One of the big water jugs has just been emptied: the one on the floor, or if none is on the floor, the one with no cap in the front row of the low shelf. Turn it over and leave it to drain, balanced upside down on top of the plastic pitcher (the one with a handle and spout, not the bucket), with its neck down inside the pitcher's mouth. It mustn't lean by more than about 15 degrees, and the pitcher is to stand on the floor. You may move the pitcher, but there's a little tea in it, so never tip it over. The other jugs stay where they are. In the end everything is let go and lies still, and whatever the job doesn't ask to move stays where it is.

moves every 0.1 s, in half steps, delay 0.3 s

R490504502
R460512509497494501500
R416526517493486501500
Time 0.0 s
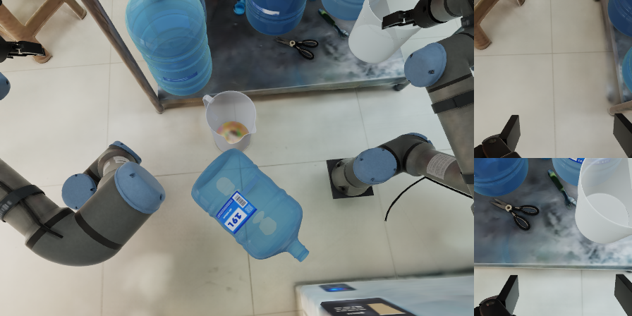C575 R613669396494588547599500512088 L345668372497587549600499508088

R370540519490480502500
R332550511488474501500
R304560495487472498500
R286568473486468497500
R277574446487468496500
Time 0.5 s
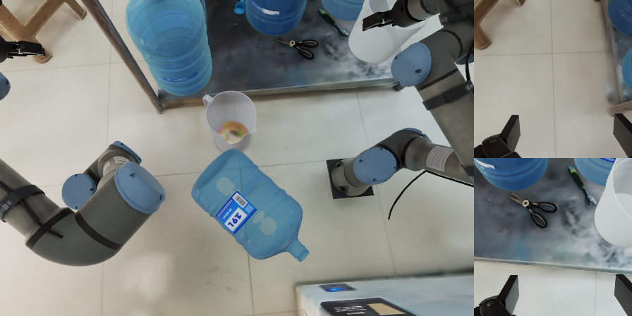C575 R597674398489590542598502521088 L345668372497587549600499508088

R278576422487466494500
R289574398488466492500
R313572386490468493500
R343566380493472492500
R375556387495478493500
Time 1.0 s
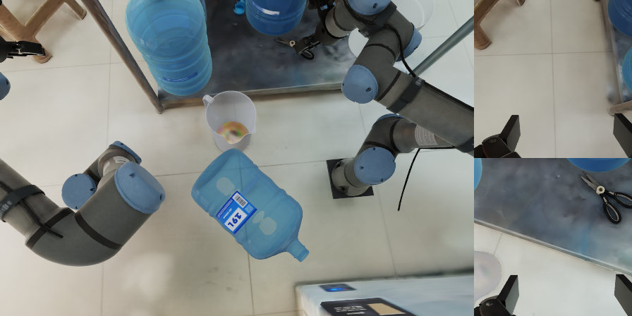C575 R548689388483594529589502545088 L345668372497587549600499508088

R411542409496484494500
R447526440497490496500
R479512474
R495504493
hold
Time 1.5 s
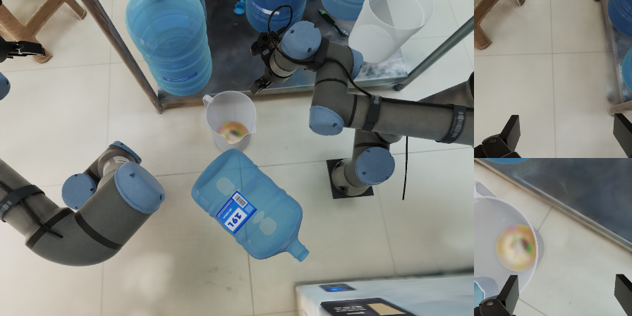C575 R517702364484596521579500561088 L345668372497587549600499508088

hold
hold
R496512500500500500485
R489522499500500500485
R486530497500500500486
R486530497
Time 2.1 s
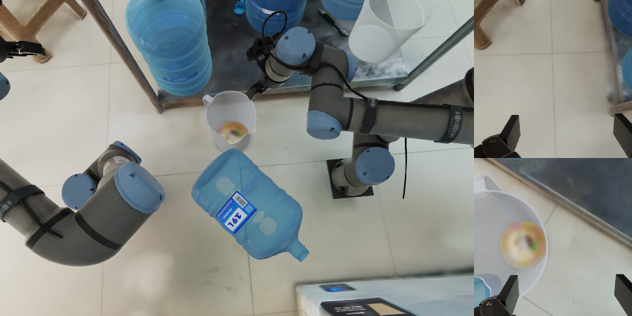C575 R515703362484597520579500562088 L345668372497587549600499508088

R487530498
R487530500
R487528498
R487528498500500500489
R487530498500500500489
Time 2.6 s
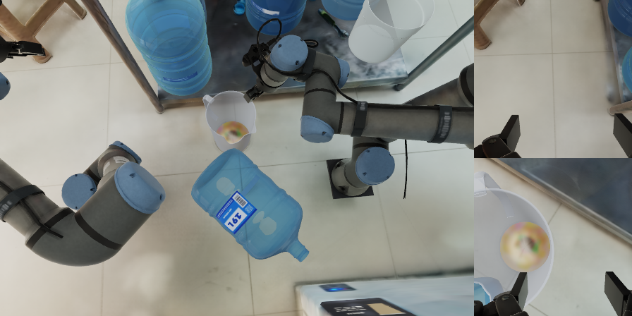C575 R513710361484597520579500562073 L345668372497587549600499508088

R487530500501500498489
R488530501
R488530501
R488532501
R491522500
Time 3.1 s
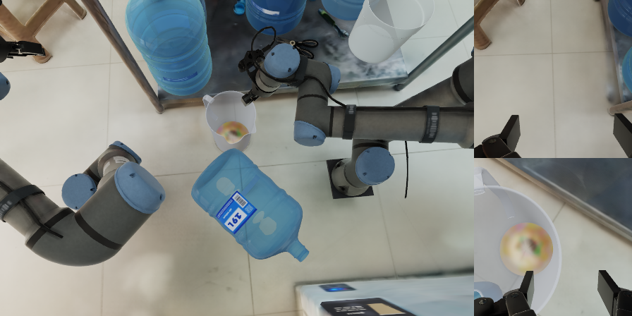C575 R510716361484597520579500562062 L345668372497587549600499508088

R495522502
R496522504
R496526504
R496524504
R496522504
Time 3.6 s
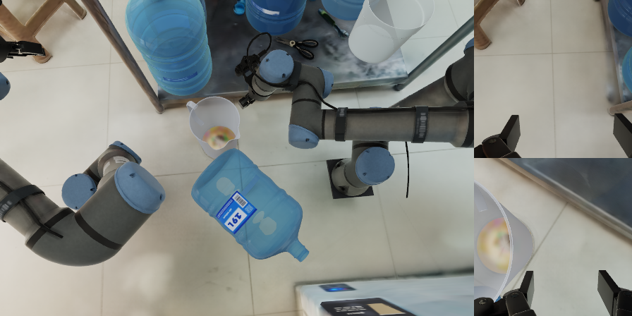C575 R508722361484597520579500562062 L345668372497587549600499508088

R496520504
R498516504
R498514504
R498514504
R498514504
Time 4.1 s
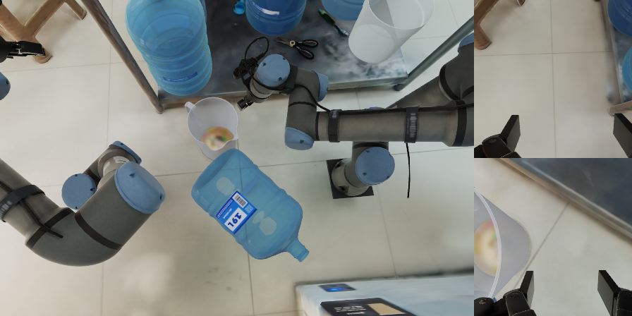C575 R507727362484597521579500562062 L345668372497587549600499508088

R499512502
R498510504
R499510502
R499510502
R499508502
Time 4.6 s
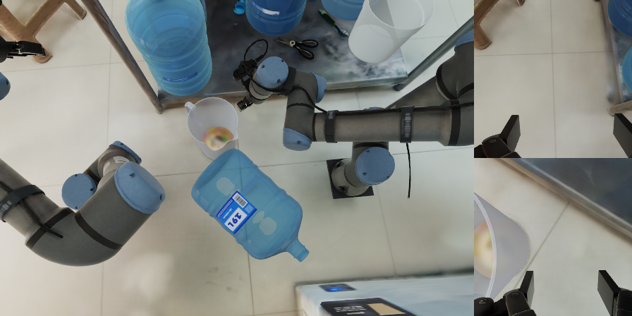C575 R506730363484597521579500562062 L345668372497587549600499508088

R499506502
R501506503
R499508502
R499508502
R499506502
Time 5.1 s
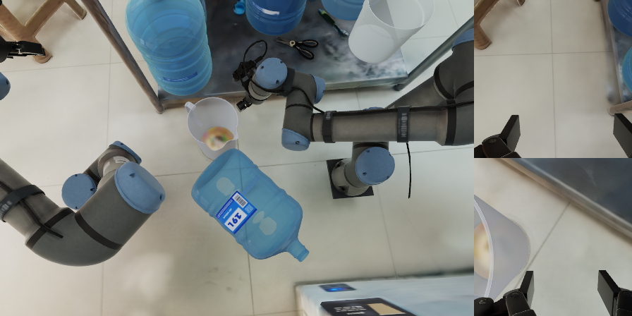C575 R506732363484597521579500562062 L345668372497587549600499508088

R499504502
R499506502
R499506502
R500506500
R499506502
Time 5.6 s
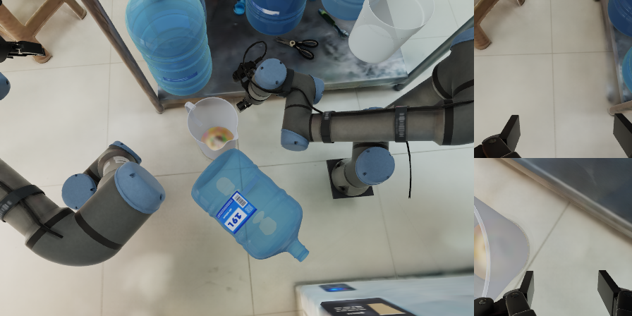C575 R506733364484597521579499562062 L345668372497587549600499508088

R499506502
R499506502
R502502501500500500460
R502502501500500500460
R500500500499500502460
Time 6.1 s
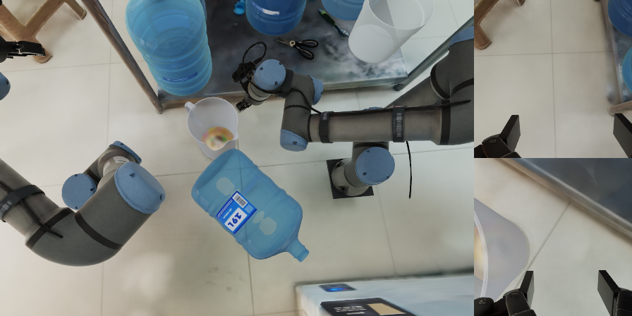C575 R505734364484597521579500562062 L345668372497587549600499508088

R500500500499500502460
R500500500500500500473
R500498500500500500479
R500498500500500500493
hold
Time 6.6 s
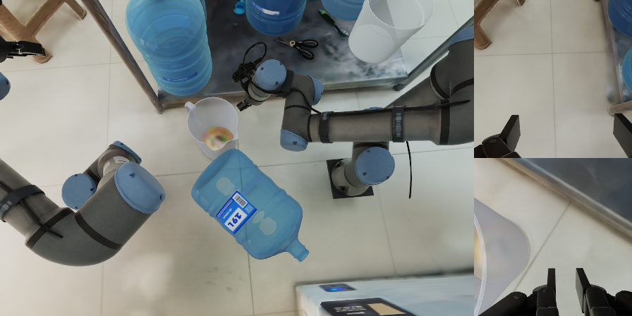C575 R505735364484597520579500562014 L345668372497587549600499508088

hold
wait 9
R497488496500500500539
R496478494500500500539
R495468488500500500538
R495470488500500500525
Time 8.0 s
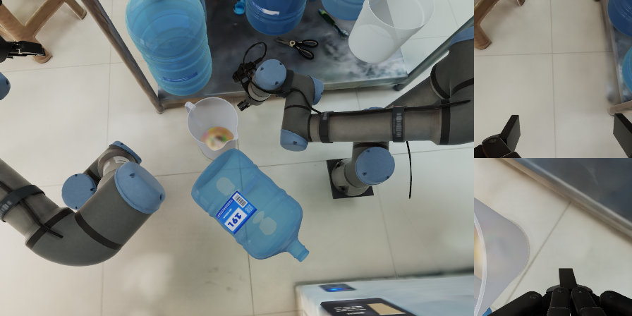C575 R505734364484597520579500562002 L345668372497587549600499508088

R495468488500500500511
R494470490
R496478494
R489484490500500500518
R484484488500500500518
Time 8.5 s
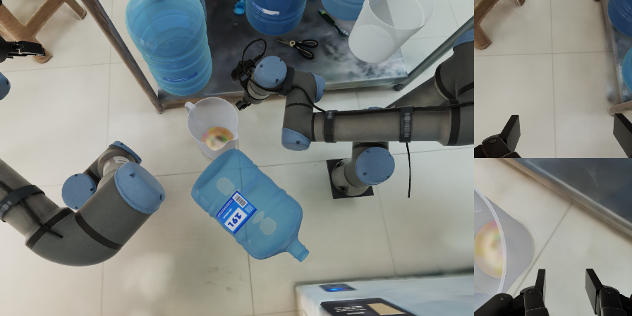C575 R504728362484597520579500562040 L345668372497587549600499508088

R477482484500500500517
R476484486
R479486488
R475492488
R473498487
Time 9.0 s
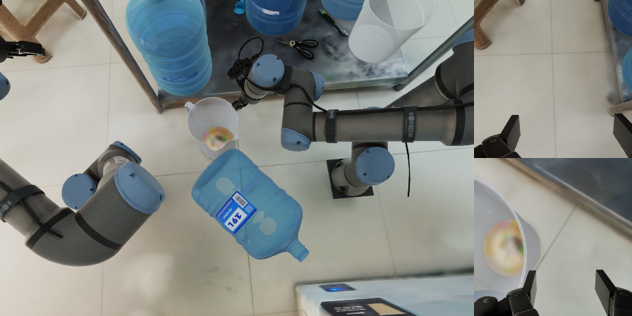C575 R501723359484597520579501562058 L345668372497587549600499508088

R469502487
R470502488
R472502489
R478512494
R487520500
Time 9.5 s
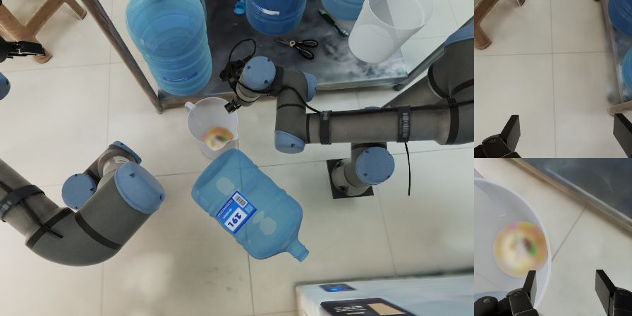C575 R495722356484597520579501562058 L345668372497587549600499508088

R491526505
R494526504
R494524504
R496522503
R499514502
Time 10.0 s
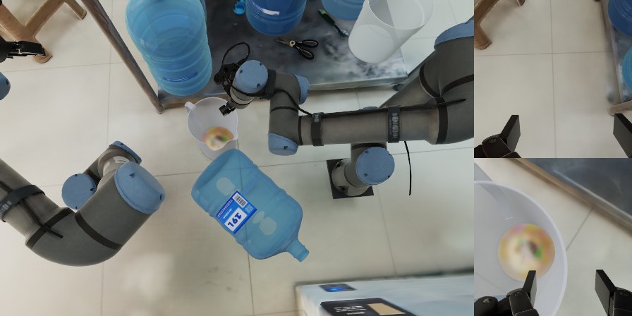C575 R491725356483597520579501562058 L345668372497587549600499508088

R499514502
R498514504
R498518504
R499516502
R499514502
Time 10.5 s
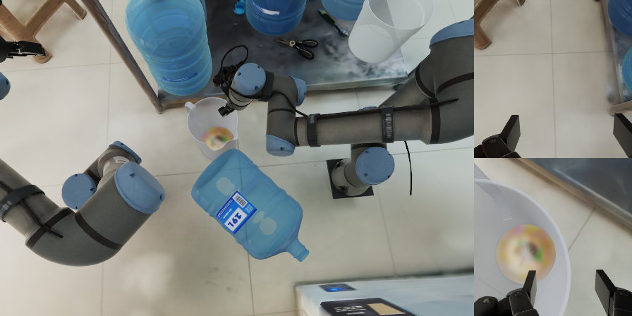C575 R490728356483597520579501562058 L345668372497587549600499508088

R499512502
R501512503
R501512503
R499512502
R499510502
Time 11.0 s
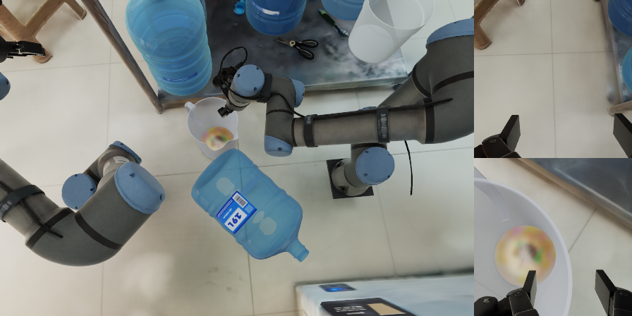C575 R490730357483597520579501562058 L345668372497587549600499508088

R500510500
R500510500
R500510500
R500510500
R500508500
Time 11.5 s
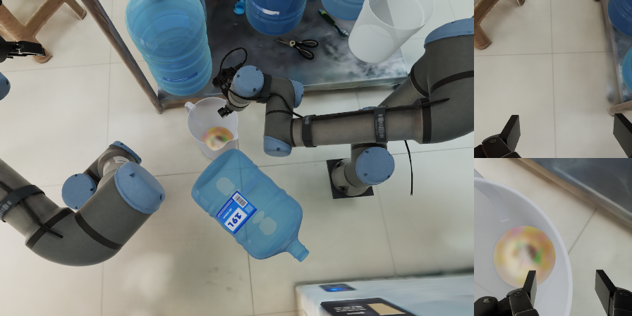C575 R490732357484597520579501562058 L345668372497587549600499508088

R499508502
R501508503
R501510503
R500510500
R500508500
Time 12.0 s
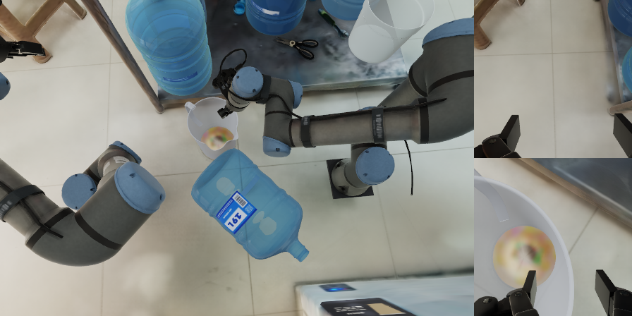C575 R489733357484597520579501562058 L345668372497587549600499508088

R500506500501500498460
R500504500501500498460
R500504500501500498460
R500502500500500500461
R500502500500500500477
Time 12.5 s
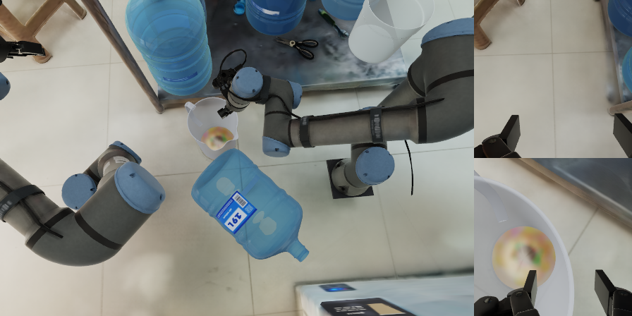C575 R489734358484597520579500562049 L345668372497587549600499508088

R500500500500500500484
R502502501500500500495
hold
hold
hold
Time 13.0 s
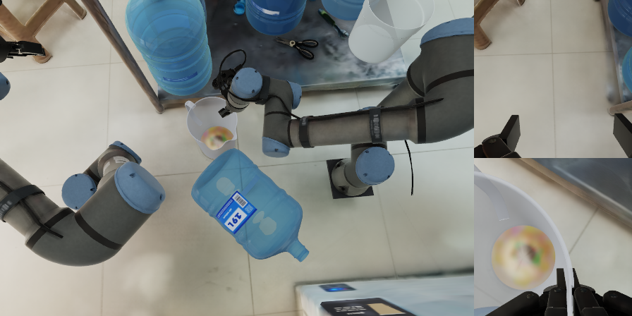C575 R489734357484597520579500562005 L345668372497587549600499508088

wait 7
R505492507
R510484516
R514478522
R510474521
R516480517
R522484515
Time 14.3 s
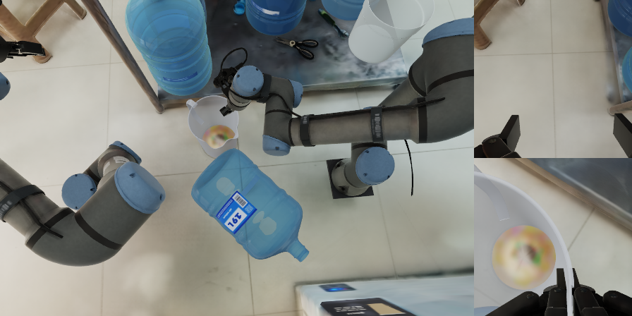C575 R491733360485597520579500562005 L345668372497587549600499508088

R527490513
R527490513
R528490511
R523490511
R525492508
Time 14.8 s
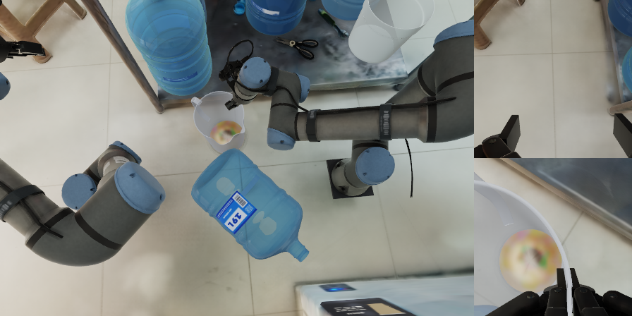C575 R496731363484597520579500562005 L345668372497587549600499508088

R525494508
R530494506
R530494508
R530492506
R530494506
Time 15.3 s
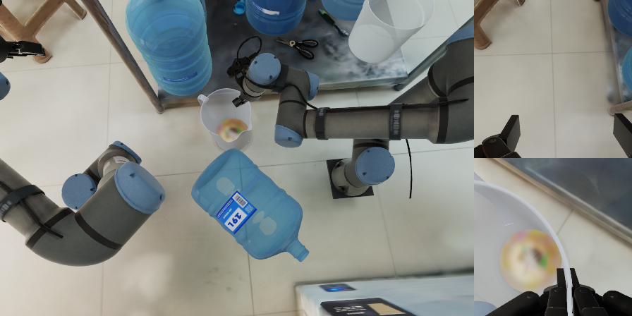C575 R502730365484597520579500562005 L345668372497587549600499508088

R521494503
R520496501
R521494497
R531496495
R531494495
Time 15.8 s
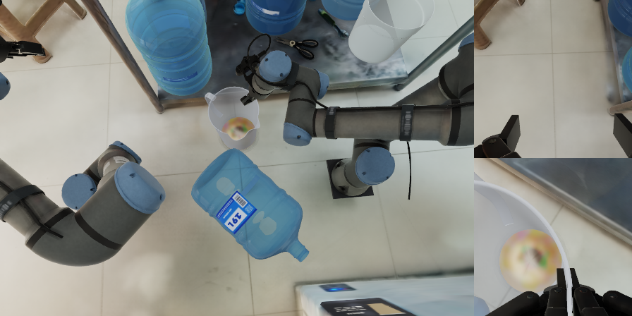C575 R509729367484597520579500562005 L345668372497587549600499508088

R531496495
R530494497
R519496498
R518496495
R522498491
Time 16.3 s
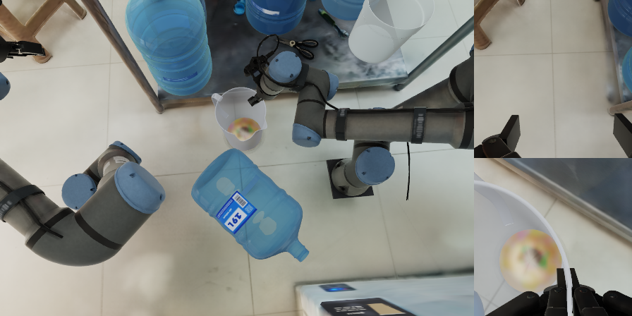C575 R515729366484597520579500562005 L345668372497587549600499508088

R530498488
R529496487
R528496489
R528496489
R527498486
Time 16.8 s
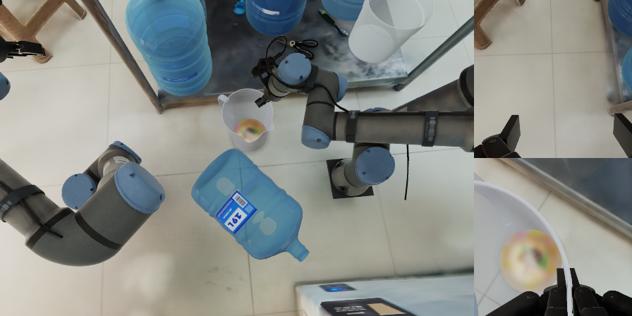C575 R521729364484597520579500562005 L345668372497587549600499508088

R526500484
R525500481
R525500481
R519500485
R518502482
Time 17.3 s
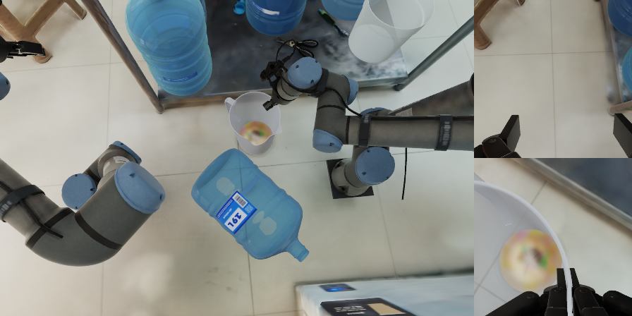C575 R528729361484597520579500562005 L345668372497587549600499508088

R517502479
R520502474
R516502477
R514508480
R512514481
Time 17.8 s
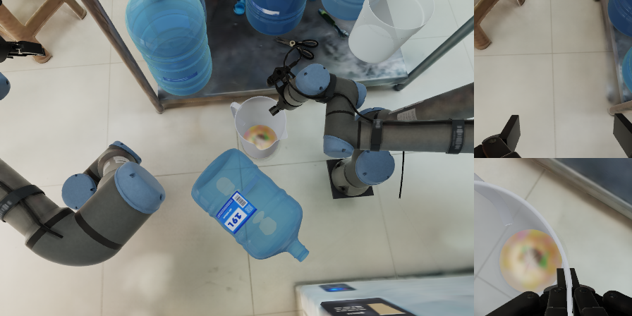C575 R533730357484597520579500562005 L345668372497587549600499508088

R507516490
R501514494
R498506499500500500540
R500504500500500500540
R500502500500500500540
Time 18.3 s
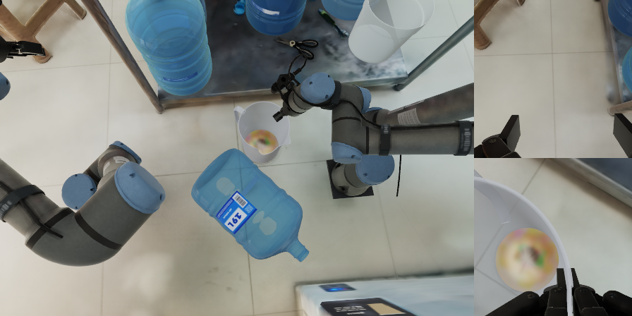C575 R536733353484597520579500562005 L345668372497587549600499508088

R497498501500500500532
R498498499500500500519
R498498499500500500506
hold
hold
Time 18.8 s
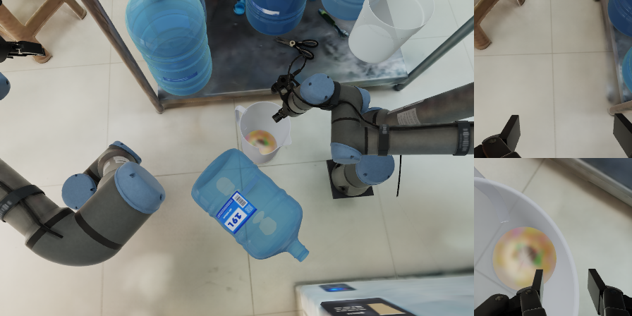C575 R536734353484597520579500562047 L345668372497587549600499508088

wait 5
R501488498500500500513
R504476496500500500513
R505466494500500500512
R505468494
R504468493
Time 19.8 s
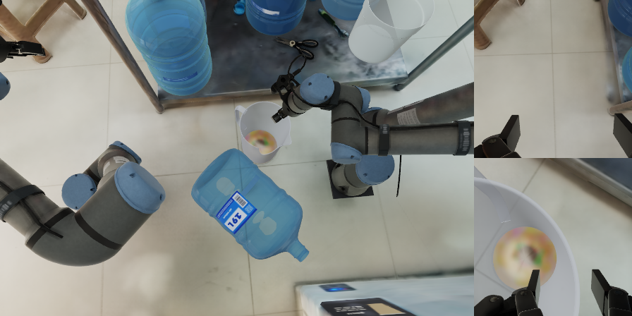C575 R536732353484597520579500562063 L345668372497587549600499508088

R505468494
R503476495
R504476496500500500512
R503474495500500500512
R505466494500500500512
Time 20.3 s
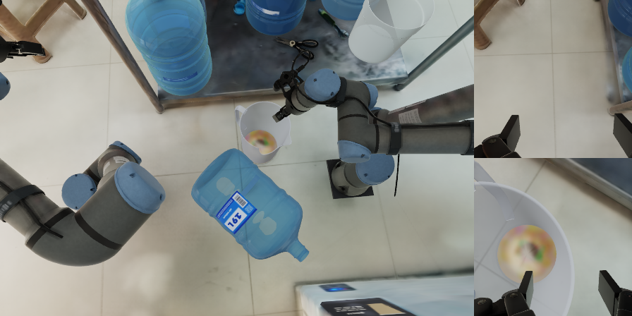C575 R537726351484597520579500562063 L345668372497587549600499508088

R505468494
R505466494
R505468494
R503476495
R502488496
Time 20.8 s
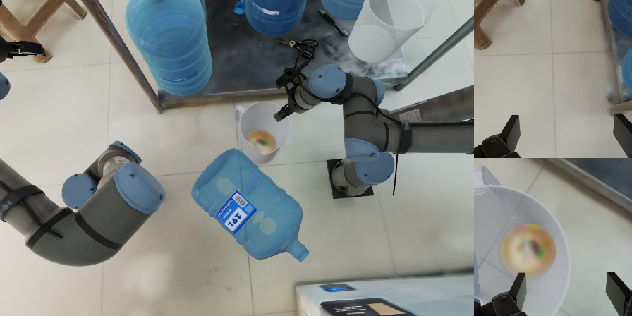C575 R538719350484597520579500562076 L345668372497587549600499508088

hold
hold
hold
R497500496500498500500
R492500489500490500500
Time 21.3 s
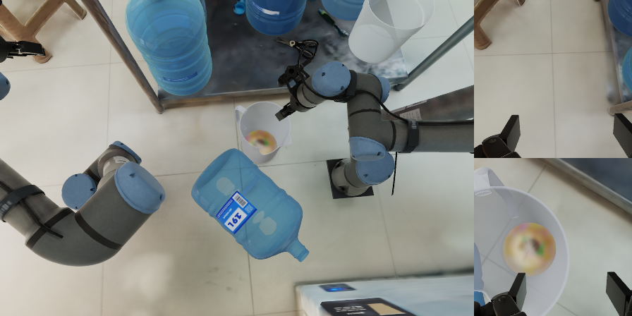C575 R539716349484597520579500562076 L345668372497587549600499508088

R484500474503476499500
R474502458504462497500
R467506441504452496500
R461506430505442494500
R460508413506432492500
R460508400506422492500
R464508388508416493500
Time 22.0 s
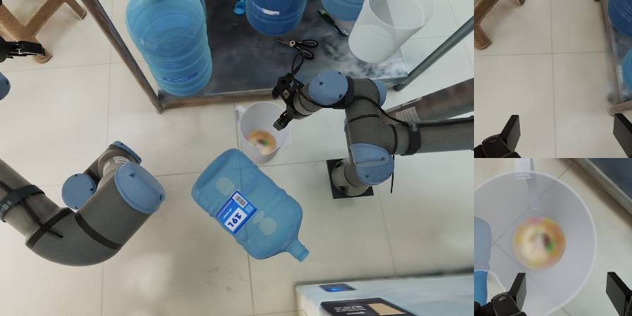C575 R533716339481597518557496582076 L345668372497587549600499508088

R466508379510408494500
R474508371512404495500
R482508364512400495500
R495510357512396495500
R504510355513394495500
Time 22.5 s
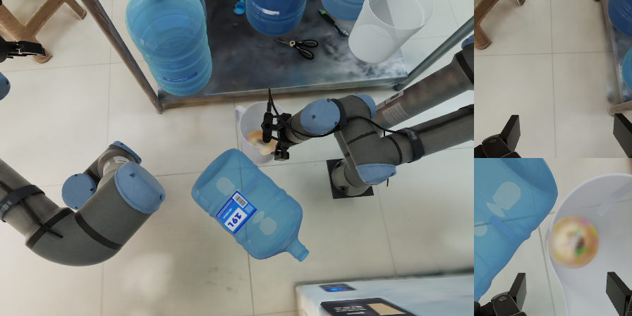C575 R525717317477597511500489599076 L345668372497587549600499508088

R516510354513392497500
R526508357513394500500
R537508358513394500500
R547508365513396502500
R553508374513400502500
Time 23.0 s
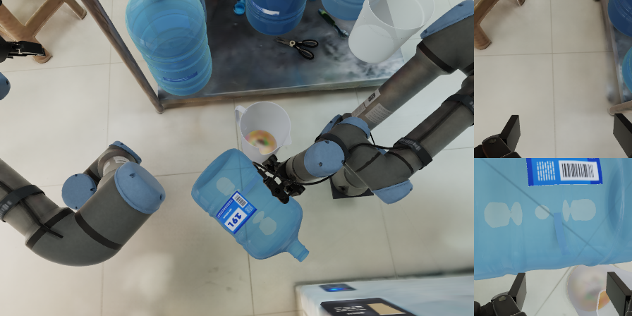C575 R525719284475597500427481565076 L345668372497587549600499508088

R561510385510404503500
R566508394510410503500
R566508406509416504500
R565506418509424504500
R560506432507434504500
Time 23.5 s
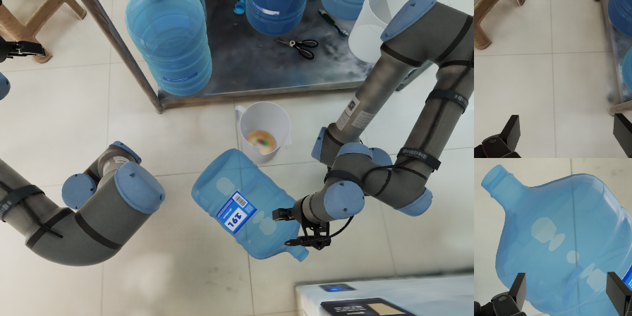C575 R536720255477597490403477491076 L345668372497587549600499508088

R554506444505444503500
R546506456504456502500
R535506470504466502500
R521504484502480501500
R510502494502490501500
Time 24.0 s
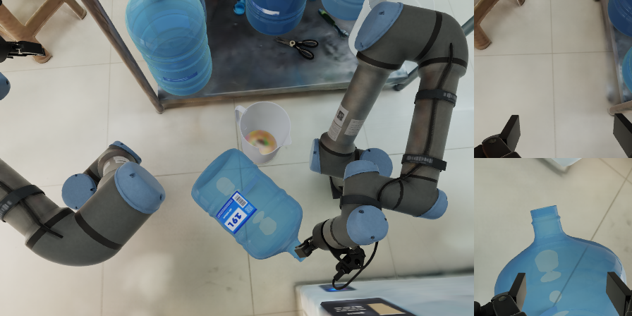C575 R550721238482597484423476441076 L345668372497587549600499508088

R504502497
hold
hold
hold
R499512497
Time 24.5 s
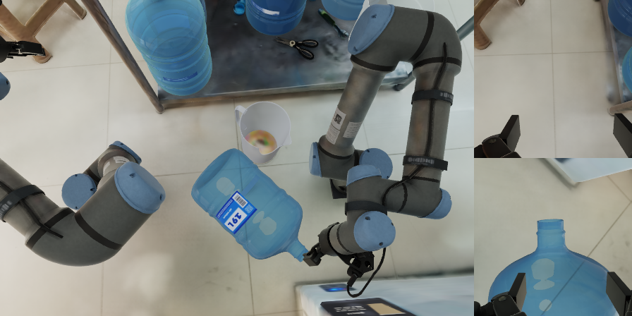C575 R554721235483597483432476431076 L345668372497587549600499508088

R500524496
R500534496503500499500
R500534496
R500534496504500497500
R502536496
R502532496
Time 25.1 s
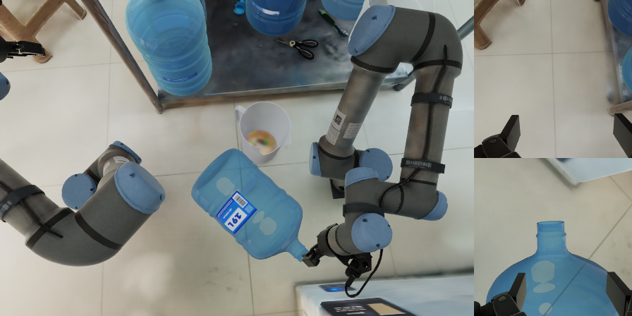C575 R554725234483597483432476431076 L345668372497587549600499508088

R502532496501498498509
R500532496502498496509
R502536496502498496508
R500534496
R502534496503500499500
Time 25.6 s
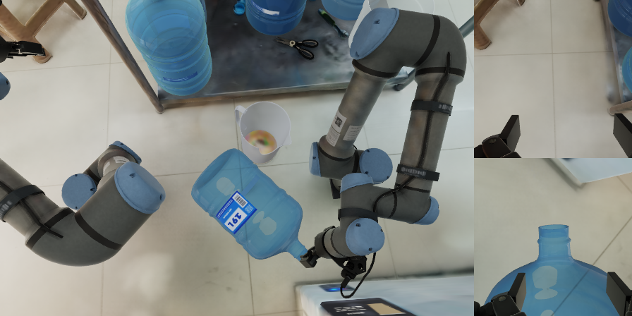C575 R554732233485598484432478430080 L345668372497587549600499508088

R500534496
R501532498503498499500
R501532498
R501532498502498496500
R500534496
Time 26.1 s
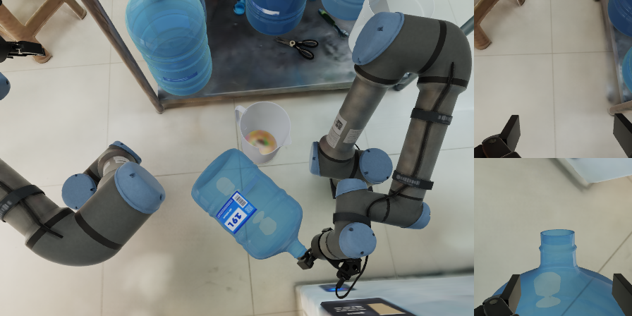C575 R554740232486598486432480430085 L345668372497587549600499508088

R500534496
R500534496
R502534496503500499500
R501524498
R500524500
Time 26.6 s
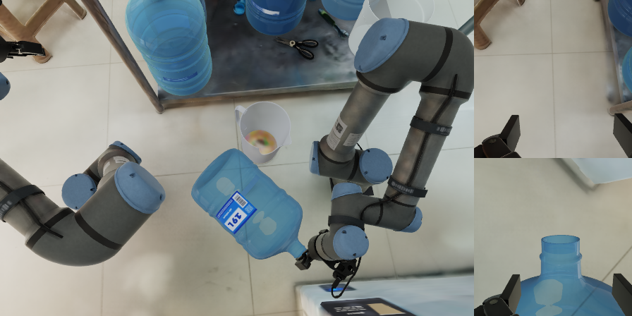C575 R554747231487598486432481429085 L345668372497587549600499508088

R498524499
R496528498
R498524499
R498522499
R500520500
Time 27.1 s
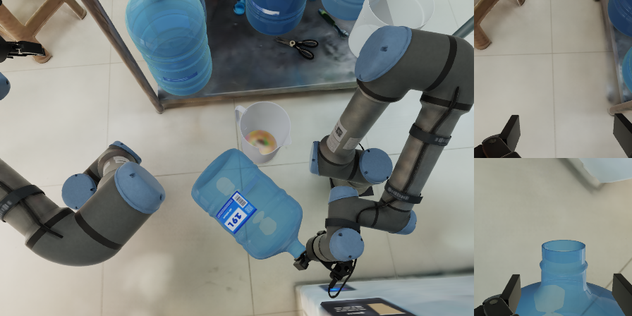C575 R554753230488598487432482429085 L345668372497587549600499508088

R498518499
R497516501
R497514501
R500514500
R500512500
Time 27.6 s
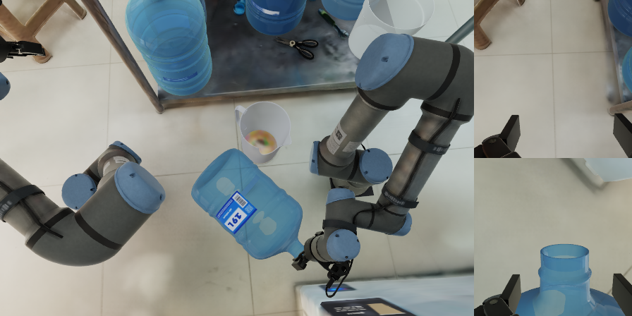C575 R553757229488598487432482429085 L345668372497587549600499508088

R500512500
R499510502
R499510502
R499510502
R500508500
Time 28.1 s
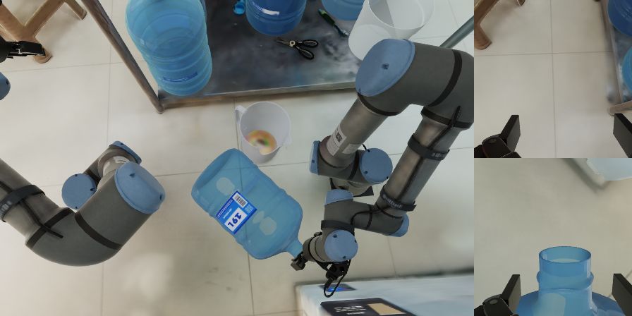C575 R553760229488598487432482429085 L345668372497587549600499508088

R501508503
R501506503
R501508503
R500508500
R500508500
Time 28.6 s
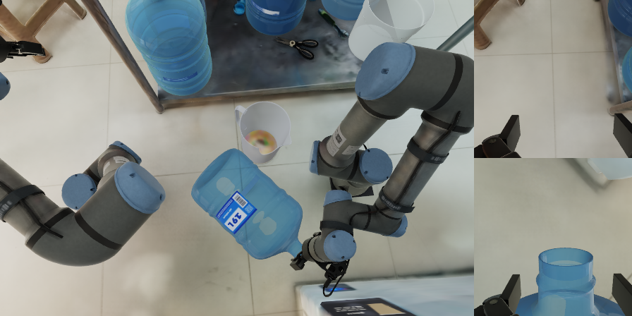C575 R553761229488598487432482429085 L345668372497587549600499508088

R500506500
R499506502
R499508502
R499508502
R501508503
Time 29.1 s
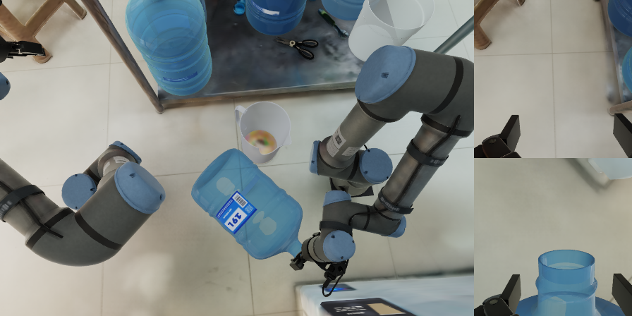C575 R552762229488598487432482429085 L345668372497587549600499508088

R501504503501500498460
R501502503501500498460
R500500500501500498460
R500502500500500500460
R500502500500500500460
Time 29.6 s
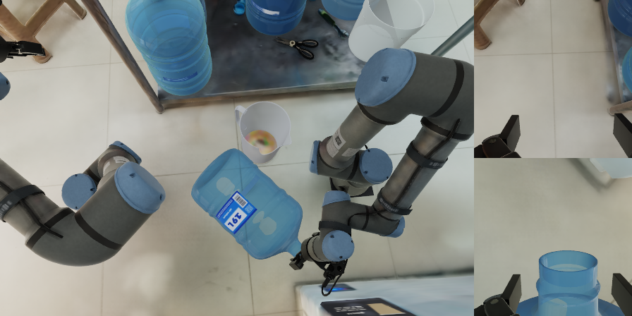C575 R552763229488598487432482429075 L345668372497587549600499508088

R500502500500500500460
R501500503500500500460
hold
hold
hold
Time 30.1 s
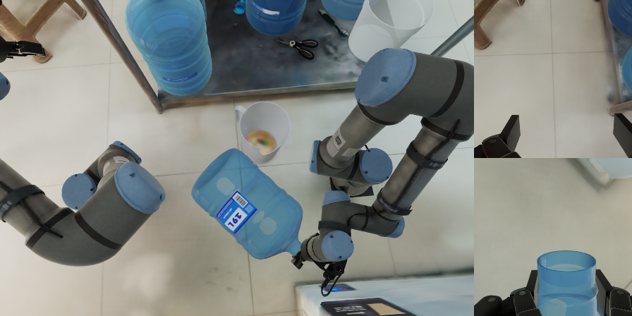C575 R552763228488598487432482429053 L345668372497587549600499508088

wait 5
R500488500499500497490
R500476500496500496490
R498466499494500495490
R499476497494500495490
R498474495496500496490
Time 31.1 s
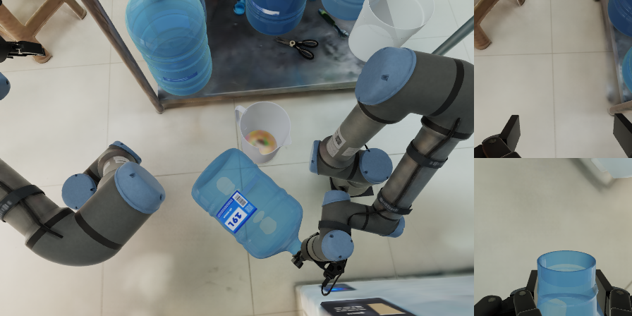C575 R552763229489599487432483429053 L345668372497587549600499508088

R496472494494500495490
R495464493492500494490
R494464495492500494490
R495462493492500494490
R495462493492502494490
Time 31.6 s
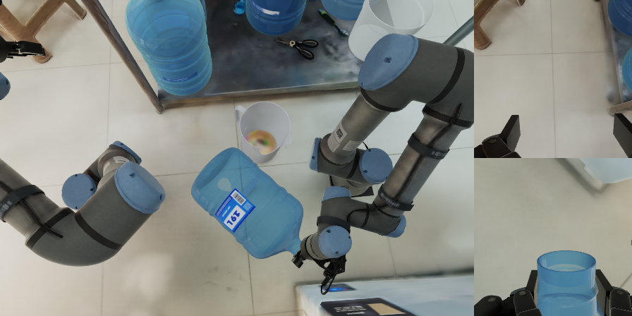C575 R552756229494598483431483429053 L345668372497587549600499508088

R496472494494502495490
R495474493494502495490
R492472489494502495490
R488466488492504494490
R489466486493504496490
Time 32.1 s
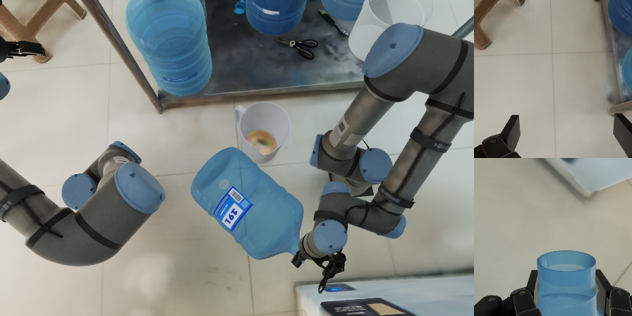C575 R551750229498598479430484431053 L345668372497587549600499508088

R488466488493504496490
R489466486494502495490
R492472489494502495490
R490474488494502495490
R488474488493504496490
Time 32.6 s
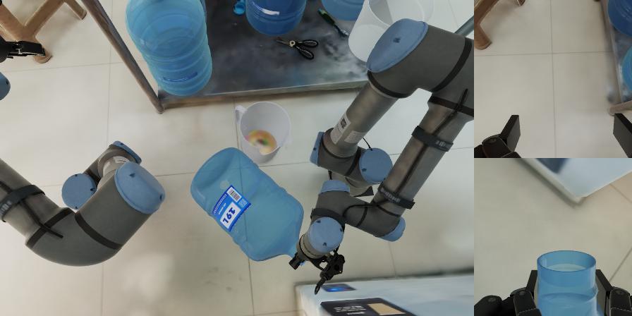C575 R549743227501597475427484434053 L345668372497587549600499508088

R486468484493506496490
R488468483493506496490
R486468482492506494490
R486468484492504494490
R488476488494504495490
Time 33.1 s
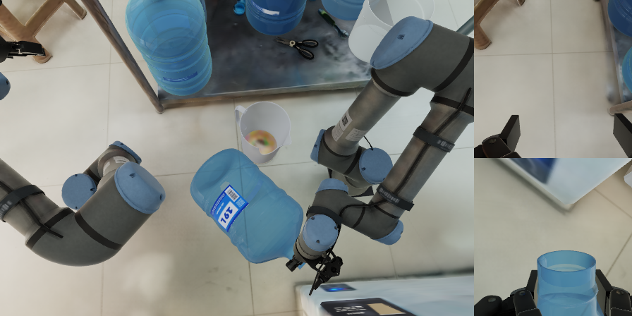C575 R547738225504595470425484437053 L345668372497587549600499508088

R488476488495504497490
R489474486493504496490
R486470484494504495490
R486468484494506495490
R486470484494506495490
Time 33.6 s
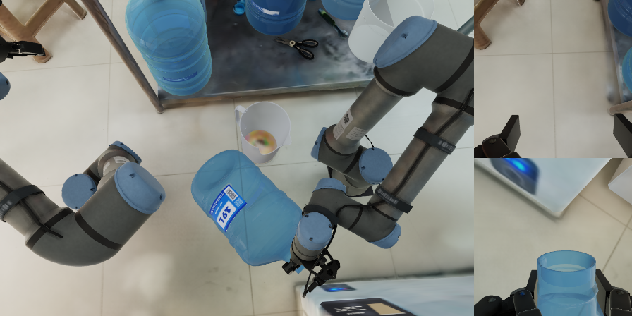C575 R544732222507594466421484440053 L345668372497587549600499508088

R486470484491506496490
R488476488493504496490
R488476488493504496490
R487474485493504496490
R484468483493506496490
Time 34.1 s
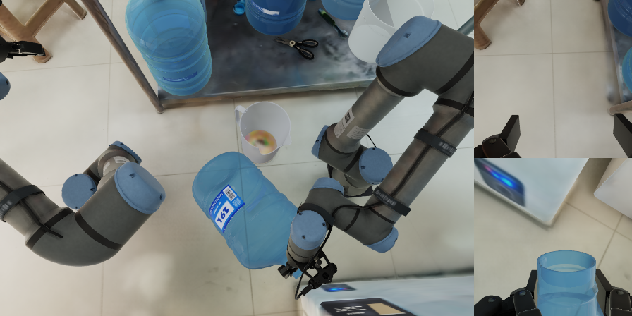C575 R541726219509591460418484445053 L345668372497587549600499508088

R486468484493506496490
R486468484493506496490
R486470484492506494490
R487476485493504496490
R488476488493506496490
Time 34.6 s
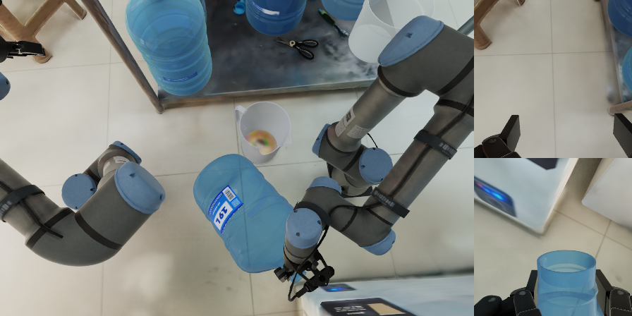C575 R539720217510589456416485449053 L345668372497587549600499508088

R487474487493506496490
R484468483491508496490
R484470483491506496490
R484470483491506496490
R484468483491506496490
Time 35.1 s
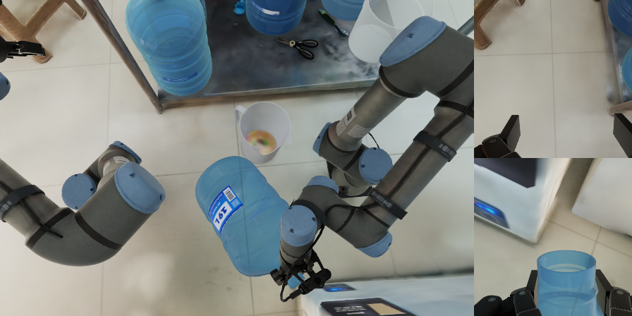C575 R536715214511587451413485453053 L345668372497587549600499508088

R487476487493506496490
R487476487492506498490
R485474486492506498490
R484468483490506497490
R484468483491508496490
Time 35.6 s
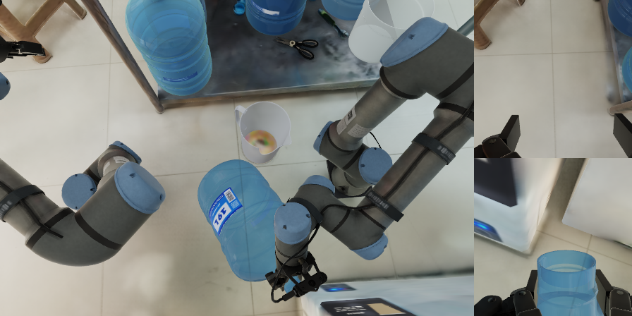C575 R533709211512583446410486459053 L345668372497587549600499508088

R484470483491508496490
R484470483491508496490
R482470482490508497490
R482470482488508496490
R482468482488508496490
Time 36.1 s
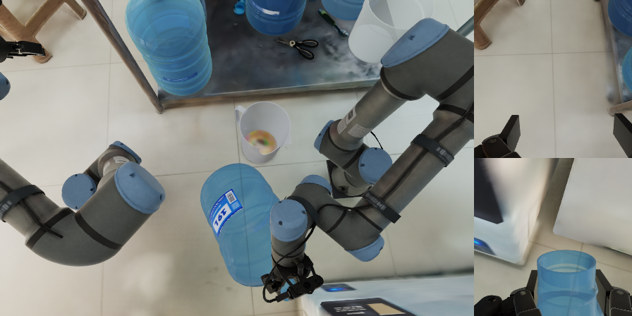C575 R530704208511580441407487465053 L345668372497587549600499508088

R484470483488508496490
R484468483488508496490
R487476487492506498490
R487476487492506498490
R486474484490508497490
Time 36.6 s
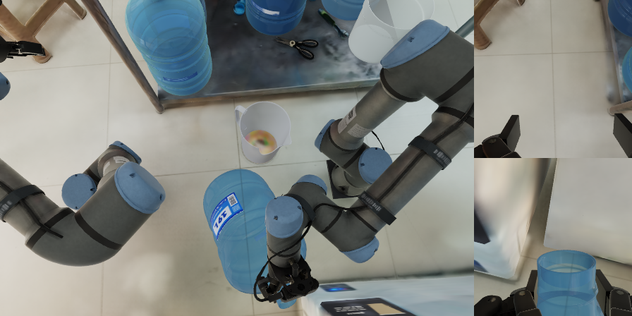C575 R527698205510574434405487472053 L345668372497587549600499508088

R483470480487510496490
R483468480487510496490
R484472483490508497490
R483472485487510498490
R482472487486512497490
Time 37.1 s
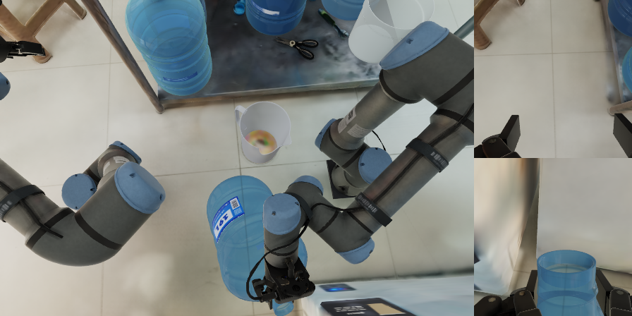C575 R524693202508569428403489479053 L345668372497587549600499508088

R482470487484512497490
R483472489487510496490
R481472493486512497490
R479470498483514498490
R477470502481516497490
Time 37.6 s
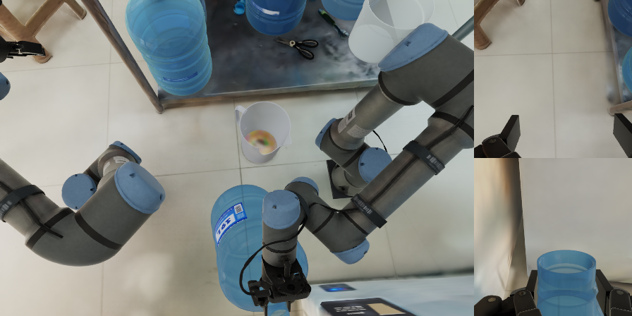C575 R520687199503561421401490489053 L345668372497587549600499508088

R483480503487510498490
R487484509487510498490
R486484515487510500490
R482480522483514498490
R486484515487510500490
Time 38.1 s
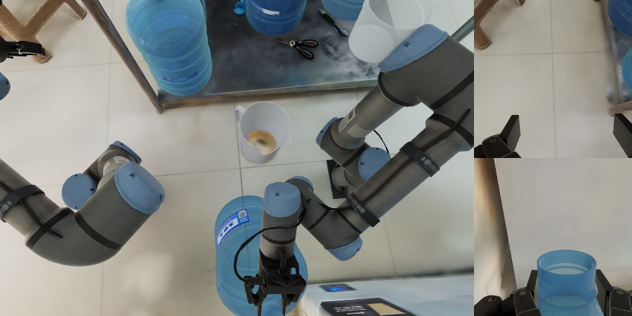C575 R516682199496552415400491500053 L345668372497587549600499508088

R488486519489510499490
R491488522488510501490
R489486530487512500490
R489484530486510502490
R493486523488508501490
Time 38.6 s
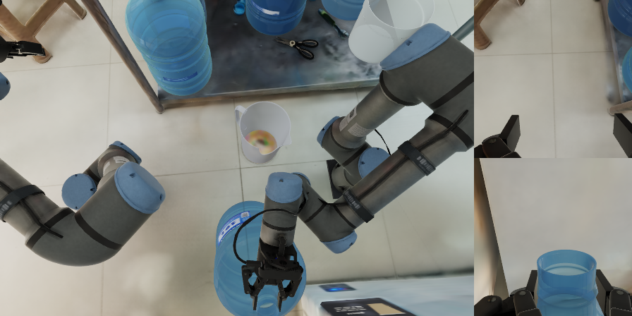C575 R512679204488543411401493510053 L345668372497587549600499508088

R497488523490506502490
R498492526491506500490
R498492532490508502490
R498490532490508502490
R499488533489508504490
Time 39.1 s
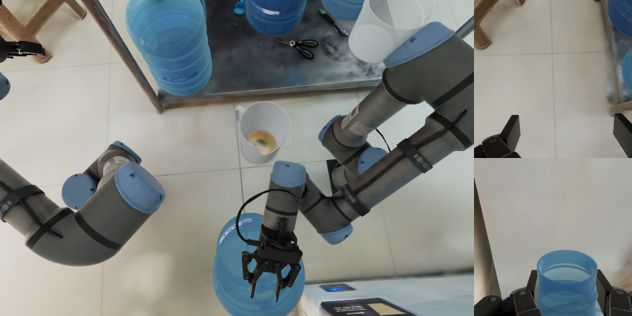C575 R511677209483536408401494516053 L345668372497587549600499508088

R498488532490508502490
R502490532490506502490
R502490532490506502490
R504490533489506504490
R504488533490508502490
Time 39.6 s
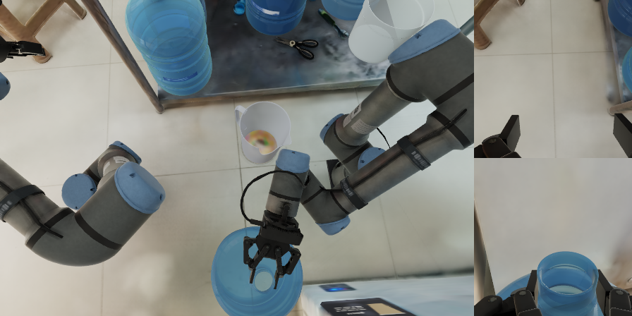C575 R511677217476530407403496523052 L345668372497587549600499508088

R504490533492508503490
R504490533492508503490
R501492525492504503490
R504490524492504503490
R506490525492506503490
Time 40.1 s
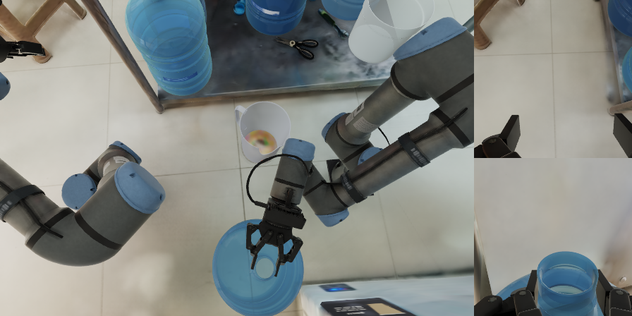C575 R511676224472524407404497528052 L345668372497587549600499508088

R509490531491508505490
R508488533489508504490
R508490533489506504490
R508490533490506502490
R506492525494506504490
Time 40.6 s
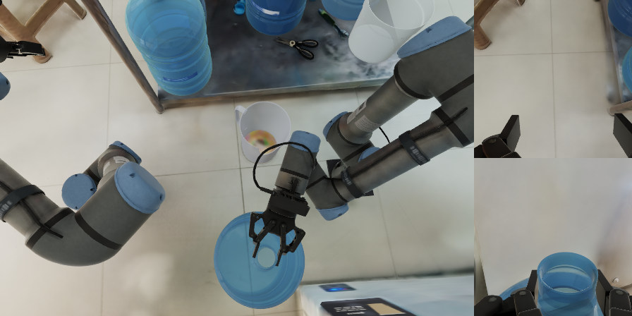C575 R512676230467518407406498533052 L345668372497587549600499508088

R508492524494506504490
R510490525493506505490
R512490530491506505490
R512490530491506505490
R512492530489508504490
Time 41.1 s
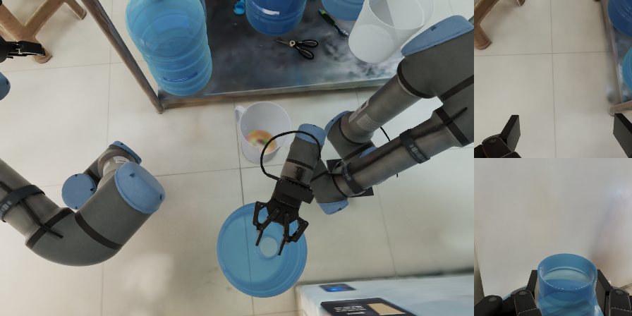C575 R514675237462512408408499538052 L345668372497587549600499508088

R513492529492508503490
R510492525492506503490
R513486520494506504490
R518480518491506505490
R522476515494508504490
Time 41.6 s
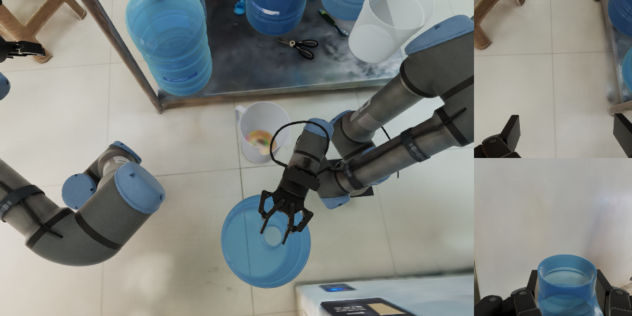C575 R517674243457506410410500543052 L345668372497587549600499508088

R522474515491508505490
R519472503496506504490
R516472490
R514470480499502502490
R510480485
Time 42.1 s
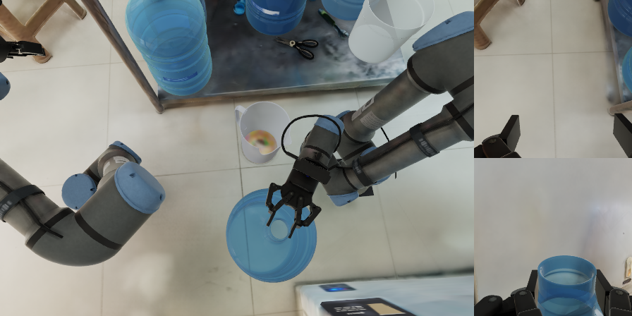C575 R520671246452501412412501548052 L345668372497587549600499508088

R505486494
R500494500
R500494500
R500494500
R500492500
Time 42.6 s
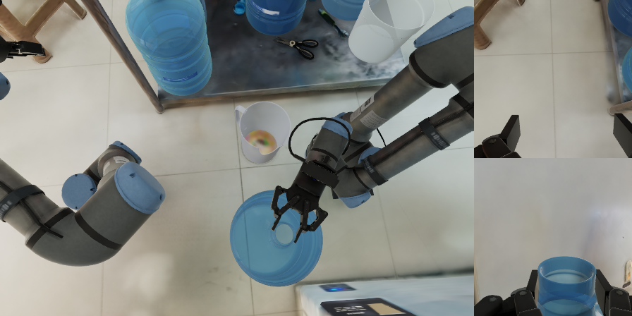C575 R523667244451501413413501549052 L345668372497587549600499508088

R500494500
R500496500
hold
hold
hold
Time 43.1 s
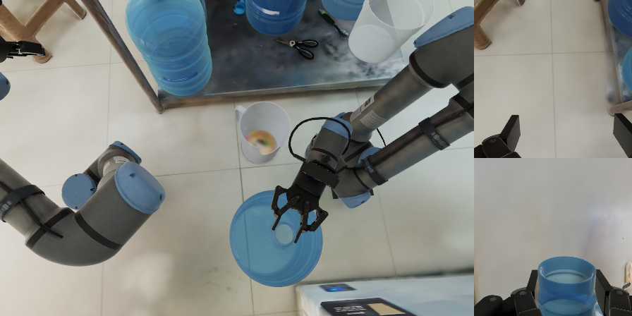C575 R523667244451500413413500549052 L345668372497587549600499508088

R496496498
R485486495500504500490
R467470490500510500490
R451452487500516500490
R439434483500520500490
R433420483500524500490
R431404482500526500490
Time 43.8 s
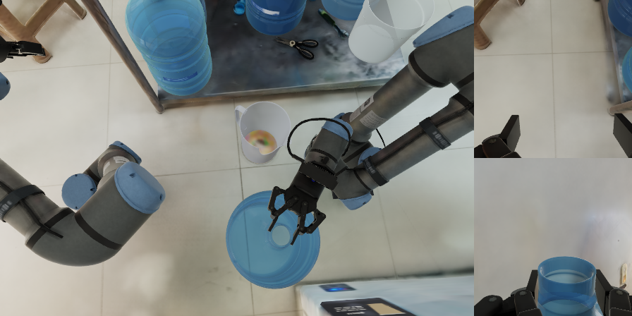C575 R519663243448500415415500552052 L345668372497587549600499508088

R435390488500530500490
R440378495500532500490
R451370505500534500490
R461364516500534500490
R474358530500534500490
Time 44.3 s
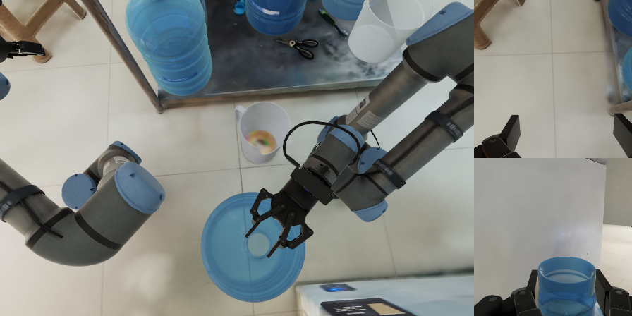C575 R502640239429500429429500571052 L345668372497587549600499508088

R485358544500534500490
R499360557499534502490
R506368570499534502490
R513376578500532500490
R515388583500528500490
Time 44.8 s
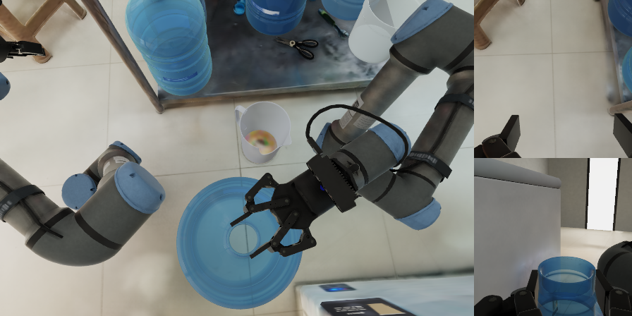C575 R496612245414500449449500586052 L345668372497587549600499508088

R519402583500526500490
R517418580500522500490
R516434568500518500490
R511452554500514500490
R508472533500508500490
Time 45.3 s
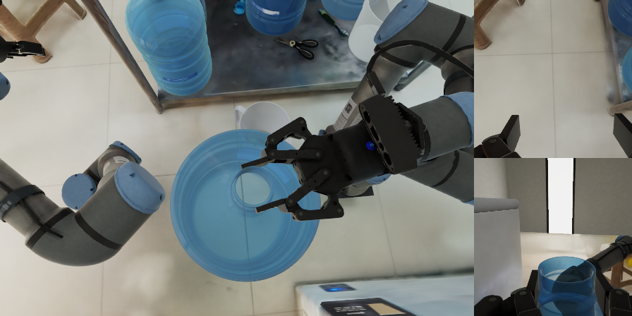C575 R500584264404500472472500596052 L345668372497587549600499508088

R504488515
R501498503
hold
hold
hold
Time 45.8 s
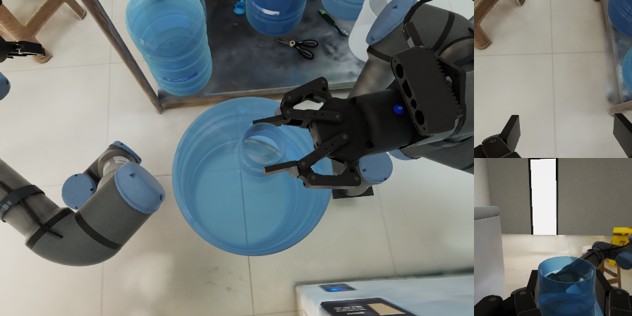C575 R501577272403500478478500597052 L345668372497587549600499508088

L504506497498500499500
L516526490489504499500
L533556478477508497500
L549584464465512498500
L560606447453514499500
L569616427445520504500
L570620407437526509500
L565616391433534518500
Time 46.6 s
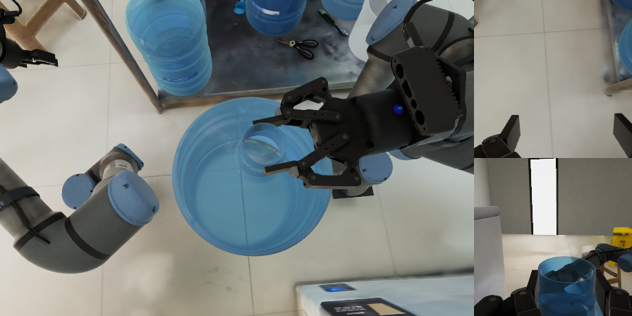C575 R501577272403500478478500597052 L353681366500595531600499502088

L552606381430540528500
L536588377430546537500
L515566383435552546500
L498544396440558553500
L484524419448564557500
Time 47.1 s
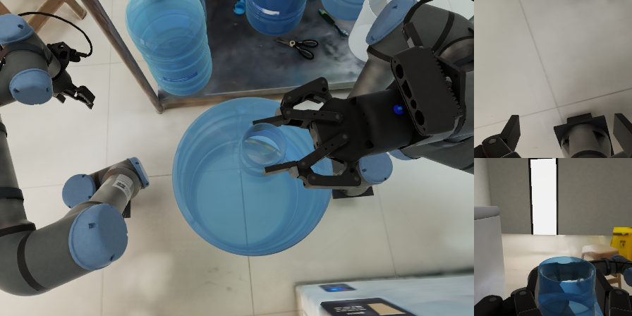C575 R501577272403500478478500597052 L366704344489598485597508477088

L477506442454568558500
L477494469463570557500
L484484492471570555500
L493482510478566549500
L501482521481560542500
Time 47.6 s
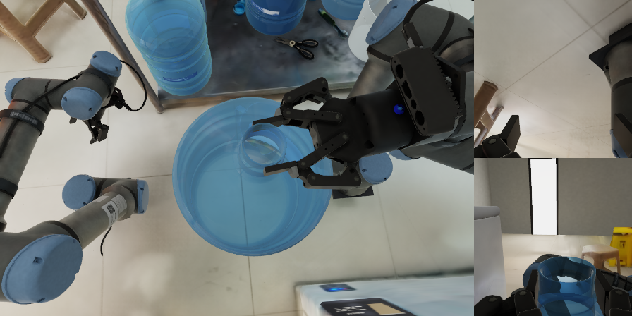C575 R501577272403500478478500597052 L364712324432566467561524424088

L508486524488550534500
L510488521492538525500
L509494513496524513500
L504498506497510505500
hold
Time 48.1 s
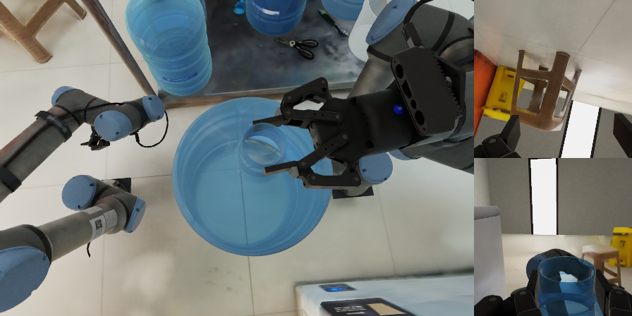C575 R501577272403500478478500597052 L364708327408539494516525405088

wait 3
L503498499
L508496497496498500500
L519490494487494498500
L529484490479488497500
L542476487474484494500
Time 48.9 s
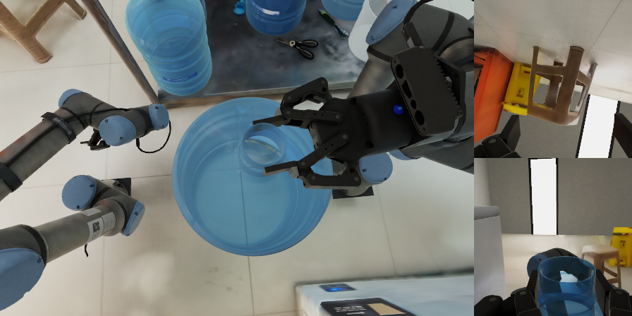C575 R501577272403500478478500597052 L365707328406535500508524403088

L554468482469480496500
L565458476466478497500
L577446471461474498500
L589434468460470500500
L602422465456464503500
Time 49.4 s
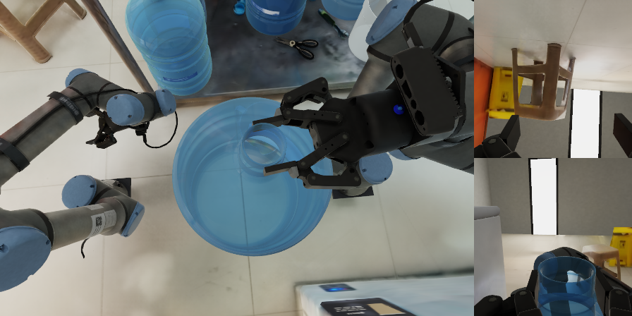C575 R501577272403500478478500597052 L373702325408536483520505402088

L613412464455462505500
L627400464456458507500
L641392467456458512500
L655386471458456517500
L665386477459456520500
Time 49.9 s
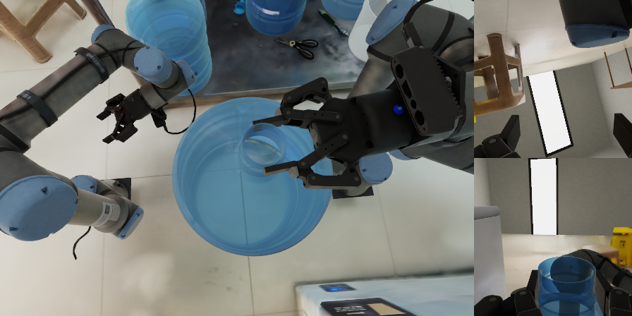C575 R501577272403500478478500597052 L395685318417523449545475414088

L675388484462454523500
L681396491466456528500
L686404498469456531500
L687416501472458533500
L684430506477460533500
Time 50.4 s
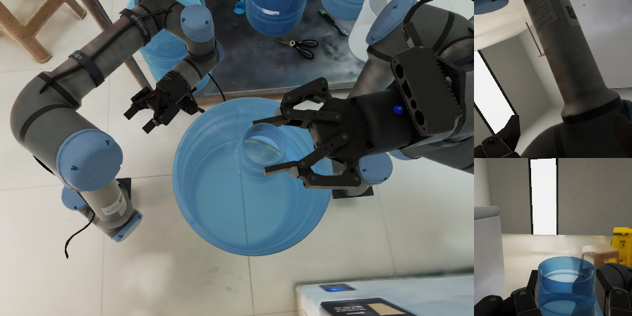C575 R501577272403500478478500597052 L432659312440491421575461447088

L677448507480464532500
L666462511483468534500
L653476511486472533500
L633486510489476530500
L615494507492480525500
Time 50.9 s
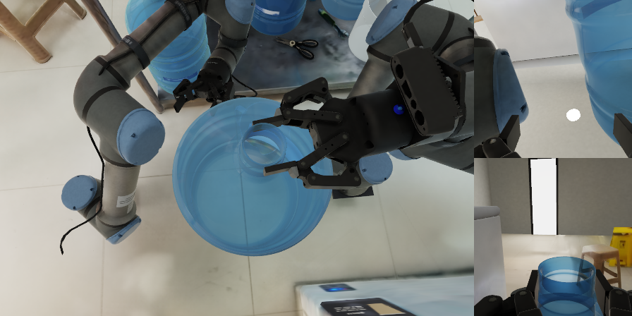C575 R501577272403500478478500597052 L473642313473463411595477481088

L593500506494484522500
L567502504497488516500
L541504502497492510500
L518502500
L506502501
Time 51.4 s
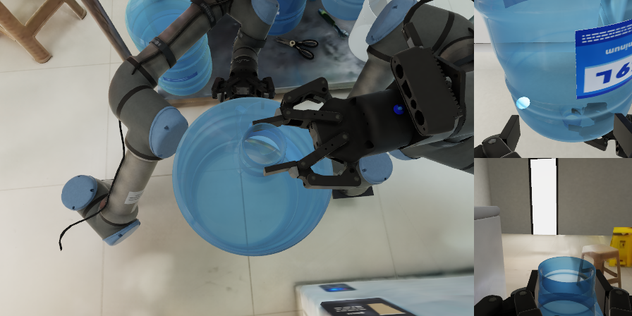C575 R501577272403500478478500597052 L500640315498453412600497499088

hold
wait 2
R499498506496500498490 L499502488
R499496511492500498490 L498504477496500500500
R497492514490500497490 L497506465
R497492514490500497490 L495504464496502498500
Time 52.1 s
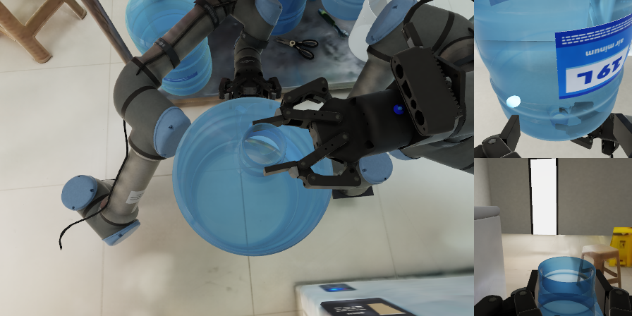C575 R501577272403500478478500597052 L504640315501452412600500502088

R497492516490500497490 L495504464496502498500
R497494514490500497490 L494504466
R497494514490500497490 L494504466496500500500
R498494513490500497490 L494504466
R498496508494500499490 L496502476496500498500
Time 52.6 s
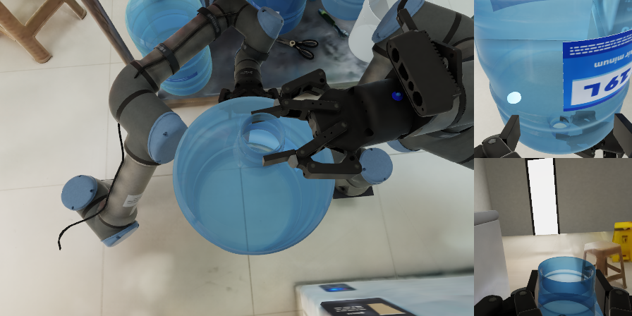C575 R501576275403500478478507597052 L504642309501449414600500501088

R496494512491502500490 L496500476496500498500
R495494515488502501490 L495498473494500499500
R494494522485502499490 L494498466493500501500
R494494522485500499490 L493498465494500499500
R492494521485500499490 L494498466494500499500
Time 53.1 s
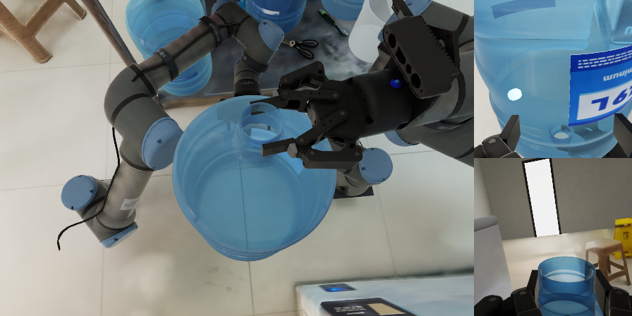C575 R500575278402500478478514597052 L503643303501446416600500501088

R493492519484500501490 L494500468494500499500
R493492523482502500490 L494498468491502500500
R493494528479502501490 L492496467489504499500
R493494532478504500490 L493494465487504498500
R493494532478504500490 L492494467489504499500
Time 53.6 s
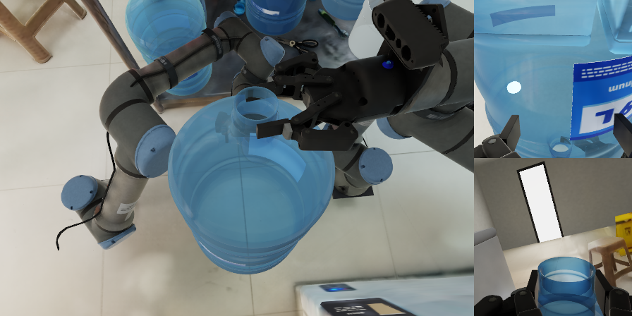C575 R499573282402497479479526594052 L502643296501441419600500501088

R493496532476504499490 L491492469488504501500
R495496533478504500490 L490490471488504501500
R495498533477504502490 L491490473487504500500
R496498531478506500490 L492492476487504498500
R497500534477506502490 L493490474487506498500
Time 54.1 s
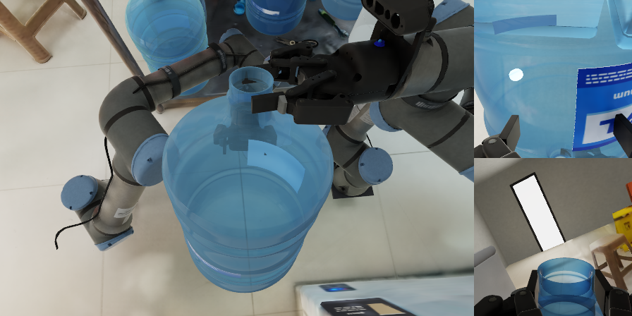C575 R497572289402494482481542589052 L501642289499434425600501498088

R499502533477508502490 L494488472487508500500
R500502536477508502490 L494486472484508501500
R501504530480508499490 L494488477487506500500
R503504530479508501490 L493488479487506500500
R505506531479508503490 L492488476486508502500
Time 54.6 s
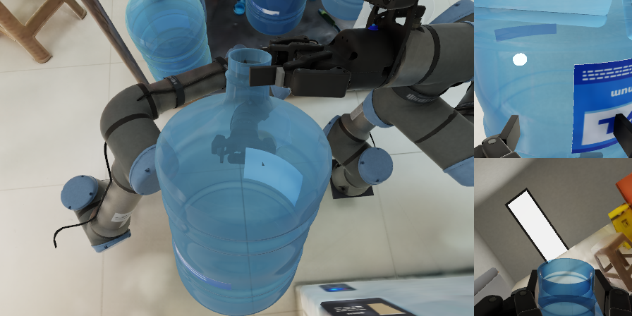C575 R497572297401490488484557580052 L499641283496426432600500493088

R505508536476508504490 L491486473483510503500
R506506529479508503490 L491486478487508500500
R507508530479508503490 L488486479488508501500
R508510529479510503490 L488484479486508502500
R511514532476510504490 L487482476483510503500
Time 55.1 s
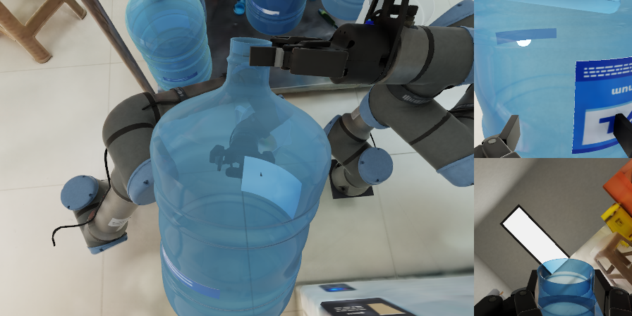C575 R498573303401487495487570570052 L498638278493419442599501487088

R509512527480510504490 L490484479486508502500
R510514525480508504490 L487486480487508503500
R511516523480510504490 L486484480486510502500
R514520525478512505490 L485482477483512503500
R512516521482510505490 L487484480486510502500
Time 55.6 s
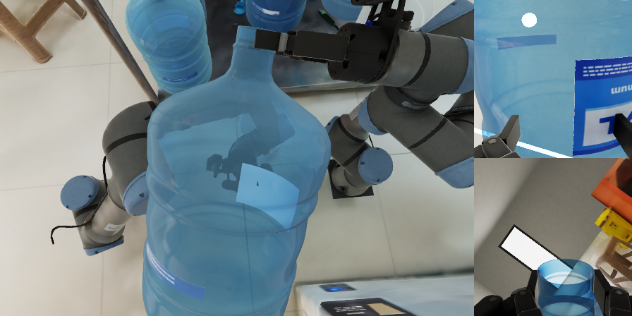C575 R500576310401484505490581557052 L496636274491412453598501480088

R513520520482510505490 L486486484487508503500
R513520520482510505490 L486484484485510504500
R515524519479512505490 L483482480482512505500
R514520518481510506490 L486482484485510504500
R513524513481510506490 L485486486487510503500
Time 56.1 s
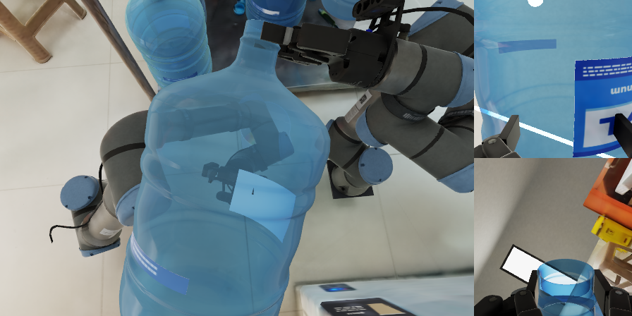C575 R503580314403482516491589545052 L493633270490407464596501473088

R514526512482510505490 L484486488487510505500
R514530507482510505490 L482486487484512505500
R513528509482510505490 L482484487484510505500
R509520504489508504490 L488490492490506502500
R510518503491508505490 L487490494489506504500
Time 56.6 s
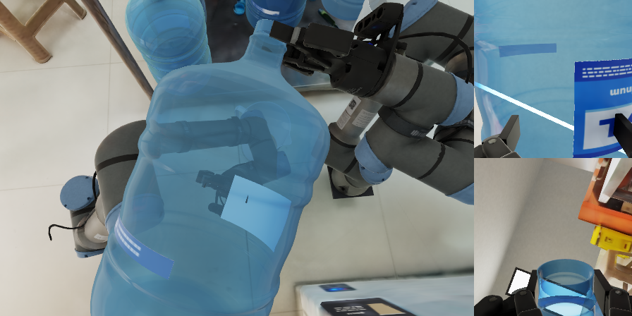C575 R506585318406481526489594531052 L490630267492403477593501464088

R510522503488508505490 L485488495489508504500
R513528502485510508490 L480486490486512506500
R513530504483512507490 L481486493486512506500
R511520501491508505490 L487488496488508505500
R508520502491508505490 L487490496489508504500
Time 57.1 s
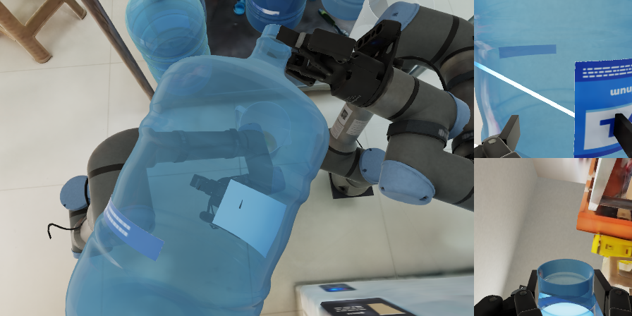C575 R509590320408480534487597522052 L488629265494401486591500459088

R508524502490508506490 L487490496488508505500
R511530501485510508490 L482490496488510507500
R513530500488510507490 L481490497488510507500
R511528501488508507490 L483490498488510505500
R511530501488508507490 L483492498488508505500
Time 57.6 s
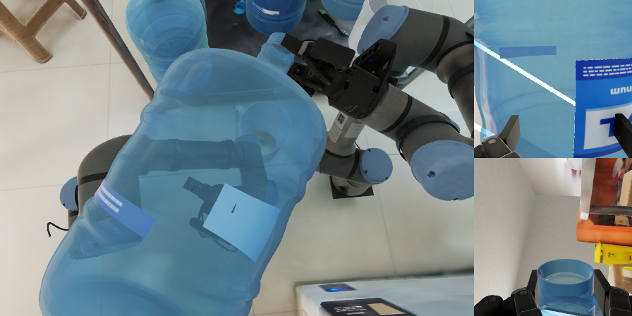C575 R511596321412479543483598513052 L485627264498400496588500453088

R509530500488508507490 L483492498488508507500
R510532498488510507490 L480492499488508507500
R508530497489510508490 L482492500488510507500
R508532497489510508490 L483492498488510507500
R505522498493506505490 L487494498491508505500
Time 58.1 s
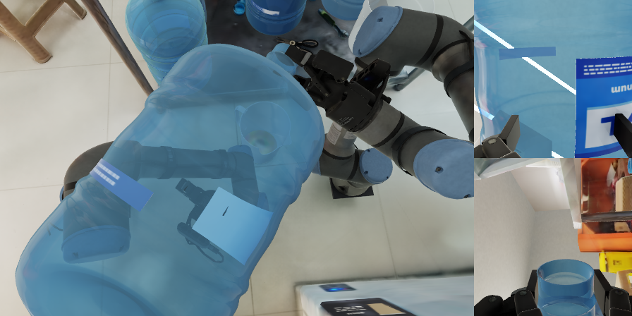C575 R514602321416479551478597504052 L481626264504400505585501447088

R506522496493506505490 L487494500491506505500
R504524496492506507490 L484494501490506506500
R507532495488510510490 L481492502489508508500
R504532496488510510490 L480492504489510508500
R506532496489510508490 L483492503489510508500
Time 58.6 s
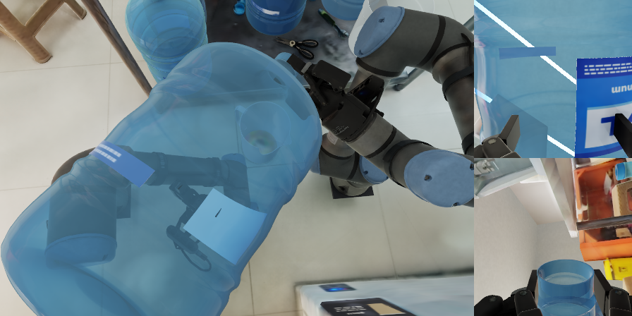C575 R516609320421479558472596497052 L478625264511402514581500441088

R504524497493506505490 L486494502490506506500
R502524496493506505490 L487496503490506506500
R500526496494506508490 L485498504492506507500
R501532494491508509490 L484498505489508508500
R503532495491506509490 L484498505489506508500
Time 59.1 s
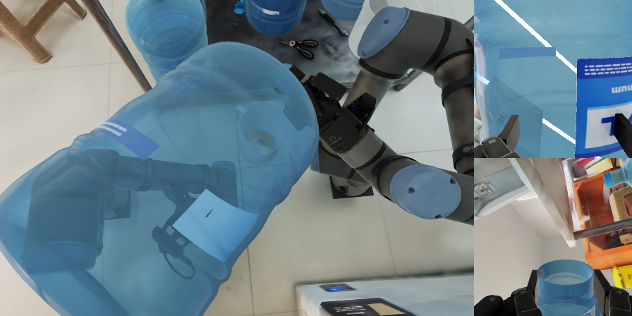C575 R517615320426480564466594490052 L475624264518404521577500437088

R501532494491506509490 L484498505489506508500
R501534494491506509490 L483498507489508508500
R500522496496506504490 L489496504494506504500
R499520497496506504490 L490498506494504504500
R497524496495506506490 L491500505495504506500
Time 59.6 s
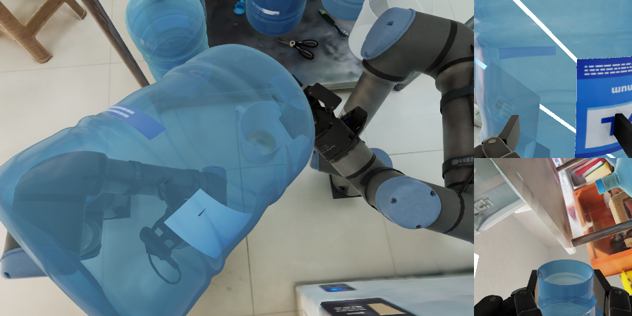C575 R517623319431480570458590485052 L472625265526407527574501432088

R498532495491506509490 L488500507491506509500
R498534495491506509490 L488500507491506509500
R498532495492506507490 L485500508489506508500
R498534495494506508490 L485500508491506509500
R498526495495504506490 L488500507492506507500
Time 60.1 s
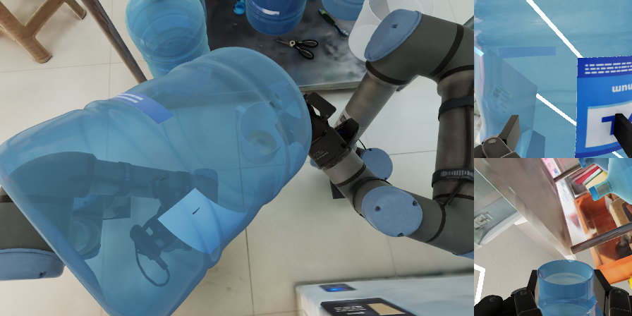C575 R517629318436480574453586482052 L470625267532411531571500429088

R497526496495504506490 L490500506492504507500
R496528496494504508490 L490502506492504507500
R494534495493506510490 L489502508491504509500
R494534495494506508490 L489502508492506507500
R496532496494506508490 L488502510491506509500
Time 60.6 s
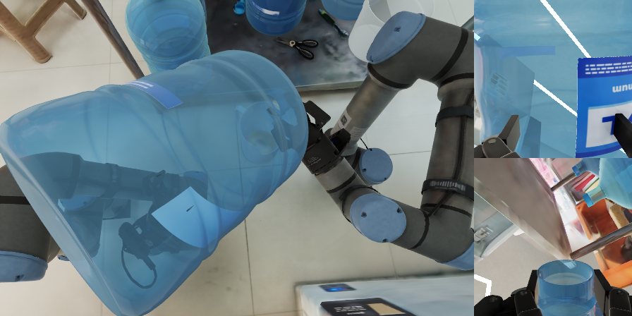C575 R516635317440481577447582479052 L468625268539415536568500427088

R496532496494504508490 L489502508491506509500
R496530496494504508490 L489502508491504509500
R493530496494504508490 L489504508492504507500
R493530496494504508490 L489504508494504508500
R491532496494504508490 L491504509494504508500
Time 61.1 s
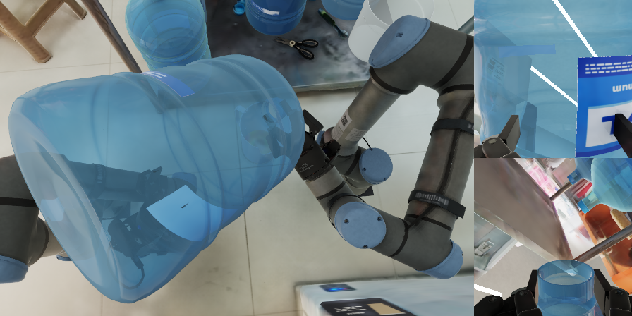C575 R515642317444482581441577477052 L466626270546420539565500424088

R493532496494504508490 L491504509492504507500
R490532497494504508490 L491506509491502509500
R490532497494504508490 L491506509491502509500
R490532497494502508490 L491504509493502510500
R493526496495502506490 L494504508495504506500
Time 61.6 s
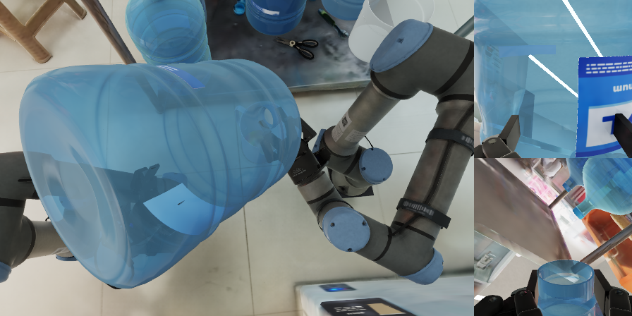C575 R514649316448483583435572474052 L464627272552426542563500422088

R493526496497502505490 L494504508495504506500
R492528498496502507490 L494506508495502506500
R489532499496502507490 L493506510493502510500
R487532498494502508490 L493508510491502509500
R488532496494502508490 L493508510492502507500
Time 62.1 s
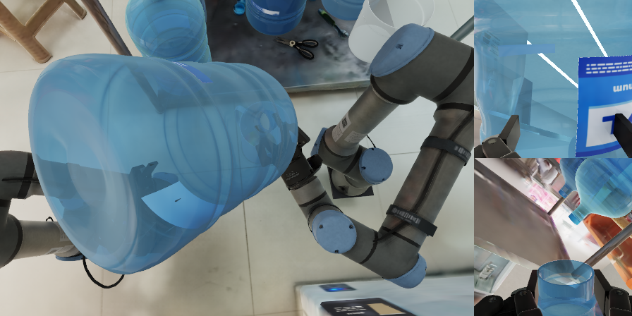C575 R512656315450484585431567473052 L463629273558432544561500421088

R490532497494502508490 L496508509494502508500
R489532499495502506490 L493508510494502508500
R489530499495502506490 L493506510493502510500
R489532499495502506490 L494508508492502507500
R487532498496502509490 L496508509494500508500
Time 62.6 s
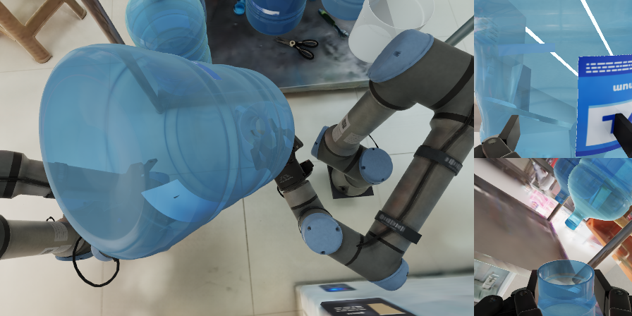C575 R510663315453485587426560470052 L462631275563438547560500420088

R487532498496500507490 L496510509494500508500
R487530498496500507490 L496510509494500508500
R487532498495500506490 L497510510494502508500
R487532498494502508490 L498510508494502508500
R487532498494500508490 L498510508494500508500
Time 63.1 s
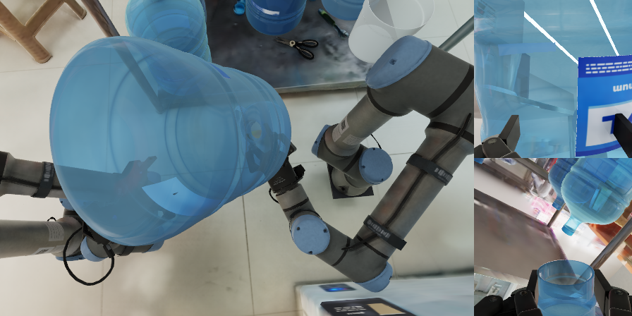C575 R507670315455486588422554468052 L461633278568446550559500419088

R487530498496500507490 L496510507494500508500
R491520500 L496506507495500506500
R491520500498500504490 L497508505495500506500
R491524500496500504490 L500508504495500506500
R487532498495498506490 L499512506494498508500
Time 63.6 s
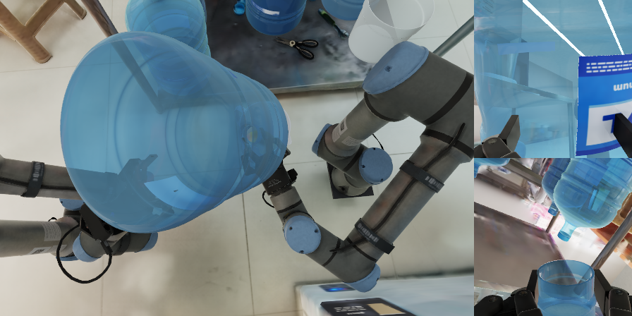C575 R505677314456487589419548467052 L461635279571453552559500419088

R487532498494498508490 L501512507494498508500
R487532500496498507490 L501512507494498508500
R487532500494500508490 L501512507494500508500
R487532500496500507490 L499512506494500508500
R487532498495498506490 L499512506492498507500
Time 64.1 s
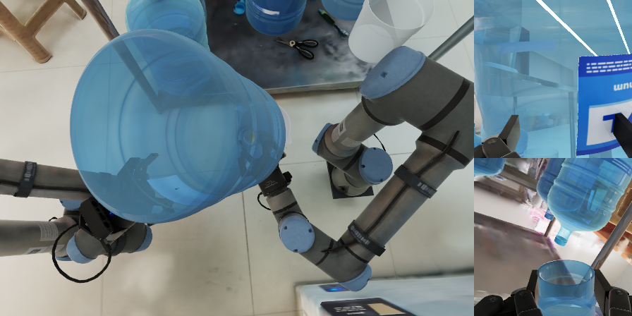C575 R503682314456488589417542464052 L461638280574459554559500420088

R493520501 L500508504496498504500
R492520498496498503490 L500508504496498504500
R491524500497498505490 L502510505496498504500
R487532498496498509490 L502514505494498508500
R487532498496498507490 L504516506494498508500
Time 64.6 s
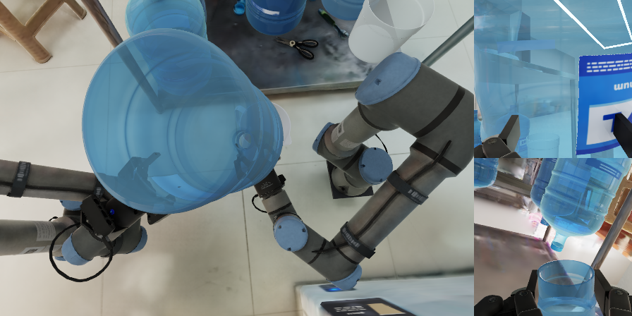C575 R500689314456490589415536462052 L462640282575466556560500420088

R487532498495498506490 L502514505494498508500
R489532499495498506490 L504516506492498507500
R487532498495498506490 L502514505494498508500
R489532499495498506490 L504514506494498508500
R492520498 L501508503496498504500
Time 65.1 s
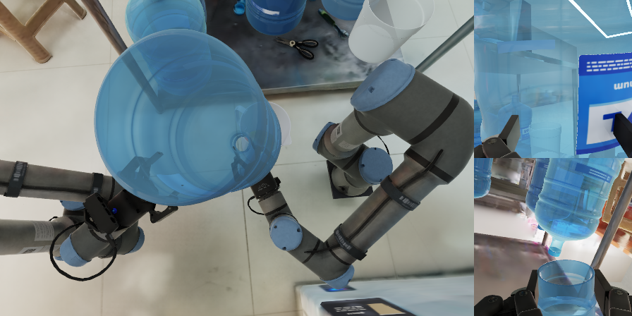C575 R497696313455491589414529459052 L463644283576474559562500421088

R492520498497496505490 L502512501496498504500
R490522497496496507490 L501514498496496504500
R488532496494494508490 L503522499494494508500
R490532497495496506490 L504522497492494507500
R488532496495496506490 L505522498492494507500
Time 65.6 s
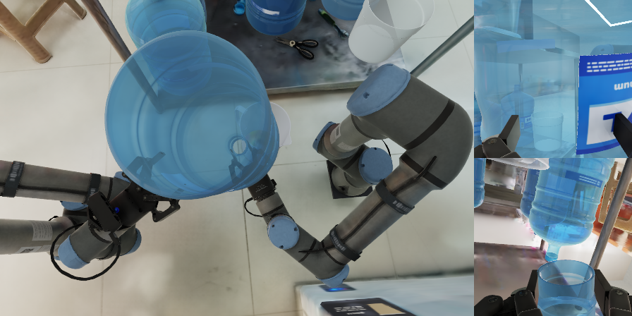C575 R495701313454492588413524456052 L464647284576480561563500422088

R488532496494496508490 L505520498492496507500
R488532496494494508490 L504520497494496508500
R492528498495494506490 L501518498495496506500
R491526496495494506490 L503522499495494506500
R493526496495496506490 L507526499493494505500
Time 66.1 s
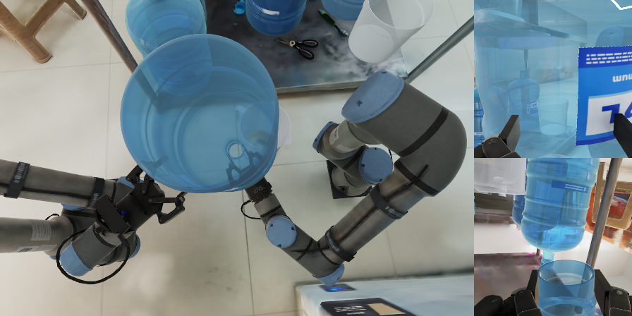C575 R493708312451494587414516452052 L465652283575488566566500425088

R492530494495494506490 L508530497493494505500
R492530494495494506490 L506532496493494505500
R492530494493492505490 L506532496493492505500
R492528494493494505490 L508532497492492507500
R492530494495494506490 L508530497492494507500
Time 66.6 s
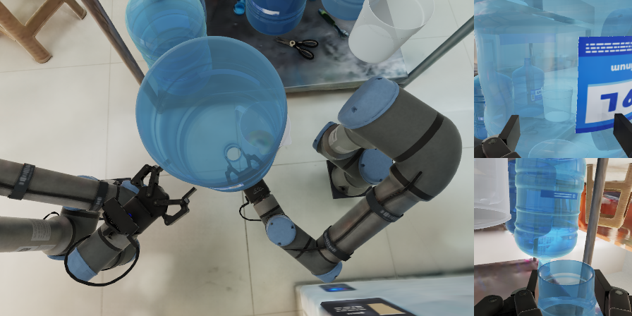C575 R491714311447495585415508448052 L466658283572495569569500428088

R494520495496496504490 L505522498496496504500
R498516499 L503522499
R499512502 L502526501499498502500
R501512503500498500490 L503532504
R500514500 L503532504496498503500
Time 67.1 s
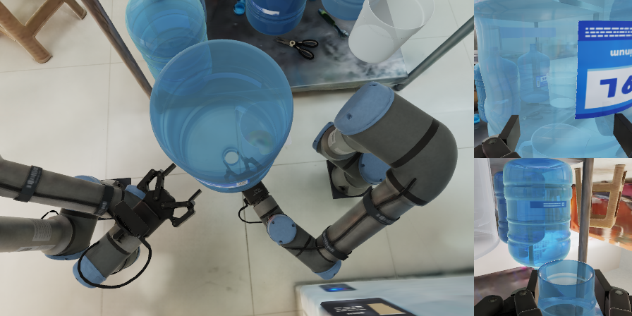C575 R489720309443497582418502443052 L468664282569502573573500431088

R502514501499498502490 L503534504
R500514500 L504534502496498503500
R501514503 L504534502
R501514503500498500490 L504532502
R502510501 L501520503497498501500
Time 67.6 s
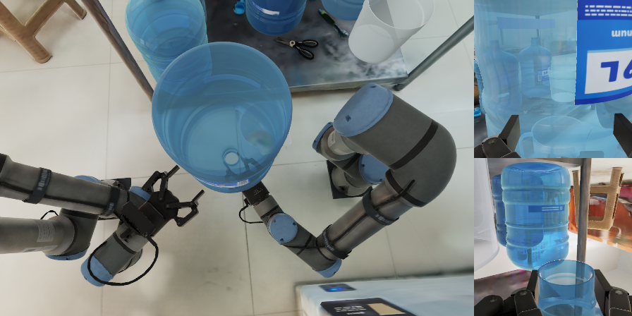C575 R489723309442497582418500442052 L469672283568504573573500432088

R502508501 L499522502496500503500
R502508501 L499524502494500504500
R503510504 L500534500494500504500
R503510504 L502534501493500505500
R503508504 L499534502495500506500
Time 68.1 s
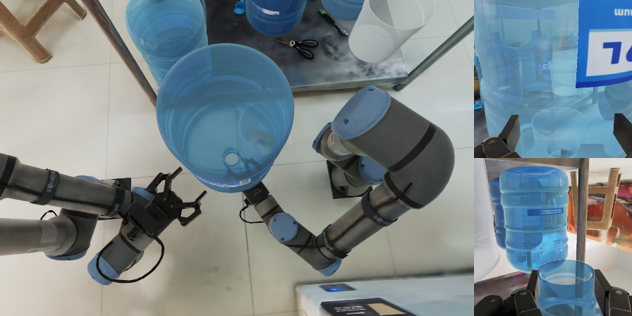C575 R489725309442497581419500442052 L469677283567507574574500433088

R503508504 L499532502495500506500
R503508504 L499532502494500504500
R503510504 L502534501494500504500
R501506503 L502524501
R501506503 L500522500496500504500
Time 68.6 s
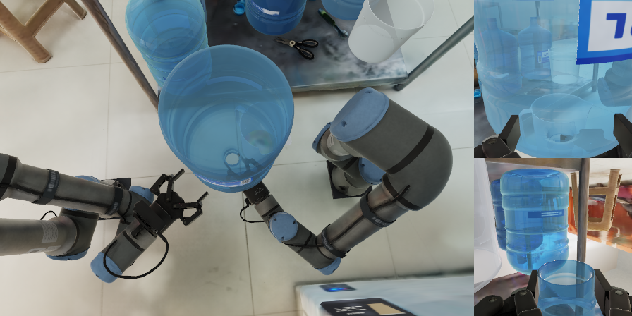C575 R489727310442497581419500442052 L469685283567513573574500433088

R501506503 L499526502496500504500
R503508504 L499532502493500505500
R503508504 L501534503495500506500
R503508504 L500534500493500505500
R501508503 L499532502493500505500
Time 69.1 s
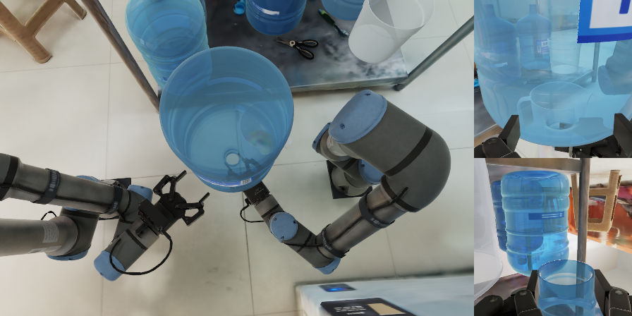C575 R490729310442497581419500442052 L470692284566519573574500433088

R503508504 L500534500493500505500
R503508504 L499534502495500506500
R503506504 L500522500
R501506503 L501522503
R503508504 L504524504
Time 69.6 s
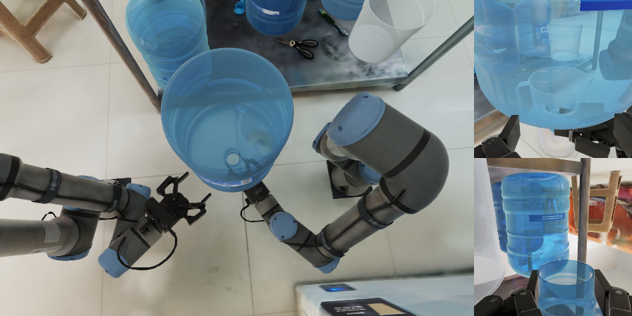C575 R490730311442497581419500442052 L470699284565525571574500433088

R503512504 L505532507
R504512504 L505532507
R503512504 L504532506
R503510504 L504532506
R503510504 L504530506497500501500
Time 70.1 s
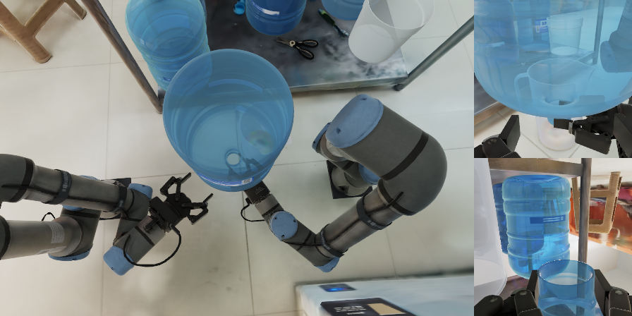C575 R490732311442497581419500442052 L471705285565527571574500433088

R504510504 L505528507
R503508504 L504520504
R504506502 L507514508
R502504501 L508508511
R502504501 L511508514
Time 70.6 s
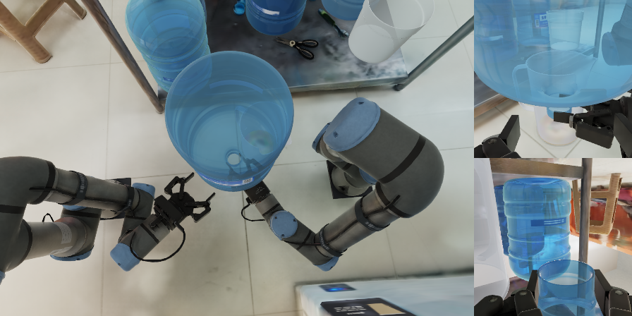C575 R491734311442497581419500442052 L472711286565528571574500433088

R501504503 L510508512
R501504503 L511506510
R501502503 L509506509
R501502503 L509504509
R503502504 L507504508
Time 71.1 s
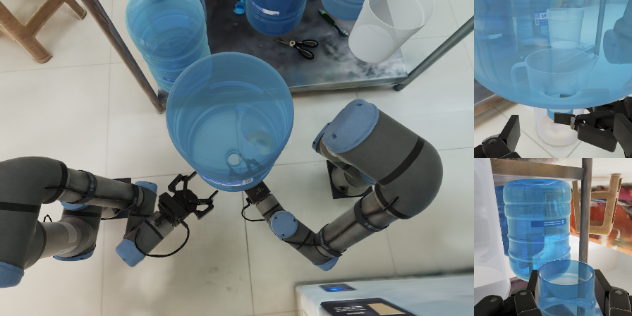C575 R491735311442497581419500442052 L474714289565528571574500433088

R503502504 L505504507
R501502503 L505504507
L505504507
R500502500 L504502504
L504502504
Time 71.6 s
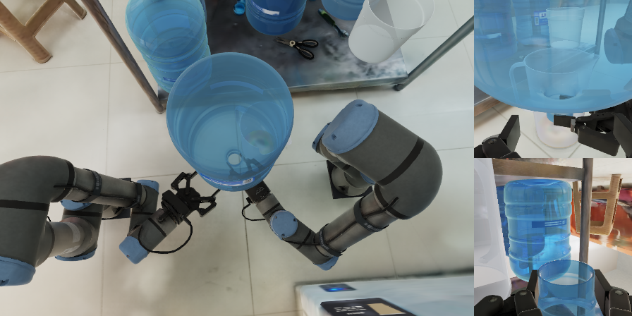C575 R491735312442497581419500442052 L475715290565528571574500433088

L503502504
R500502500 L504502504
L503502504
L504500504
L503500504
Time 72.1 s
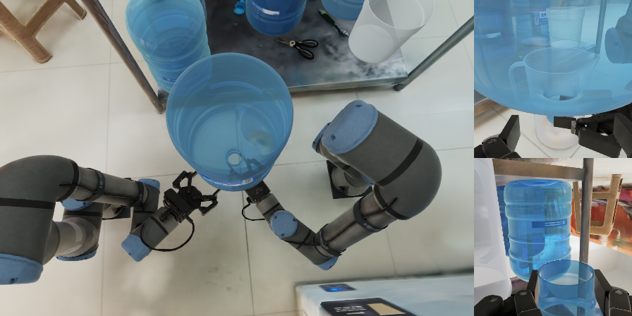C575 R491735312442497581419500442052 L476716291565528571574500433088

L503502504
L503502504
R502502501 L504502504
L504500504
L504502504
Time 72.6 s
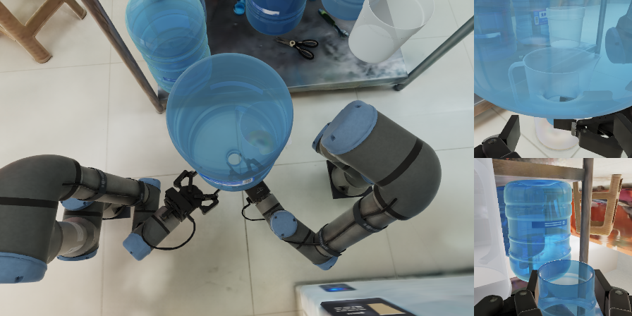C575 R491735312442497581419500442052 L477716292565528571574500433088

hold
hold
hold
hold
hold
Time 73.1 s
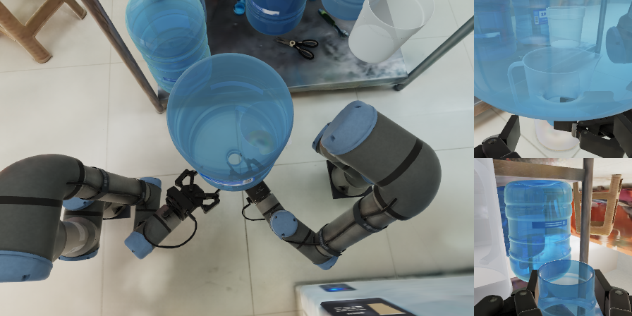C575 R491736312442497581419500442052 L478717293565528571574500433088

R500512500 L500508500
R500524500 L500518500
R500526500 L500522500
R500520500 L498518499
R500510500500500500524 L498510499
R500506500500500500524 L498506499
R500500500500500500524
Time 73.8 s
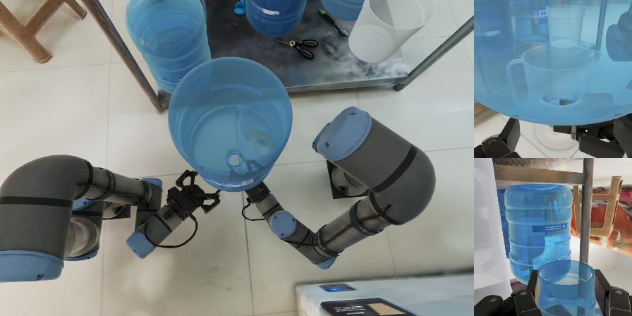C575 R491739312442497581419500442052 L478719293565528571574500433088

R500500500500500500517
hold
hold
hold
hold
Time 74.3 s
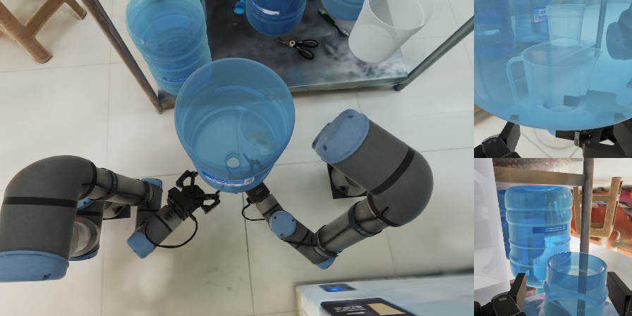C575 R491740312442497581419500442076 L478720293565528571574500433088

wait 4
R507500490
R514502480
R520502474
R520500474
R520500474
R520500474
R520500474
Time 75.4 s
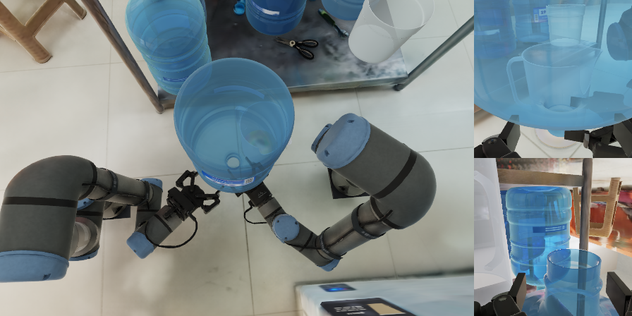C575 R494740309442497581419500442076 L478720293565528571574500433088

R519500476
R520500477498500499508
R521500479498502499508
R524500478496502498507
R522498478
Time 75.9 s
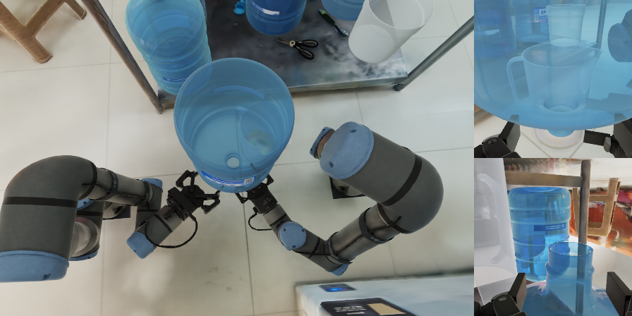C575 R498740303442497581419500442076 L478720293565528571574500433088

R523498476496502498500
R522498478
R526496488490506493505
R528490498486508488505
R530486506481510484505
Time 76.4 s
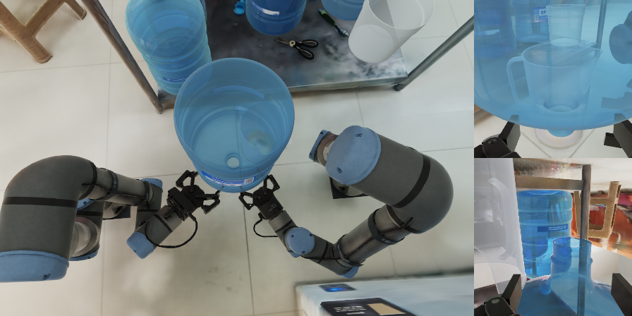C575 R503740298443499582418500443083 L478720293565528571574500433088

R527488504487506487500
R525488503485504486500
R526488502484504483500
R530486503481504480500
R523490503487504485500
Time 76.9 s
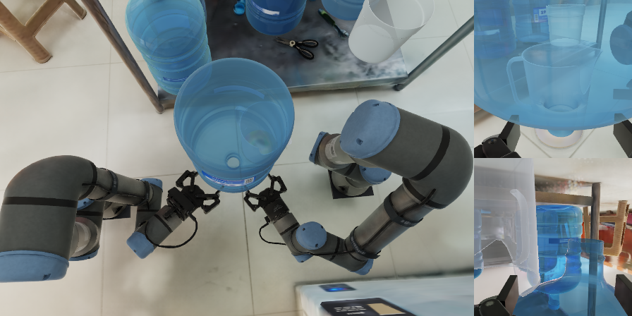C575 R509738297448513584415502447088 L478720293565528571574500433088

R523492503485502486500
R524492501481500484500
R530490502477500480500
R530492502478498478500
R532494502478498478500
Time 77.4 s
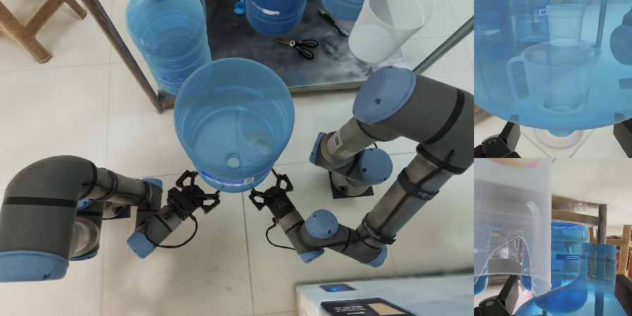C575 R516736298453532582414507449088 L478720293565528571574500433088

R529496501478496480500
R529498501478498482500
R530498502474496480500
R528498503477496484500
R528498503474496485500
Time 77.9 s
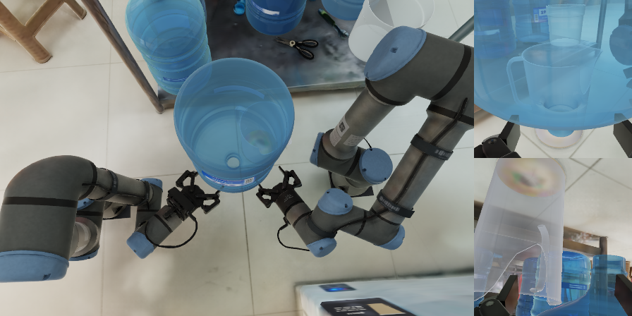C575 R522734298459553574417511446088 L478720293565528571574500433088

R528500503474496485500
R526498502474498485500
R526498502473498487500
R528498503470498488500
R525498503474496489500
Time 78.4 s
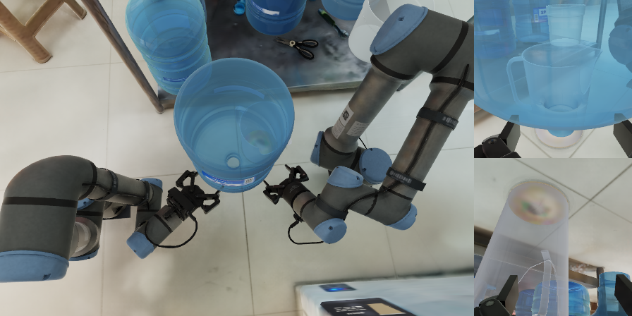C575 R529734298465573559420510441088 L478720293565528571574500433088

R525498503473498491500
R527496504469500491500
R525496503472502493500
R524494505472504493500
R524494505470506494500
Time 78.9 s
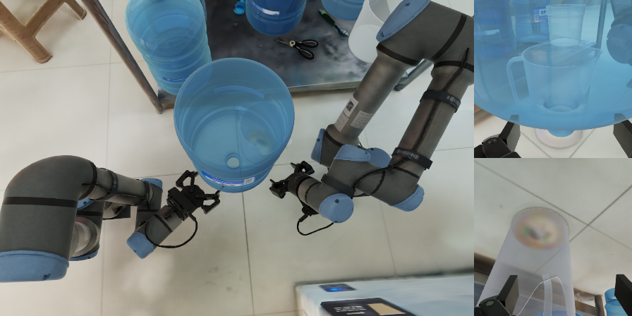C575 R534734298470585543422504438088 L478720293565528571574500433088

R522494506470506497500
R522492506472508497500
R522488509470512498500
R518490509474512498500
R517490511475514501500
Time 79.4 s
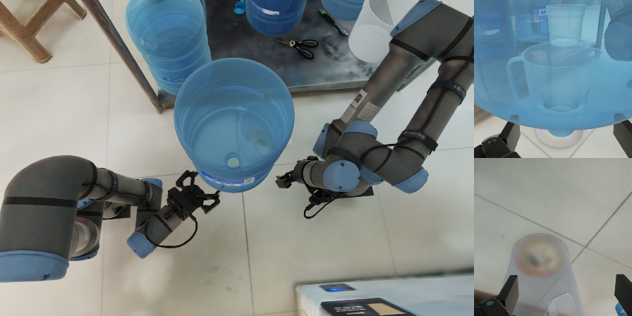C575 R539732299475594523419493441088 L478720293565528571574500433088

R517488511473518500500
R514488512476516499500
R514488512478518500500
R515486514475522501500
R517482520469532500500
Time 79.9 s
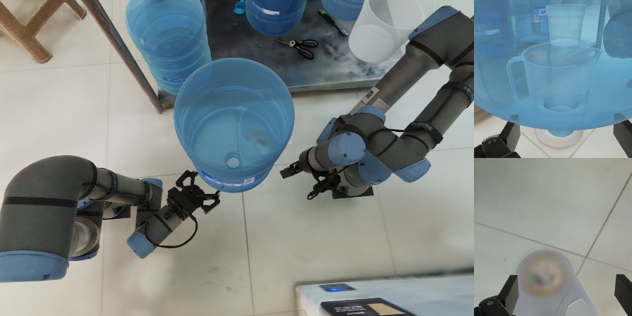C575 R544729302478597503413481455088 L478720293565528571574500433088

R513482520469534500500
R510484521471534499500
R508484520473536500500
R505486521474536498500
R504486520474536498500
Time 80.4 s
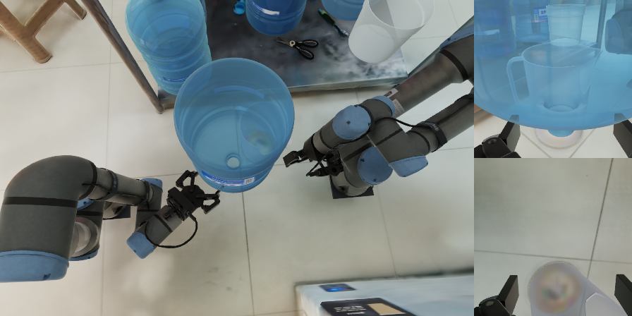C575 R547726305476596489406474477088 L478720293565528571574500433088

R500488522472536497500
R497486523474536498500
R492488525473536496500
R489486526473536496500
R487488527472534497500
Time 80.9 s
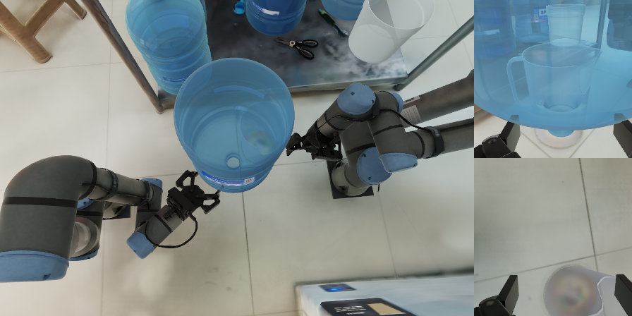C575 R548723309472593476404474510088 L478720293565528571574500433088

R485488526474532498500
R487494518480522499500
R484494519482518500500
R483494521481518502500
R481494524478520500500
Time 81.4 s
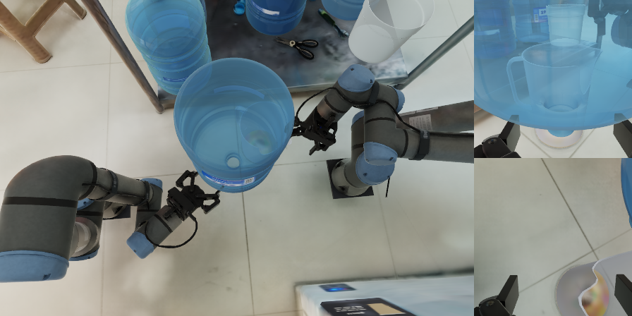C575 R545720315466587465410481540088 L478720293565528571574500433088

R480492523479518501500
R480492523481514502500
R479494525481514502500
R481494520483512503500
R479494521483512503500
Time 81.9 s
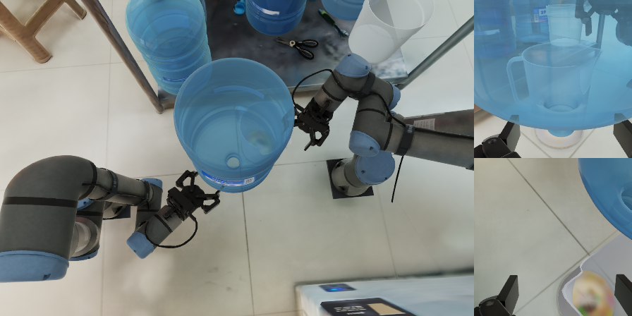C575 R541719320459580456418488555088 L478720293565528571574500433088

R479494521484510505500
R475496523482508505500
R476496522484508505500
R480496519487506505500
R480496519488506507500
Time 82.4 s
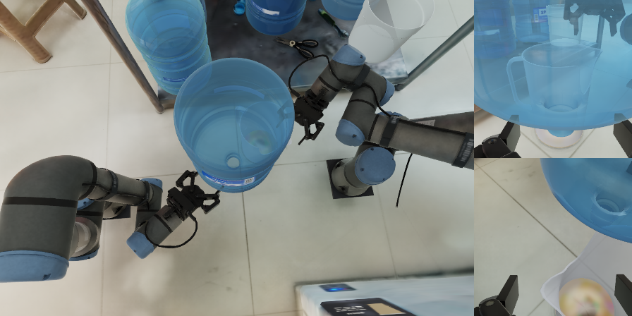C575 R537718324454573450422494563088 L478720293565528571574500433088

R477496520488504507500
R473496523485504508500
R474496521485504508500
R474496521485504508500
R481498515490502506500
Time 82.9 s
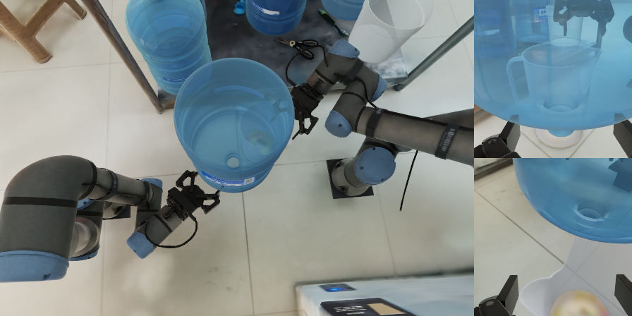C575 R531717329448565444426498567088 L478720293565528571574500433088

R480498514490500506500
R478500514491500509500
R471500517488500510500
R471500517488500510500
R470498516488498510500
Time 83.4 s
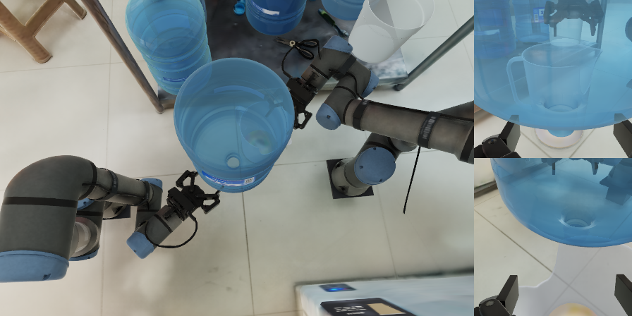C575 R526716332444556439427500568088 L478720293565528571574500433088

R476498513489500508500
R477504502493500505500
R479510492496500504500
R477514484
R478512485496500503500
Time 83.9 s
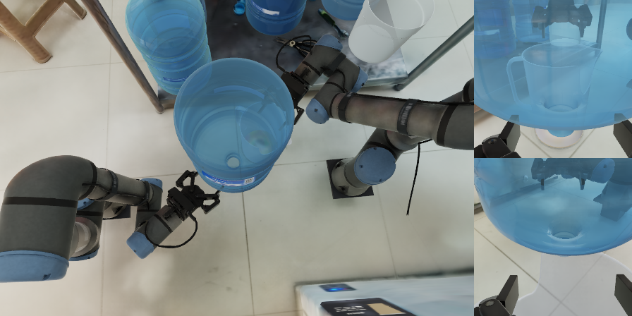C575 R520716335440547435426500568088 L478720293565528571574500433088

R479510488
R483510489
R485510490497500501500
R487510491
R489508490
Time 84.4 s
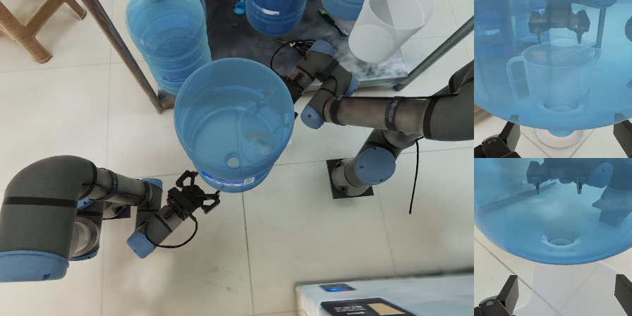C575 R515718333439544434426500568088 L478720293565528571574500433088

R491506491
R493508492
R493508492
R493508492
R495506493
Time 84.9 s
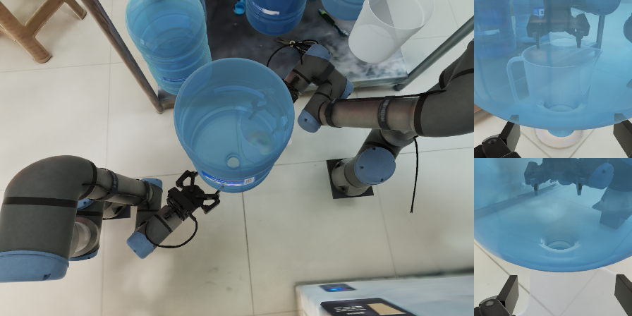C575 R512720331439543433426500568088 L478720293565528571574500433088

R496506494
R496506494
R496506496
R496504496
R497504496
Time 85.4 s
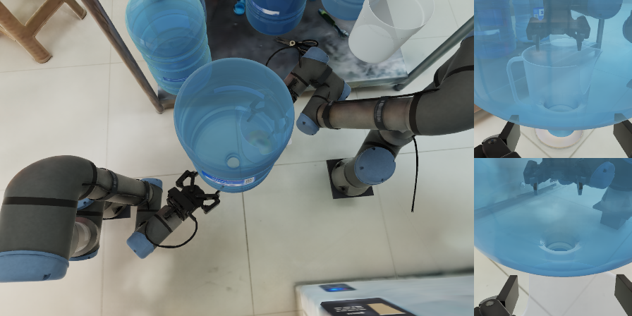C575 R511721329439543433426500568088 L478720293565528571574500433088

R497504496
R497504496
R497504496
R497504496
R497506496
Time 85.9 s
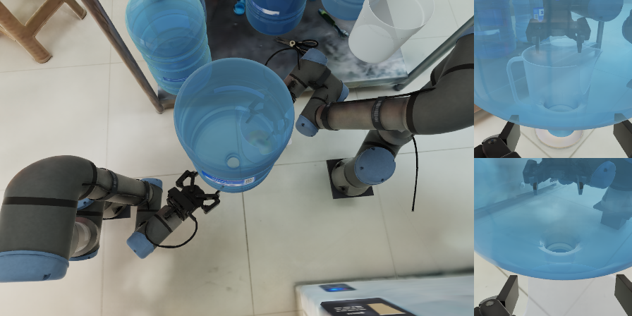C575 R510722328439543433426500568088 L478720293565528571574500433088

R497504496
R497504496
R497504496
R497504496
R499504497
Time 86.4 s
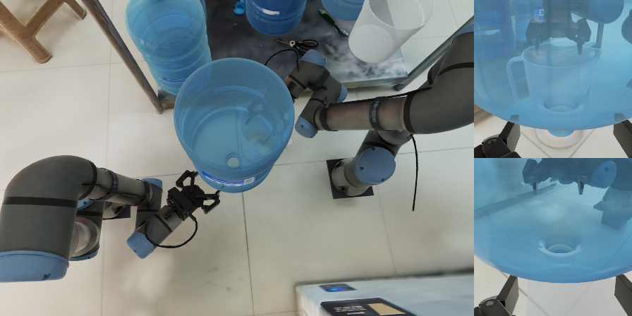C575 R509722327439543433426500568088 L478720293565528571574500433088

hold
hold
hold
hold
R500494500 L501496503
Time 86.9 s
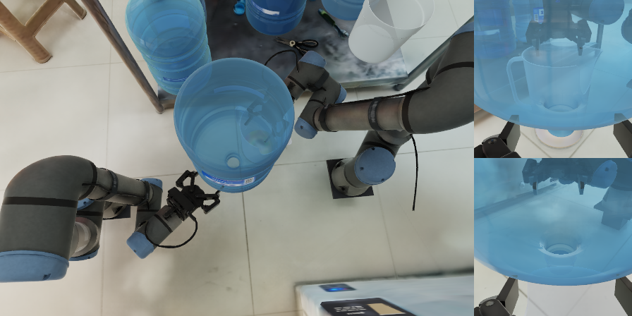C575 R509723327439543433426500568088 L478720293565528571574500433088

R500484500 L503494504
R500472500 L503482504
R497466501 L504472502
R497470501 L502470501
R497470501 L502472501
R500468500 L499470502
R500462500 L500464500
R500462500 L500464500
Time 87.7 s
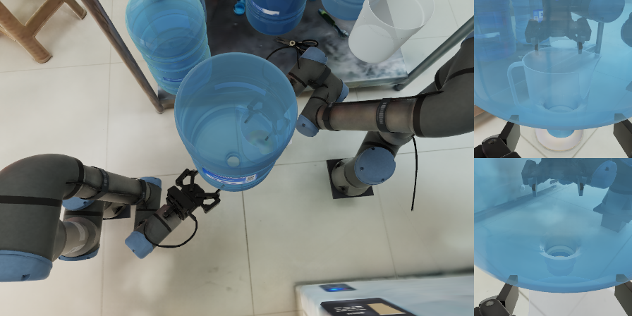C575 R509717327439543433426501568088 L478716293565528571574500433088

R498464499 L502466501
R498462499 L500466500
R498462499 L500464500
R500462500 L500464500
R500464500 L501464503
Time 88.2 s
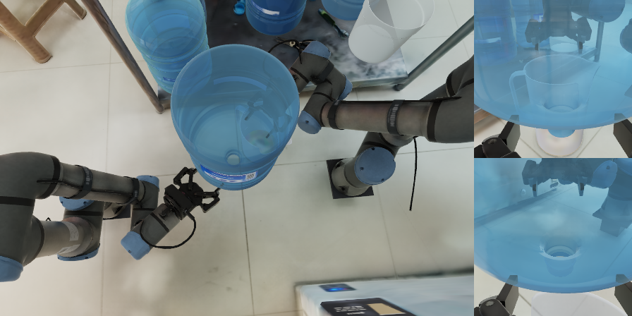C575 R509711327439543433426501568088 L478710293565528571574500433088

R500464500 L501466503
R504464504 L504466506
R509466509501502503500 L508468511500504500500
R514466512 L510468516
R513466511499504502500 L510470516500506500500
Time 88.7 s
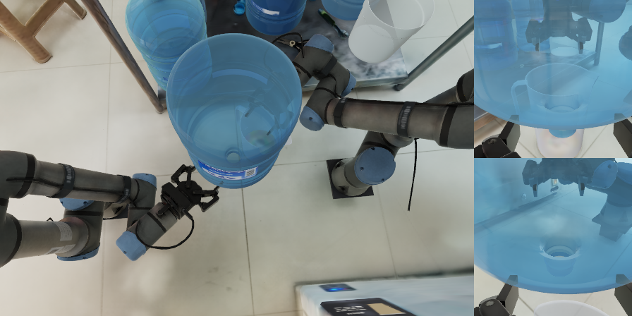C575 R509703327439543433426501568088 L478702293565528571574500433088

R510472507 L507476512
R515482510499506502500 L510486516501506498500
R522490515501508503500 L514494522501506498500
R526494520501510503500 L517496529501508498500
R526496520500508500500 L517498529500508500500
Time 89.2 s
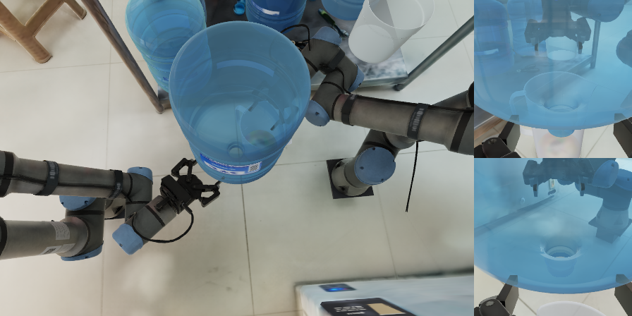C575 R512697329437543435428501569088 L480696296567528569571500430088

R525496517500508500500 L516498526500508500500
R525496517500508500500 L515498528500508500500
R525496517499508502500 L515498528500508500500
R527496518500508500500 L517496529500508500500
R527496518499508502500 L517496529501508498500
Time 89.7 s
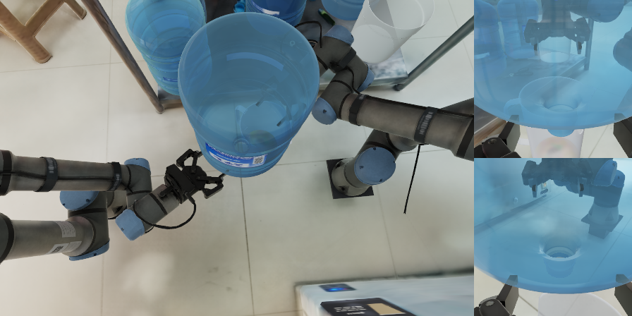C575 R517697333433543439433501574088 L484696302571528565567500426088

R525496517502508501500 L515496528501508498500
R525498517502508501500 L515496528501508498500
R525496517500508500500 L516500526500508500500
R525498517499508502500 L517498529500508500500
R525496517499508502500 L517498529500508500500
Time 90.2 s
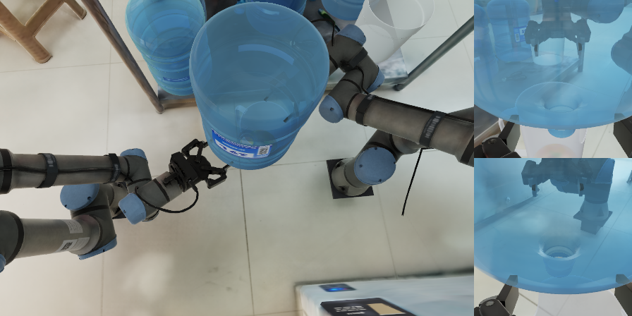C575 R523697337429543443438500578088 L488696308575528560562500422088

R524496514501508503500 L517496529500508500500
R525496517500508500500 L518498527500508500500
R525498517500508500500 L518498527503508499500
R525496517500508500500 L518498527503508499500
R523494516501508503500 L517496529501508498500
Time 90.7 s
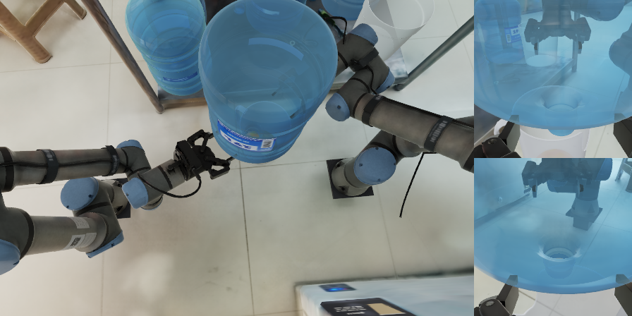C575 R528697341426542448443500582088 L491696315579528555557500418088

R523496516499508502500 L517496529500508500500
R523496516499508502500 L518500527500508500500
R523498516500508500500 L518500527500508500500
R523498516502506501500 L520500528500508500500
R523500516500506500500 L519500529500508500500
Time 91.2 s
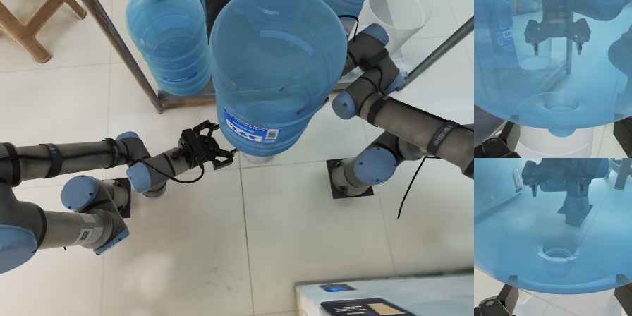C575 R534697345422542453449501586088 L495696321582528550552500414088

R523500516500506500500 L518502527500506500500
R517506511499506502500 L513512520500506500500
R512516508 L509520513
R506526505501504503500 L506528510
R508528506 L506530510501502498500
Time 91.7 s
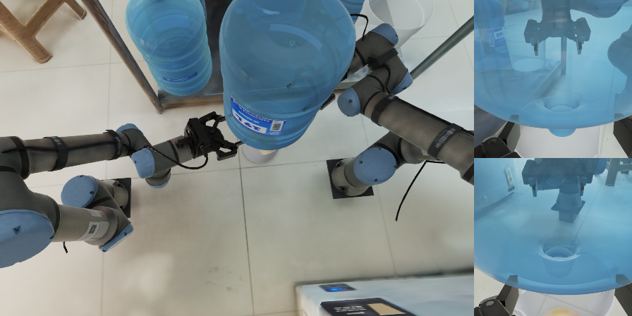C575 R539698348421543457453501588088 L499697327585528545547500412088

R506524505 L505526507
R504526504 L502526505
R500526500 L499528502
R500530500 L500532500
R500530500 L500532500
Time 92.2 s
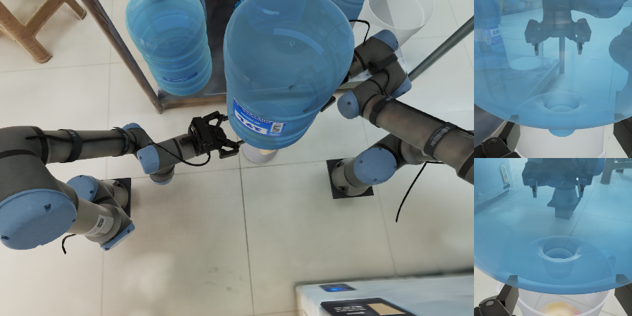C575 R541704350419542459455500589088 L501703329586528544545500411088

R500530500 L500530500
R500530500 L500530500
R500530500 L500530500
R500528500 L500530500
R500526500 L500528500
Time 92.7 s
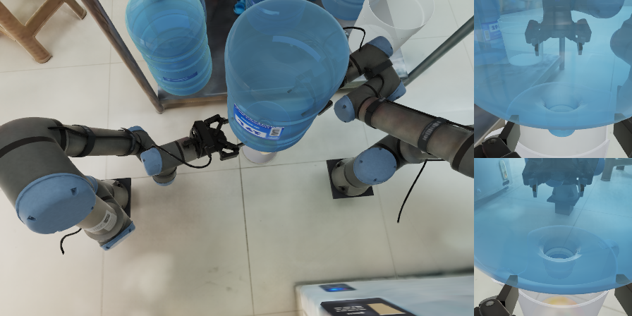C575 R541711349419542459455500589088 L501710329586528544545500411088

R500522500 L500526500
R500520500 L500520500
R500518500 L500520500
R500516500 L500516500
R499514502 L500516500
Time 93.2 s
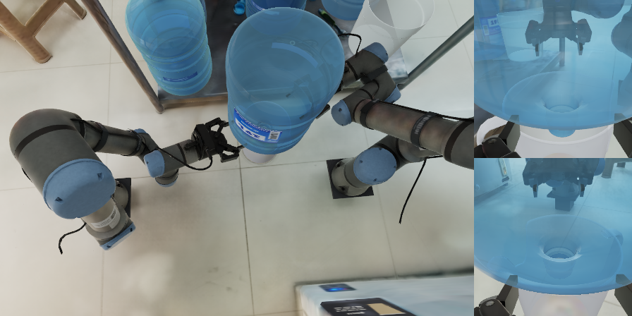C575 R541718349419542459455500589088 L501717329586528544545500411088

R499512502 L500514500
R500512500 L501514498
R500508500 L501508498
R500506500 L498506499
R499506502 L498506499
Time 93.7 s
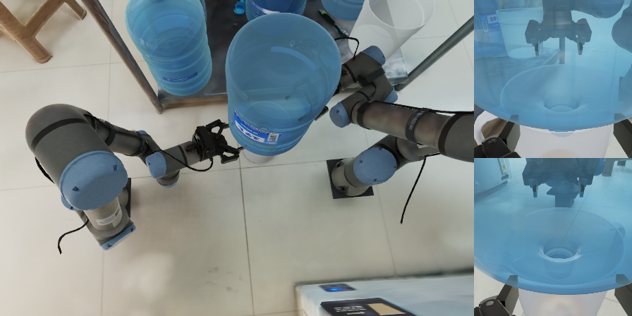C575 R541722349419542459455500589088 L501721329586528544545500411088

R500508500 L500510500
R500508500 L500508500
R500506500 L500506500
R500506500 L500506500
R500504500 L500506500
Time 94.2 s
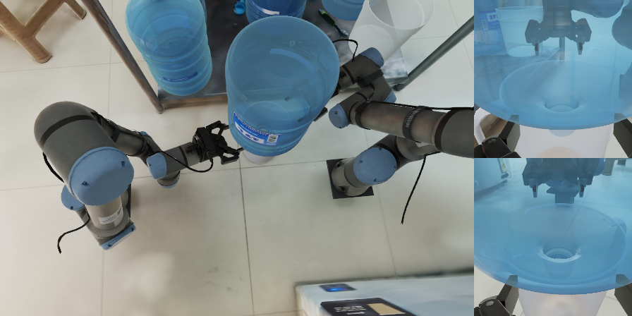C575 R541723350419542459455500589088 L501722329586528544545500411088

R500504500 L500506500
R500504500 L500506500
R500506500 L500506500
R500506500 L500506500
R500504500 L500506500
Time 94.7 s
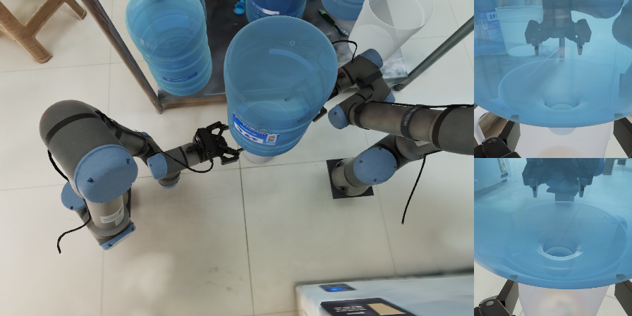C575 R541725350419542459455500589088 L501724329586527544545500411088

R500504500 L500506500
R500504500 L500506500
R500506500 L500504500
R500504500 L500506500
R500506500 L500506500
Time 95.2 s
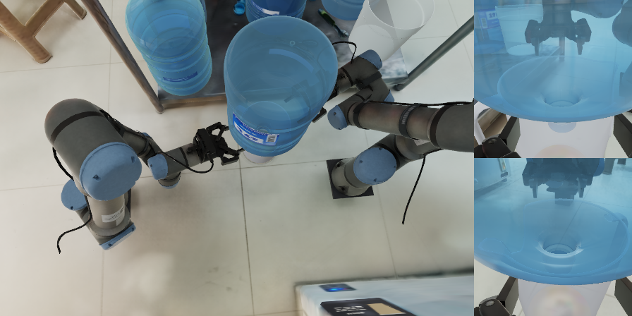C575 R541726350419542459455500589088 L501725329586527544545500411088

L500504500
hold
hold
hold
hold
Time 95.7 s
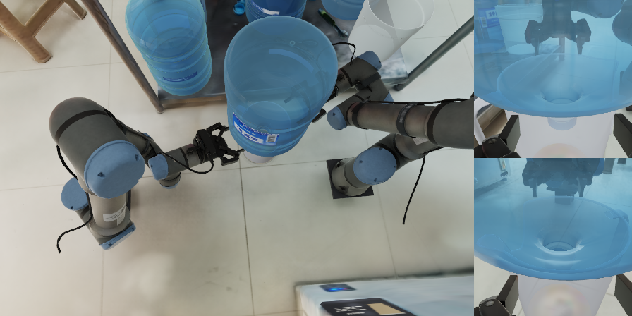C575 R541727350419542459455500589088 L500726329586527544545500411088

R509492504 L491496496
R518486509 L482494491
R521482512 L477494489
R521484512 L477494489
R521486512 L477492489
R521486512 L477492489
R520488510 L479492492
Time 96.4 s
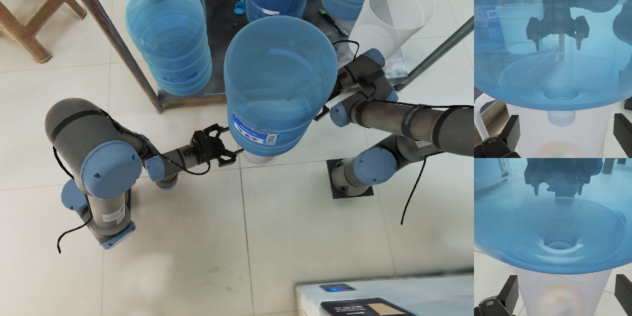C575 R544725351419542459455500589088 L498725327586528543545500411088

R518490509 L481494493
R515490510 L483494494
R512492508 L486494493
R510490507 L487494494
R511492505 L487494494
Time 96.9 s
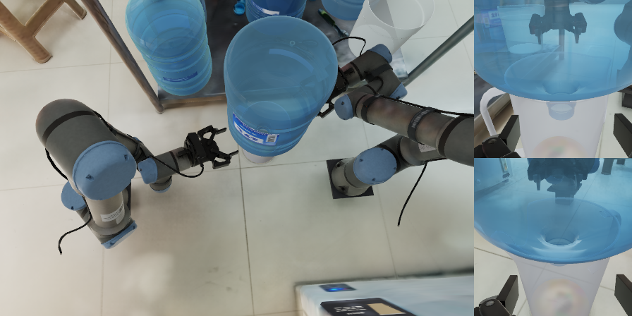C575 R549723353419542459455500589088 L493724325586528544545500411088

R510492507 L487496494
R510494507 L489496495
R508494506 L491496496
R507494504 L491496496
R507494504 L491496496
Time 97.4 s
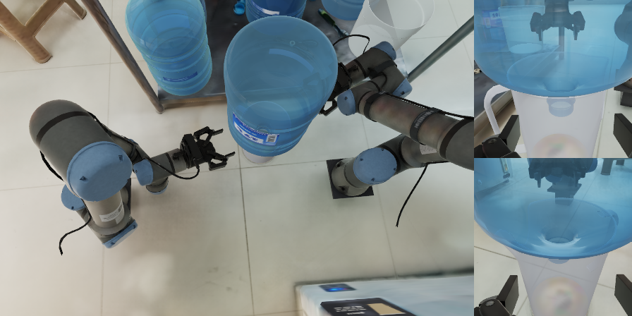C575 R551722354419542459455500589088 L490723324586528544545500411088

R506494505 L493498496
R506496505 L495498497
R504496504 L495498497
R505496503 L494498499
R504496504 L494498499
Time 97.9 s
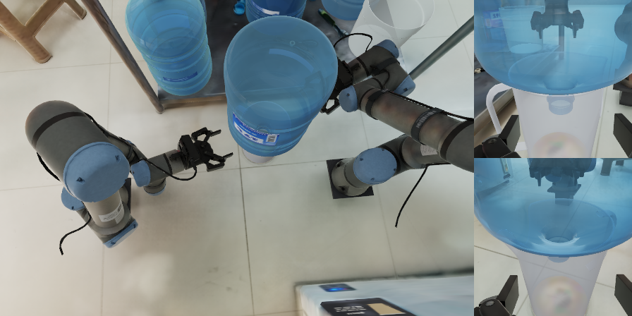C575 R553721355419542459455500589088 L489722323586527544545500411088

R505498503 L495498497
R504498504 L495498497
R505498503 L495496497
R504496504 L495498497
R505496503 L493498496
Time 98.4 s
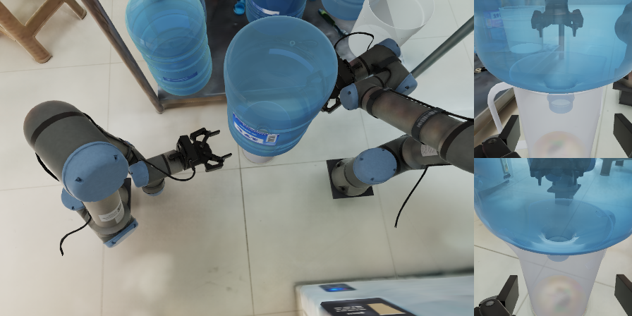C575 R554720356419542459455500589088 L487722322586527544545500411088

R504496504 L495500497
R505496503 L495498497
R503496504 L496498498
hold
hold
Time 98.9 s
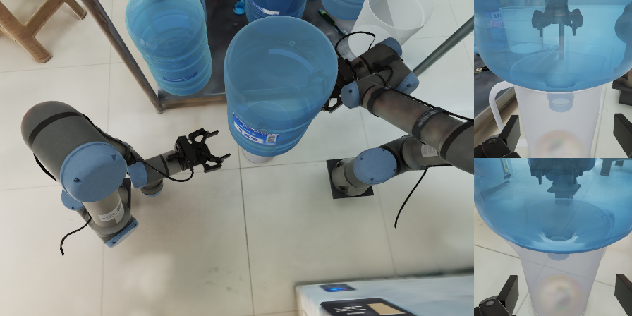C575 R555720356419542459455500589088 L486722322586527544545500411088

hold
hold
hold
hold
hold
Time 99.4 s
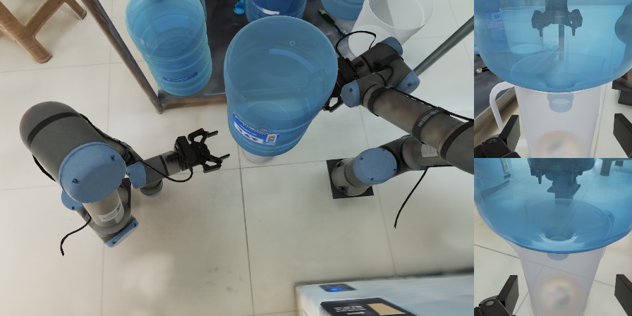C575 R555719356419542459455500589088 L486722322586527544545500411088

hold
hold
hold
hold
hold
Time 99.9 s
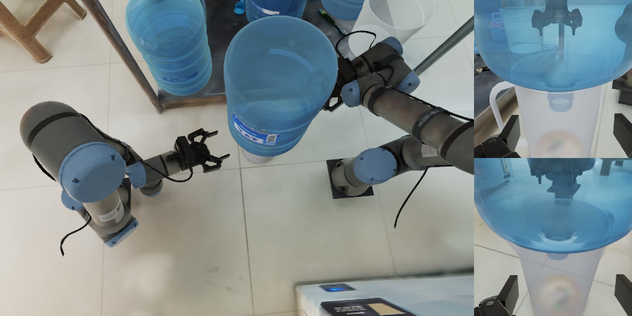C575 R555719356419542459455500589088 L486722322586527544545500411088

hold
hold
hold
hold
hold
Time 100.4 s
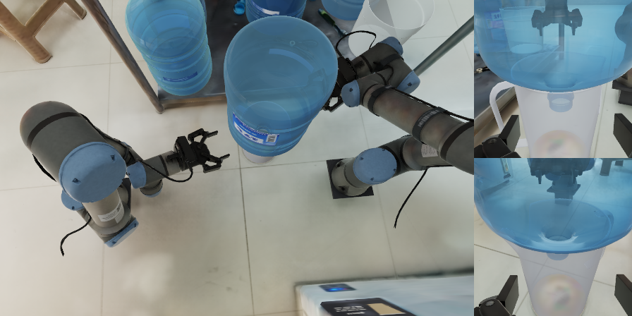C575 R555719356419542459455500589088 L486722322586527544545500411088

done
